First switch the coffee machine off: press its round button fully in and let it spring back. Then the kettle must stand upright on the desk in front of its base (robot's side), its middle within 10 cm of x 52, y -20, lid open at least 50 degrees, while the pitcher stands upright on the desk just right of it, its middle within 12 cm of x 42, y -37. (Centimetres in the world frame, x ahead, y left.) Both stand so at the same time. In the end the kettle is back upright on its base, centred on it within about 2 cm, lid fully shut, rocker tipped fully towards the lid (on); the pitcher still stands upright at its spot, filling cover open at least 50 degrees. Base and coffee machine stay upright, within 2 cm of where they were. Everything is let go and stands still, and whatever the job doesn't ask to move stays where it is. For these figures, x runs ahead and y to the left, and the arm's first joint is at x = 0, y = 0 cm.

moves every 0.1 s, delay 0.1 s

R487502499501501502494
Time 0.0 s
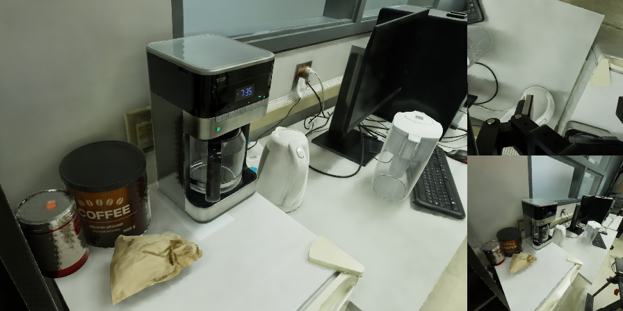C534 R608540360495598520446514417088e695479260

R474503499502501504494
R459505498502502506484
R449507496502503507490
R445508495502503507491
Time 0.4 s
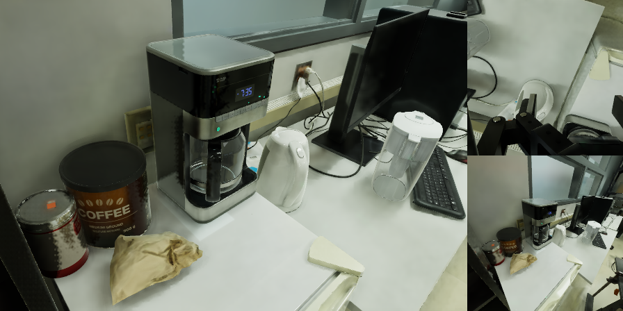C534 R600541360491597522445514418072e693478262

R457506496501503505500
R458505496501503506490
R455503497502504507490
R450502497502504508490
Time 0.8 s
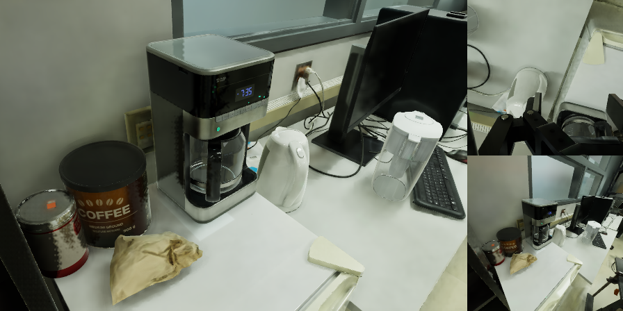C534 R588543359487596525443513419062e689475265

R459501496501503507500
R457502496501503506489
R454501497501503507489
R447500497502504508491
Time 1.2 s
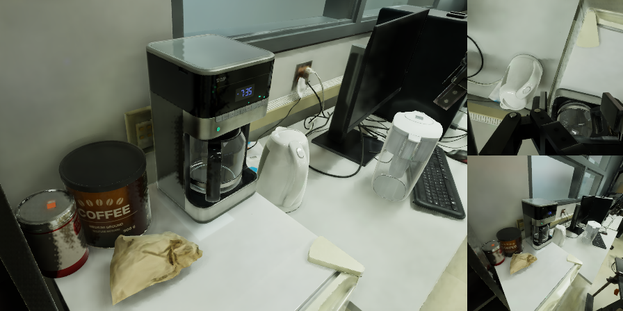C534 R577545358482594528440512421051e685473268

R456500497501503507500
R454501497500503506490
R452501498500503507490
R447500498501503508490
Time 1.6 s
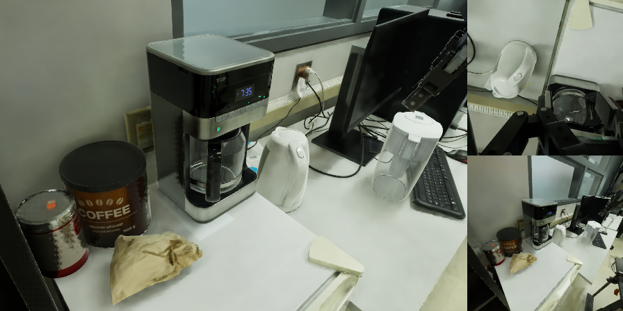C534 R565546357477592531438511422042e679471271

R456500498501503507500
R454501498501503506490
R453501499501503507490
R448500500502504507491
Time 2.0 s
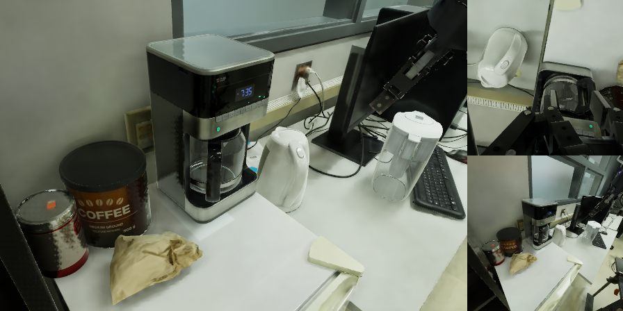C534 R553548356472590533436508423031e672469275

R458500502502503506500
R457500504503503505490
R455500506504503506490
R450500506505504506490
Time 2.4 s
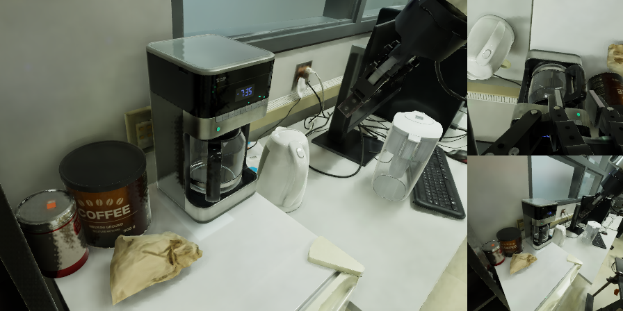C534 R541549354467588534434505425021e665468279

R459500506504503505500
R457501505503503505489
R454500506503503506489
R451499506504504507491
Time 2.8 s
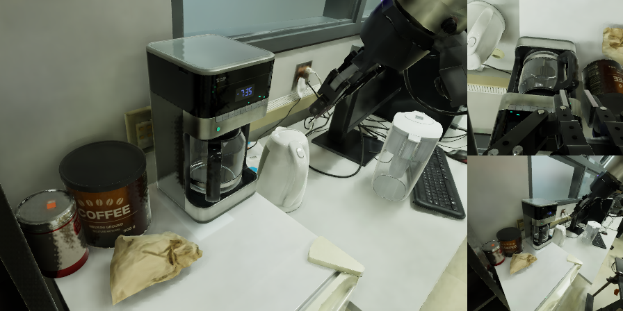C534 R530551354464585537433504426010e657468283

R457499505503503506500
R460500505503502506490
R465498506503502505490
R468497506503502505490
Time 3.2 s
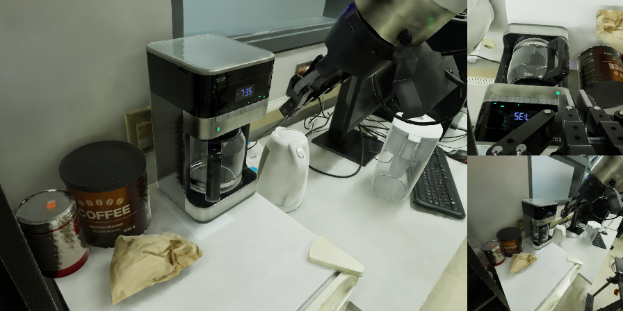C534 R519552353461583540431502428000e650468288

R471497504502502505500
R475496504502502504500
R478496504502501504500
R481495504502501503500
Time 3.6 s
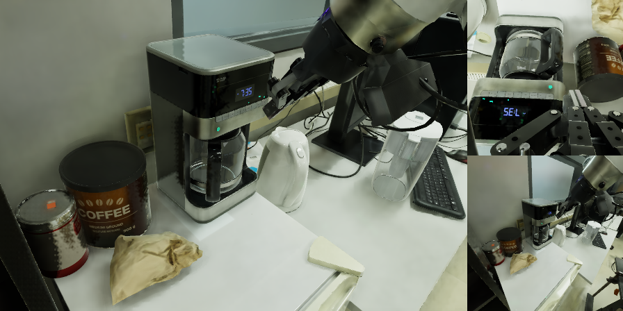C534 R513553353459581542430501429000e646469292

R482495504502501503500
R483496504502501503500
R483496504501501503500
R485496504501501503500
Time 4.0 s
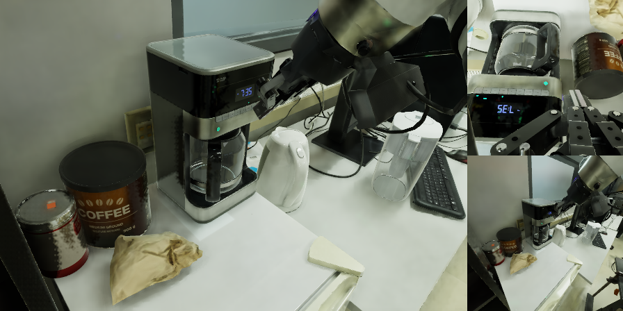C534 R510553353458580543430501429000e644469293

R488495504501501503500
R490495504
R492495503
R493495503
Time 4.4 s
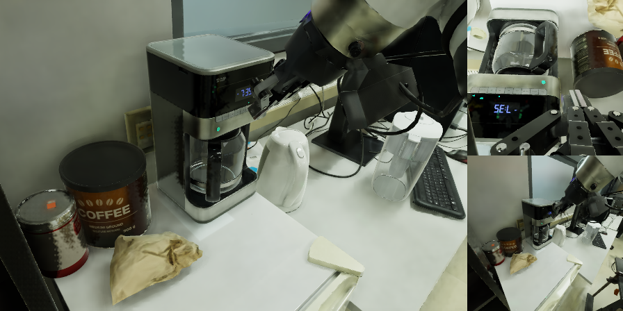C534 R509553353458580543429500429000e643470294

R493495503
R494496503
R496497502
R498499502
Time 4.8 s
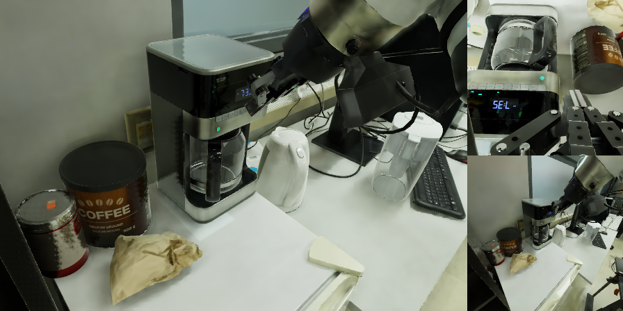C534 R507552354457579544429500430000e643470294

hold
hold
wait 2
R499509505500500499500
R498518512499500498500
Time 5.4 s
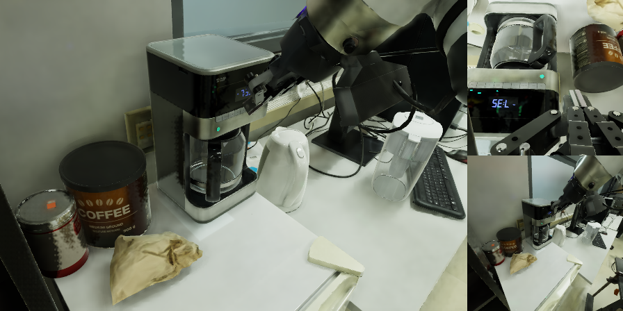C534 R507552354456579544429500430000e642470296

R496529520498500498500
R494537526497501498500
R492537527497501498500
R491538527496501497500
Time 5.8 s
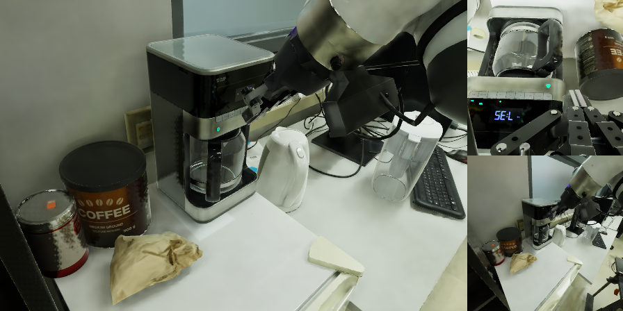C534 R507563361459581542428500430000e637473301

R490538527496500497500
R491533525497500498500
R489529526
R487524524499499498500
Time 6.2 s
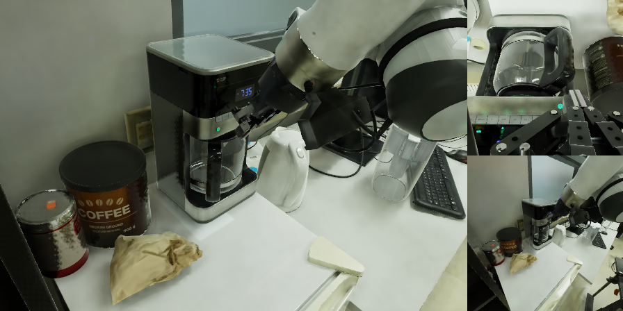C534 R504573369461583540427499431000e631477309

R487519522
R489511515
R489506513
R490502511
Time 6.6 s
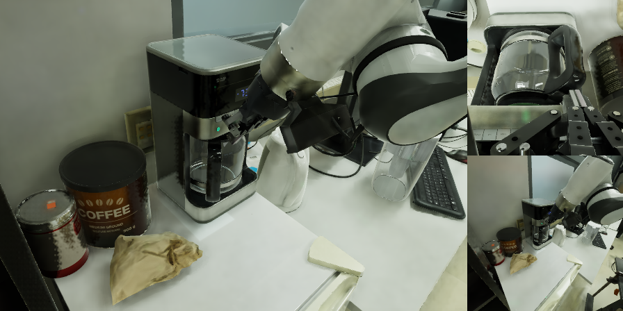C534 R501577374461584539427498432000e627480314

R490501511501498498500
R493501509501498498500
R494502508501498497500
R495502508501498497500
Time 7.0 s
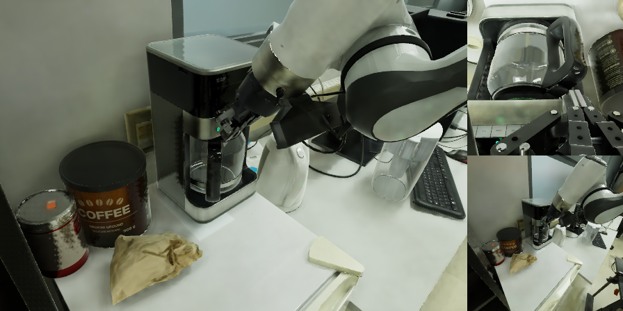C534 R498577376460583539427497432000e625481315

R497502506501498497500
R497502506501498497500
R496502507501498497500
R497502506501499496500
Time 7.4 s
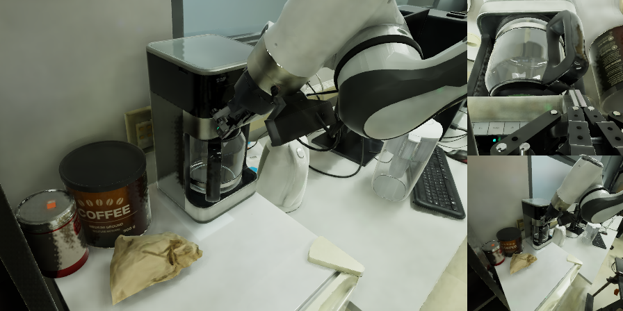C534 R497577377460583539427497432000e624482317

R498502505501499496500
R498501504501499497500
R498501504501498497500
R498501504501498498500
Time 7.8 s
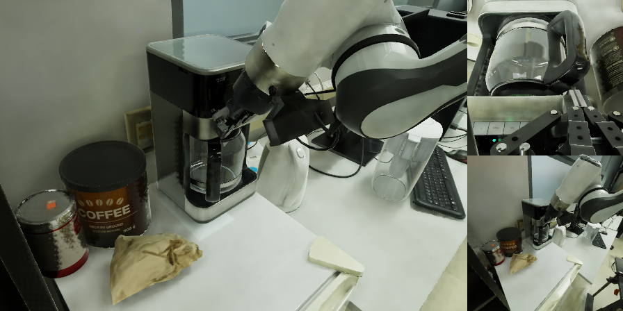C534 R497577378461583539427498432000e624483317

R498501504
R498501504
R498501504
R498501504
R498501504
R498501504
R505500497
R511499490
R528498479500501499500
R544497469501502499500
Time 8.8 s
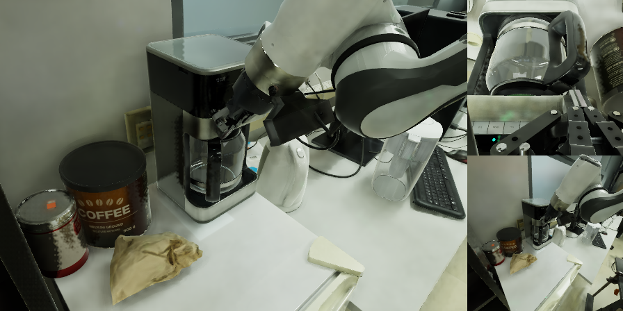C534 R497578377461584539427499431000e625482315

R567497479501509499514
R585496494502516499509
R595496511502521499517
R598497521503524499506
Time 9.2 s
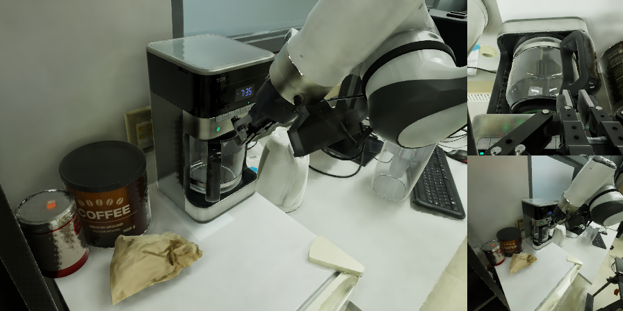C534 R513578377467584544420500440010e632477310

R596499524502524500517
R595501524502525500509
R594502524502525500517
R594502524502526499509
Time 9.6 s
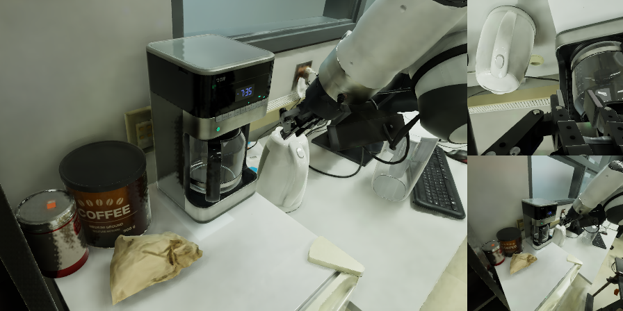C534 R538579388479582552408501462028e640472305

R593501524502526500516
R592501524502525500509
R591500523502525500517
R591501523502525500509
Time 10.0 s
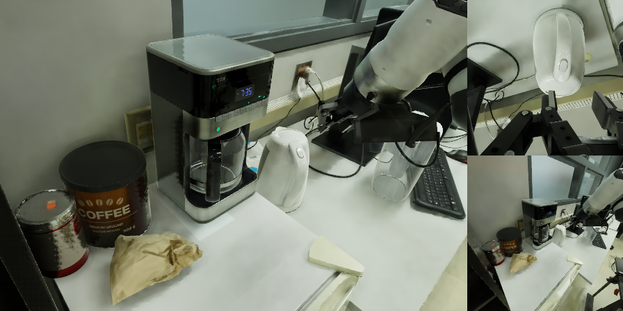C534 R562581399493581558401501486045e646470303

R590501522502525500517
R588501522502525500509
R587501522502525500517
R586501521502525501509
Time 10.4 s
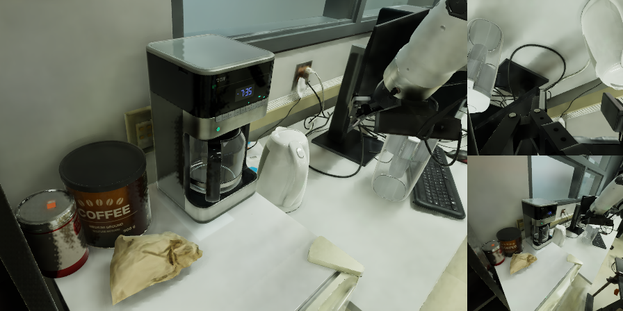C534 R586582411509580559401502512062e650470303

R586501521502525501517
R585502521502525501509
R584502521502525501517
R582503521502525500509
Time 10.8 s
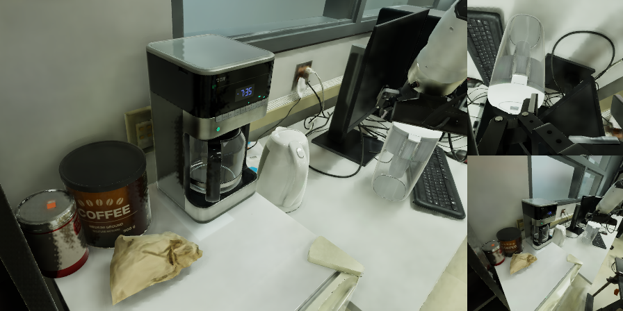C534 R611583421523579556407500537080e653470304

R557503512501518500508
R531502505501511500500
R510502499500505500500
R502502496
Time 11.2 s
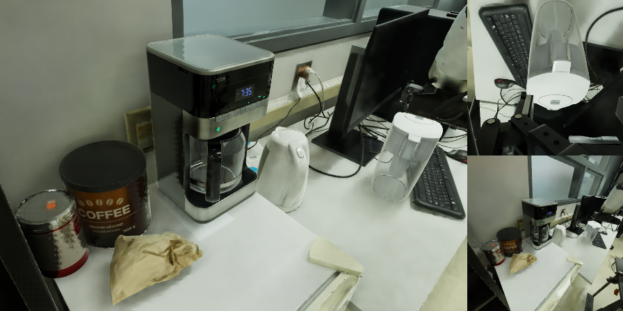C534 R625584425530579554413500550088e655470305

R501502495
R501502495
R501501495
R500501495
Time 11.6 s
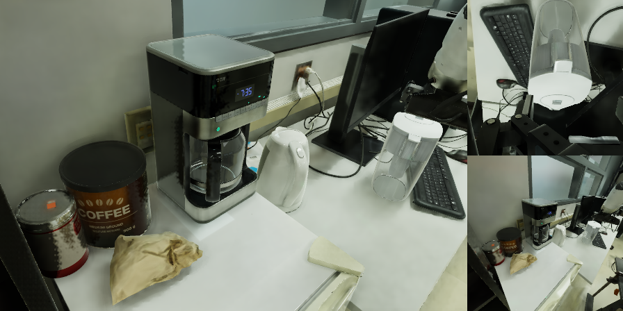C534 R625584425531579553414500551088e654470306

R500501496
R501501496
R501501497
R501501497
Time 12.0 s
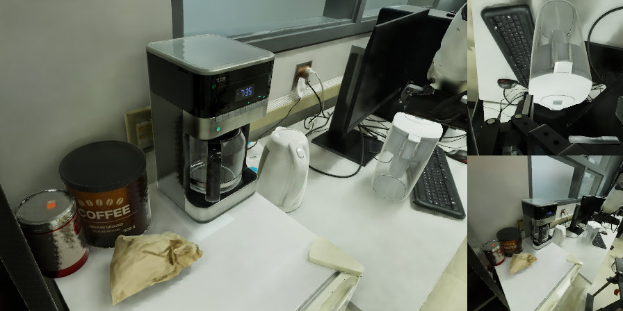C534 R625584425532579553414500551088e654470306

R501501497
R501500497
R501500498
hold
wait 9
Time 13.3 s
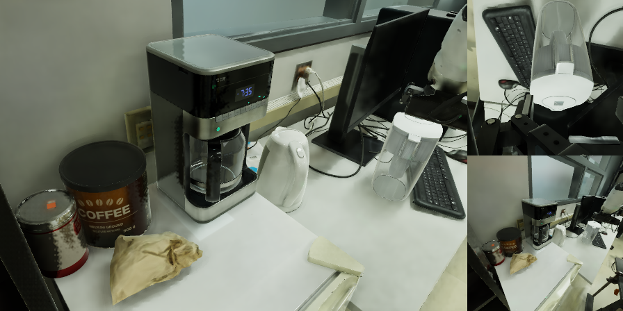C534 R625584424532579553414500551088e654470305

hold
hold
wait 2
R501508504503500499500
R504516508505500497500
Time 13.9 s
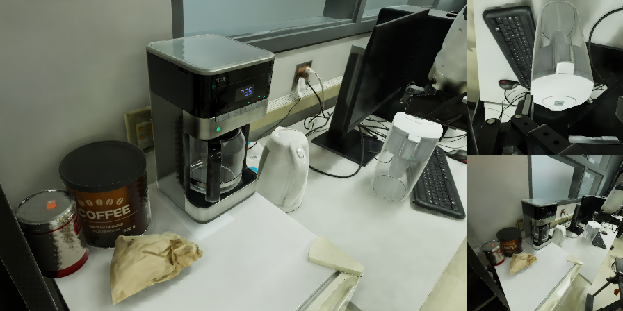C534 R625584424532579553414500551088e654470306

R507529515509500494495
R508540521512499492495
R506539521510499493500
R505543524510499493500
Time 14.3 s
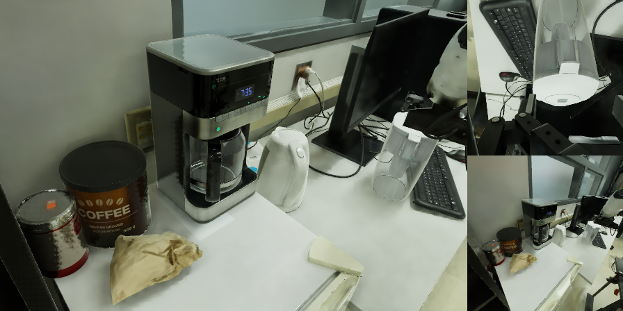C534 R629591425536572560415499552083e652471310

R505542529511499492500
R504532530511499492500
R505533533510499493500
R504531535509498493500
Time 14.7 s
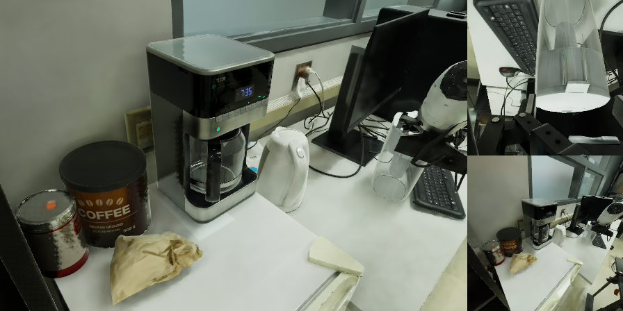C534 R631602429540565565415499553083e647475319

R503524532508498494500
R504522532506498495500
R504518531505498497500
R504516530505498497500
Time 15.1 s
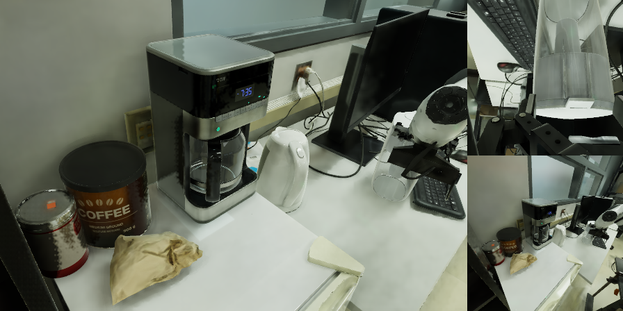C534 R634608434542560568415500553083e643480326

R503513526504498498500
R502512523503498498500
R502512522503498498500
R502511521502497498500
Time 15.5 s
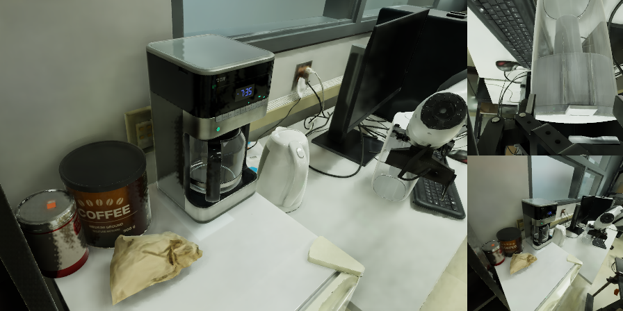C534 R635610437543559568415500553083e642482329

R503512521502497499500
R503512521502497499500
R503513521502497499500
R501513519
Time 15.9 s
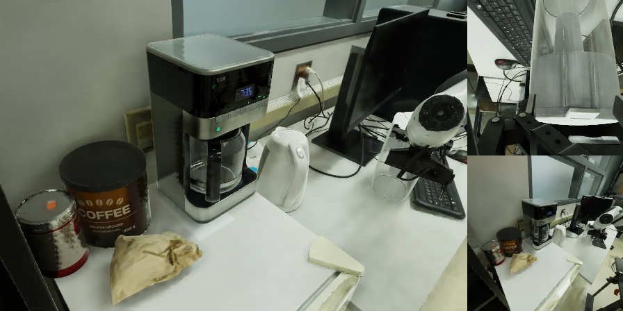C534 R636611439543558569415500553083e641483330

R500512517
R499511515
R498509514
R498508513
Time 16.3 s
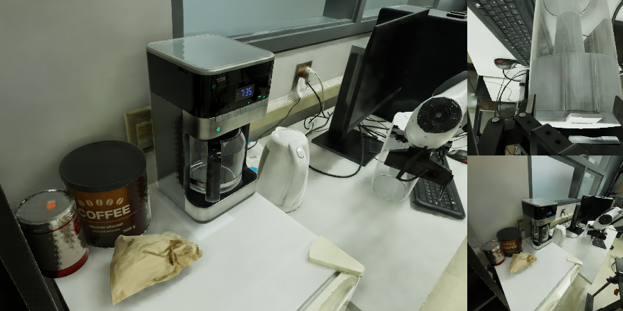C534 R637612441543558569415500552083e641484332

R499508511
R499506508
R498504504
R497501501
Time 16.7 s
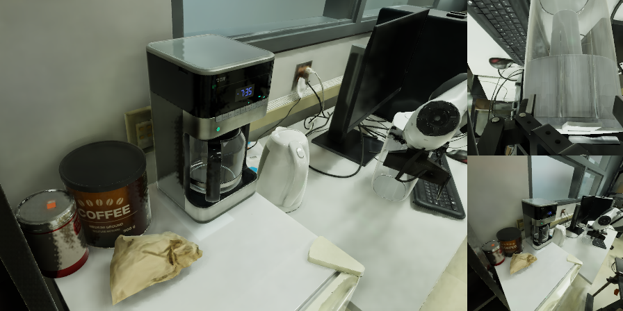C534 R637614444542557570414500551083e640486334

R498498499
R499497499
R501497499
R502497498
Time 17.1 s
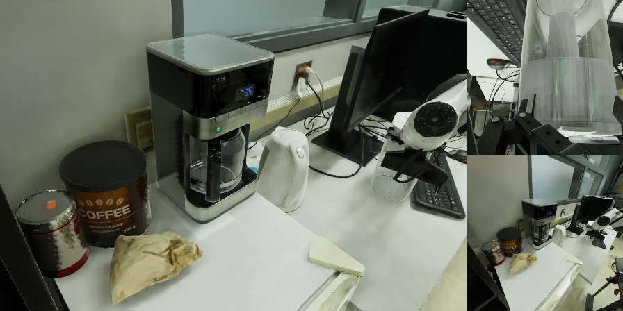C534 R636615444542557571414500551083e640486335

R502497498
R501497498
R501497498
R501497498
R501497498
R501497498
R501498498
R501499497
R501500497
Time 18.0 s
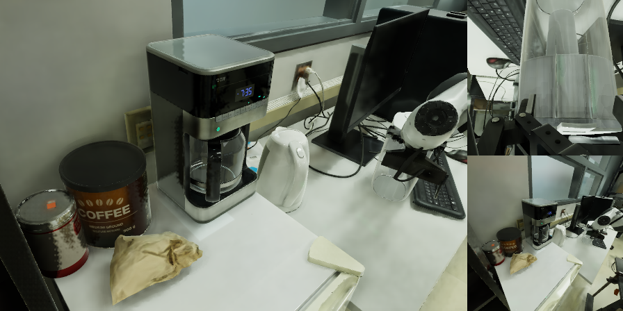C534 R636614444541557571414500551083e640486335

R501500497
R501500498
hold
hold
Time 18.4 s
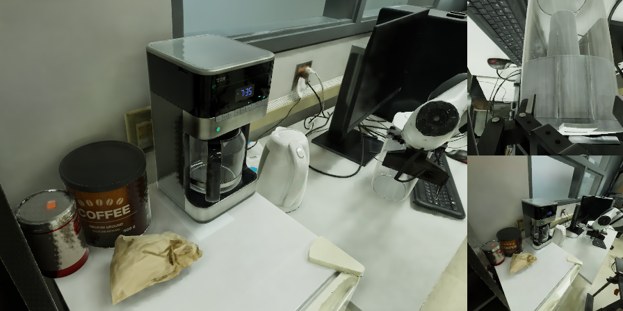C534 R636614444541557571414500551083e640486334

R500500500500500500460
R500500500500500500460
R500500500500500500460
R500500500500500500460
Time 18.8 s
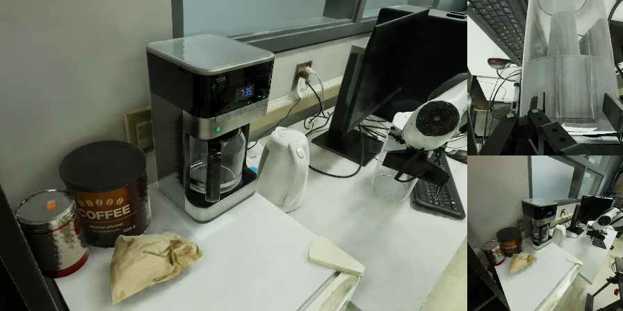C534 R636614443541558571414500550053e640486334

R502500501500501500460
R503501502500501500460
R503501503500501500460
R503501503500501500460
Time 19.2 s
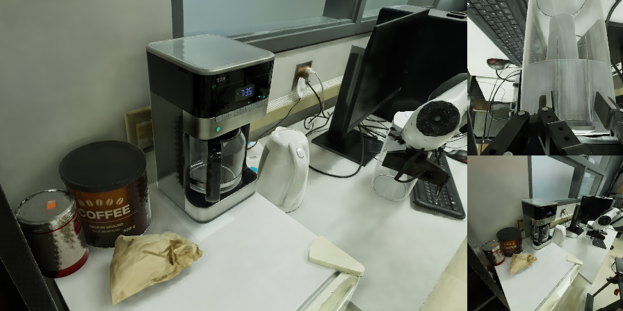C534 R635614443541558571414500550049e641485334

R503501503
R503501503
R503501503
R503501503
R502498503
R501495502
R501493502
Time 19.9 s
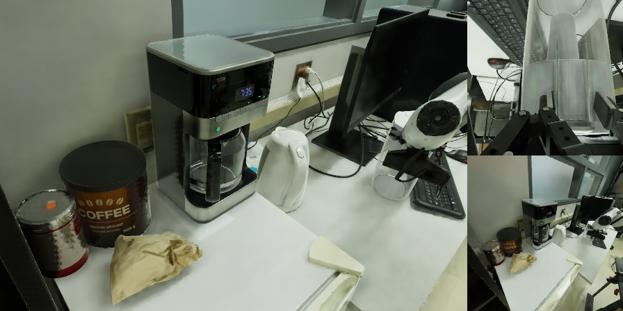C534 R636613443541557571414500551048e641485334

R500490502
R499492501
R499494500499500500460
R499497499499500499460
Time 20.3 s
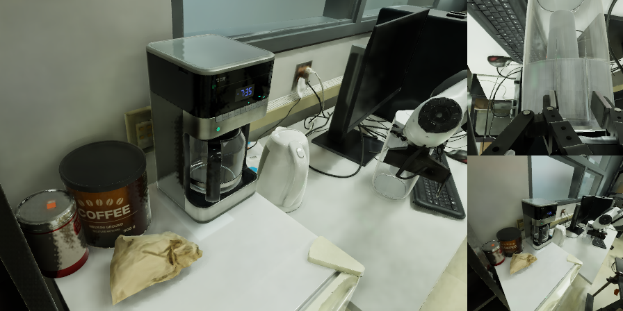C534 R636611444541557571414498551040e641485333

R499499498498500499461
R499500498498500499462
R499500498498500499462
R499501498498500499462
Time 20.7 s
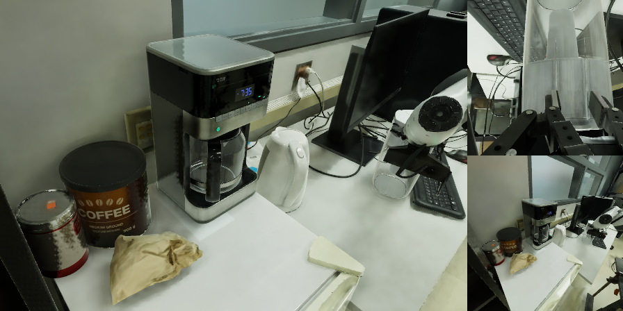C534 R637611444541557571414499551037e641484333

R499501498
R499501498
R499502498
R498502498
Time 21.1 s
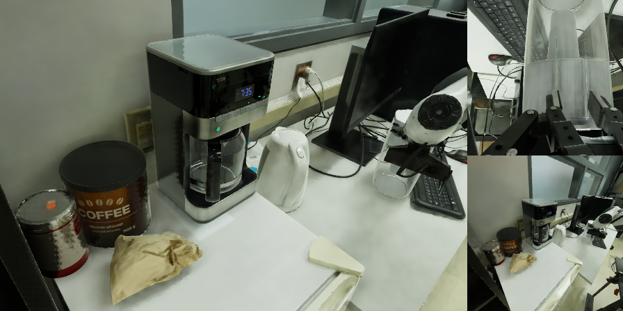C534 R637611444542557570414500551036e641484333

R498502498
R496503498500501501490
R494504498500502501490
R490506497500505500490
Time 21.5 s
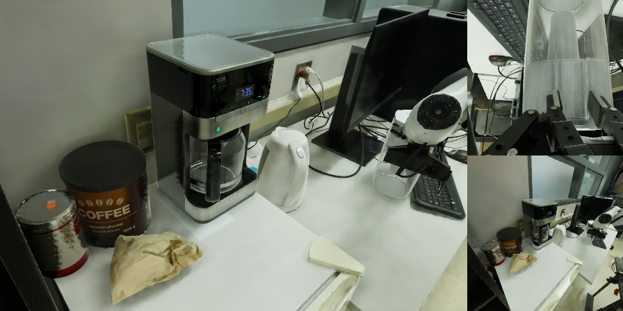C534 R636611443542558569415500552034e641484332

R487507498500506500490
R484508502501509499468
R481508507501510499475
R480508513502512498481
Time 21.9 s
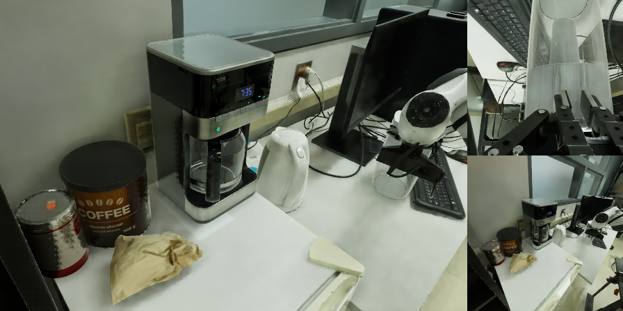C534 R632612440549559564420500560007e638486333

R479509519502512498489
R479508522502511499500
R479508523502511499500
R481507522502511499500
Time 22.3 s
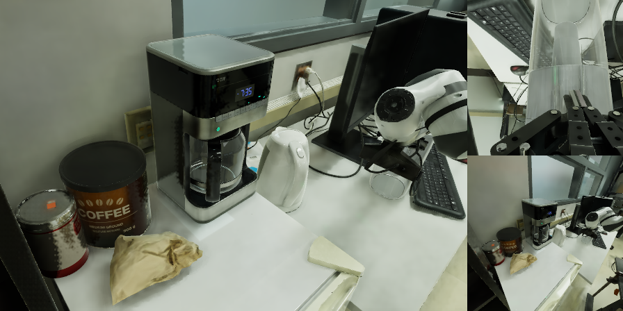C534 R628614442556559558427500569000e634489335

R482506522502510498500
R486505519502507498540
R490504516502504499540
R494503513502502499540
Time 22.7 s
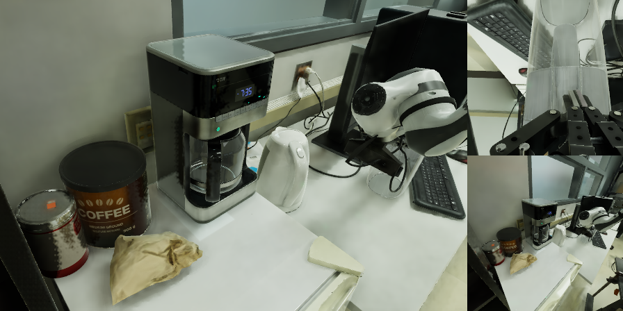C534 R624615445560559554433501575015e631493338

R498502510502501499540
R499501508502501499533
R498501508502501499520
R497502507501500500508
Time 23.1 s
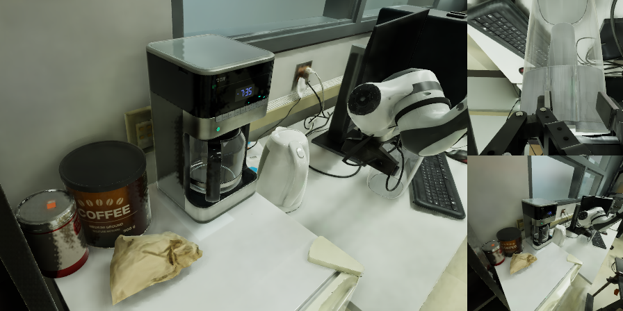C534 R624614446562558553434501575060e630495339

R497503505
R498503503
R499501501
R499500500
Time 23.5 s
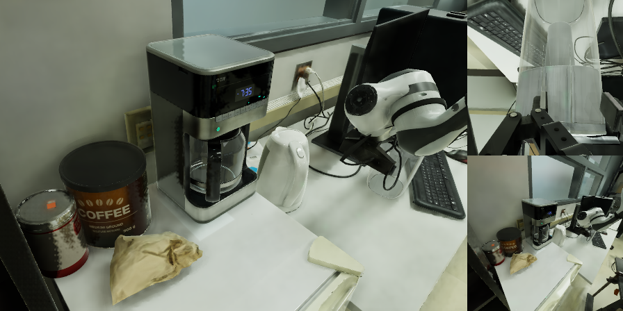C534 R623615447562558554434500575060e630496340

hold
hold
hold
R494491494
R489483489
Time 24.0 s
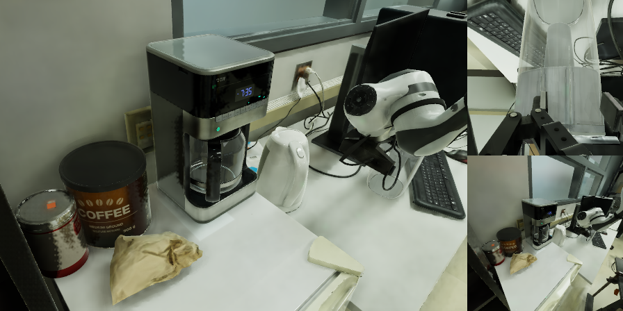C534 R623616447561558554434500575060e630495340

R484475485
R482469481
R488475482
R495483483
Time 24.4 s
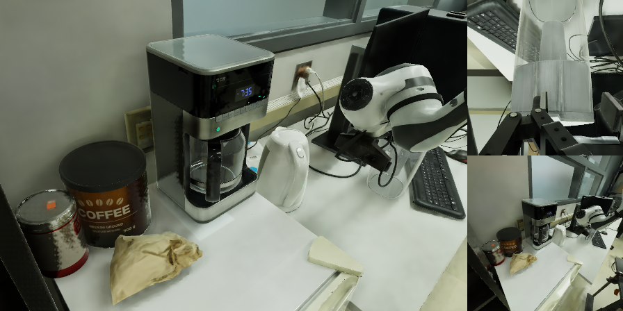C534 R617610446561557555434498575060e630494338

R501491485
R505496487
R505498488
R505497488
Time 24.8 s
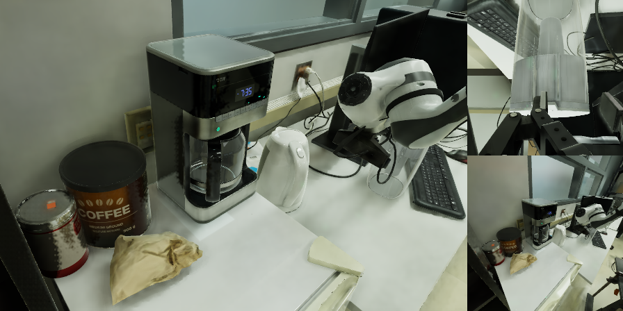C534 R616608445561558555434499575060e630492337

R504496490
R502495493
R501496496
R500498499
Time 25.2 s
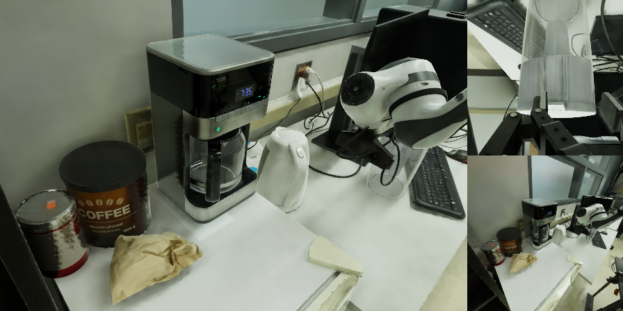C534 R617607442561558554434500575060e630491335

hold
R500502501
R500502502
R499502502
R499502502
R499502502
R499502502
R499502502
R499502502
R499502502
R499502502
R499502502
R499502502
R499501502
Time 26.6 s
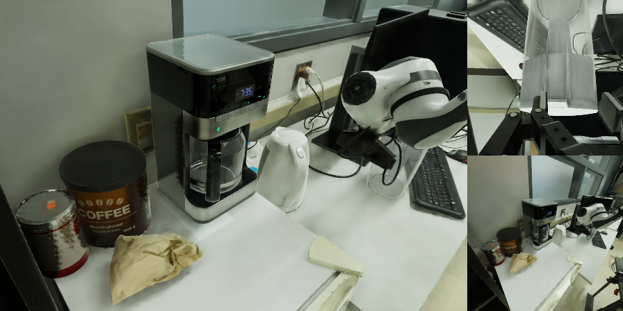C534 R618607442561558554434500575060e630490335

R499500502
R498500502
R499500502
R499500502
hold
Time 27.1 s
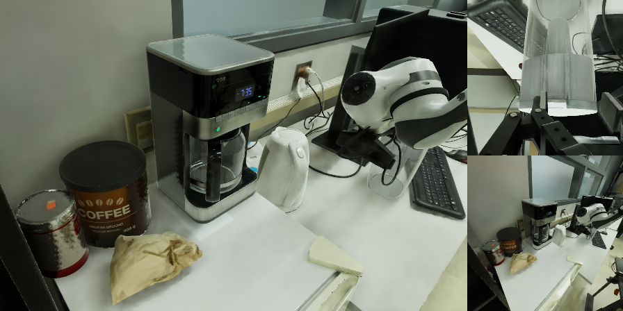C534 R618607442561558554434500575060e630491335

hold
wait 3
R502498499499501500500e499499498
R507493498496503502500e498495493
R511485498492505505500e497490485
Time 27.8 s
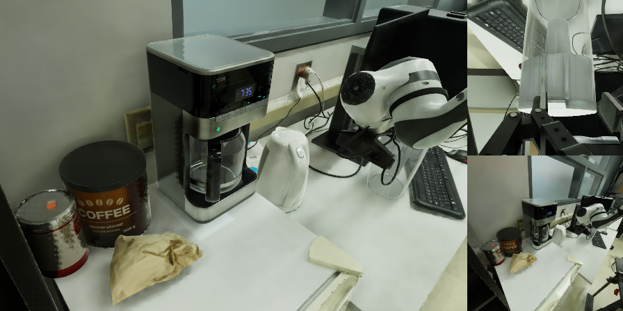C534 R619608442562560551436501577060e629490334

R512473500490505508500e497485477
R509461502491505512500e499480471
R505456501493503513500e503478470
R502463499496502511500e505481475
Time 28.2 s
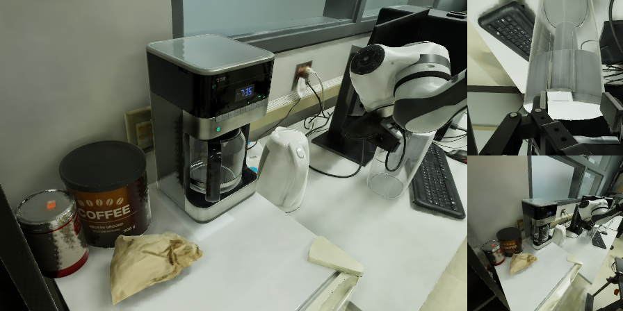C534 R621599445557571542440501580060e629488330

R500477495498501507500e505486483
R501492491498500503500
R501501489
R502503489
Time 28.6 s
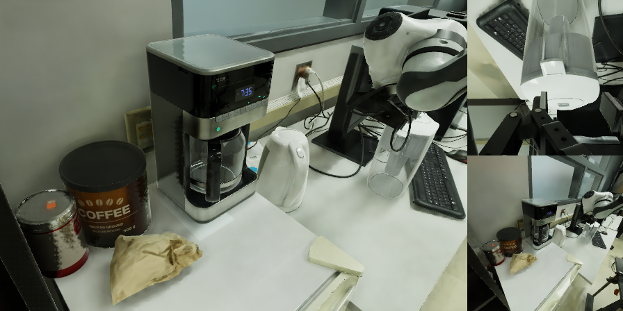C534 R621594446554573541440499580060e629485327

R502503489
R502502490
R502501491
R502499493
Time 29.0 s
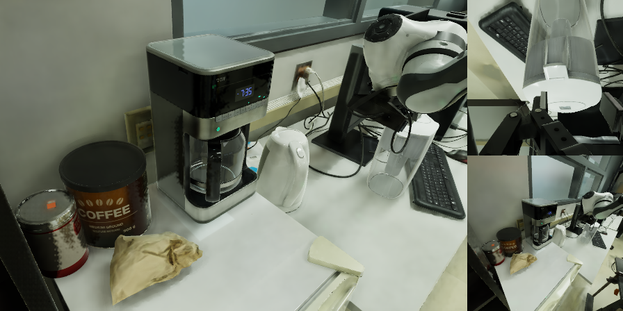C534 R621596445554574540440501580060e629485326

R502497495
R501496497
R500497499
hold
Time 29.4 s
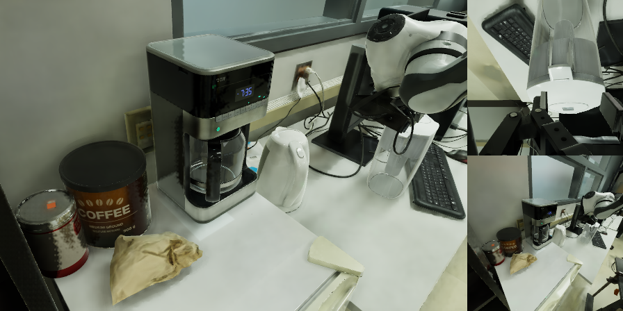C534 R621595443554574540440501580060e629484325

hold
hold
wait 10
Re486504494
Re474507487
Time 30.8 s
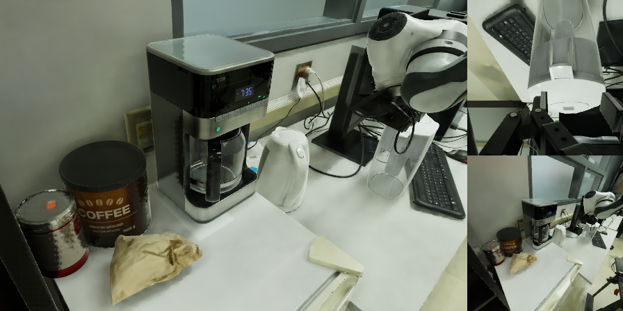C534 R621595443553575539440501580060e628485324

R500499502e462511481
Re457514477
Re457517477
R502500501e458520478
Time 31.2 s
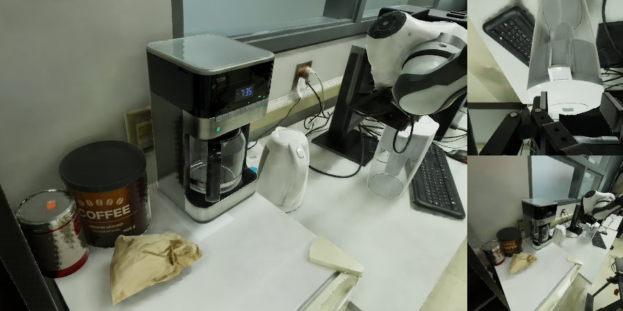C534 R620595443553575539440501580060e618488319

R504499502e459522478
R504497503e460525478
R502495503e461527477
R500495502e462529477
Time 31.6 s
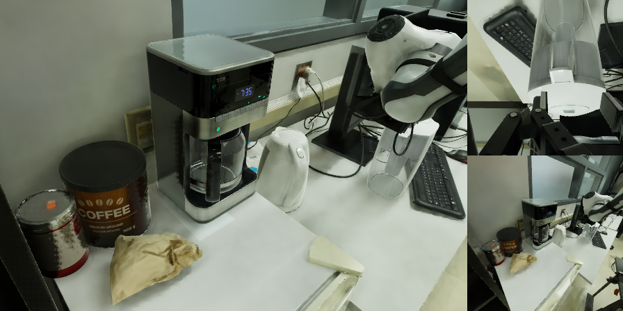C534 R621596443554575539440501580060e607495314

R499496501e463532477
R499497500e465535478
Re466537480
Re468540481
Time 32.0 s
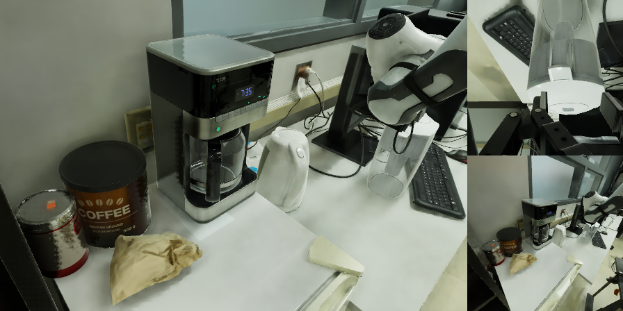C534 R621595443553575540440501580060e597504308

Re471542483
Re473543484
R501501498e475545485
R499501498e478546487
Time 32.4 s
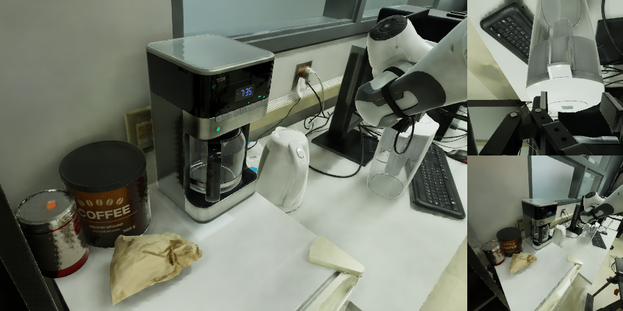C534 R622595443554574541440500580060e589516303

R497500500e480548488
R496500502e483550491
R497500503e485550493
R499501502
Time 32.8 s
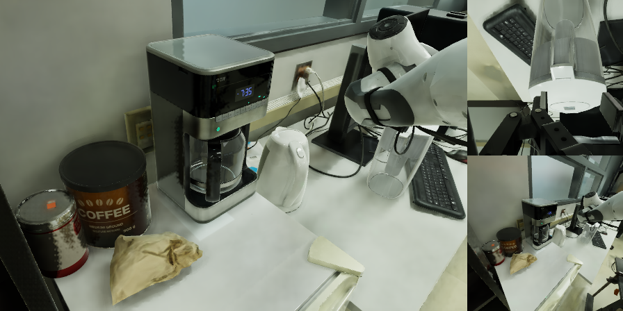C534 R621595443554574540440501580060e584528299

hold
hold
R499501498499500503500
R498499497499500504500
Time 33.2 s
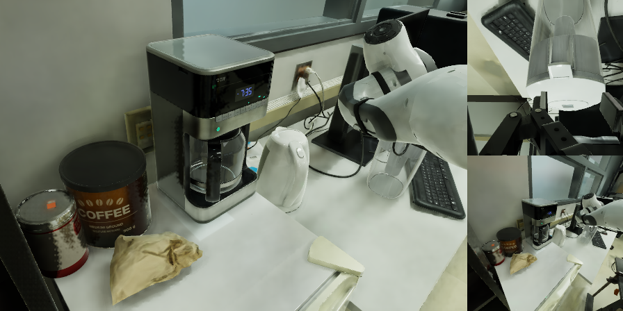C534 R622595444556572541440501580060e582536299

R498499497499500503500
R498500497
R498502497
R498503497
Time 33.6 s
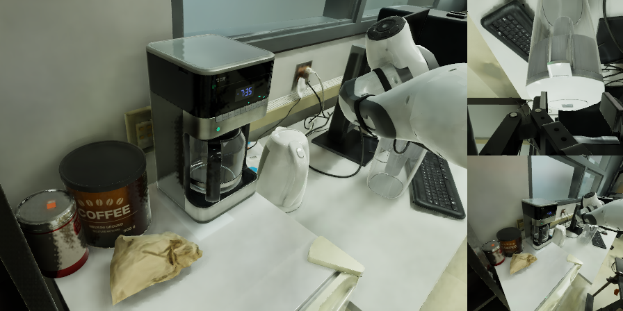C534 R621594444555573541440501580060e582536299

R499502498
R500502498
R500502498
R501502498
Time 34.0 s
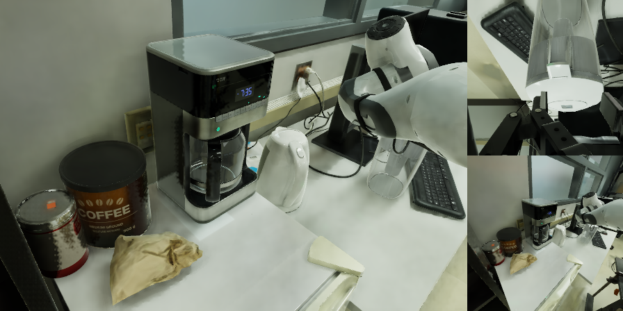C534 R621594444554574540440500580060e582535298

R502502499
R502501499
hold
hold
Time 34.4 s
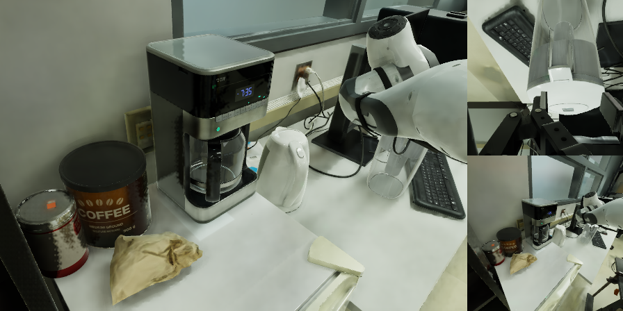C534 R621595443553575540440500580060e582534298

R501499501
R500499502
R500499502
R500499501
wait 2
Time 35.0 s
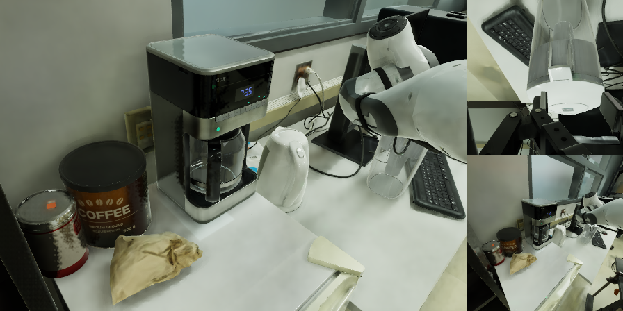C534 R621595443553575540440500580060e582534299

hold
R507500506499499499500
R513501511499497499500
R524503521497493498500
R532505529496491498500
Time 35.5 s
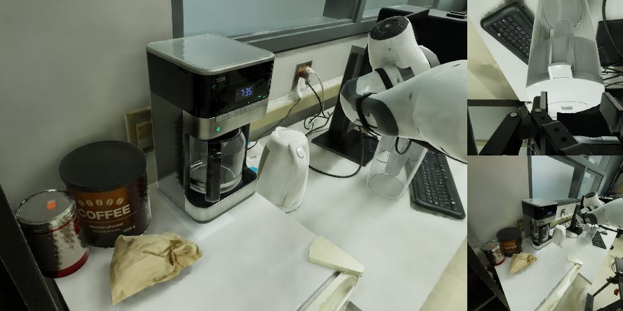C534 R623595445554574542437502578060e582534301

R534507532495491499500
R531507531495492501500
R522506527495492502500
R508504521496494503500
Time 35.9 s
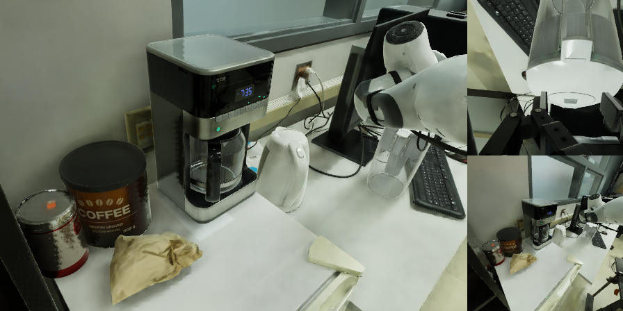C534 R636596452553573543431509572060e584532308

R502503518497495504500
R499503517498496503500
R501504517498496503500
R502504517498496503500
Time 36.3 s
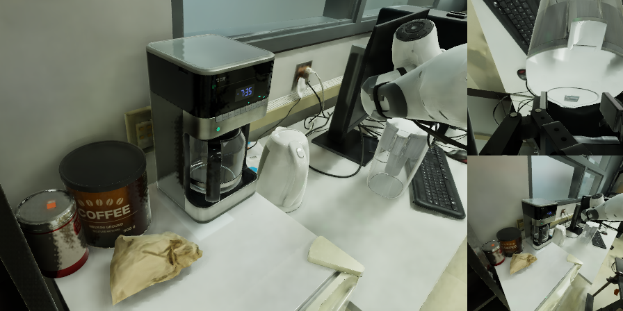C534 R638597456551574543427511568060e586530313

R503504517498497503500
R503504516498497503500
R502503516499497503500
R502503516499497503500
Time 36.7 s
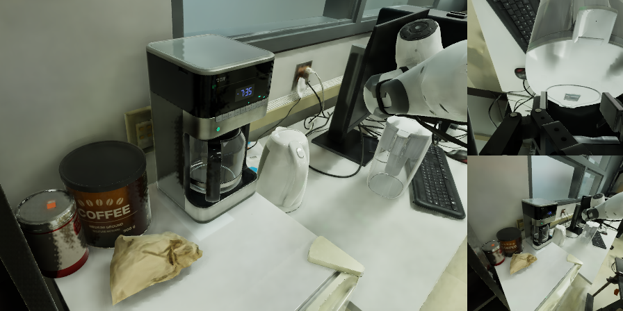C534 R641597458550575544426512566060e587529315

R500503513499498503500
R498503511499498503500
R496503510499499503500
R495503509500499503500
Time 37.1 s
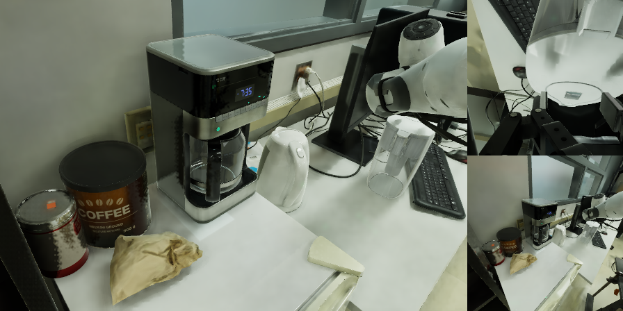C534 R642597459550575544425512565060e588529316

R495503509
R496503509
R497502508
R499501506
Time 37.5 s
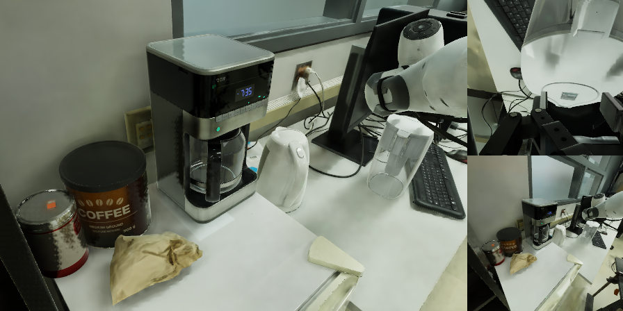C534 R641597460548576544424511564060e588529317

R499501503
hold
R499501498
R499501497
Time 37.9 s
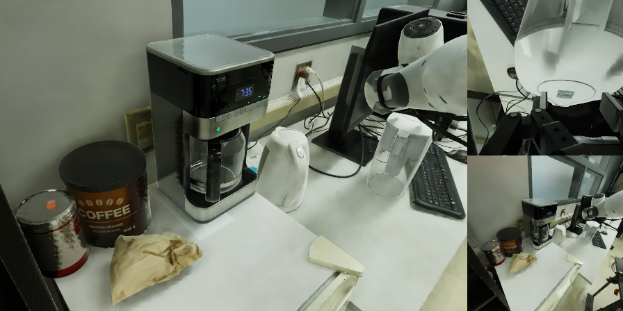C534 R641598462548576545424510564060e589529319

R500501497
R500500497
R500500497
R500500497
R500500498
R500499498
hold
hold
hold
R501499499
R502499499
R502499499
R502499499
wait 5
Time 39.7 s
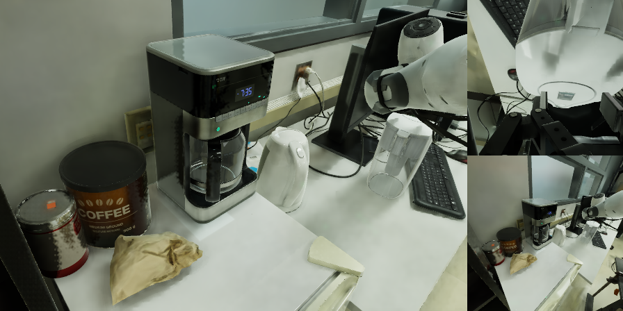C534 R641598461548576544424510564060e589529319

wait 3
R504500504
R507501508
R513501515
R519502522
R522503529
R522503535500499500500
R521505538
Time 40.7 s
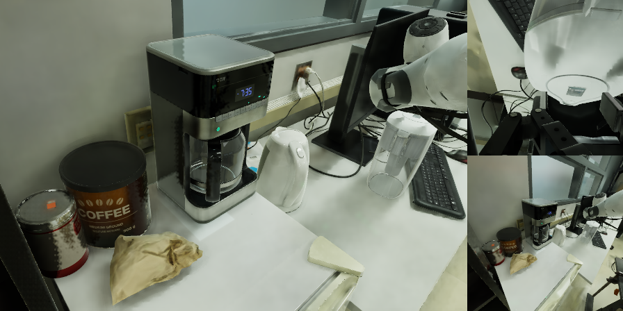C534 R647597464549576543425511565060e591529323

R519506539
R519506538
R518506537
R517507535501499499500
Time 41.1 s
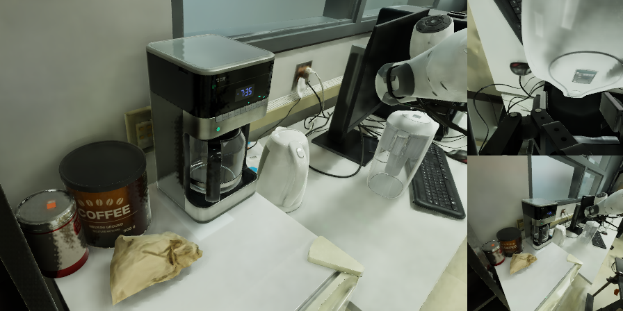C534 R654597472548577542425511565060e596529331

R515507533
R513508530
R508508524
R507508521500499497500
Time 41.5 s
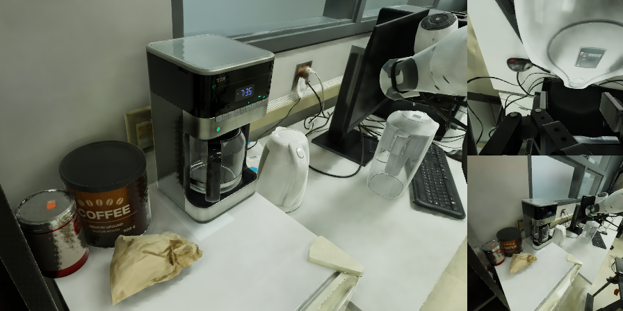C534 R659597478547577543425510565060e600530337

R507509519500499497500
R507509518500499497500
R509509518499500497500
R509509518499500497500
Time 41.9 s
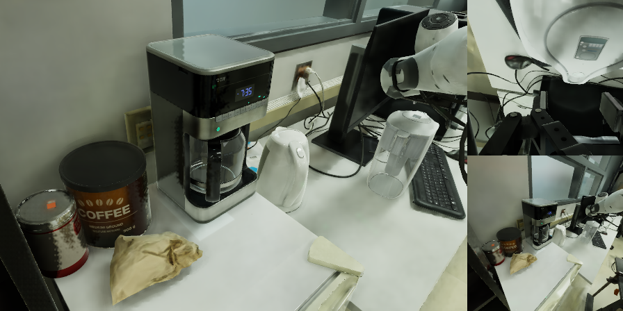C534 R660597480547577543424510565060e601531339

R510509518499500497500
R508509516499500497500
R506510513499500497500
R504510511499500497500
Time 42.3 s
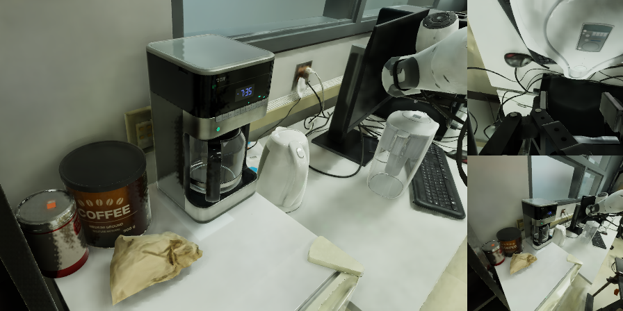C534 R661597482547577543424510565060e603531341

R502510509499499497500
R502509509499500497500
R503509508
R504508508
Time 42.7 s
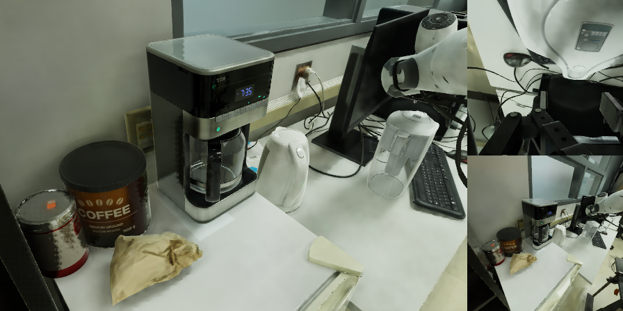C534 R661598483547577543424511564060e603533342

R504506506
R503503504
hold
R499498499
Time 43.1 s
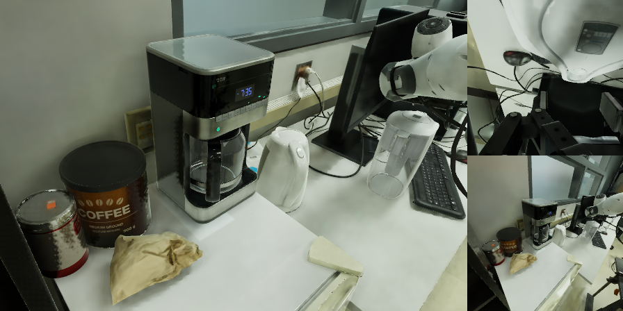C534 R663600485549576543424513564060e604535343

R498497498
R499497497
R499497497
R499497497
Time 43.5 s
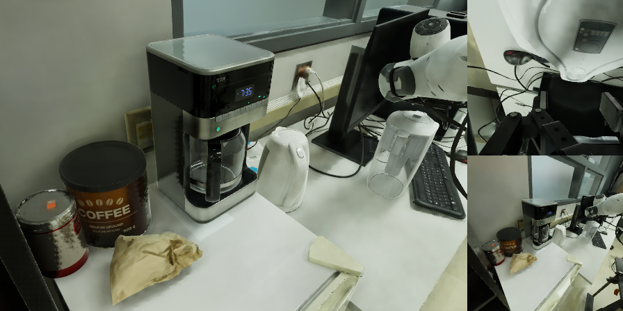C534 R662600485549576543425513565060e604535344

R499498497
R499498497
R498499497
R499499497
R499499497
R500500497
R501500497
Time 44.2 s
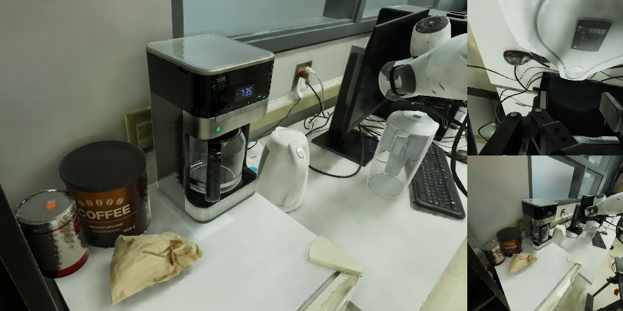C534 R662599485549576543425512565060e604535343

R501501497
R501501498
hold
hold
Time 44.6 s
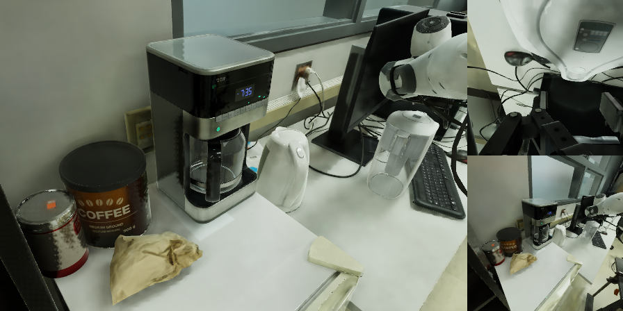C534 R662600485549576542425513565060e604535343

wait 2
R501502502501500501500
R502505503501501502500
R502505504502501503500
R503507505502502504500
R503509507503503505500
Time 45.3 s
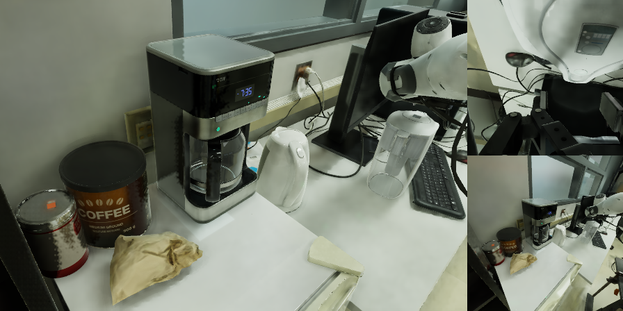C534 R662600484549576542426512566060e604535343

R504510509503503506500
R503510511503503506500
R502510513503502506495
R501510515504502506495
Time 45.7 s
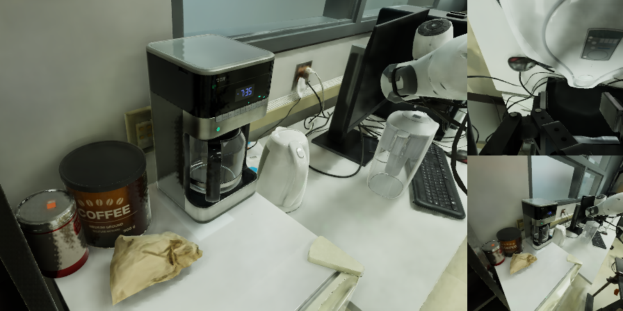C534 R664603484549577540428510568060e605535344

R500511516504502506495
R499510516504501506500
R498511516504500506500
R498512516504500505500
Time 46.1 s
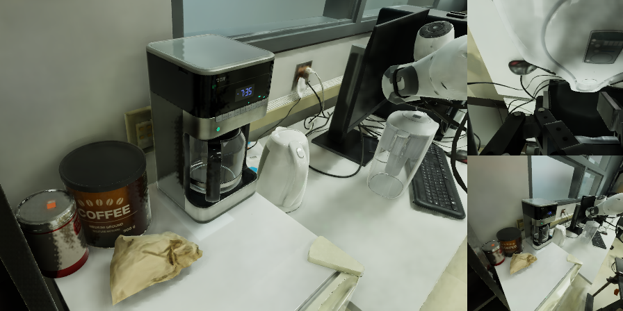C534 R665604484548578540429508570055e606535345

R498512516503500505500
R499513516503500504500
R499513517503500504500
R499514516503500504500
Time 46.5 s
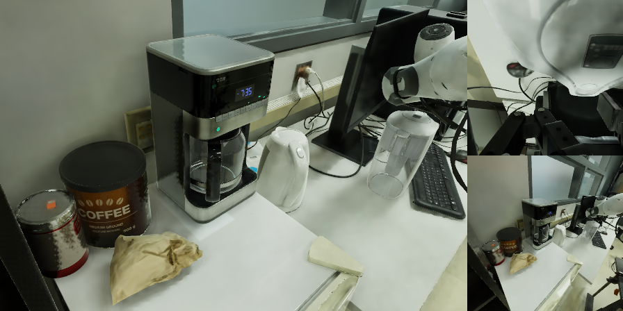C534 R666607485547579540429506570055e607535346

R500515516503500503500
R501516516503500503500
R501515516503500502500
R501513515503500502500
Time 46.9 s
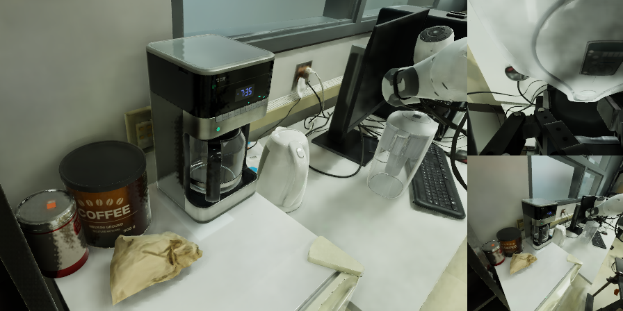C534 R666608486546579540429506570055e608536347

R501511515503500501500
R501510514503500501500
R501509514503500501500
R501509514503500501500
R501509514503500501500
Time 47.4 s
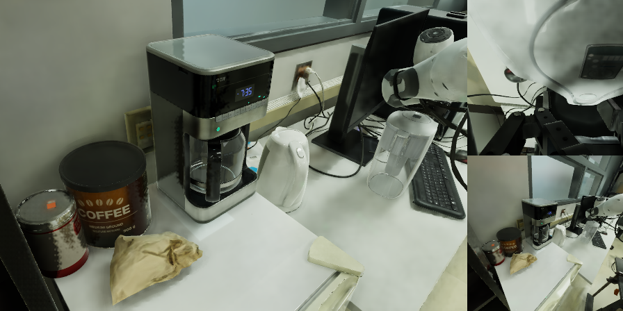C534 R666609486545580540429505571055e609537348

R501508513503499501500
R501506510
R500502506
R498499502
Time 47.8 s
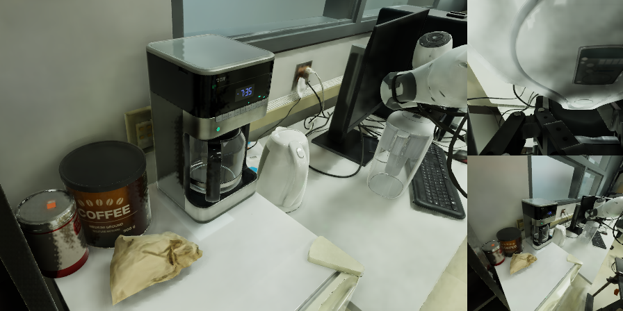C534 R666612489545579542429503571055e610539349

R498497500
R498495498
R500496497
R500497497
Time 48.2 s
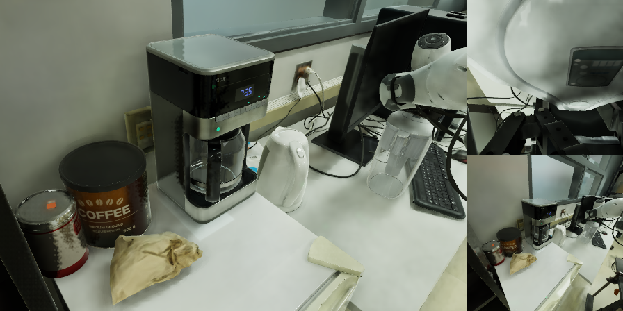C534 R666612490545578543429502570055e610540350

R499498496
R499499496
R499499496
R499499496
R499500496
R499500496
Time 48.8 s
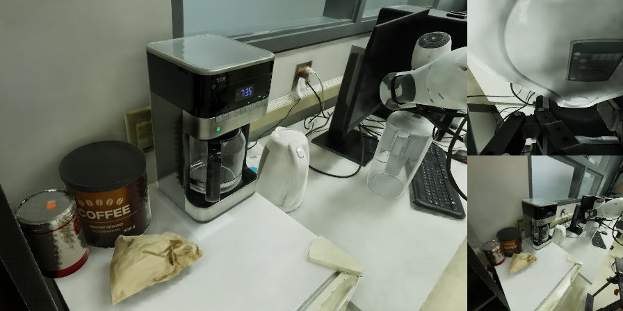C534 R666611490545578543429502570055e610540350

R500501496
R500501496
R500502497
R500502498
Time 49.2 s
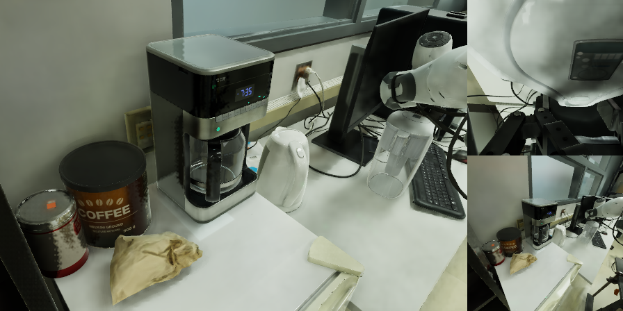C534 R666611489545579543429502570055e610540349

hold
hold
hold
hold
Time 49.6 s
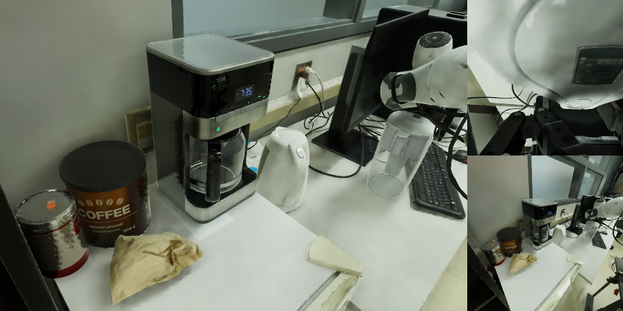C534 R666611489544579542429502570055e609539349

hold
R500500501500500500460
R500500501500500500460
R500500501500500500460
R500500501500500500462
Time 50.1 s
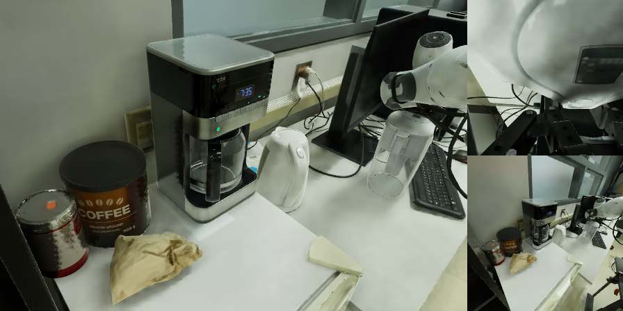C534 R666611489544579542429503570038e609539349

R499500501500500500462
R499500501500500500462
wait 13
R498500500
R497500498
R495500495
R493501492500499500490
R490501488
R487501485500498500490
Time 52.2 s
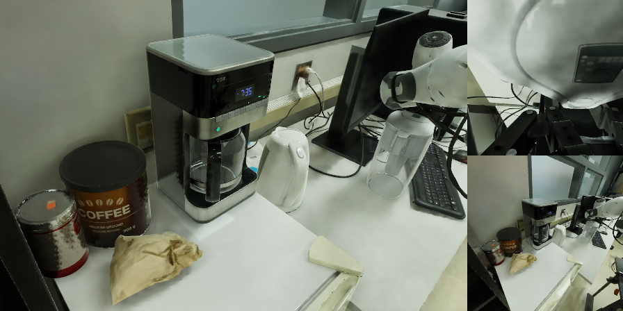C534 R665611489544579543428502570038e609539349

R486502480500497500490
R485503476500497500490
R487504474
R489506473499498500490
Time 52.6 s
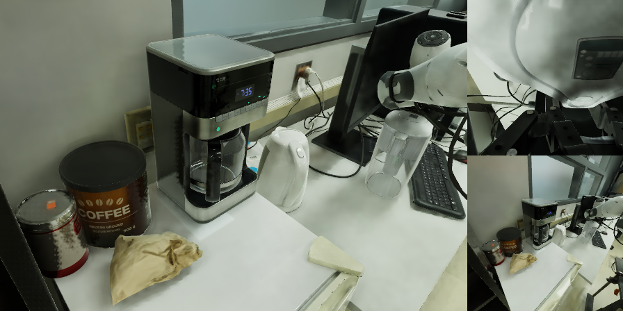C534 R661609487543578545426502568036e607538346

R491507474
R495508478
R497508479499498500490
R498507480
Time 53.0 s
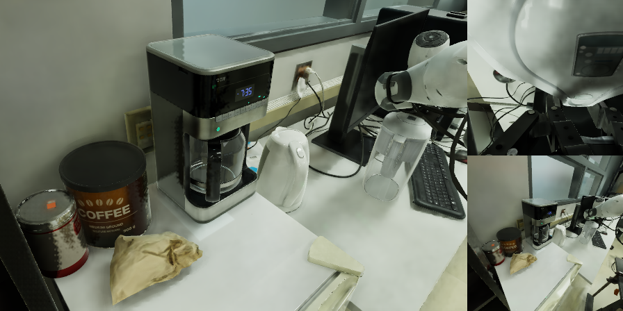C534 R658609485543578545425503567035e604536344

R497507479
R496508478499498501490
R498508479
R499509481
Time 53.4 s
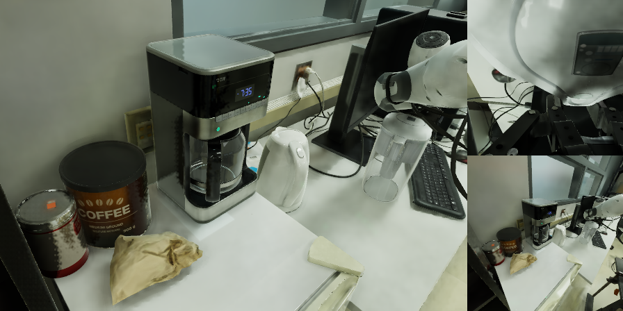C534 R657609483542578546424503565034e603535342

R501509482
R502509484
R502509484
R502509484
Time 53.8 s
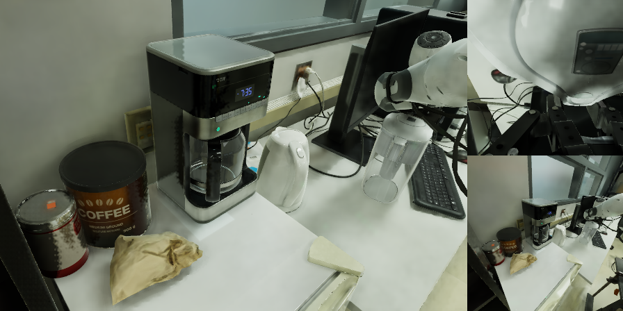C534 R657609483542578546424502565033e602534341

R502509484
R502509485
R500510482
R499511479
R497512475
R495514471499499500490
R494516467499498500490
R493516465
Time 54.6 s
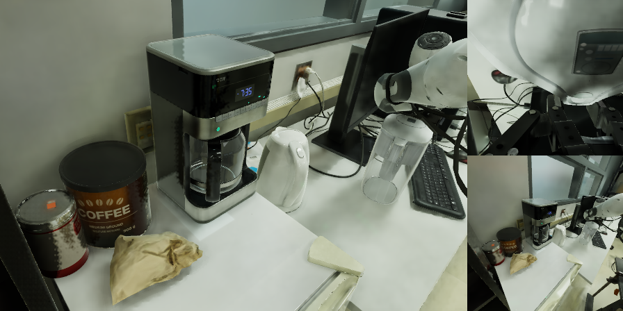C534 R655609481541578547423502564033e601534340

R491515461498497500490
R500500500500500500490
R500500500
R502500502
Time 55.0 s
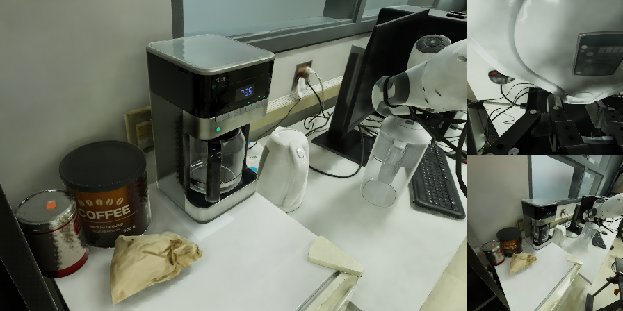C534 R652609479540578548422502562032e600533338

R503500502
R503499501
R504499501
R504499501
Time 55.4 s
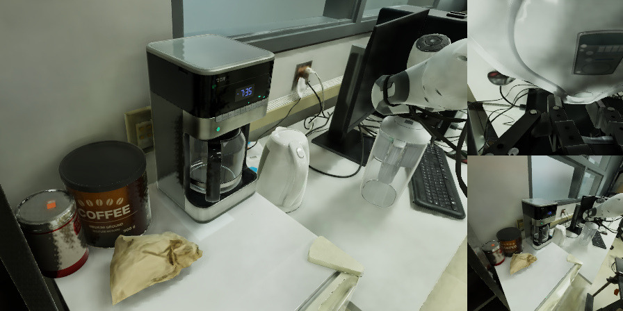C534 R652610480540578548422502562032e600533338

R503500499500500499490
R502501497
R500502494
R498503492500499499490
R497504489
R495505486499498499490
R494506482
R493506479
R494507477499498500490
R494507475
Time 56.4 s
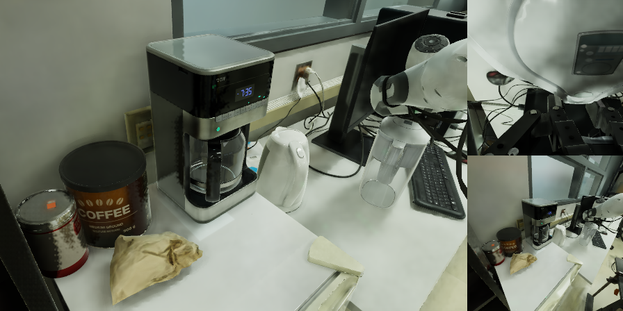C534 R651610479540578548421502562032e599533337

R494507474
R494508473498497501490
R494508473498497501490
R494508473498497501490
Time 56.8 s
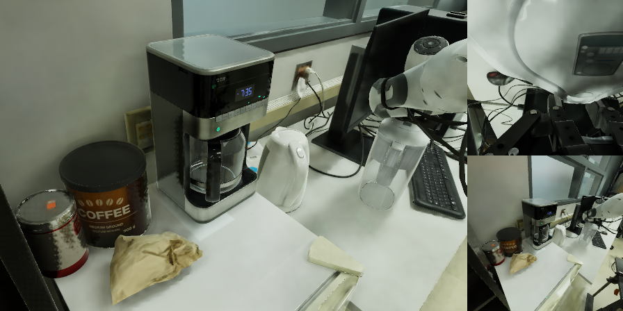C534 R649610476540577549420503560032e597532335

R494508472499497501490
R494508472
R494508472
R494508471498498501490
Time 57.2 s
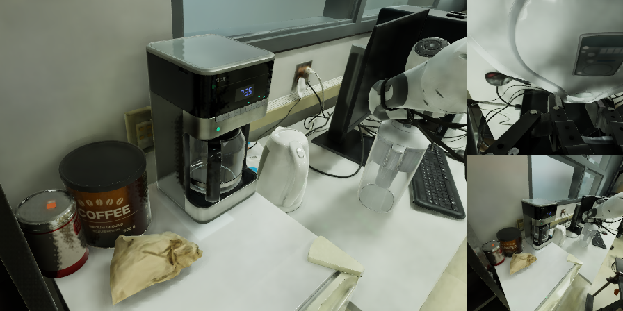C534 R647610473539577550419502559032e596531332

R494509472498498501490
R494508472498497501490
R495508472498497501490
R495508472498497501490
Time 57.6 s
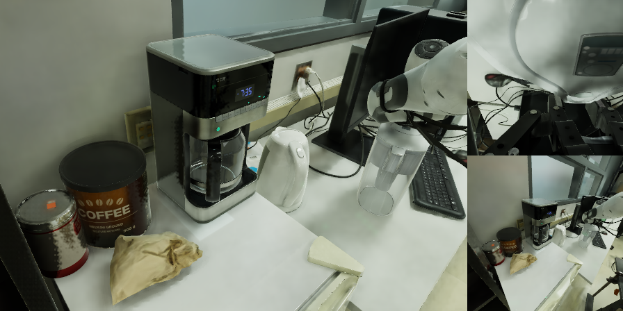C534 R645610470538577551418503557032e594530329

R495508471498498501490
R495508471498498501490
R495508471498498501490
R495508471498498501490
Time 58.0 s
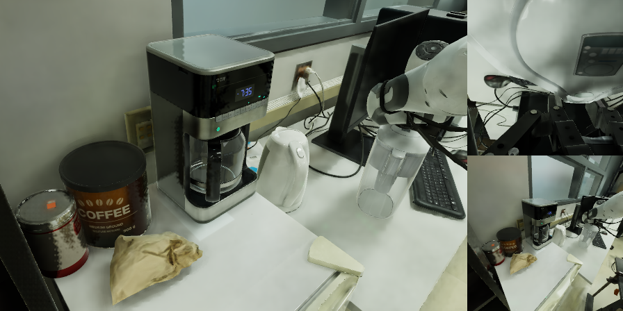C534 R643610467538577551417503556031e593528327

R495508471498497501490
R494508472498497501490
R494508471498497501490
R495508471498498501490
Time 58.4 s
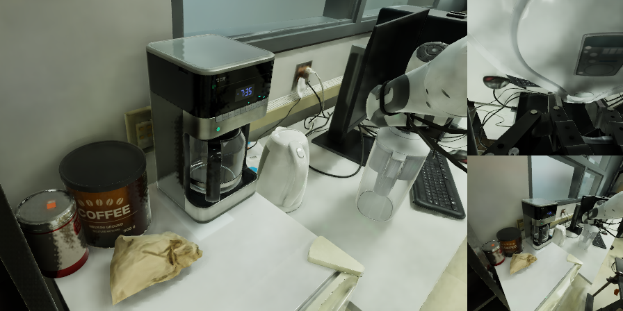C534 R641610465537577552416503555031e592527324

R495508471498498501490
R495508471498498501490
R494508471498497501490
R494508471498497501490
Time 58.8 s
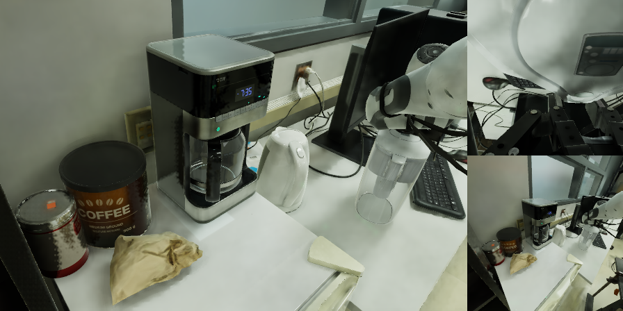C534 R639610462536577553416503554031e591525322

R494508471498497501490
R495508471497498501490
R495508471497498501490
R495508471498498501490
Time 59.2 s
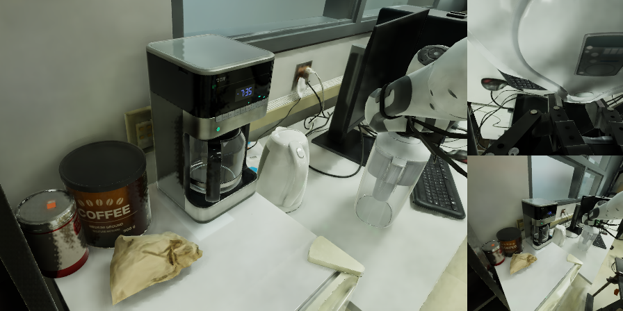C534 R637610459535577553415503552031e591524319

R494508471498497501490
R494508471498497501490
R494508470498497501490
R495508470497497501490
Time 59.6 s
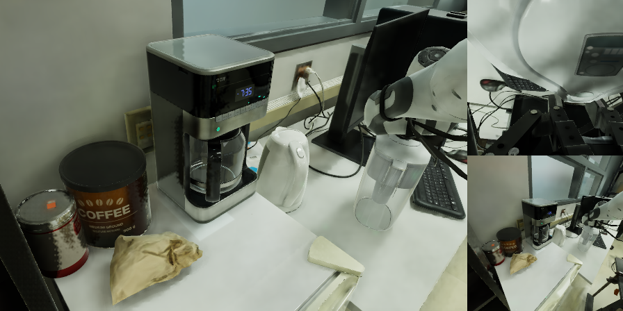C534 R634610456534577554414503550031e590523316

R495508471497498501490
R496508472498498501490
R497508474498498501490
R497507474498498501490
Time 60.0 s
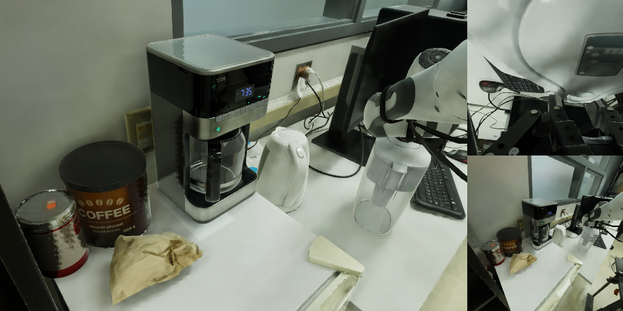C534 R633610453533577554413503549031e589521314

R497507474498498501490
R498508475497498501490
R499508476497498501490
R500507478497498501490
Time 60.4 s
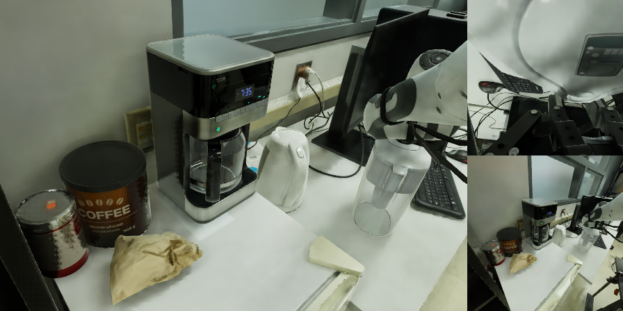C534 R632610452533577555413503549031e589521313

R501507480498499501490
R502507481
R502507481
R502507481
R502507481
R502507481
R502507484
R502506486
R503506490
R503505494
R503504499
R504503503
R504503503
R504503502
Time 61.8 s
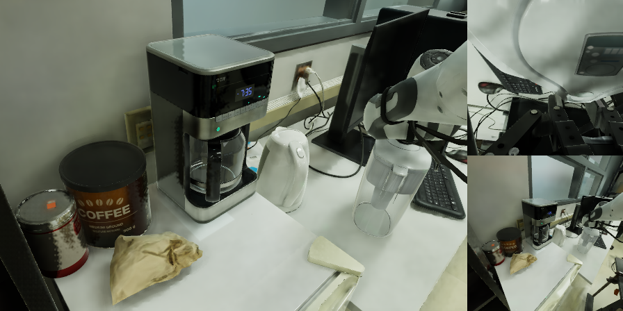C534 R632610451533577554413503549031e589520312

R503502502498499501526
R503502501498499501526
R503502501499499501526
R503501501499499500517
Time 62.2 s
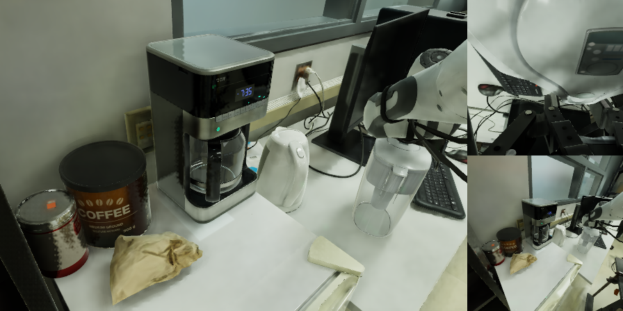C534 R632611451532579553413503549052e590520313

R504498502500499500505
R503497502
R501496501
R500497501
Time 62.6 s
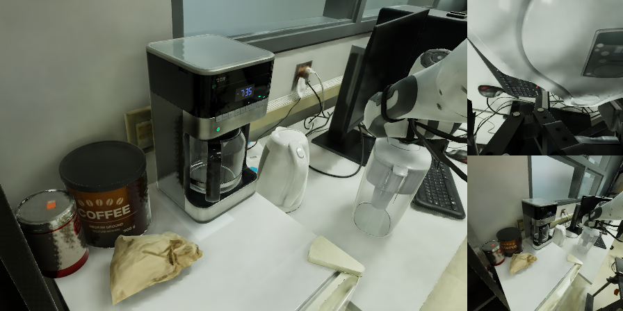C534 R633611452532579552412503548056e590520314

R499498500
hold
hold
hold
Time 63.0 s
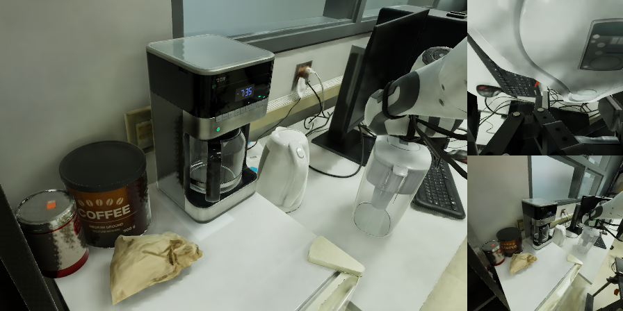C534 R632610452531579553412503548056e590519314

R501496497
R500491495
R498482491
R495475486
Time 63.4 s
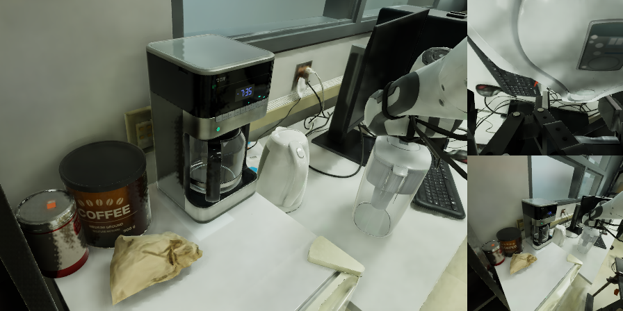C534 R632609453531578554412502548056e590519313

R494472481493501498495
R493473476486502496495
R495477476481503495490
R497480480479505494495
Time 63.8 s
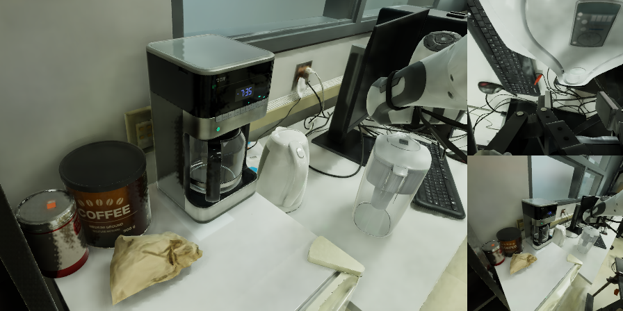C534 R630603448532583546412509546051e590517310

R497483485478505494490
R498485490478506493495
R499485493478506492490
R500484494478506492494
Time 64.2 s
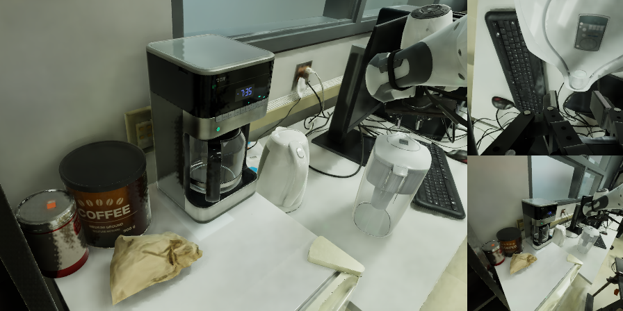C534 R628599443538590522413526543039e592515313

R500484495478506491489
R500483494478506491494
R500487496485505492495
R500491499491505493500
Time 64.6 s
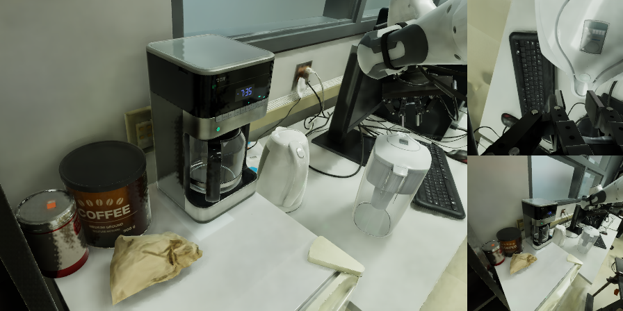C534 R627596442541591504415537538030e595515319

R501495498496504493500
R502498495498504493500
R502498494499504494500
R502498494499504494500
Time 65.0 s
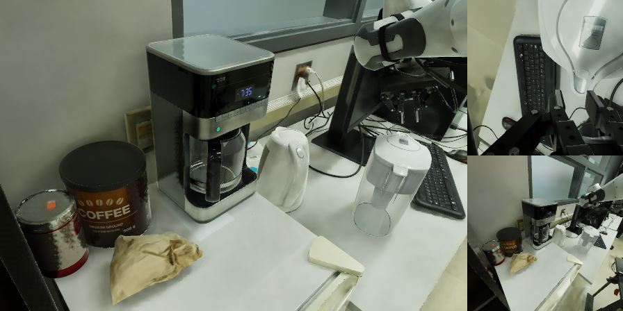C534 R627595442542591501416539537030e596515323

R502498496500504495500
R501499498500503496500
R502500499501501497500
R502501500
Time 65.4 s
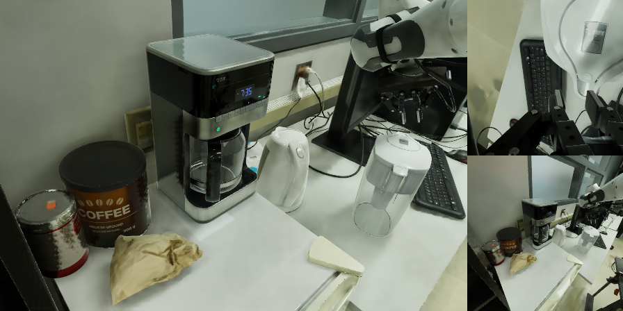C534 R627594441545589499418542540030e596515323

R503501501
R502501501
hold
hold
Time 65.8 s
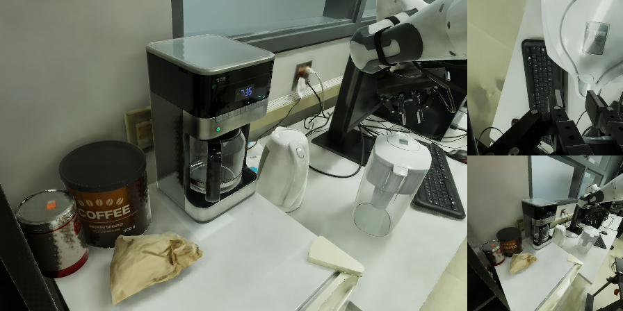C534 R628595441546589499419543540030e596516323

R500498501
hold
hold
hold
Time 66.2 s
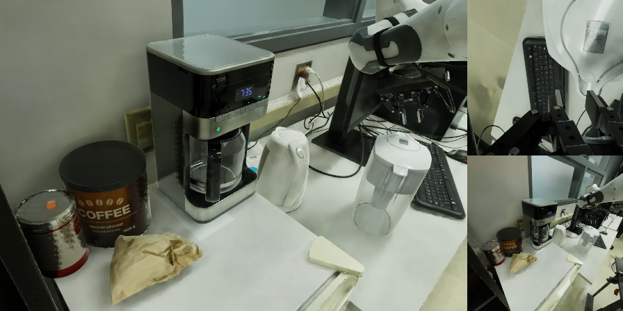C534 R628594441547588500419543540030e595517322

hold
hold
R501502499
R501502499
R501502499
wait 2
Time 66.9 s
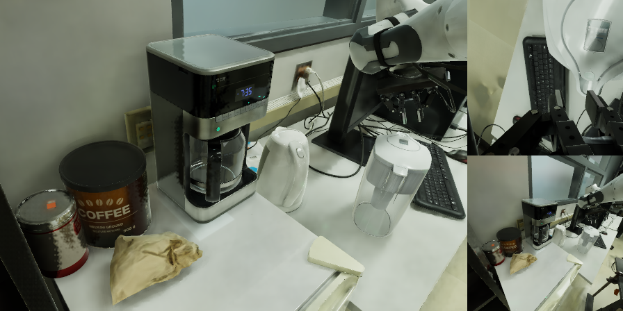C534 R628594441547588500419543540030e595516322

Re509487503
Re517475505
R498500499e527463508
R496498498499501503500e536454511
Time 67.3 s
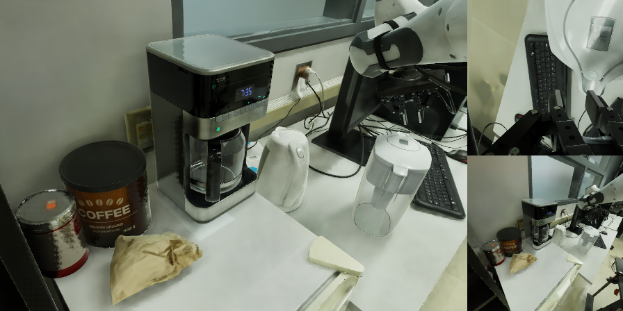C534 R629596442550586501420546539030e598513323

R495494498499501505500e542451513
R496492499499501506500e546452514
R498493500500501504500e546458514
Re544467514
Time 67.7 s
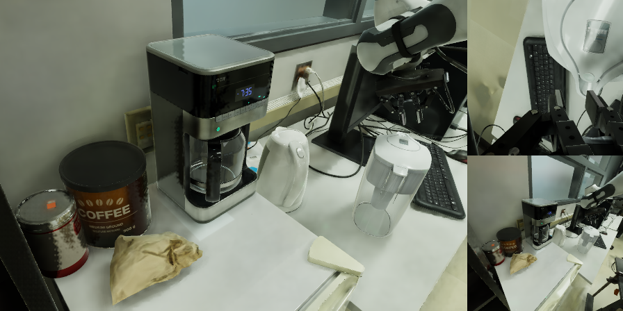C534 R627593441545589499418542540030e610500327

R501504499e540476515
R502509499e537483517
R504510500500500497500e537488519
R505508502e539490520
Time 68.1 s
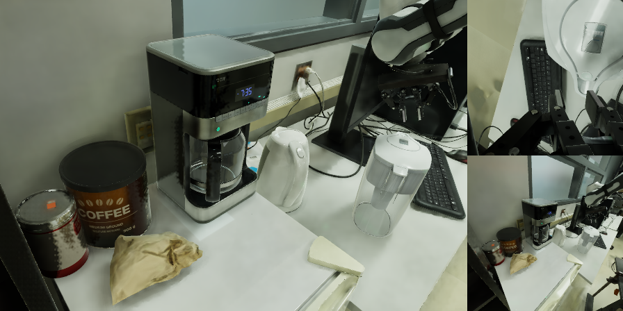C534 R627594440545589499418541540030e622493330

R505503503e541491520
R504497504
R503492503
R502491502
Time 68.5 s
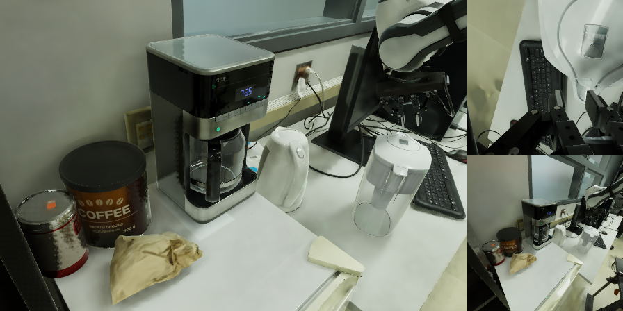C534 R628596441544590499418541540030e630491335

R499494500
R497498499
hold
R501502501
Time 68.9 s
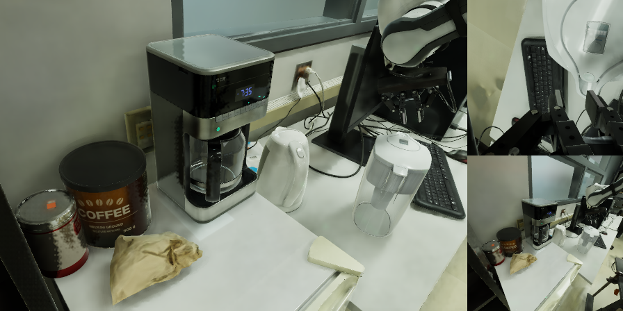C534 R627594440546589500419542540030e632490335

R503502503
R503502503
R502502503
R500502502
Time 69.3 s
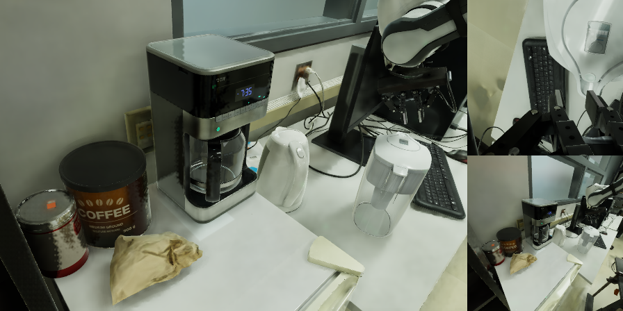C534 R628594441546589499419542541030e632490335

R498502501
R498502501
R499501501
hold
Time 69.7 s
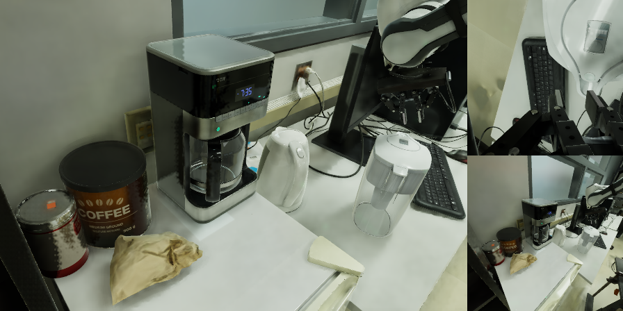C534 R628595441546589499419542540030e632490335

hold
hold
hold
hold
R501505501500500500470
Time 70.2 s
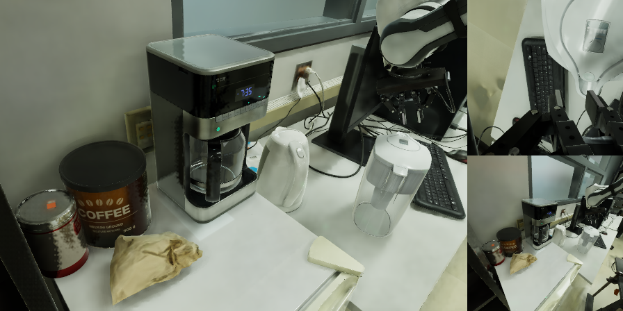C534 R628595441546589499419542540030e632490336

R501510503500500500470
R501515504500500500472
R500518506500501500488
R500518508
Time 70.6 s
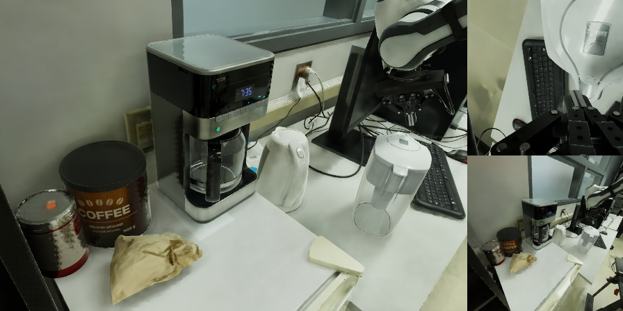C534 R628597441547588498419544540000e631492336

R499516509
R499515508
R498513506502501502500
R498513504502501503500
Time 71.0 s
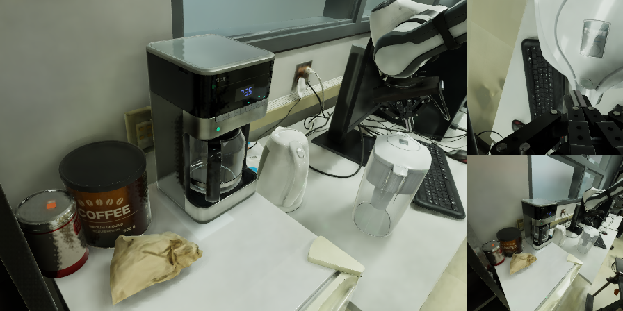C534 R629601442548588498420545539000e630494338

R497512503502502503500
R498510503501502503500
R497508502501502503500
R497506502502502503500
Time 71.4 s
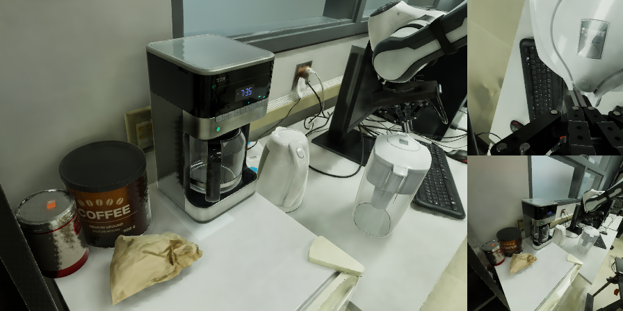C534 R629603442549587498420545539000e630495339

R496504502502502503500
R496504502502502503500
R496503502502502503500
R497503501501502503500
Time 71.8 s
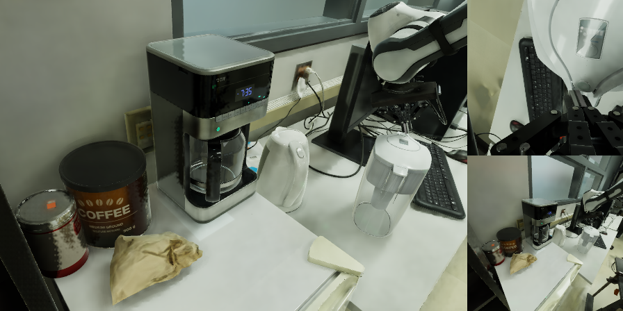C534 R629604443548588499420545540000e630495339

R498503499
R498503499
R498502498
R499502498
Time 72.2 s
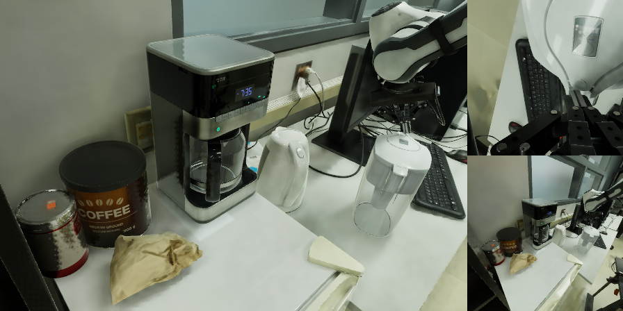C534 R628604443546589499420543541000e630495340

R499501498
hold
R500501499
R500503499
R500505499
R500507499
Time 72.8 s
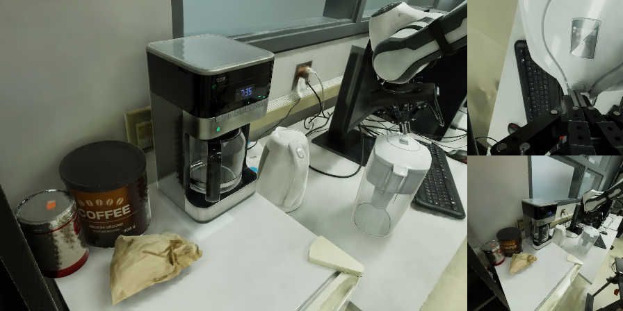C534 R628605443546589498419543541000e630495340

R501508499
R501510499
R501513499
R501515499
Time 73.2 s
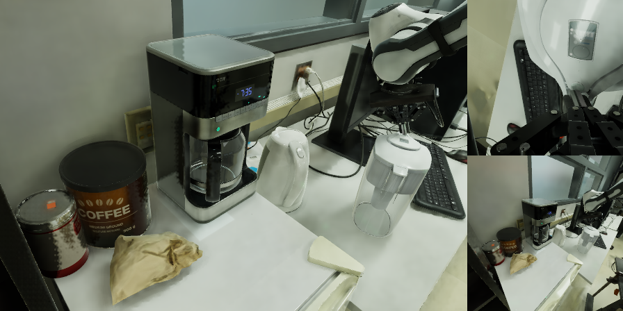C534 R628605444546589499419542541000e630496340

R501514498
R501512497
R500509496
R498507496
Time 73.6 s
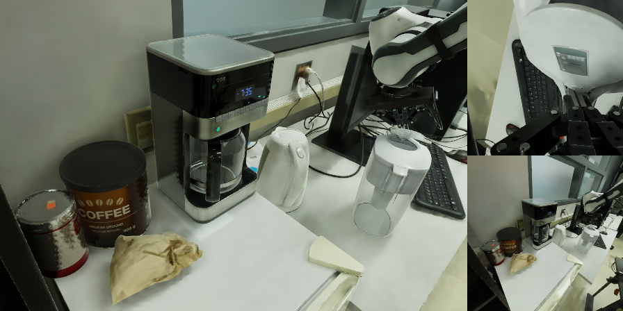C534 R629607444546589499419542541000e629496341

R497506497
R497505497
R497505497
R497505497
R497502498
R498499499
R499491502
R499483505
R493473509500500502500
R487462513501500505500
R475457515502500511500
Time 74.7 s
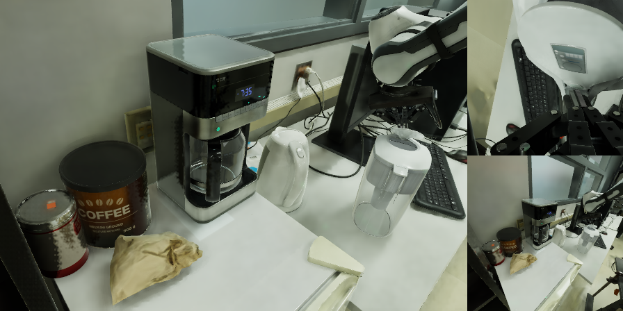C534 R627605446544590500419540543000e630496340

R467454513502500515500
R464461500500500516500
R464469487499500514500
R473478482498499510500
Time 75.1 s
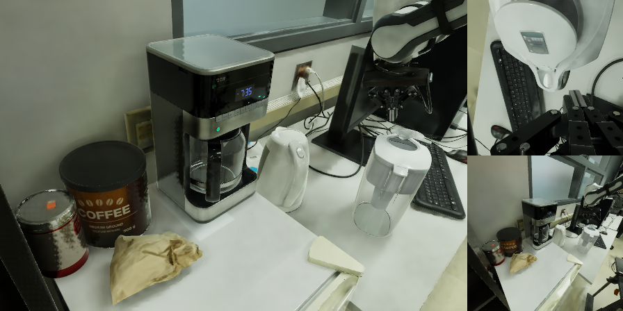C534 R615596448530595502415526546000e631494339

R479488471496499506500
R483496462495499504500
R488498460494500503500
R486498456495500503500
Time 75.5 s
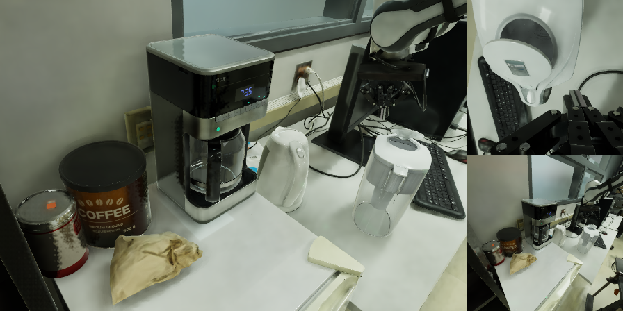C534 R607596441524597499413522544000e632491336

R485497453495501503500
R487496457496501502500
R491496454496501502500
R496496451496501503500
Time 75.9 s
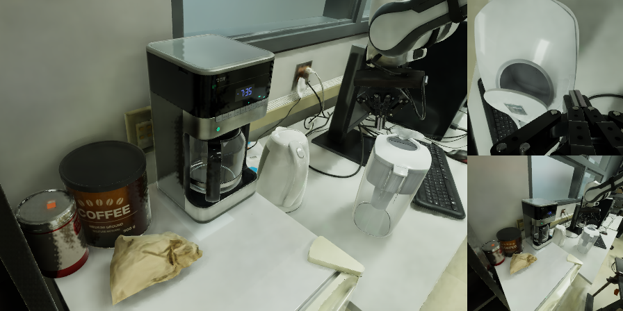C534 R601598428521597493413522544000e633487332

R500495461497501503500
R514493467
R526491472
R535491476
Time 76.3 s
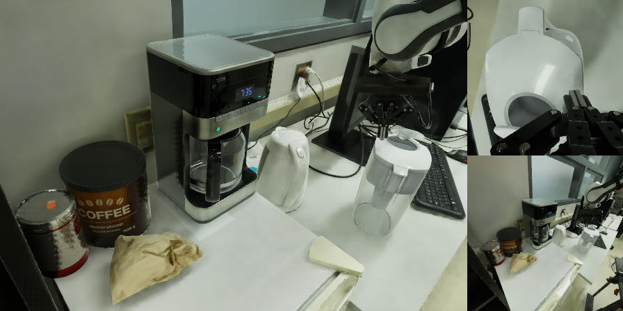C534 R602599421520598490413522544000e635483328

R541490478
R537489490
R532488500
R525485509501497500500
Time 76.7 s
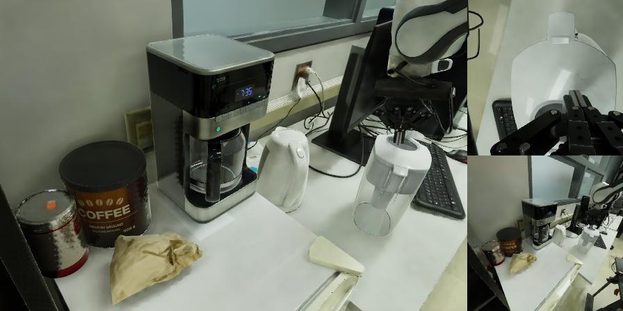C534 R612599417518598489414521547000e639480325

R520483514501496499500
R517480516501496499500
R515475518501496499500
R515473519500497498500
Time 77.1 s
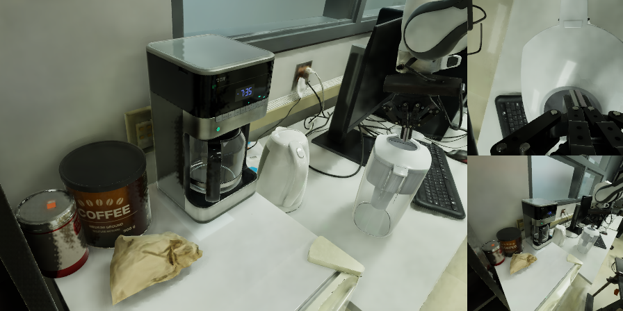C534 R614596421517598491414519547000e641479325

R516472519499497498500
R517473520499497498500
R518476522499497498500
R515482517499497498500
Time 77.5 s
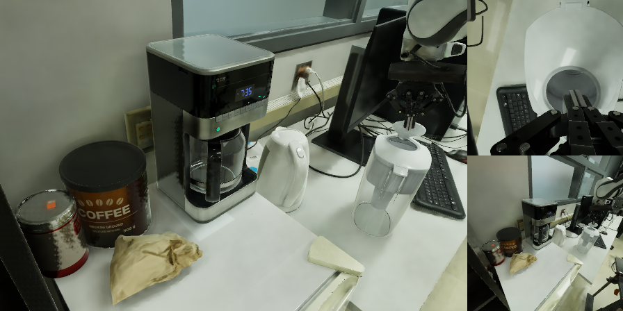C534 R617590425517598491414519547000e642480325

R511488512499497498500
R508493508499497498500
R507495506499497498500
R507495505499497498500
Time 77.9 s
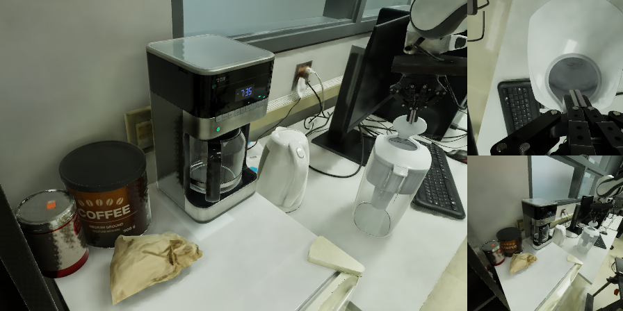C534 R618589427517598491414519547000e642480326

R507494506499497498500
R506494505499497498500
R505496504499498498500
R503498502
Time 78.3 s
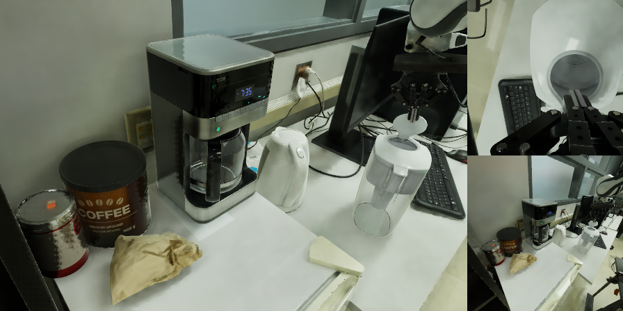C534 R619587428518598491413520545000e642480326

R502500501
hold
hold
hold
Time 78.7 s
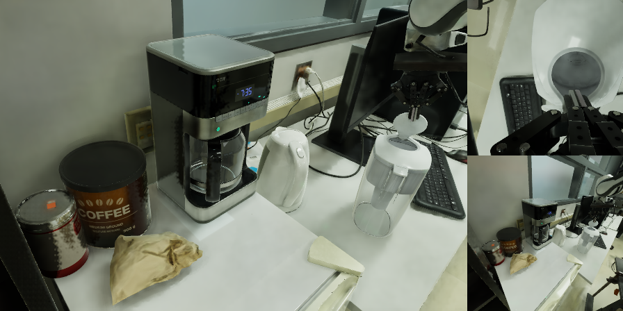C534 R620588428519598490413521544000e641480327

hold
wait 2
R493499496
R486498494
R472500493501498501514
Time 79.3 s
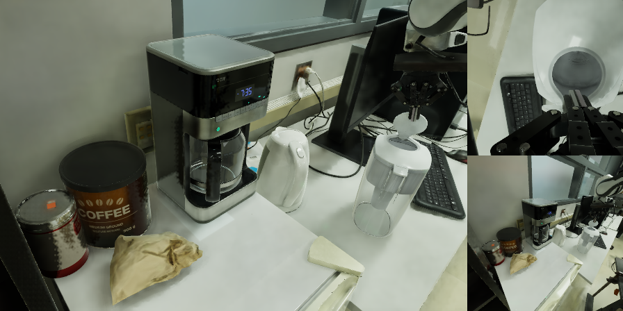C534 R619588428519598491412521543000e641481326

R460502492502495501508
R459503493502495502507
R456506498503493503511
R455509503504491504516
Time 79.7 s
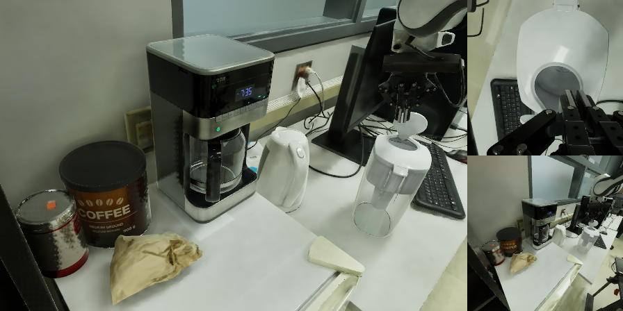C534 R608588425519598493409520537010e638481326

R453512507504489505515
R465511507503491504500
R464511507503490504516
R461511508503489505516
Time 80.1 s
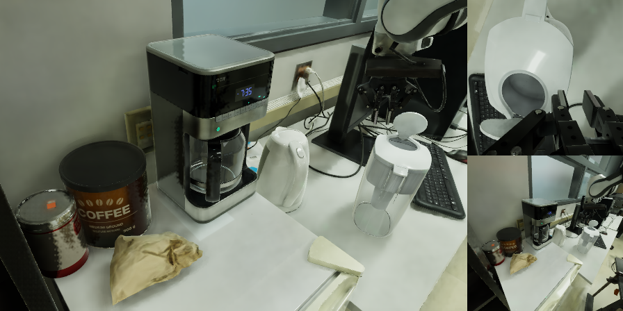C534 R596590426516599497405516528026e635482326

R454511508504487506514
R463509506503490505500
R461509505503489505516
R459510506503488505516
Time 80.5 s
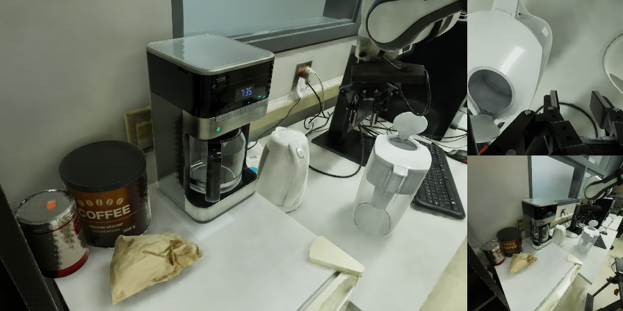C534 R585593427513599502402513517041e632485328

R453510507503487506515
R463509506503490505500
R461510506503490505516
R458510507503489505516
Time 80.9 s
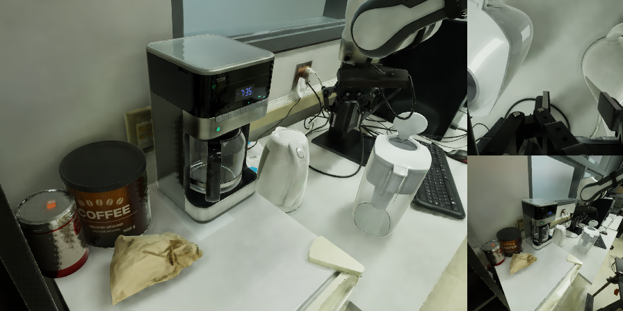C534 R574595427509599506401509505057e629487329

R455510507503488506515
R462508506502490505500
R465508506502491505516
R470507506502492505516
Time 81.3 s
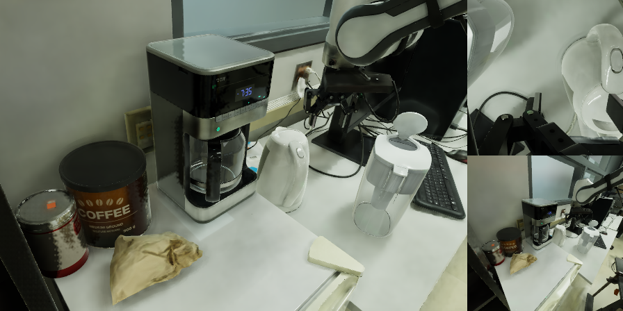C534 R563598428506599509400506494073e626490331

R472506506502493505515
R475505505502494504500
R478505504501495504500
R480504504501496504500
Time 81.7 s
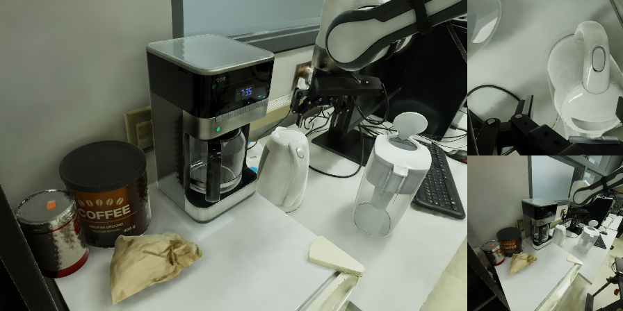C534 R557599429503599511401504487088e624492332

R482504504501496504500
R484503504501497504500
R484503503501497504500
R484503503501497504500
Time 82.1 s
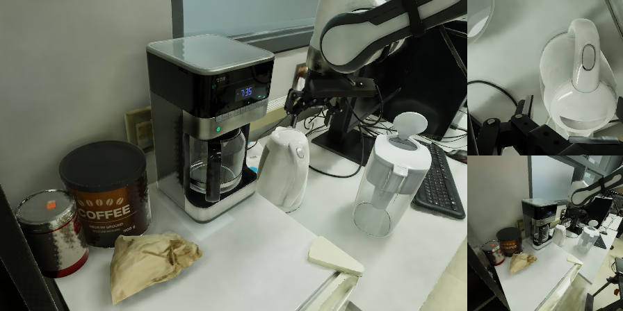C534 R553600429501599512401503484088e623494333

R486502502501498503500
R489502502500499503500
R492501502
R494501502
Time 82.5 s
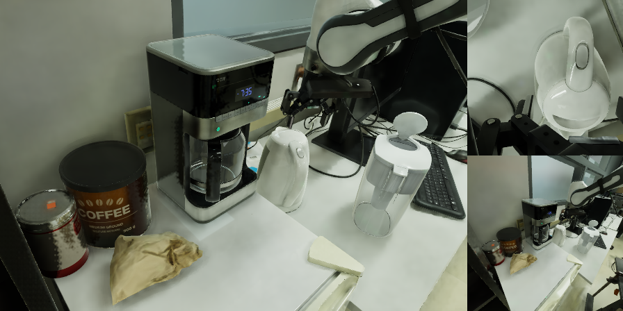C534 R551600429501599512402503482088e622494333

R494501502
R495501501
R495501501
R496501501
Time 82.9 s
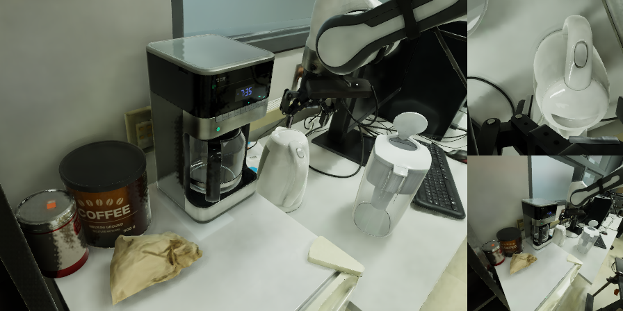C534 R551600430500599513402502482088e622495333

R497501500
R498501500
hold
hold
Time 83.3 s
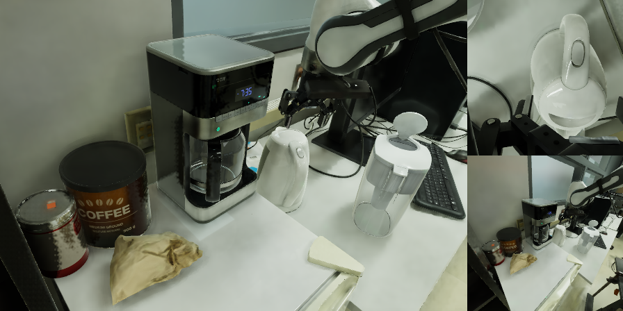C534 R550600430498599512402501482088e622495334

hold
hold
hold
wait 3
R499507497500500500489
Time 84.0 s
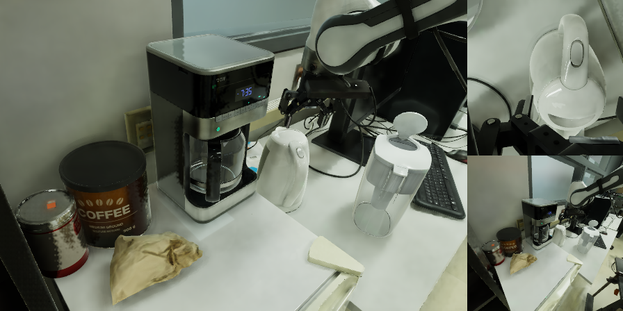C534 R550600430498599512402500482088e622495334

R499514494500500500489
R497526489500500500471
R498533486500500500481
R499531485500501499482
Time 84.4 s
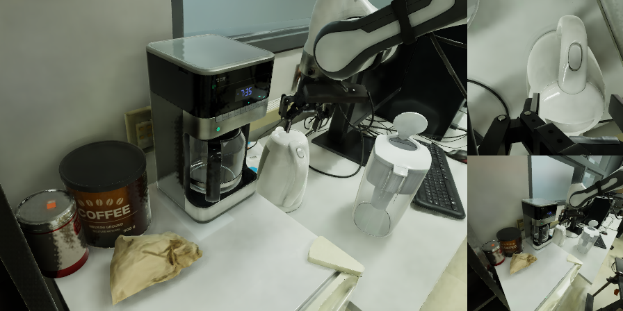C534 R549606429497599512402500481060e621497335

R501528487501501499493
R501522490501502499495
R502518492501502499495
R503515493
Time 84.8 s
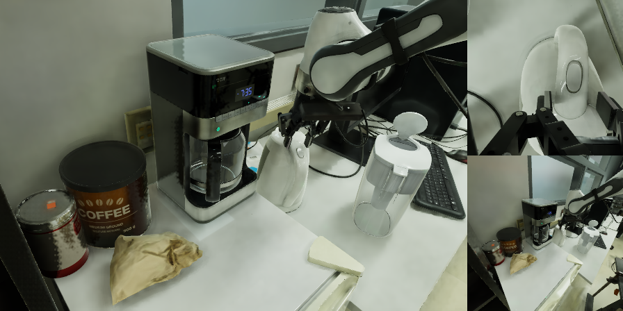C534 R548614427497599511402500480053e619499336

R503510494
R503508495
R503507496
R503508497
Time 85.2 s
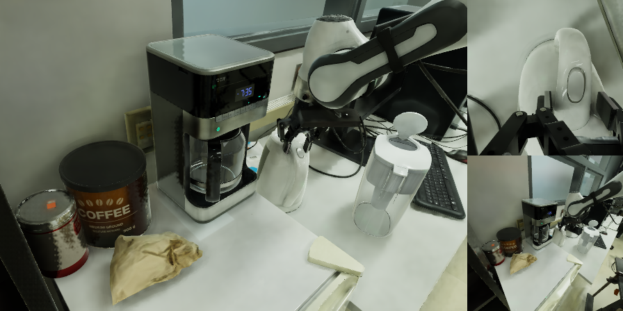C534 R548617427497599511402500480053e618500337

R503509497
R503510498
R503507498
R503505499
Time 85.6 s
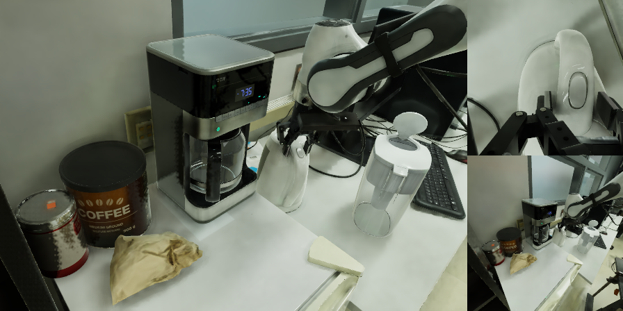C534 R548619427498599511402500480053e618501337

R502503499
R502502499
R502502499
R502502499
R502502499
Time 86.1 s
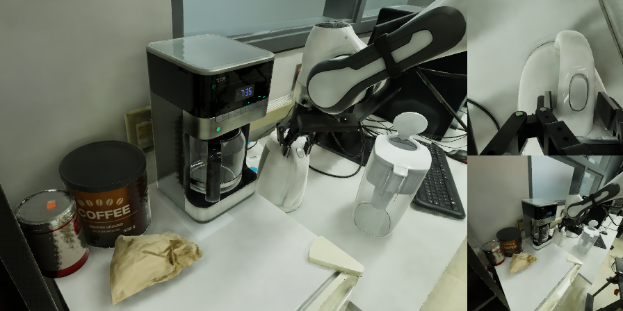C534 R548619427497599511402500481053e618501337

R502502499
R502501499
R502500499
R502499499
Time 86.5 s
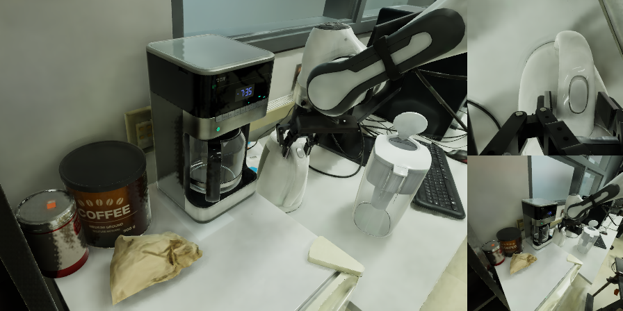C534 R548620426498599512402500482053e618502337

R503499500
R503498500
R503498500
R502498500
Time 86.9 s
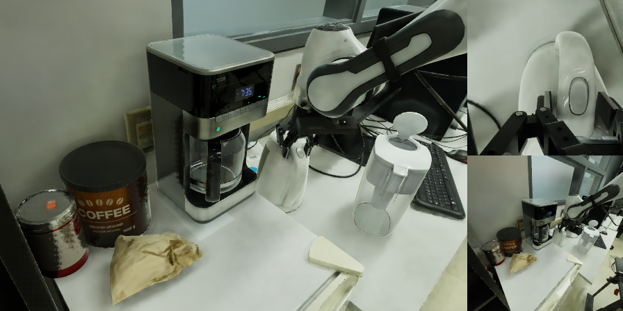C534 R548620426498599512402500482053e617502337

R501498499
R501498499
R501498499
R501498499
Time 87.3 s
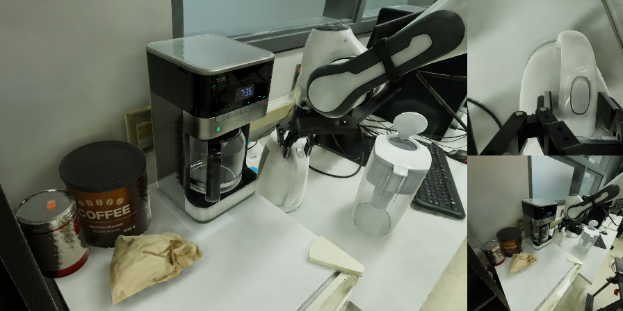C534 R548620427498599512402501482053e617501337

R501498499
R501498499
R501498499
R501499498
R501499498
hold
R500500499500500500460
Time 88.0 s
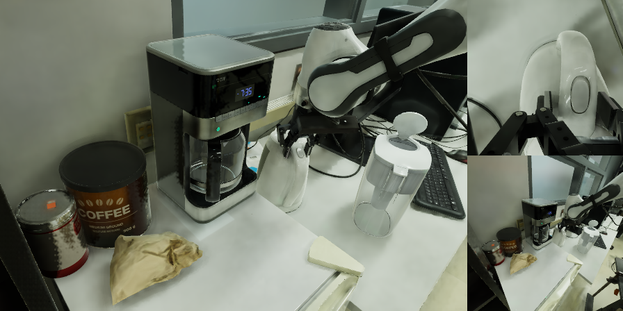C534 R549620426498599512402501482053e618501336

R500500500500500500460
R500501500500500500460
R501502501500500500466
R500502502500500500466
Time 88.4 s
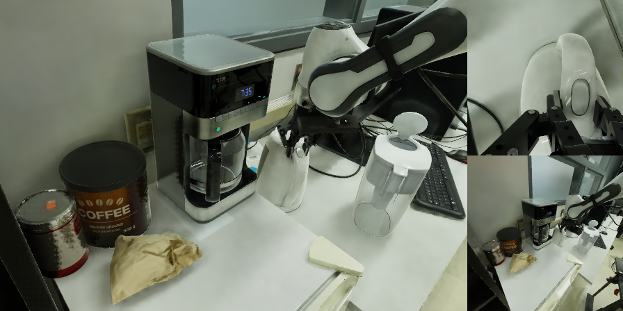C534 R549619426499599512402501482035e618501336

R500502502500500500466
R500502502
R500502502
R500502502
R500502502
R500502502
R500502502
R500502502
R500502502
R500502502
R500502502
R500502502
R500502502
R500497503
R500492503
R499483504
R499474506
R499465506
R498456506
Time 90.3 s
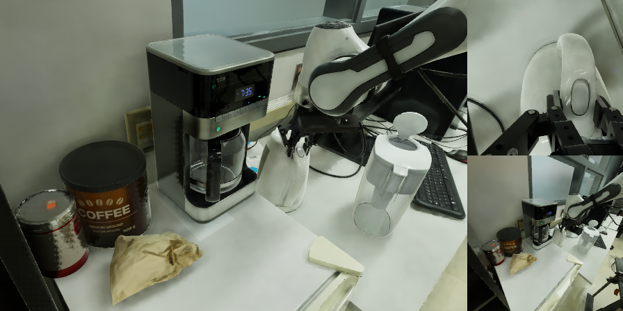C534 R550619426499599512402501483035e618500336

R501450498501497501490
R506445489501494501490
R514450475501491502490
R522456463501489502490
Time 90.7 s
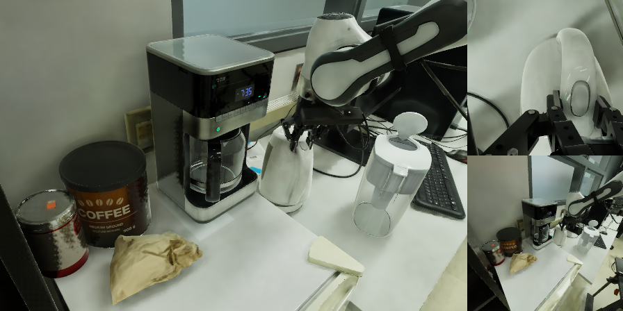C534 R553613426500599511402502480035e621497335

R519462465501491502490
R521466461502490502490
R522468460502489503490
R516469468503491503490
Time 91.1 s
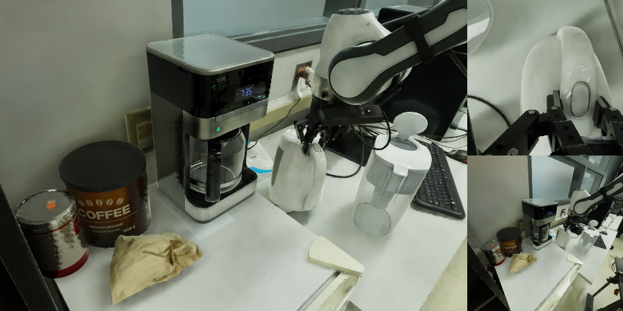C534 R559612418500600509404503473035e625491331

R519469465503490504490
R522469463503489504490
R517468470503491504490
R520468467503491503490
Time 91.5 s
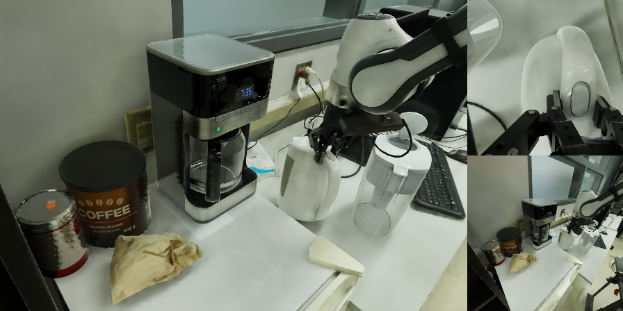C534 R565613410499600509406502466035e629485326

R520468467503491503490
R516468470504491504490
R514472472504492504490
R512476475504493504490
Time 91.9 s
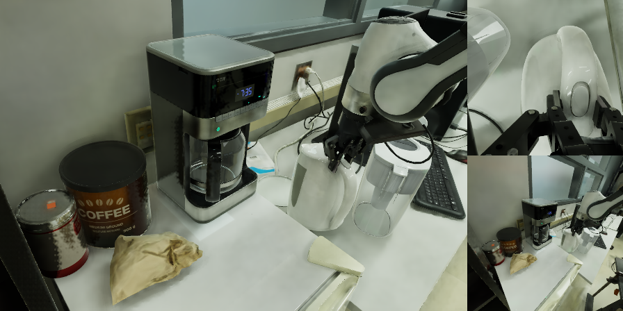C534 R571612402499600508408502461035e633481322

R510478479504494504490
R507478483504495504490
R504478488504496503490
R501478491504497503490
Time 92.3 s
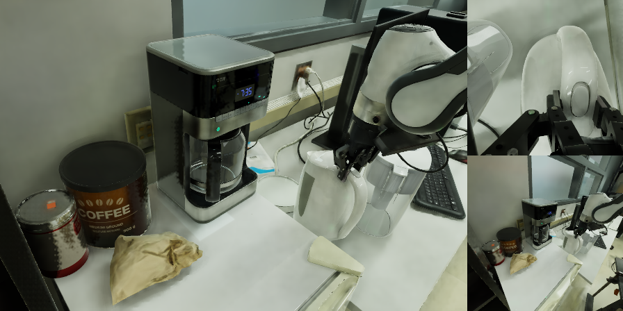C534 R575615397498600508409502458035e635479320

R499478493504497504490
R498479494504498504490
R498479494504498504490
R498480494504498504490
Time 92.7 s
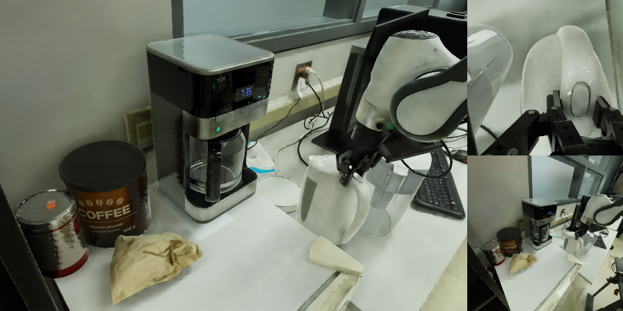C534 R576617395498600508410502457035e636479320

R497478496504498504490
R496476497504498503490
R495474499504498503490
R494473500504498503490
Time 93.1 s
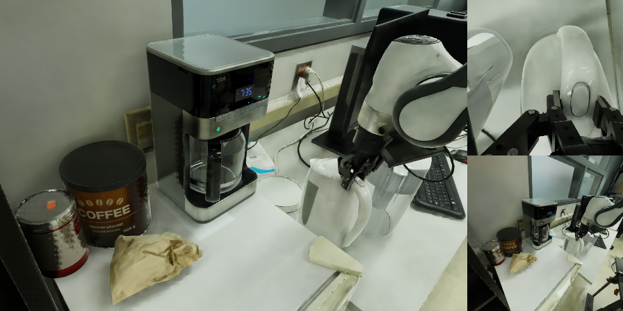C534 R577618394498600508410502457035e636479319

R494473500503498504490
R494473500503499504490
R495474500503499503490
R497477500503499503490
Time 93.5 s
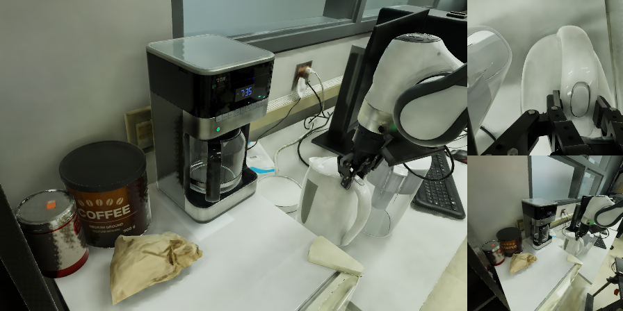C534 R576615394497599510410501456035e637477318

R499482499502499502490
R500489499
R500496500
hold
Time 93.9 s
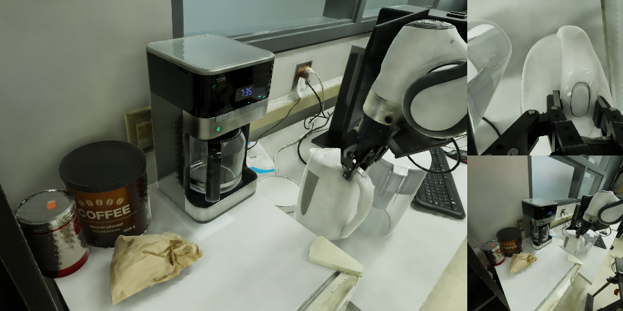C534 R576610394495599512411501455035e639476315

R499504501
R498504502
R498504503
R497504503
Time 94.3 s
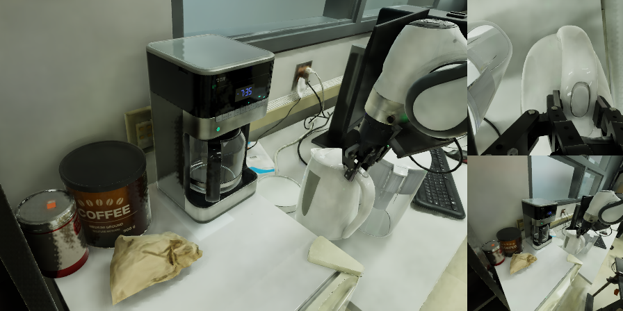C534 R576610394495599511411501455035e639475315

R497504503
R497503503
R497502503
R496500504
R497499503
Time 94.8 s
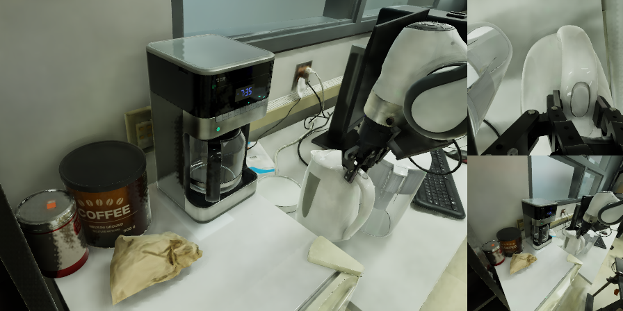C534 R576611394496599511411501455035e639476315

R498499502
hold
hold
hold
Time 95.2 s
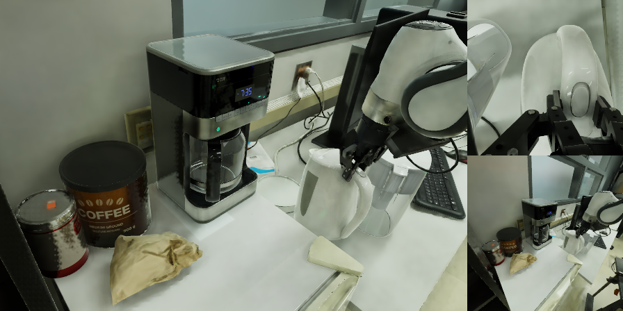C534 R575611395495599511411501455035e638476316

hold
R500505499
R500510500
R499518501
R498524502
R498524502
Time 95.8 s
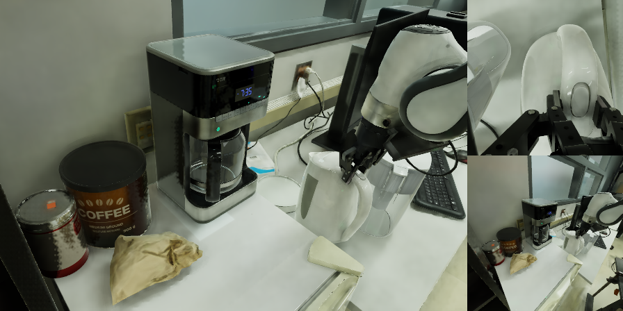C534 R575614394496599511411501455035e637477317

R499520502
R500515501502500501490
R501511499503501501490
R503508496504501502490
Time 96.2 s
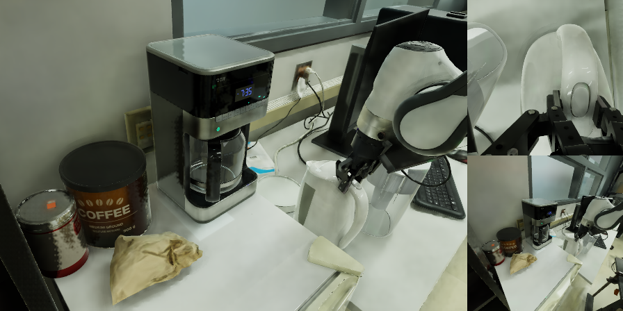C534 R575620394495599511411500455035e635479320

R507509491505501502490
R510510487506501502490
R511511484506501501490
R512511482506501501490
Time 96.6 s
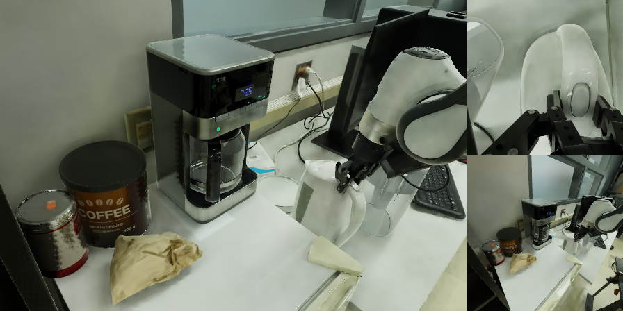C534 R575622394491598516411499455035e634479320

R512511481505501501490
R512509483504501500490
R512509483504500500490
R512509483504500500490
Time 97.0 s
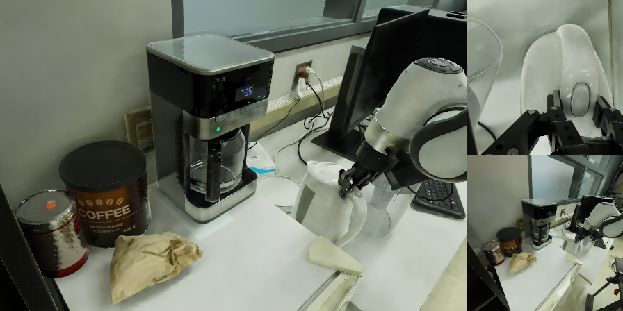C534 R576623392489597520411499455035e634479319

R512509484503501500490
R511510484
R511510484502501499490
R510509485
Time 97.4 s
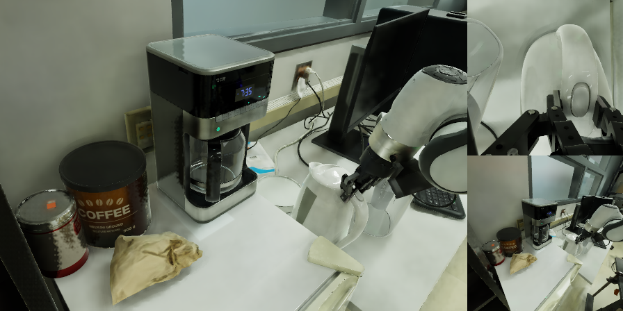C534 R576624391488597523411500455035e633479318

R510509486
R509508488
R509507489
R509507489
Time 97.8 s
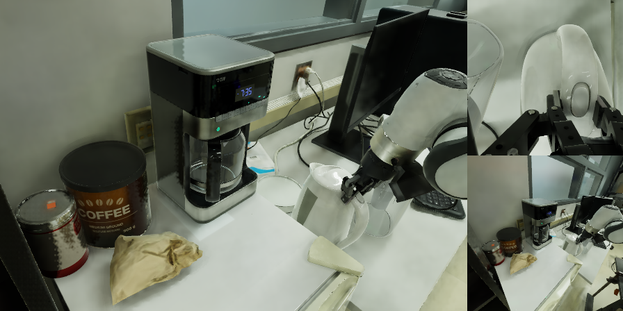C534 R577624390488596524411500455035e632479318

R509507489
R509507489
R508507490
R508507490
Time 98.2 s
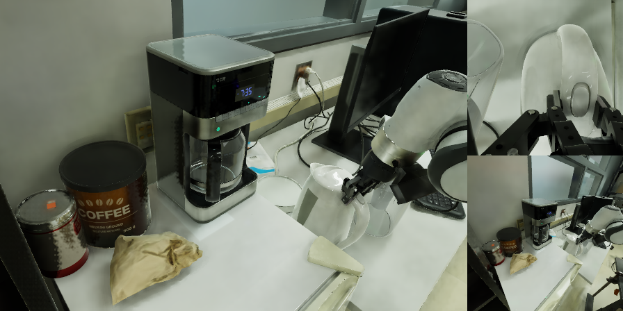C534 R577625390488596525411500455035e632479318

R508507491
R508507491
R507507491497500498490
R507507491497500498490
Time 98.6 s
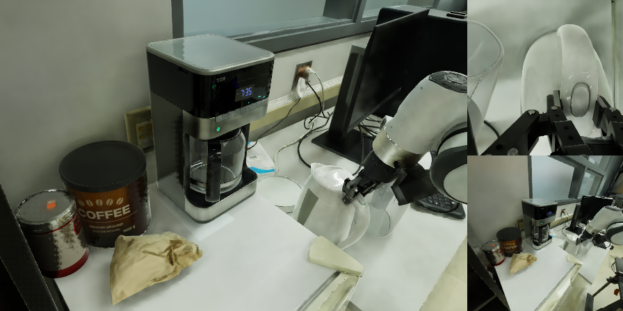C534 R577625389487596526411500455035e632479317

R507507491497500498518
R507507492497500498518
R507507492497500498518
R504505494498500499511
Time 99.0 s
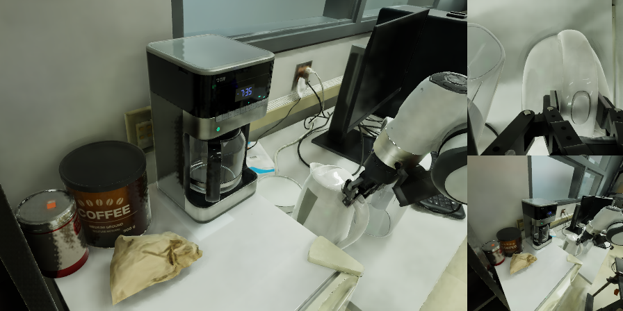C534 R579627387489597524410501455052e632479317

R498499501
R494495506
R494494507
R494495507
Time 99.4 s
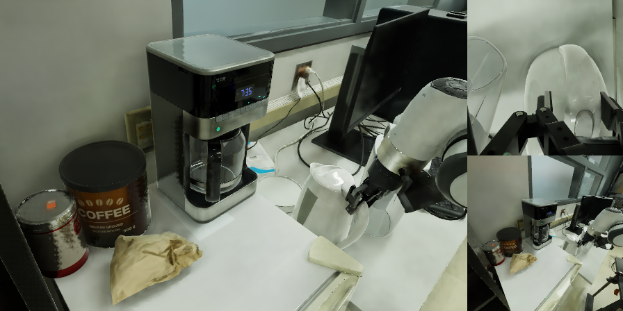C534 R580627386490597523410501456052e633479318

R495496506
R497498504
R499500502
R500492500
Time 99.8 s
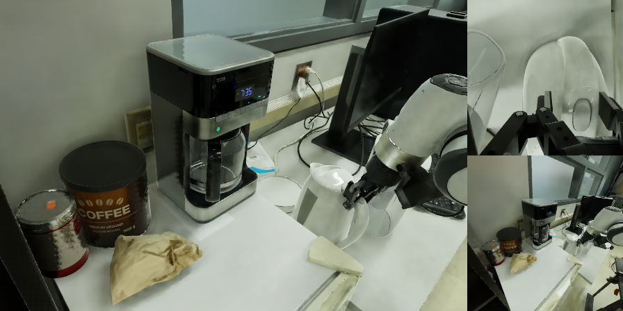C534 R579626387489596524410500455052e633479317

R501483499
R501467499
R501453498
R498449506500500500479
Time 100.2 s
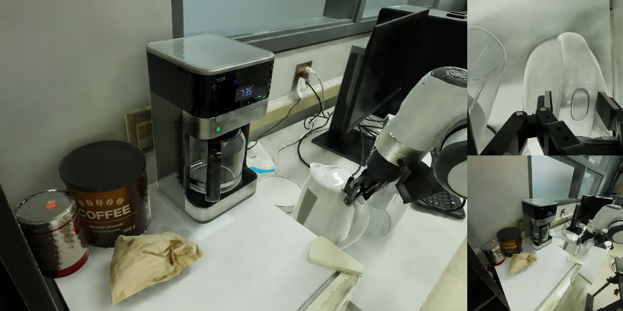C534 R578620388489597523411501455052e637476315

R494451513500500500479
R490464522498500499460
R486478529495501498475
R484493532488501495471
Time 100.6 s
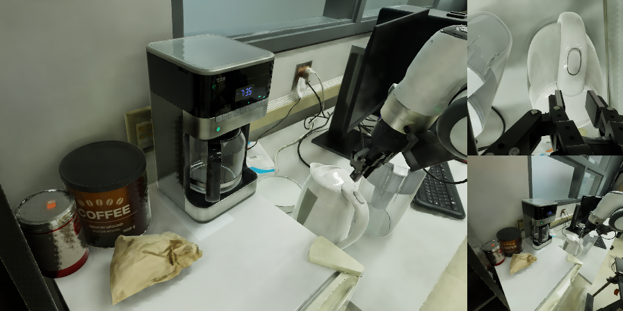C534 R577605393490597522411501455015e642473310

R482504533482500491486
R482513531478500489490
R481519530477500489500
R481524529476501488500
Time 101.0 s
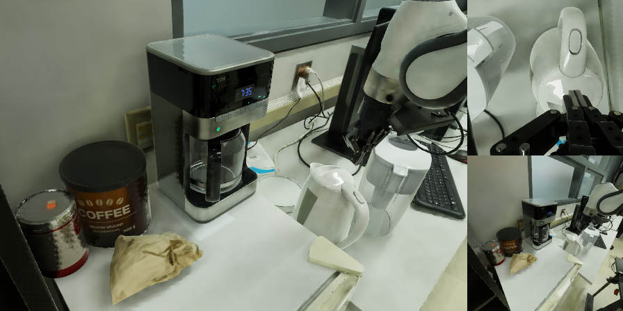C534 R574603399501600500411501455000e637478318

R482526527476501488500
R485523522483501492500
R485522522485500493500
R488519518486500493500
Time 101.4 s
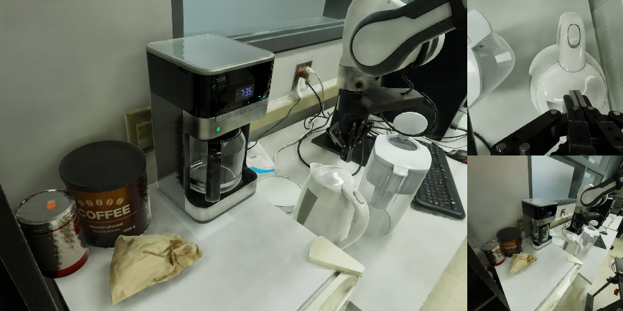C534 R572606403510598482411501455000e629486328

R489516516485501493500
R490514515490501495500
R490515515491501495500
R491516514490501495500
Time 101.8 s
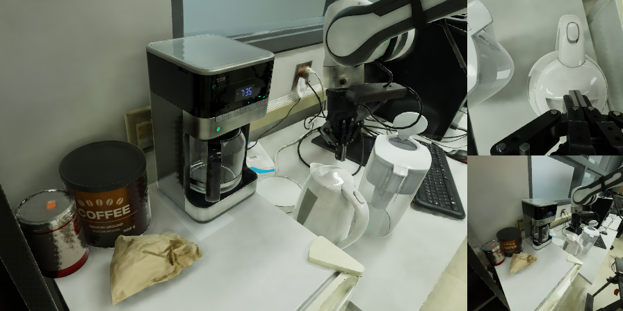C534 R570607406516594469411500455000e624497337

R491515513489501494500
R491516515488501494500
R491517514492501495500
R492518512495501497500
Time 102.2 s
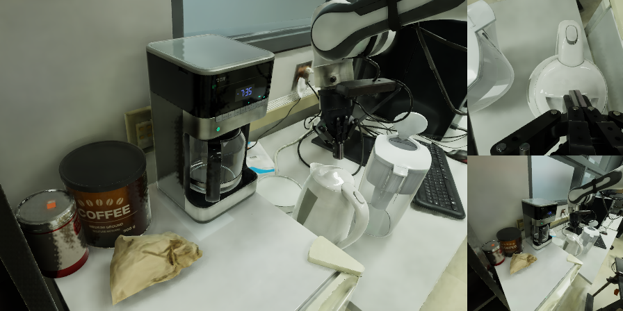C534 R569607408521589459411500454000e621505342

R493517509
R495513505
R496510504
R497509503
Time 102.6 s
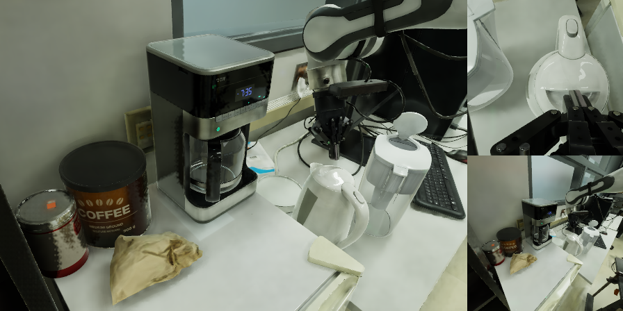C534 R568609409521588458411500454000e619509345

R498510502
R498509502
R499506501
R499502501
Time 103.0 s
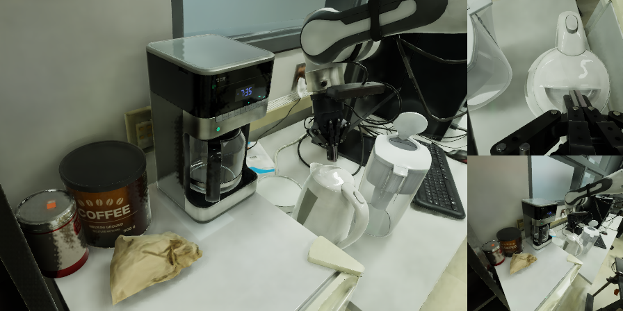C534 R568611409521588458411500454000e619511346

hold
R500497500
R501497499
R501498499
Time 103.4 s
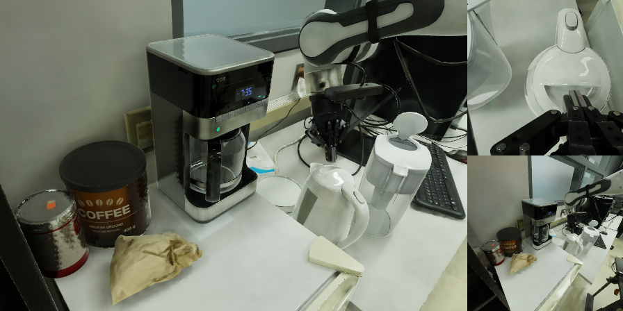C534 R567611410521588458411500455000e618512346

R501499498
R501499498
R501499498
R501499498
R502499498
R502499498
R502499498
R501499498
R501499498
R501500498
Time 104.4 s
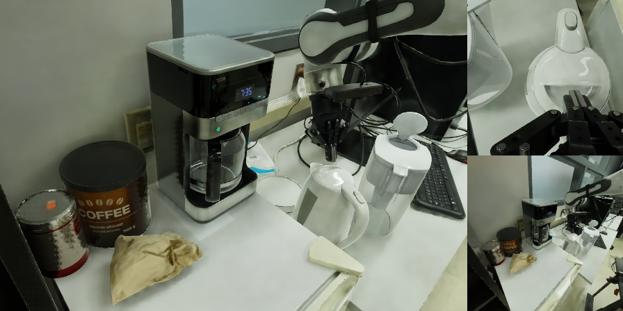C534 R567611410522588458411501455000e618512346

hold
hold
hold
hold
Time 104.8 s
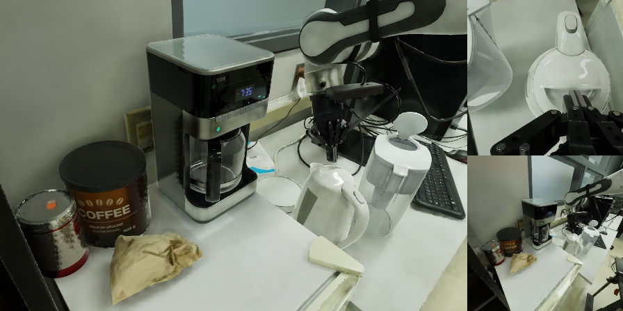C534 R568611409522588458411501455000e618512345

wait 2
R499505501
R498509501
R497515500
R497519500
R497518500
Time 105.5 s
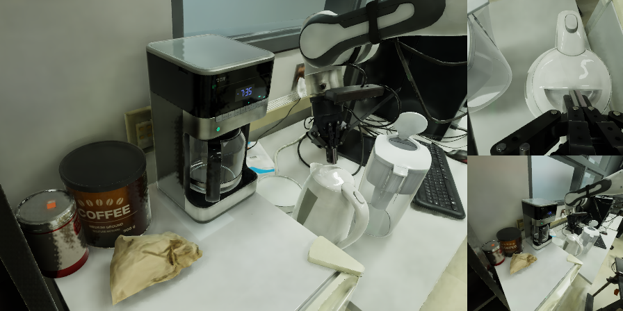C534 R568613408522588458411501455000e618512345

R497517500
R498516500
R498514500
R499513499
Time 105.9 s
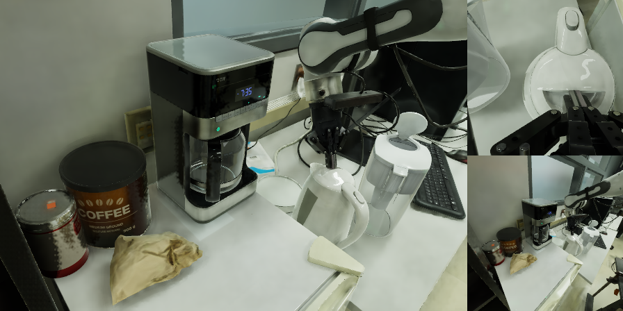C534 R568616408522588458411501455000e618512345

R501514496
R501513495
R502511493
R503508491
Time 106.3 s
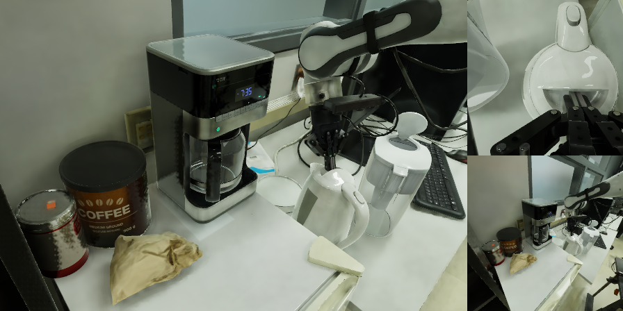C534 R568618408521588459410501455000e618512345

R502505493
R501502495
R501501495
R501501496
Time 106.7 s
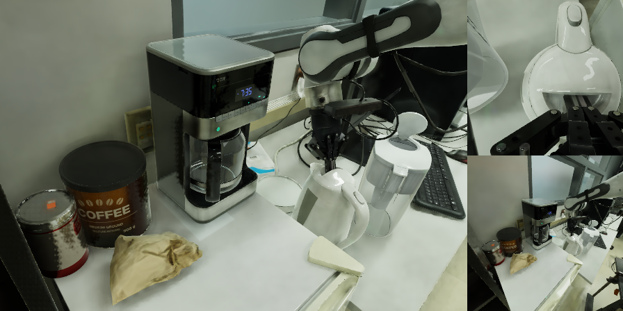C534 R568619407521589459410501455000e618511345

R501501496
R501501496
R501501496
R501501496
R501500497501499500500
R500498498502499501500
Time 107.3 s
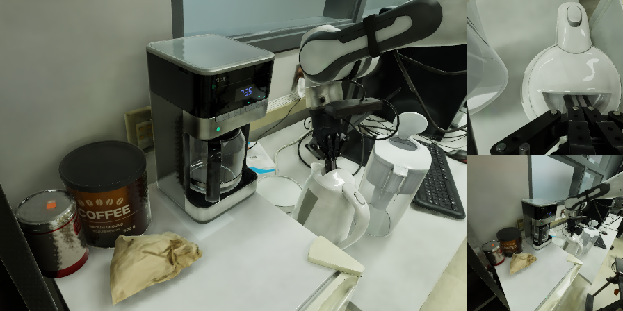C534 R568619406521589459411501455000e619510344

R500495498507499504500
R500492499513499506500
R501489497518499508500
R504484495520499509500
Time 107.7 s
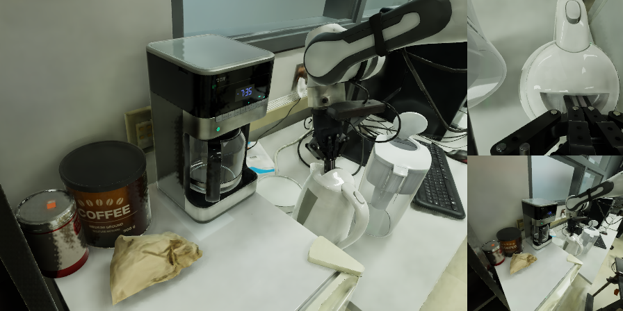C534 R567619407516593467410499456000e621504341

R507481494522499509500
R510480495523499509500
R511480495524499509500
R511482494524499508500
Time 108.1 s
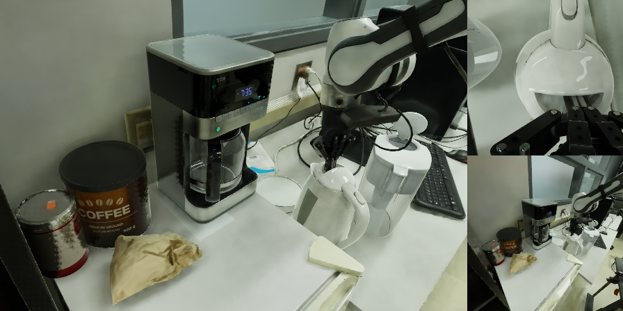C534 R566616406503599488410498456000e626490331

R511483494524498508500
R510483495523498508500
R509483495523498508500
R508483496523498508500
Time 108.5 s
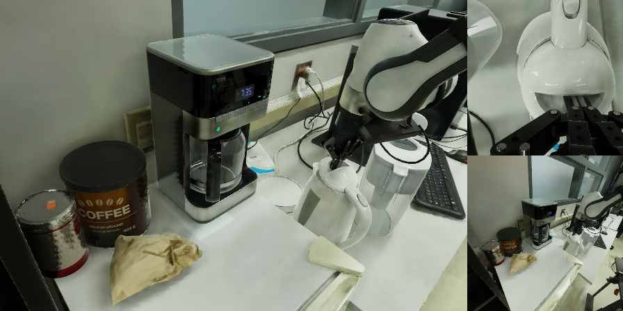C534 R569612404491599515410499456000e632481320

R507483495522498508500
R506483494521498508500
R505483493516498506500
R504484493511498504500
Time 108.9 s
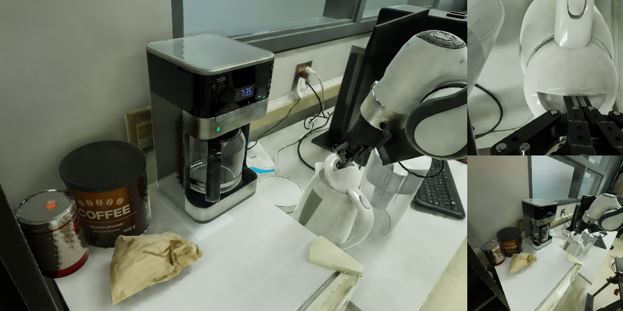C534 R571610402484593533410500456000e635477315

R501487498506498502500
R498488503504498501500
R496490507503498500500
R495492508503498499500
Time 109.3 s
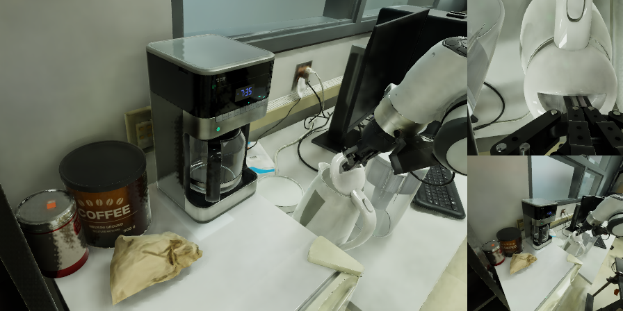C534 R572608399482592535410499457000e637475312

R495493508503498499500
R495493508503498499500
R495494508
R496495508
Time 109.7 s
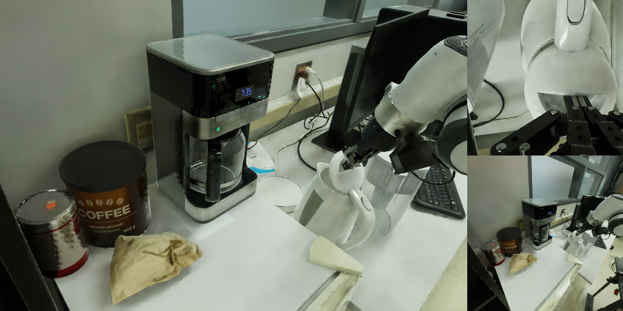C534 R572607399481591537410500456000e637475312

R497497507
R499500504
R500502502
R500502502
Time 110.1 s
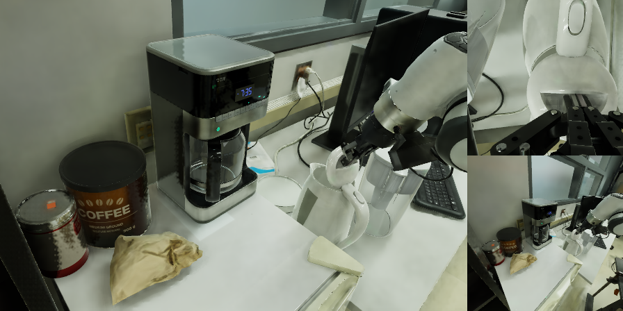C534 R571606401481591538411500455000e637475312

R500502502
R500502502
R500502502
R500502502
R500502502
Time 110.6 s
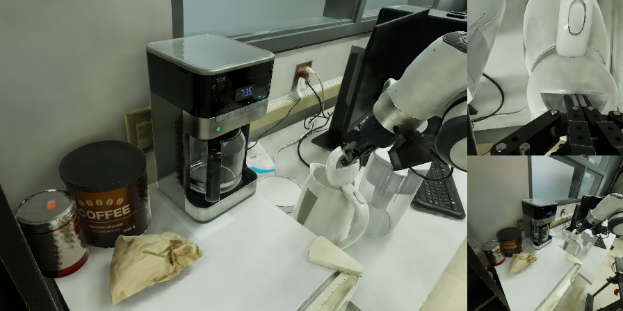C534 R571606401481591538411500455000e637475312

R500502502
R500502502
R500501501
hold
R500499501
R500498501
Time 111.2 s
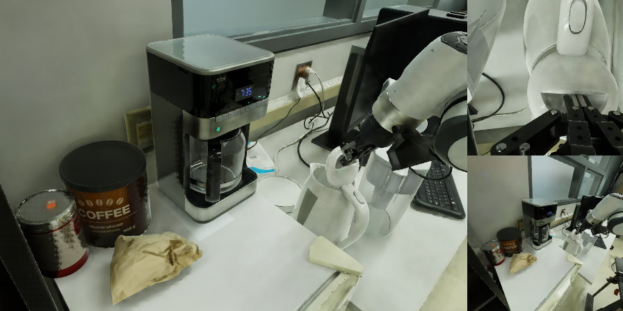C534 R571606401482591538411501455000e637475312

R500495501
R499493501
R500490499
R500487497
R502484493499499501500
R503480490
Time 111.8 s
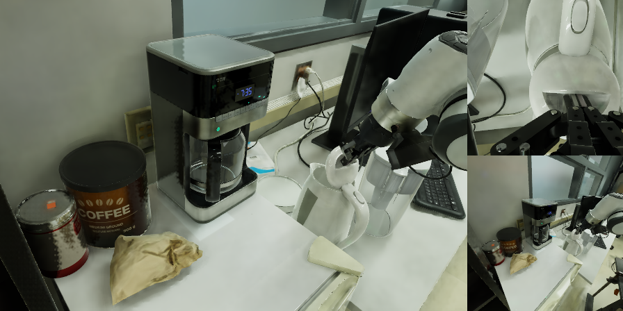C534 R571606401483591537410502455000e637475312

R505478484495499499500
R507478480493499498500
R507479478491499498500
R505482482493498499500
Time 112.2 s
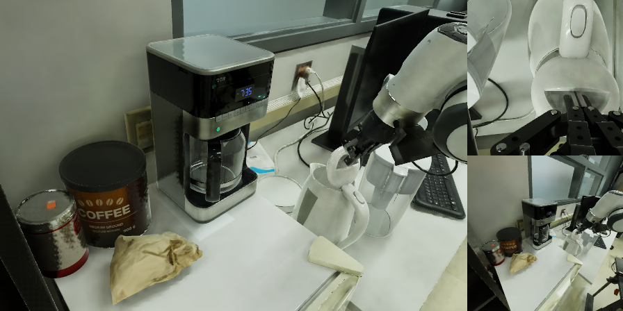C534 R573604399487594533410503456000e640474310

R504485484493498499500
R504489486493498499500
R504490486492498499500
R503490486492498499500
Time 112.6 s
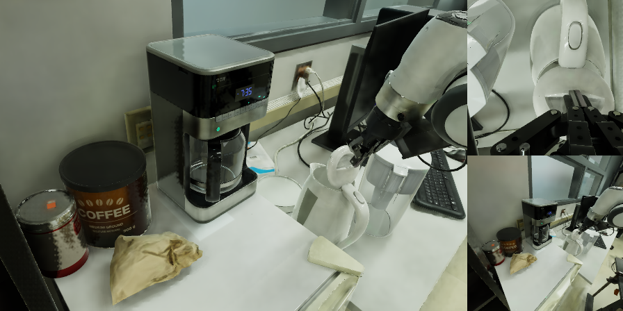C534 R575603395491596526410503456000e642472308

R502489486491498499500
R500489488493498500500
R498488490496498502500
R497489492497498503500
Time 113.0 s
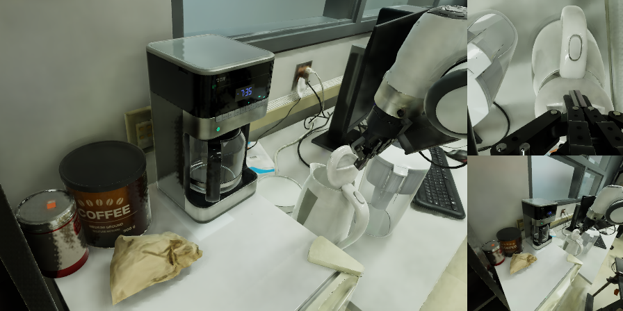C534 R576603394494598521410504456000e642472308

R498490492498498503500
R498490493498498503500
R498489493498498503500
R499490494499498503500
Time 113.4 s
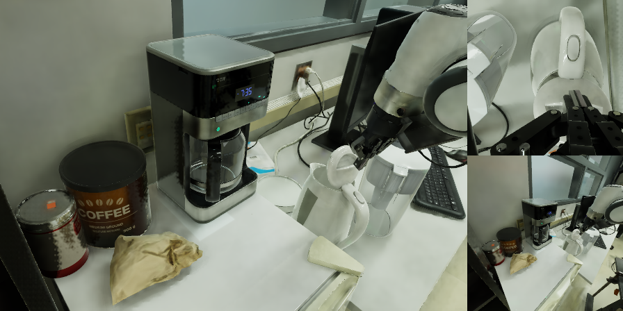C534 R576602393493598520410502456000e643472307

R500492495
R501497495
R502501495
R502503496
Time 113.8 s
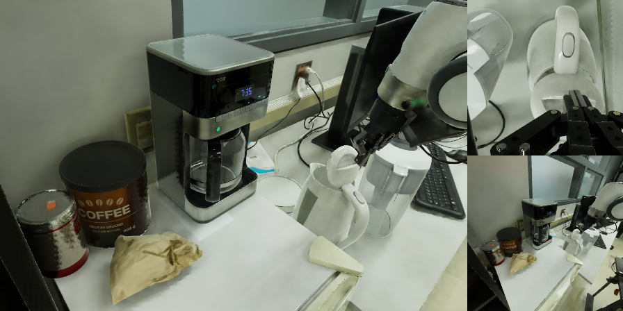C534 R575599392491598519411501455000e644471306

R501503499
hold
R499500502
R498500502
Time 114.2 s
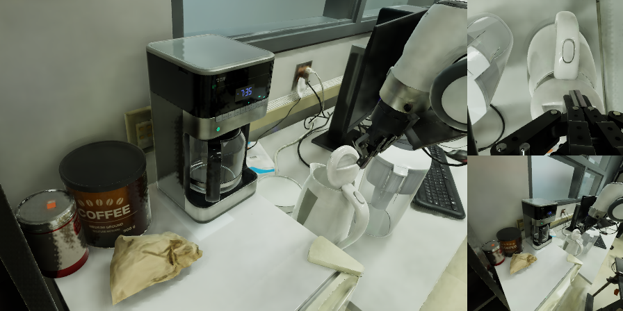C534 R576600391491598519411501455000e645471306

R498500502
R499500502
R499501502
hold
hold
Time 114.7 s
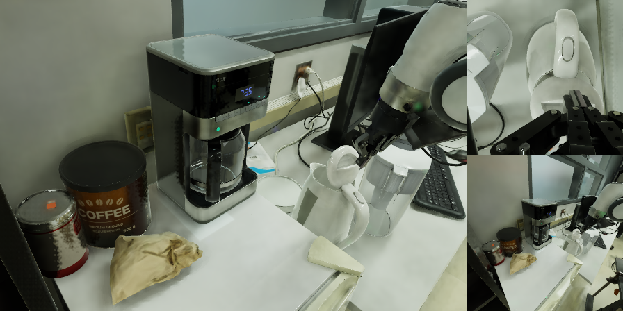C534 R576600391491598519411500454000e644471306

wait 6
R501507500497501498500
R501512499494501497500
R501520500491500495500
R499525503489500494500
R494521511492500494500
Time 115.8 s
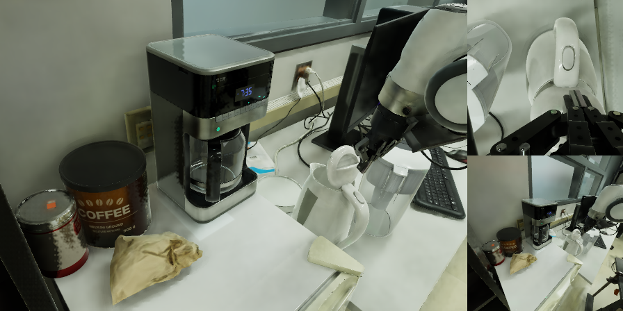C534 R577604390493599513411499455000e642473308

R490517517495500496500
R487512519497499497500
R487509518498499498500
R488506517
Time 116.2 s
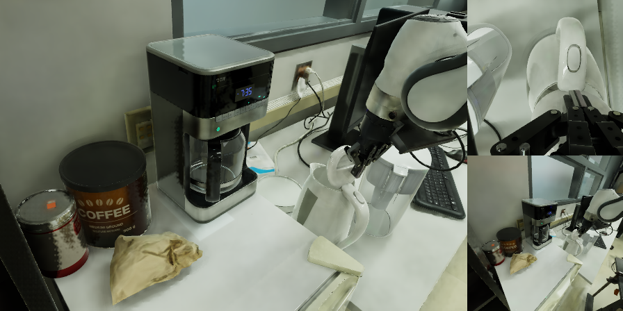C534 R576609394495599510411500455000e637475312

R488505516
R489506514
R490506512
R491507510
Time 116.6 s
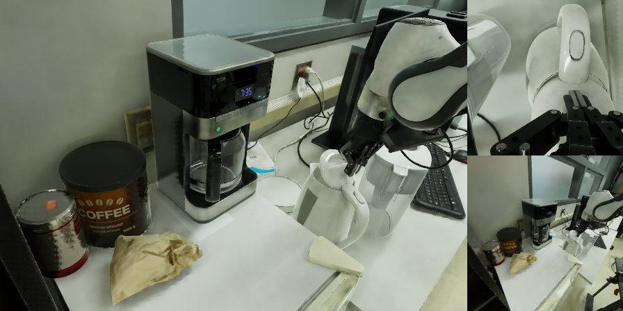C534 R574611398495599510411500455000e634478315

R492507508
R493506507
R493506506
R493505506
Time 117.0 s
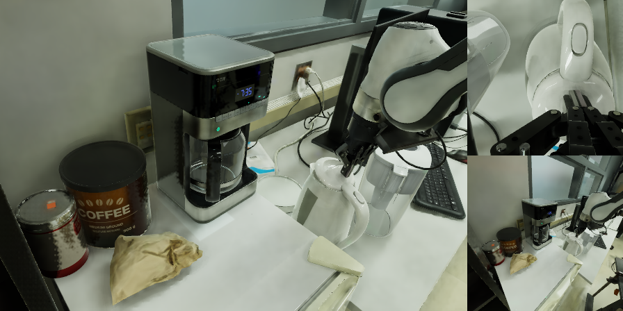C534 R573613399496599509411501455000e632479317

R493505505
R493505505
R494505504
R494503504
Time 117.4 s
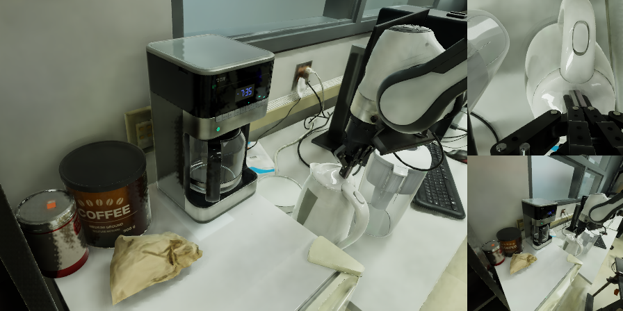C534 R573615400496600509411501455000e631480318

R494502504
R494501504
R494501504
R494501504
R495501503
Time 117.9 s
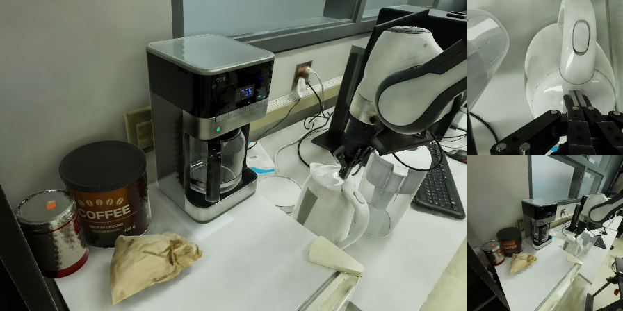C534 R572615400496600509411501455000e631480318

R496501502
R498502501
R498502501
R500494498
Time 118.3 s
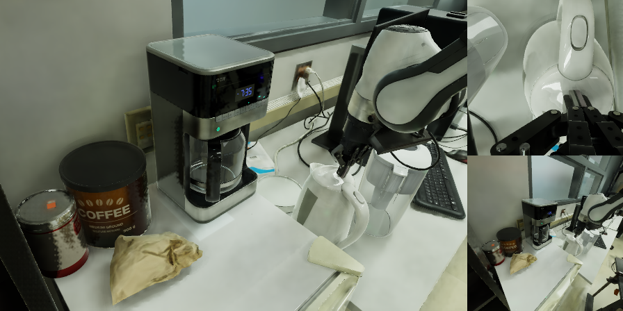C534 R571615401496600509411500455000e630480319

R502487495
R504481490499500500523
R507477485500500500523
R510476481500500500540
R512477477501500500530
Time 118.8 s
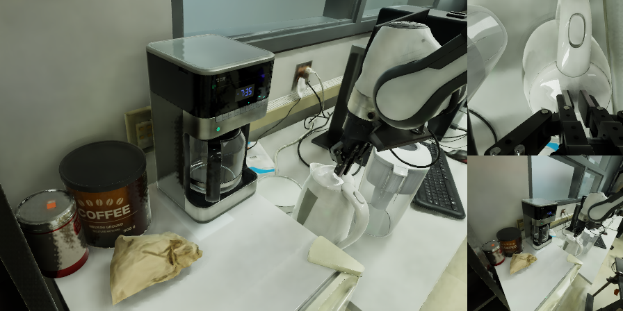C534 R571612401495600509411500455025e631480318

R513482478501500500520
R513485477501500499529
R513487479502500499522
R512488480502500499520
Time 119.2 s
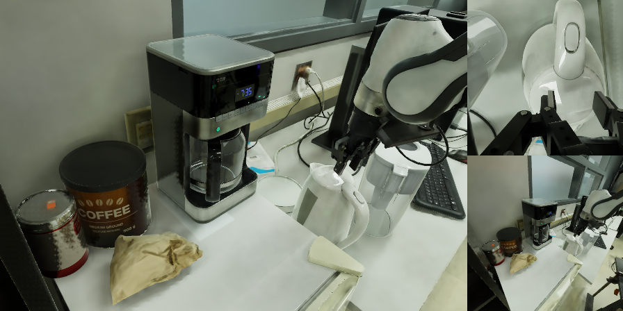C534 R572609398494599508411499454059e634477315

R512487481503501499529
R513487482503501499521
R513486482503501499520
R512488484503501499508
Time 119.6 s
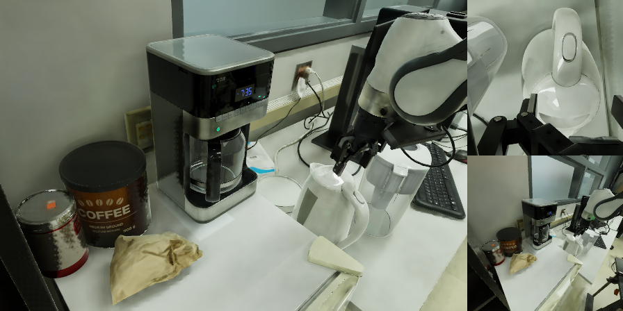C534 R573608395494600508411499454088e636476314

R511489487503501499500
R509491489503501499500
R508492490503501499500
R508492491503501499500
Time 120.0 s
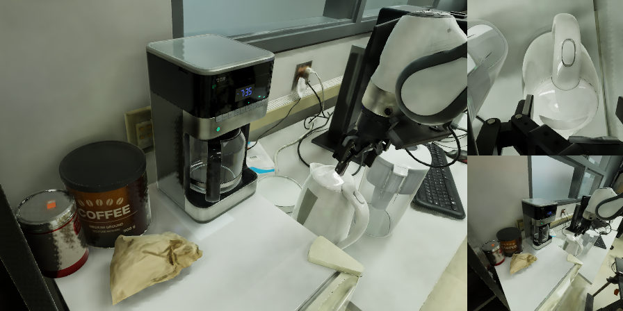C534 R574608394494599508411499454088e637475312

R508492491503501499500
R507492492
R506494494
R504496497
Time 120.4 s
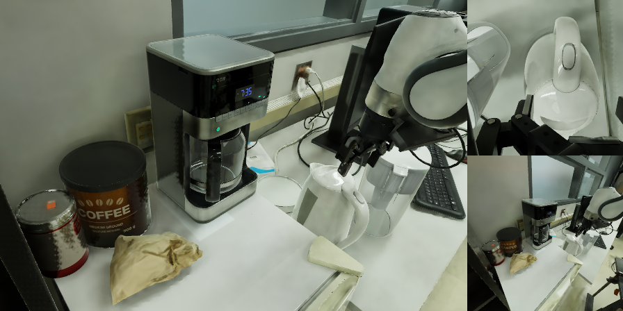C534 R575606392495599511411501455088e639474310

R502499500
R500501502
R499502502
R498503502
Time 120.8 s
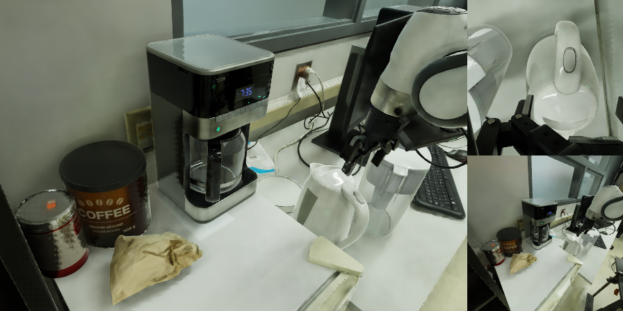C534 R576605391495599511411501455088e640473309

R498503502
R498503502
R498503502
R498503502
R498502502
R498502502
R498501502
R498500503
R498499503
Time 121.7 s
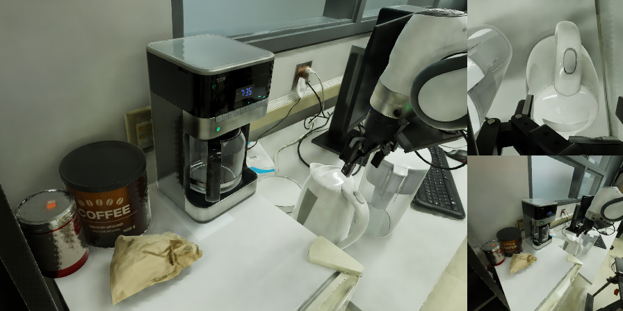C534 R576606391495599511411501455088e640473310

R499499502
hold
hold
hold
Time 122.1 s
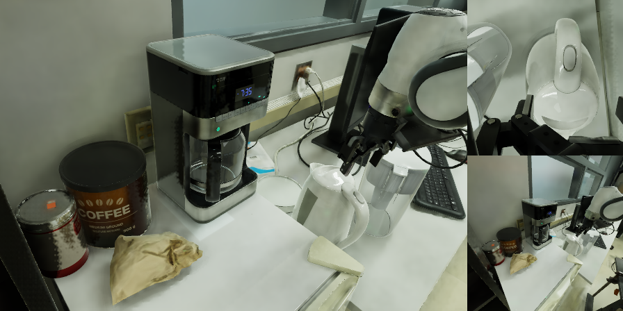C534 R576606392495599511411501455088e640474310

hold
R502507498500500500489
R502515496500500500489
R504527494500500500471
R504534492500500501481
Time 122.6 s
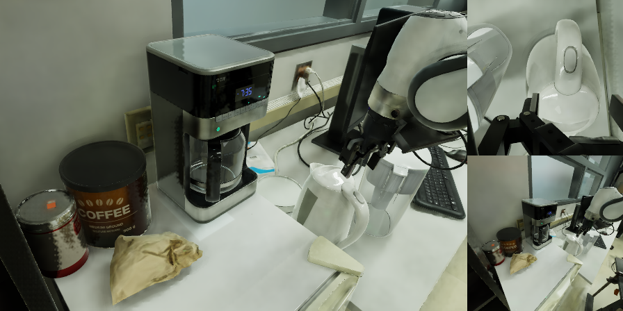C534 R576608392496599511411501455076e638474311

R504532491500500501482
R503529492500501501492
R502524493500501502494
R502519495500501502495
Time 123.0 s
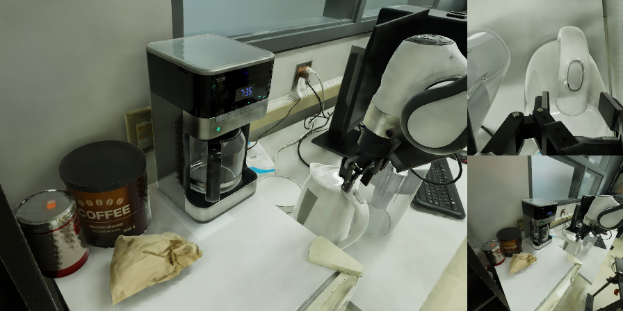C534 R577617390497599512411502454052e634477314

R502516495
R502510495
R502508496
R501508497499501502500
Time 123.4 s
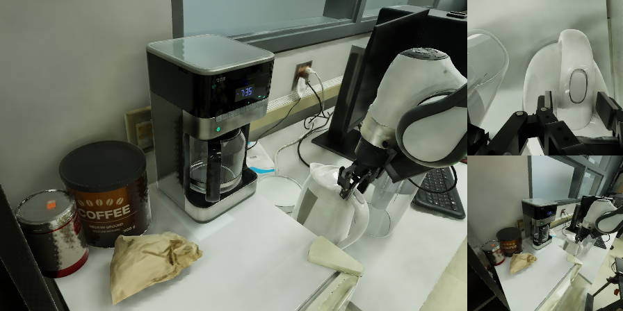C534 R577622390497599512411503454052e631479316

R501508498499502503500
R500510498499502503500
R500510499499502503500
R500507499
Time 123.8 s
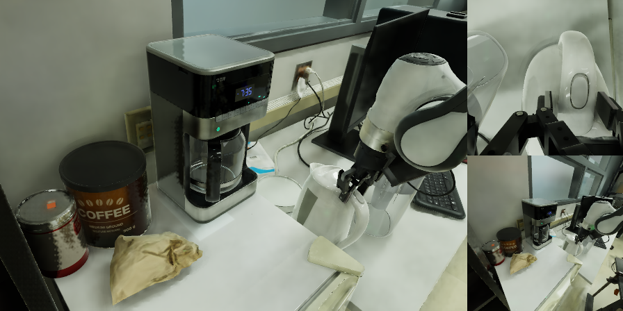C534 R577624390497599512411503454052e630480317

R500504499
hold
hold
R499500500499501503460
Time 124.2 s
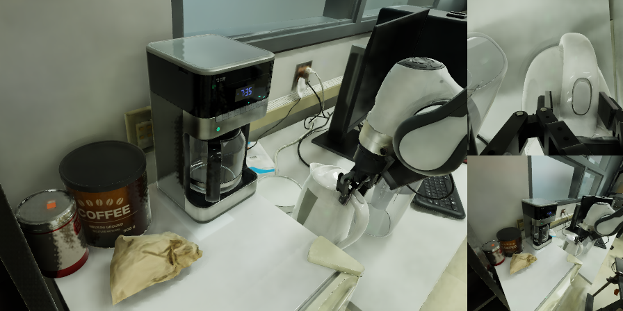C534 R577625390497599512411502455052e630480318

R500500500499500502460
R501500499500499501460
R501498498500499501466
R500500500500500500500
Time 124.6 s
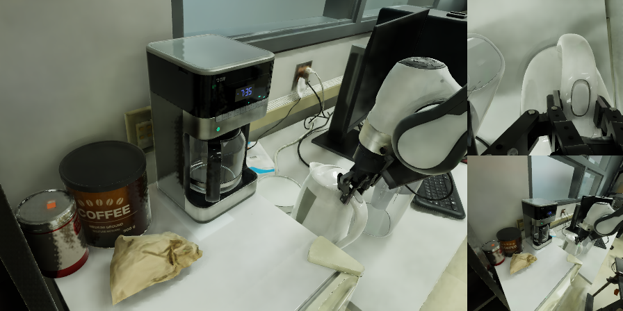C534 R576625390496599511410501456035e630480318

hold
R500500500500500500514
hold
R500500500500500500466
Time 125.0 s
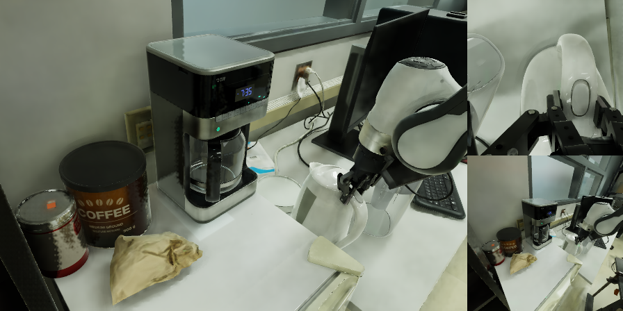C534 R576625390496599511410501456040e630480318

R500500500500500500460
R500500500500500500460
R500500500500500500464
R500500500500500500466
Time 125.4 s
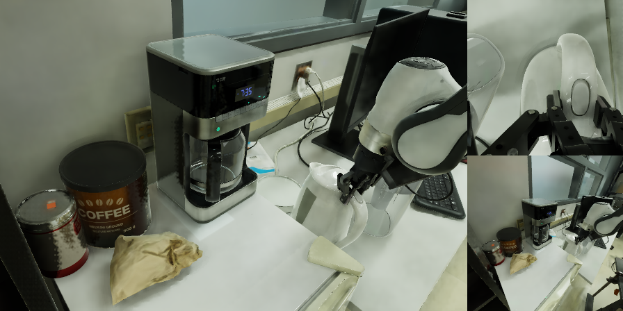C534 R576625390496599511410501456035e630480318

R500500500500500500466
R500500500500500500466
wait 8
R500494500
R500489501
R500478501
R500468501
R500458502
R499448503
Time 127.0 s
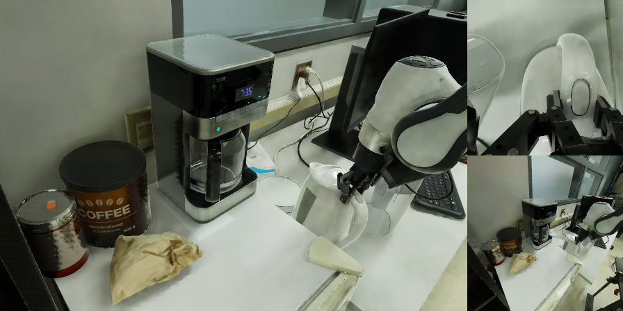C534 R576624390497599510410501456035e631479317

R495441508502501501490
R491437512502502501490
R482443521503504501490
R475450529503507501490
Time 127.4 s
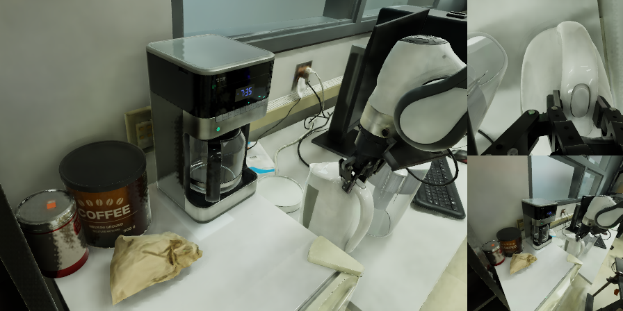C534 R575614392496600508409500458035e634477315

R469462537503509501490
R465472541503510500490
R471481534503508500490
R469486536502508500490
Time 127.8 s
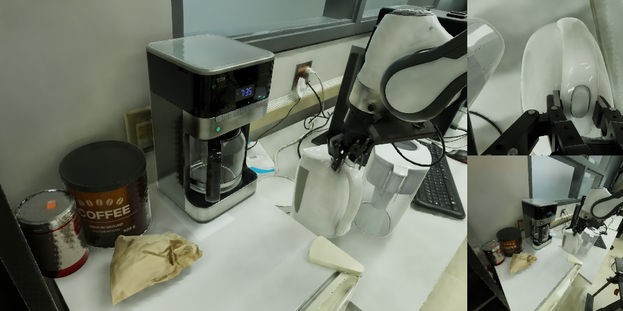C534 R567607400496599510406500465035e632479316

R467487537502509500490
R472485531502508500490
R469482535502509500490
R466480537502509500490
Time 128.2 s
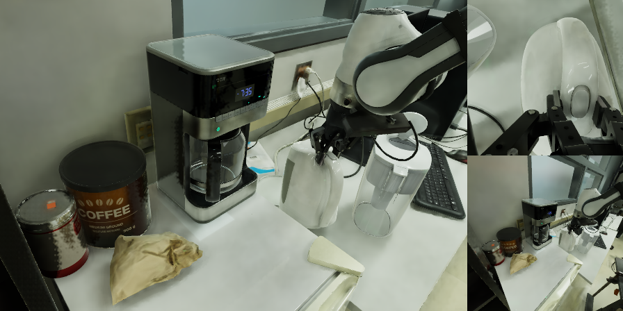C534 R560609408497599510404500471034e626484321

R472479531502508500490
R472480536502507501490
R475481539502507501490
R481481533502505500490
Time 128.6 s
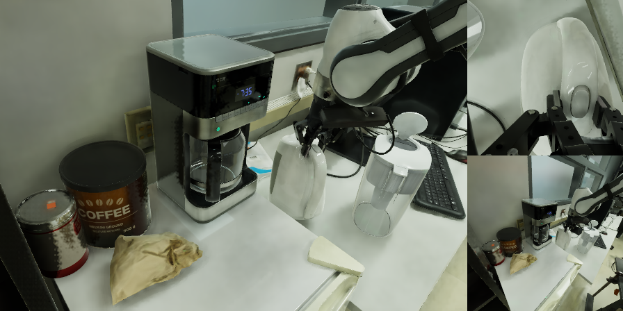C534 R553609415497599510403500477034e621490325

R485482536502504500490
R488482535502503500490
R490482534502503500490
R492480528
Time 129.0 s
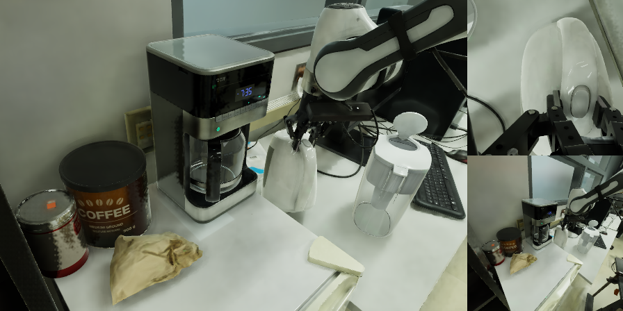C534 R550610422498599510402500480034e617495329

R492480525
R493479521
R493479520
R494479519
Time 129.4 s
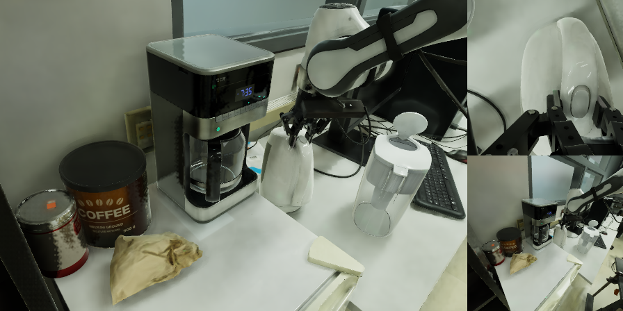C534 R549611427499599511402501481034e616498332

R495479519
R495479519
R495479519
R495478516
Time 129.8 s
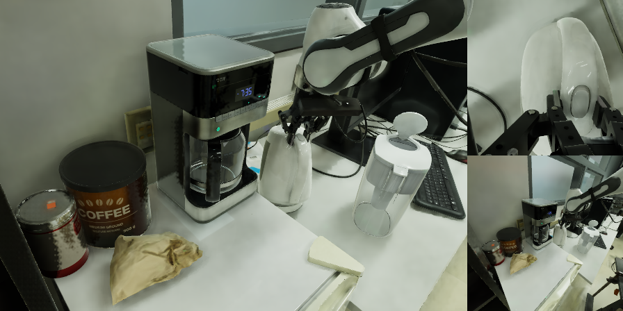C534 R548611430499599511402501482034e615501334

R495478513
R496478510
R496477508
R497477508
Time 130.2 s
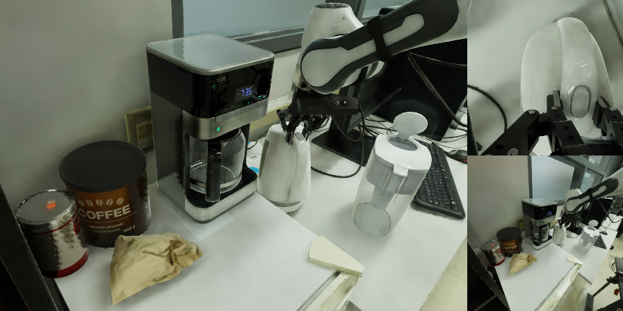C534 R548611432499599511402501482034e615502335

R497479507
R499484504
R502491501
R503497498
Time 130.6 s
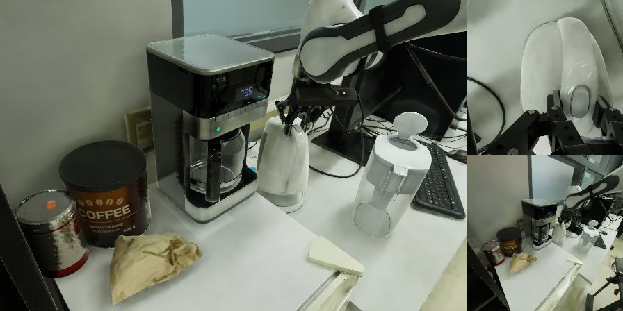C534 R546605434498599512402500481034e615502335

R503500497
R503502497
R503502498
R502502498
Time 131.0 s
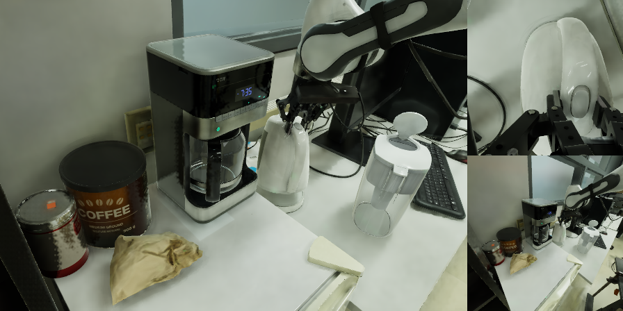C534 R547605434498599512402500481034e615501335

R502501498
hold
hold
hold
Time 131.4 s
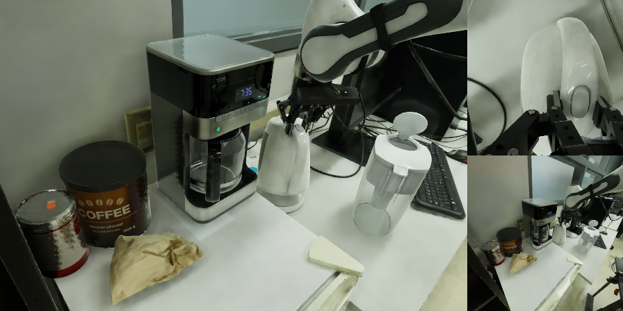C534 R547606433498599511402500481034e616501335

hold
hold
hold
hold
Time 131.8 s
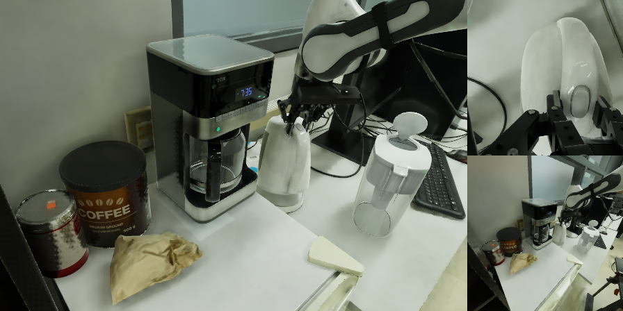C534 R547606433498599512402500481034e616501334

hold
hold
hold
hold
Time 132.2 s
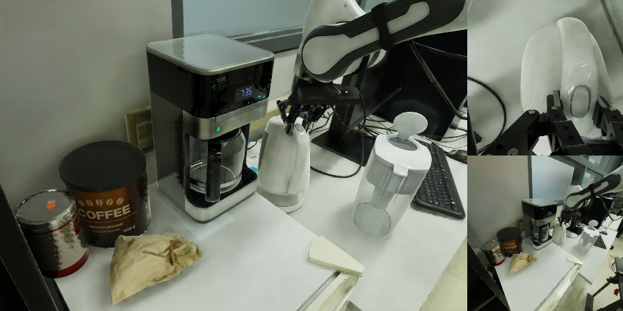C534 R547606433498599512402500481034e616501334

hold
R500501504
R500502507
R501504512
R501505516
R500505518
R499507519
R497509519
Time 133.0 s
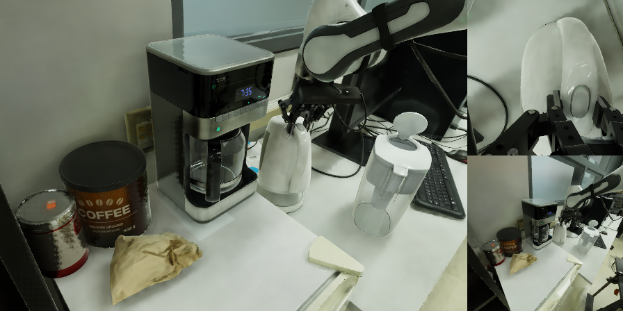C534 R548606435498599513402500482034e616501335

R496510519
R496509516
R496510513
R496512511
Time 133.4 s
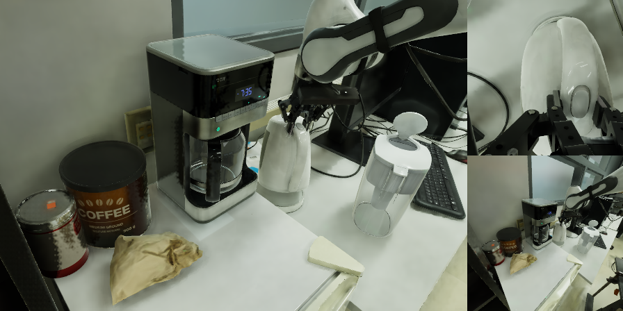C534 R548608437498599513402501482034e615503336

R496510509
R496508509
R496506509
R495505509
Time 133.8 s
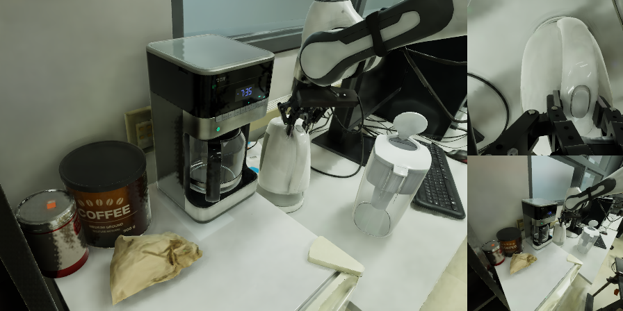C534 R548609437499599513402501482034e615504337

R495504509
R496504508
R496502506
R497501502
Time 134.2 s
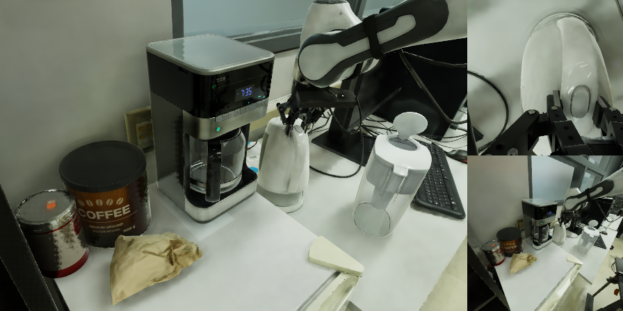C534 R548610440499599513402501481034e614506338

R497499499
R498498497
R499497497
R500498497
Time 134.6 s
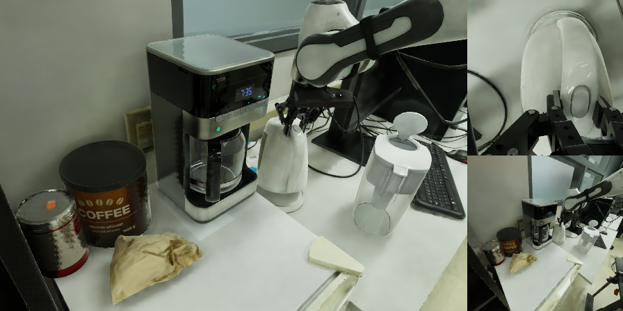C534 R547610440499599513402501481034e614507339

R500499497
R501499497
R501499497
R501499498
R501499498
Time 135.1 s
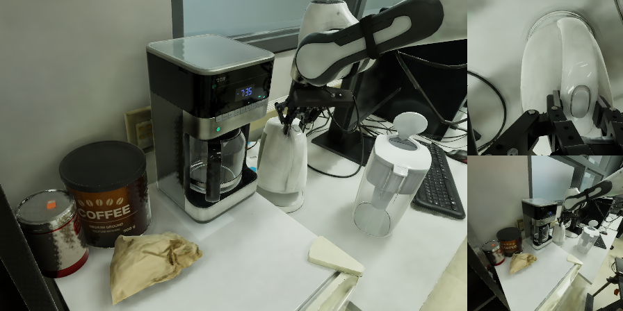C534 R547610440498599512402501481034e614507339

R502499498
R502499498
R502499498
R500499497
R499499497
R497502496
R496504496
R496507496
R497509497
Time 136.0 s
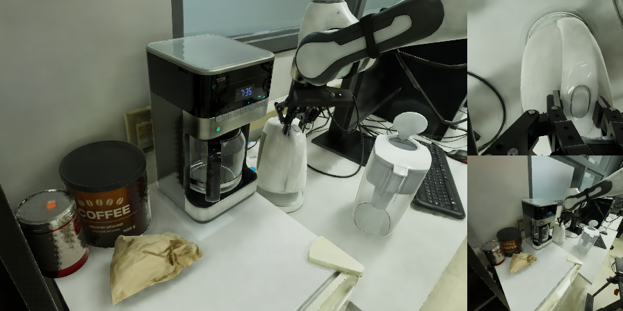C534 R547610440498599512402500481034e614507339

R498509498
R498507499
R497506500
R496505501
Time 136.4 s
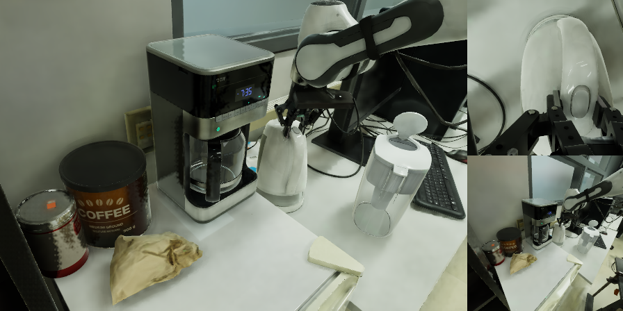C534 R547611439498599511402501481034e614507339

R497506499
R497507497
R498508493503500501490
R499510489504500501490
R501512485505501501490
R504513481505501500490
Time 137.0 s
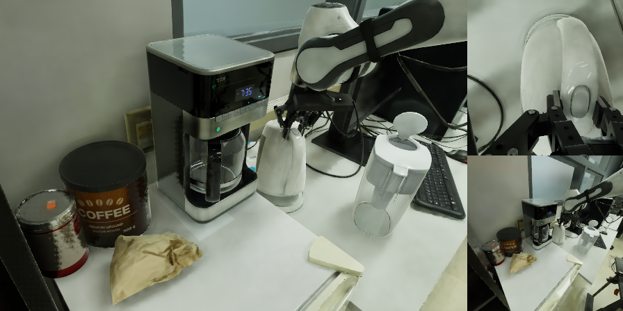C534 R546612438496599514402499480035e614506338

R506514479505501500490
R507514478505501499490
R507515477506502499490
R507516478506502498490
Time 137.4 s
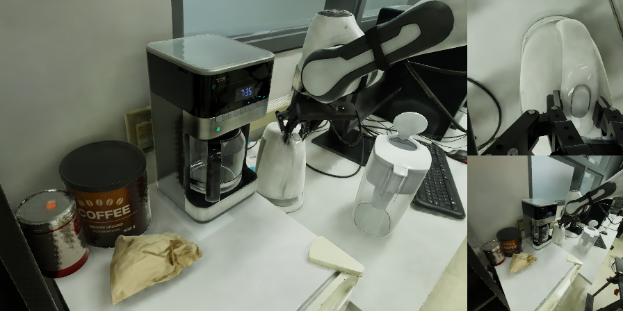C534 R547614434494598518402498480035e614502334

R508517478506502498490
R508517480505501498490
R508515484504501498490
R507514486504501497490
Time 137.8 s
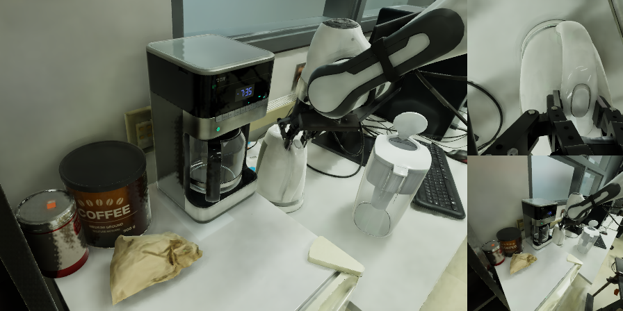C534 R547616430494597522402498481035e614499331

R507514487504501497490
R507514488504501497490
R507514488504501498490
R507516488504501497490
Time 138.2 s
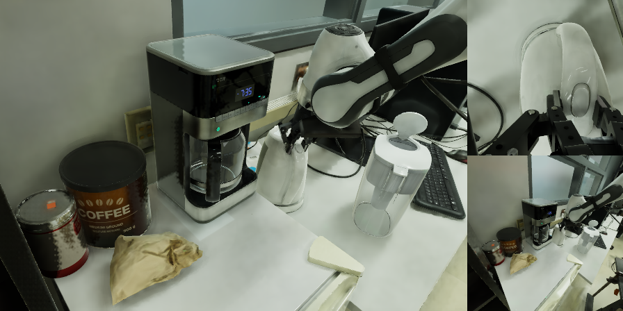C534 R548617428493597525402498482035e614498329

R507515489503500497490
R506514491502500497490
R506513493501500497490
R506513493501500497490
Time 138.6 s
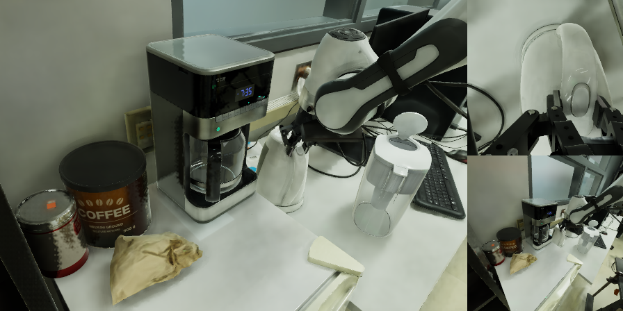C534 R548618427493596526402498482035e614497328

R505513494501500497490
R505513494501500497490
R505512495501500497490
R504511496
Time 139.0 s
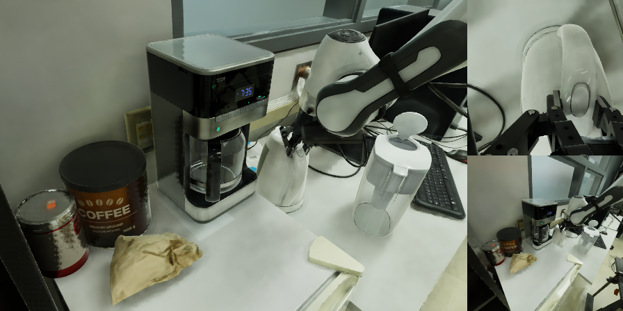C534 R548618426494596527402499482035e614497328

R504511497
R504510497
R504510497
R504510497
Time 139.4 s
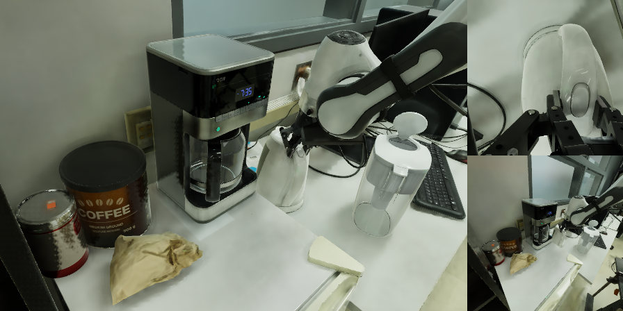C534 R549618426495596528402500482035e614497328

R503507497
R503504496
R503504496499500498518
R503504497499500498518
R503504497499500498518
R502504497499500499511
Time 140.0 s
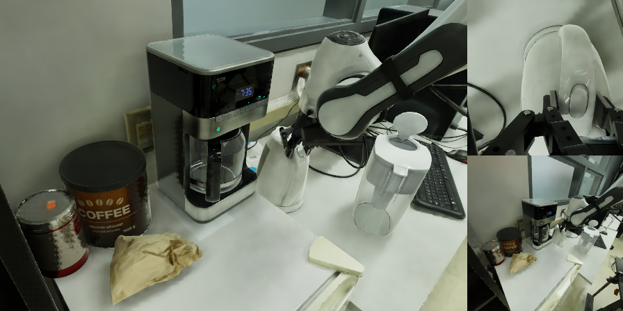C534 R549619425495596528402500481053e613497328

R502501500
R502500502
R501500502
R501500502
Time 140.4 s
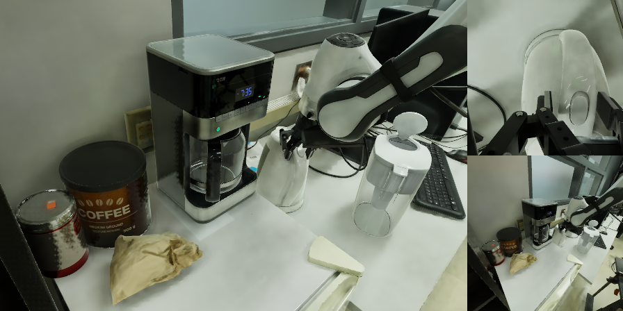C534 R549620425495596527402501481052e613497328

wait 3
R500493500
R500486500
R500475498
R501466497
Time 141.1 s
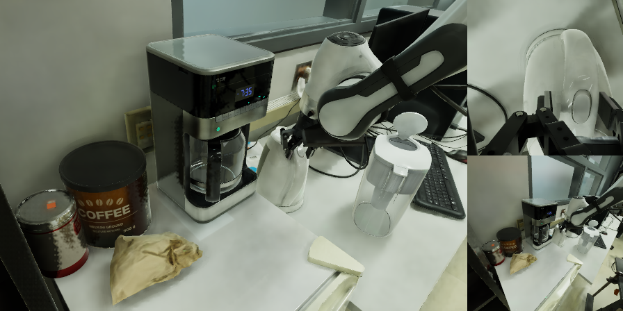C534 R550618425496596527402501482052e614496327

R501463498496500499483
R501465499492500498483
R500472503490499498467
R496479507488498499482
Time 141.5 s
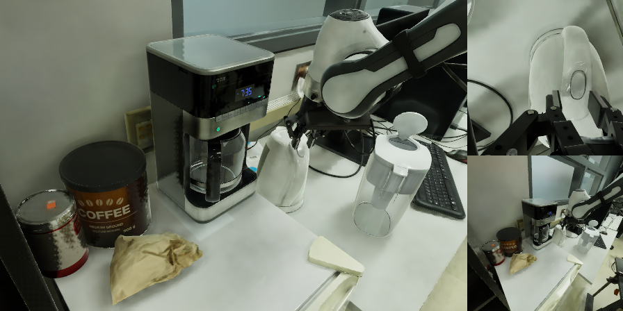C534 R551607424499598522401503484034e617493326

R493486508486498500466
R490490508485498501481
R487497508489498502484
R485503507493498503500
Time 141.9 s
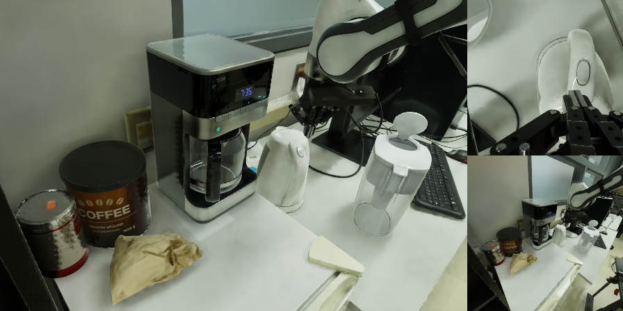C534 R553601426503599510401504484000e619493328

R485508505496498503500
R486509501497498503500
R486507500497498503500
R490505501498498503500
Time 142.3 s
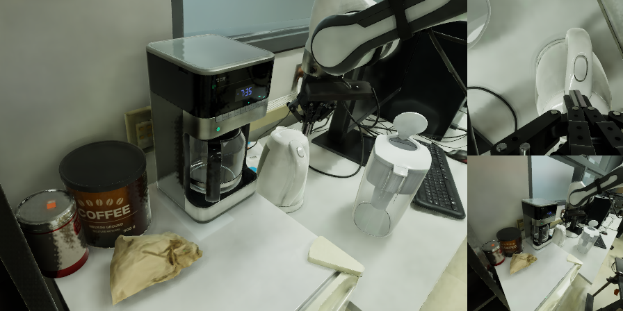C534 R551602426502600508402503483000e618495331

R494502502
R498500502
hold
hold
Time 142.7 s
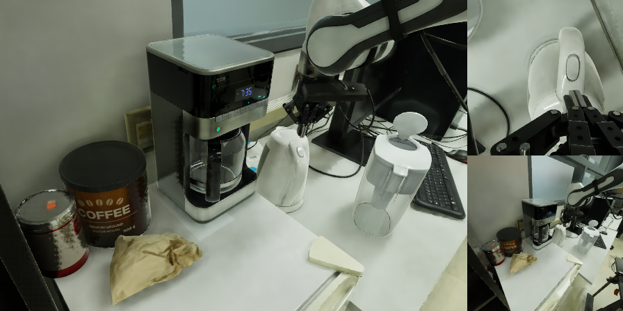C534 R549603427500600507402501482000e617497332

hold
R501499498
R501499498
R501499498
R501499498
R501499499
R501499499
R501499499
R501499499
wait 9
R501504496
R502507493
R502512489500501500500
R501516486
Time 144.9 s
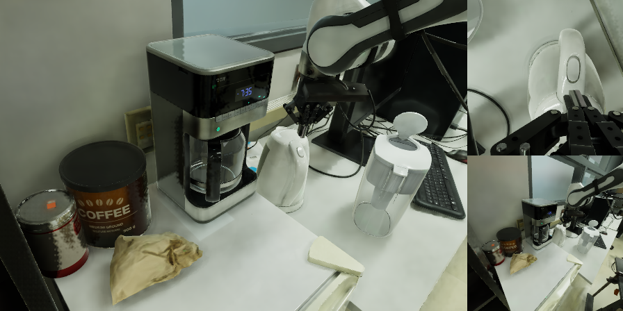C534 R550605425501600506402502481000e617496331

R500517486
R499517488502502501500
R498512492502503501500
R498509496502503501500
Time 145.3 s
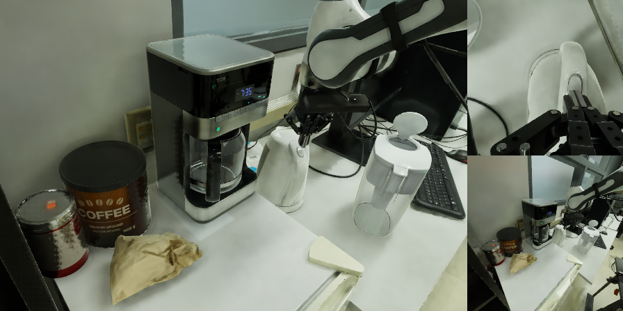C534 R550609421501600506402502481000e617496331

R498507500502502501500
R498507502
R498508503
R497509504
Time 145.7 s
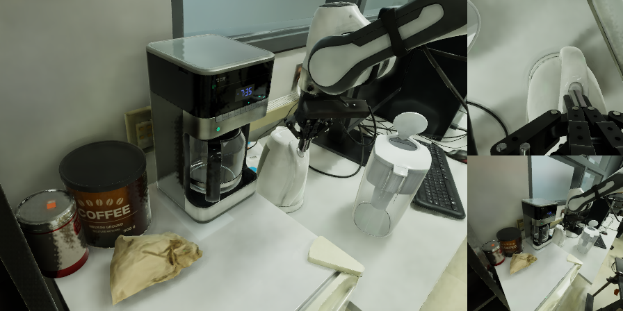C534 R551611421501600506402502482000e617496330

R497510505
R496511507
R495512508
R495511508
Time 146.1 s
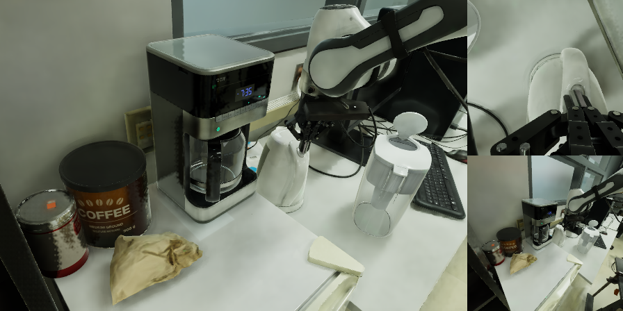C534 R551611421501600506402502482000e617496330

R495511508
R495511508
R495511508
R495511508
R495511508
R495511508
R496511507
R497511505
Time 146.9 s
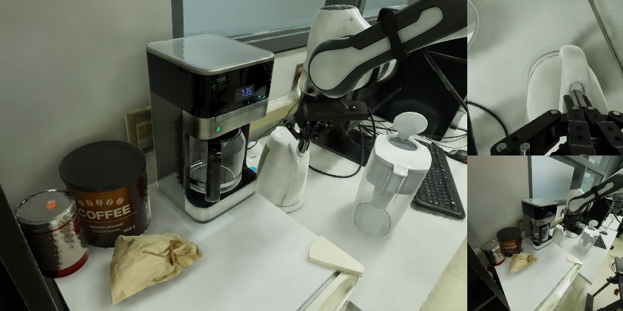C534 R551612421500600507402501482000e617496330

R497511505
R497504505
R497496505
R497483504502501500514
R497470504503501501511
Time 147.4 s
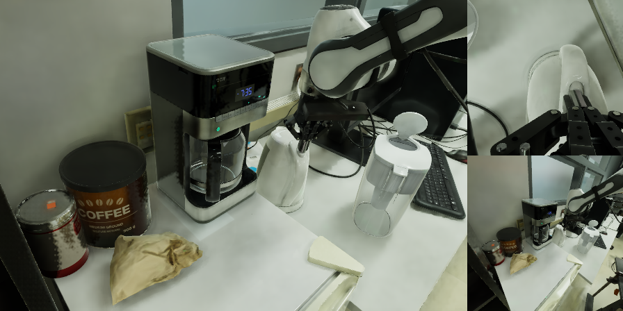C534 R550611421500600507401501483001e617496330

R498464502504500501529
R500460500506500500517
R502460497507500500537
R505463495508500499524
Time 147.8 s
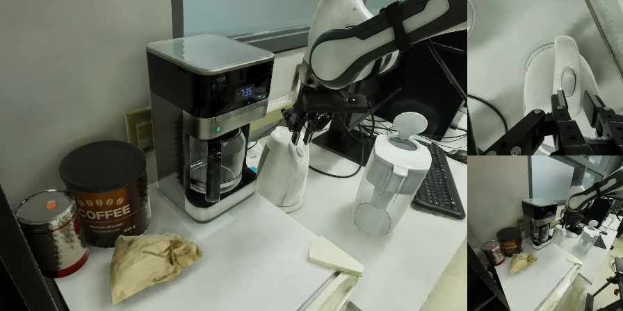C534 R548604423497599511401499484031e618494329

R508467492508500499538
R510469492508499498526
R511469492508499498538
R511468492508499498529
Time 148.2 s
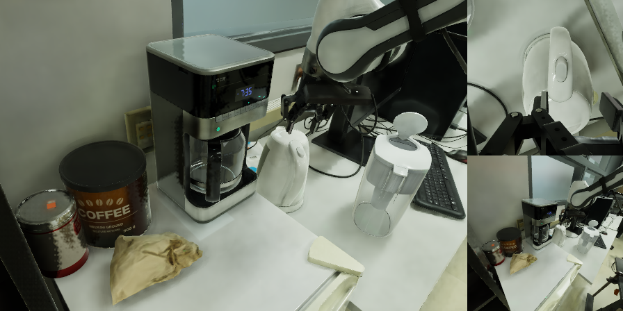C534 R547598423496598517401499484070e620490325

R510474492506500498518
R510480493504500498505
R510486494503500498500
R510489497503499498500
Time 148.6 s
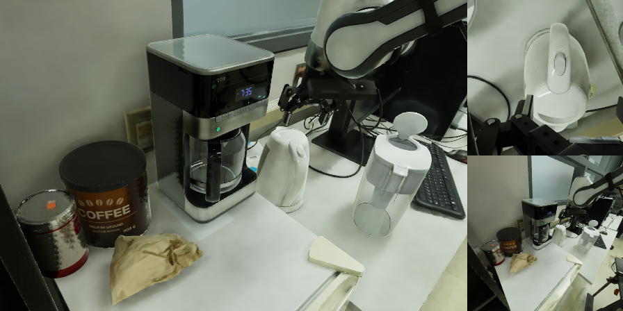C534 R547594422495598520401499484088e622487322

R510490497503499498500
R509489497503499498500
R507489496
R505491496
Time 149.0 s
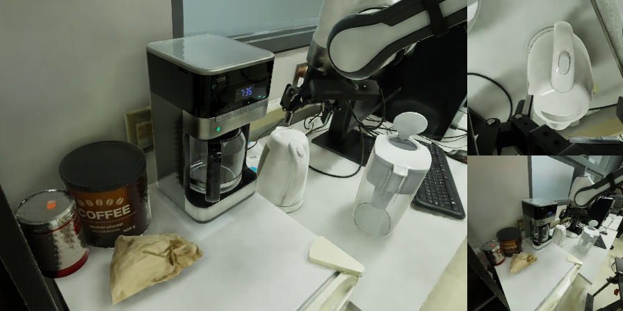C534 R549592422497597522401500483088e622486322

R503495497
hold
R500502501
R499503502
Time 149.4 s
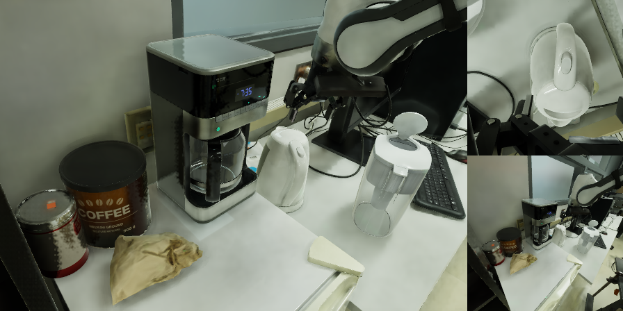C534 R550591420497597523401501483088e624484320

R498502503
R498502503
R498502503
R498502503
R498502503
R498502503
R498501503
R498501503
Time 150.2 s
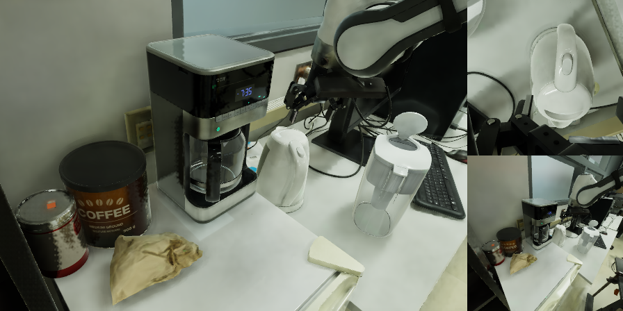C534 R550591420497597523401501483088e624485320

R498500502
R498499502
R499499502
hold
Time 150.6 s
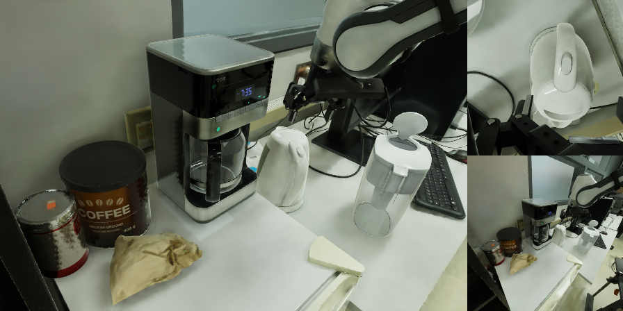C534 R550591421497597523401501483088e623485320

hold
hold
hold
hold
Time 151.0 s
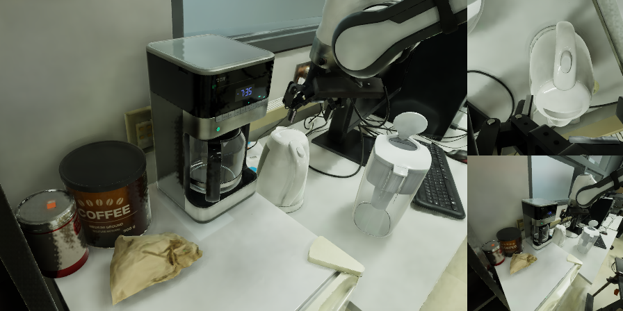C534 R550591421497597523401501483088e623485321

hold
hold
hold
hold
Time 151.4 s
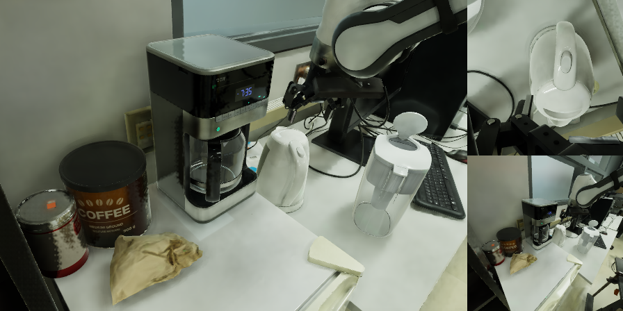C534 R550591421497597523401501483088e623485321

hold
hold
hold
hold
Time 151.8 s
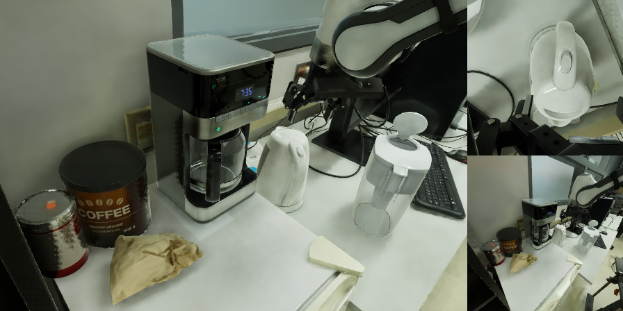C534 R550591421497597523401501483088e623485321

hold
hold
hold
hold
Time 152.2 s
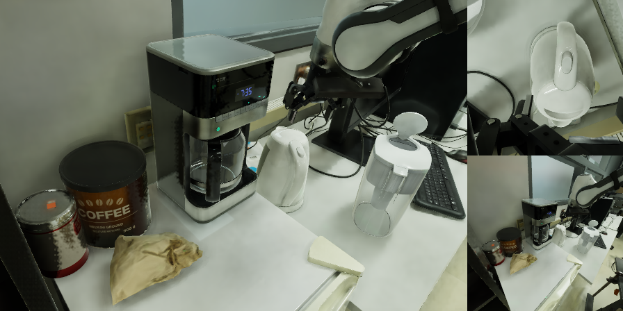C534 R550591421497597523401501483088e623485321

done
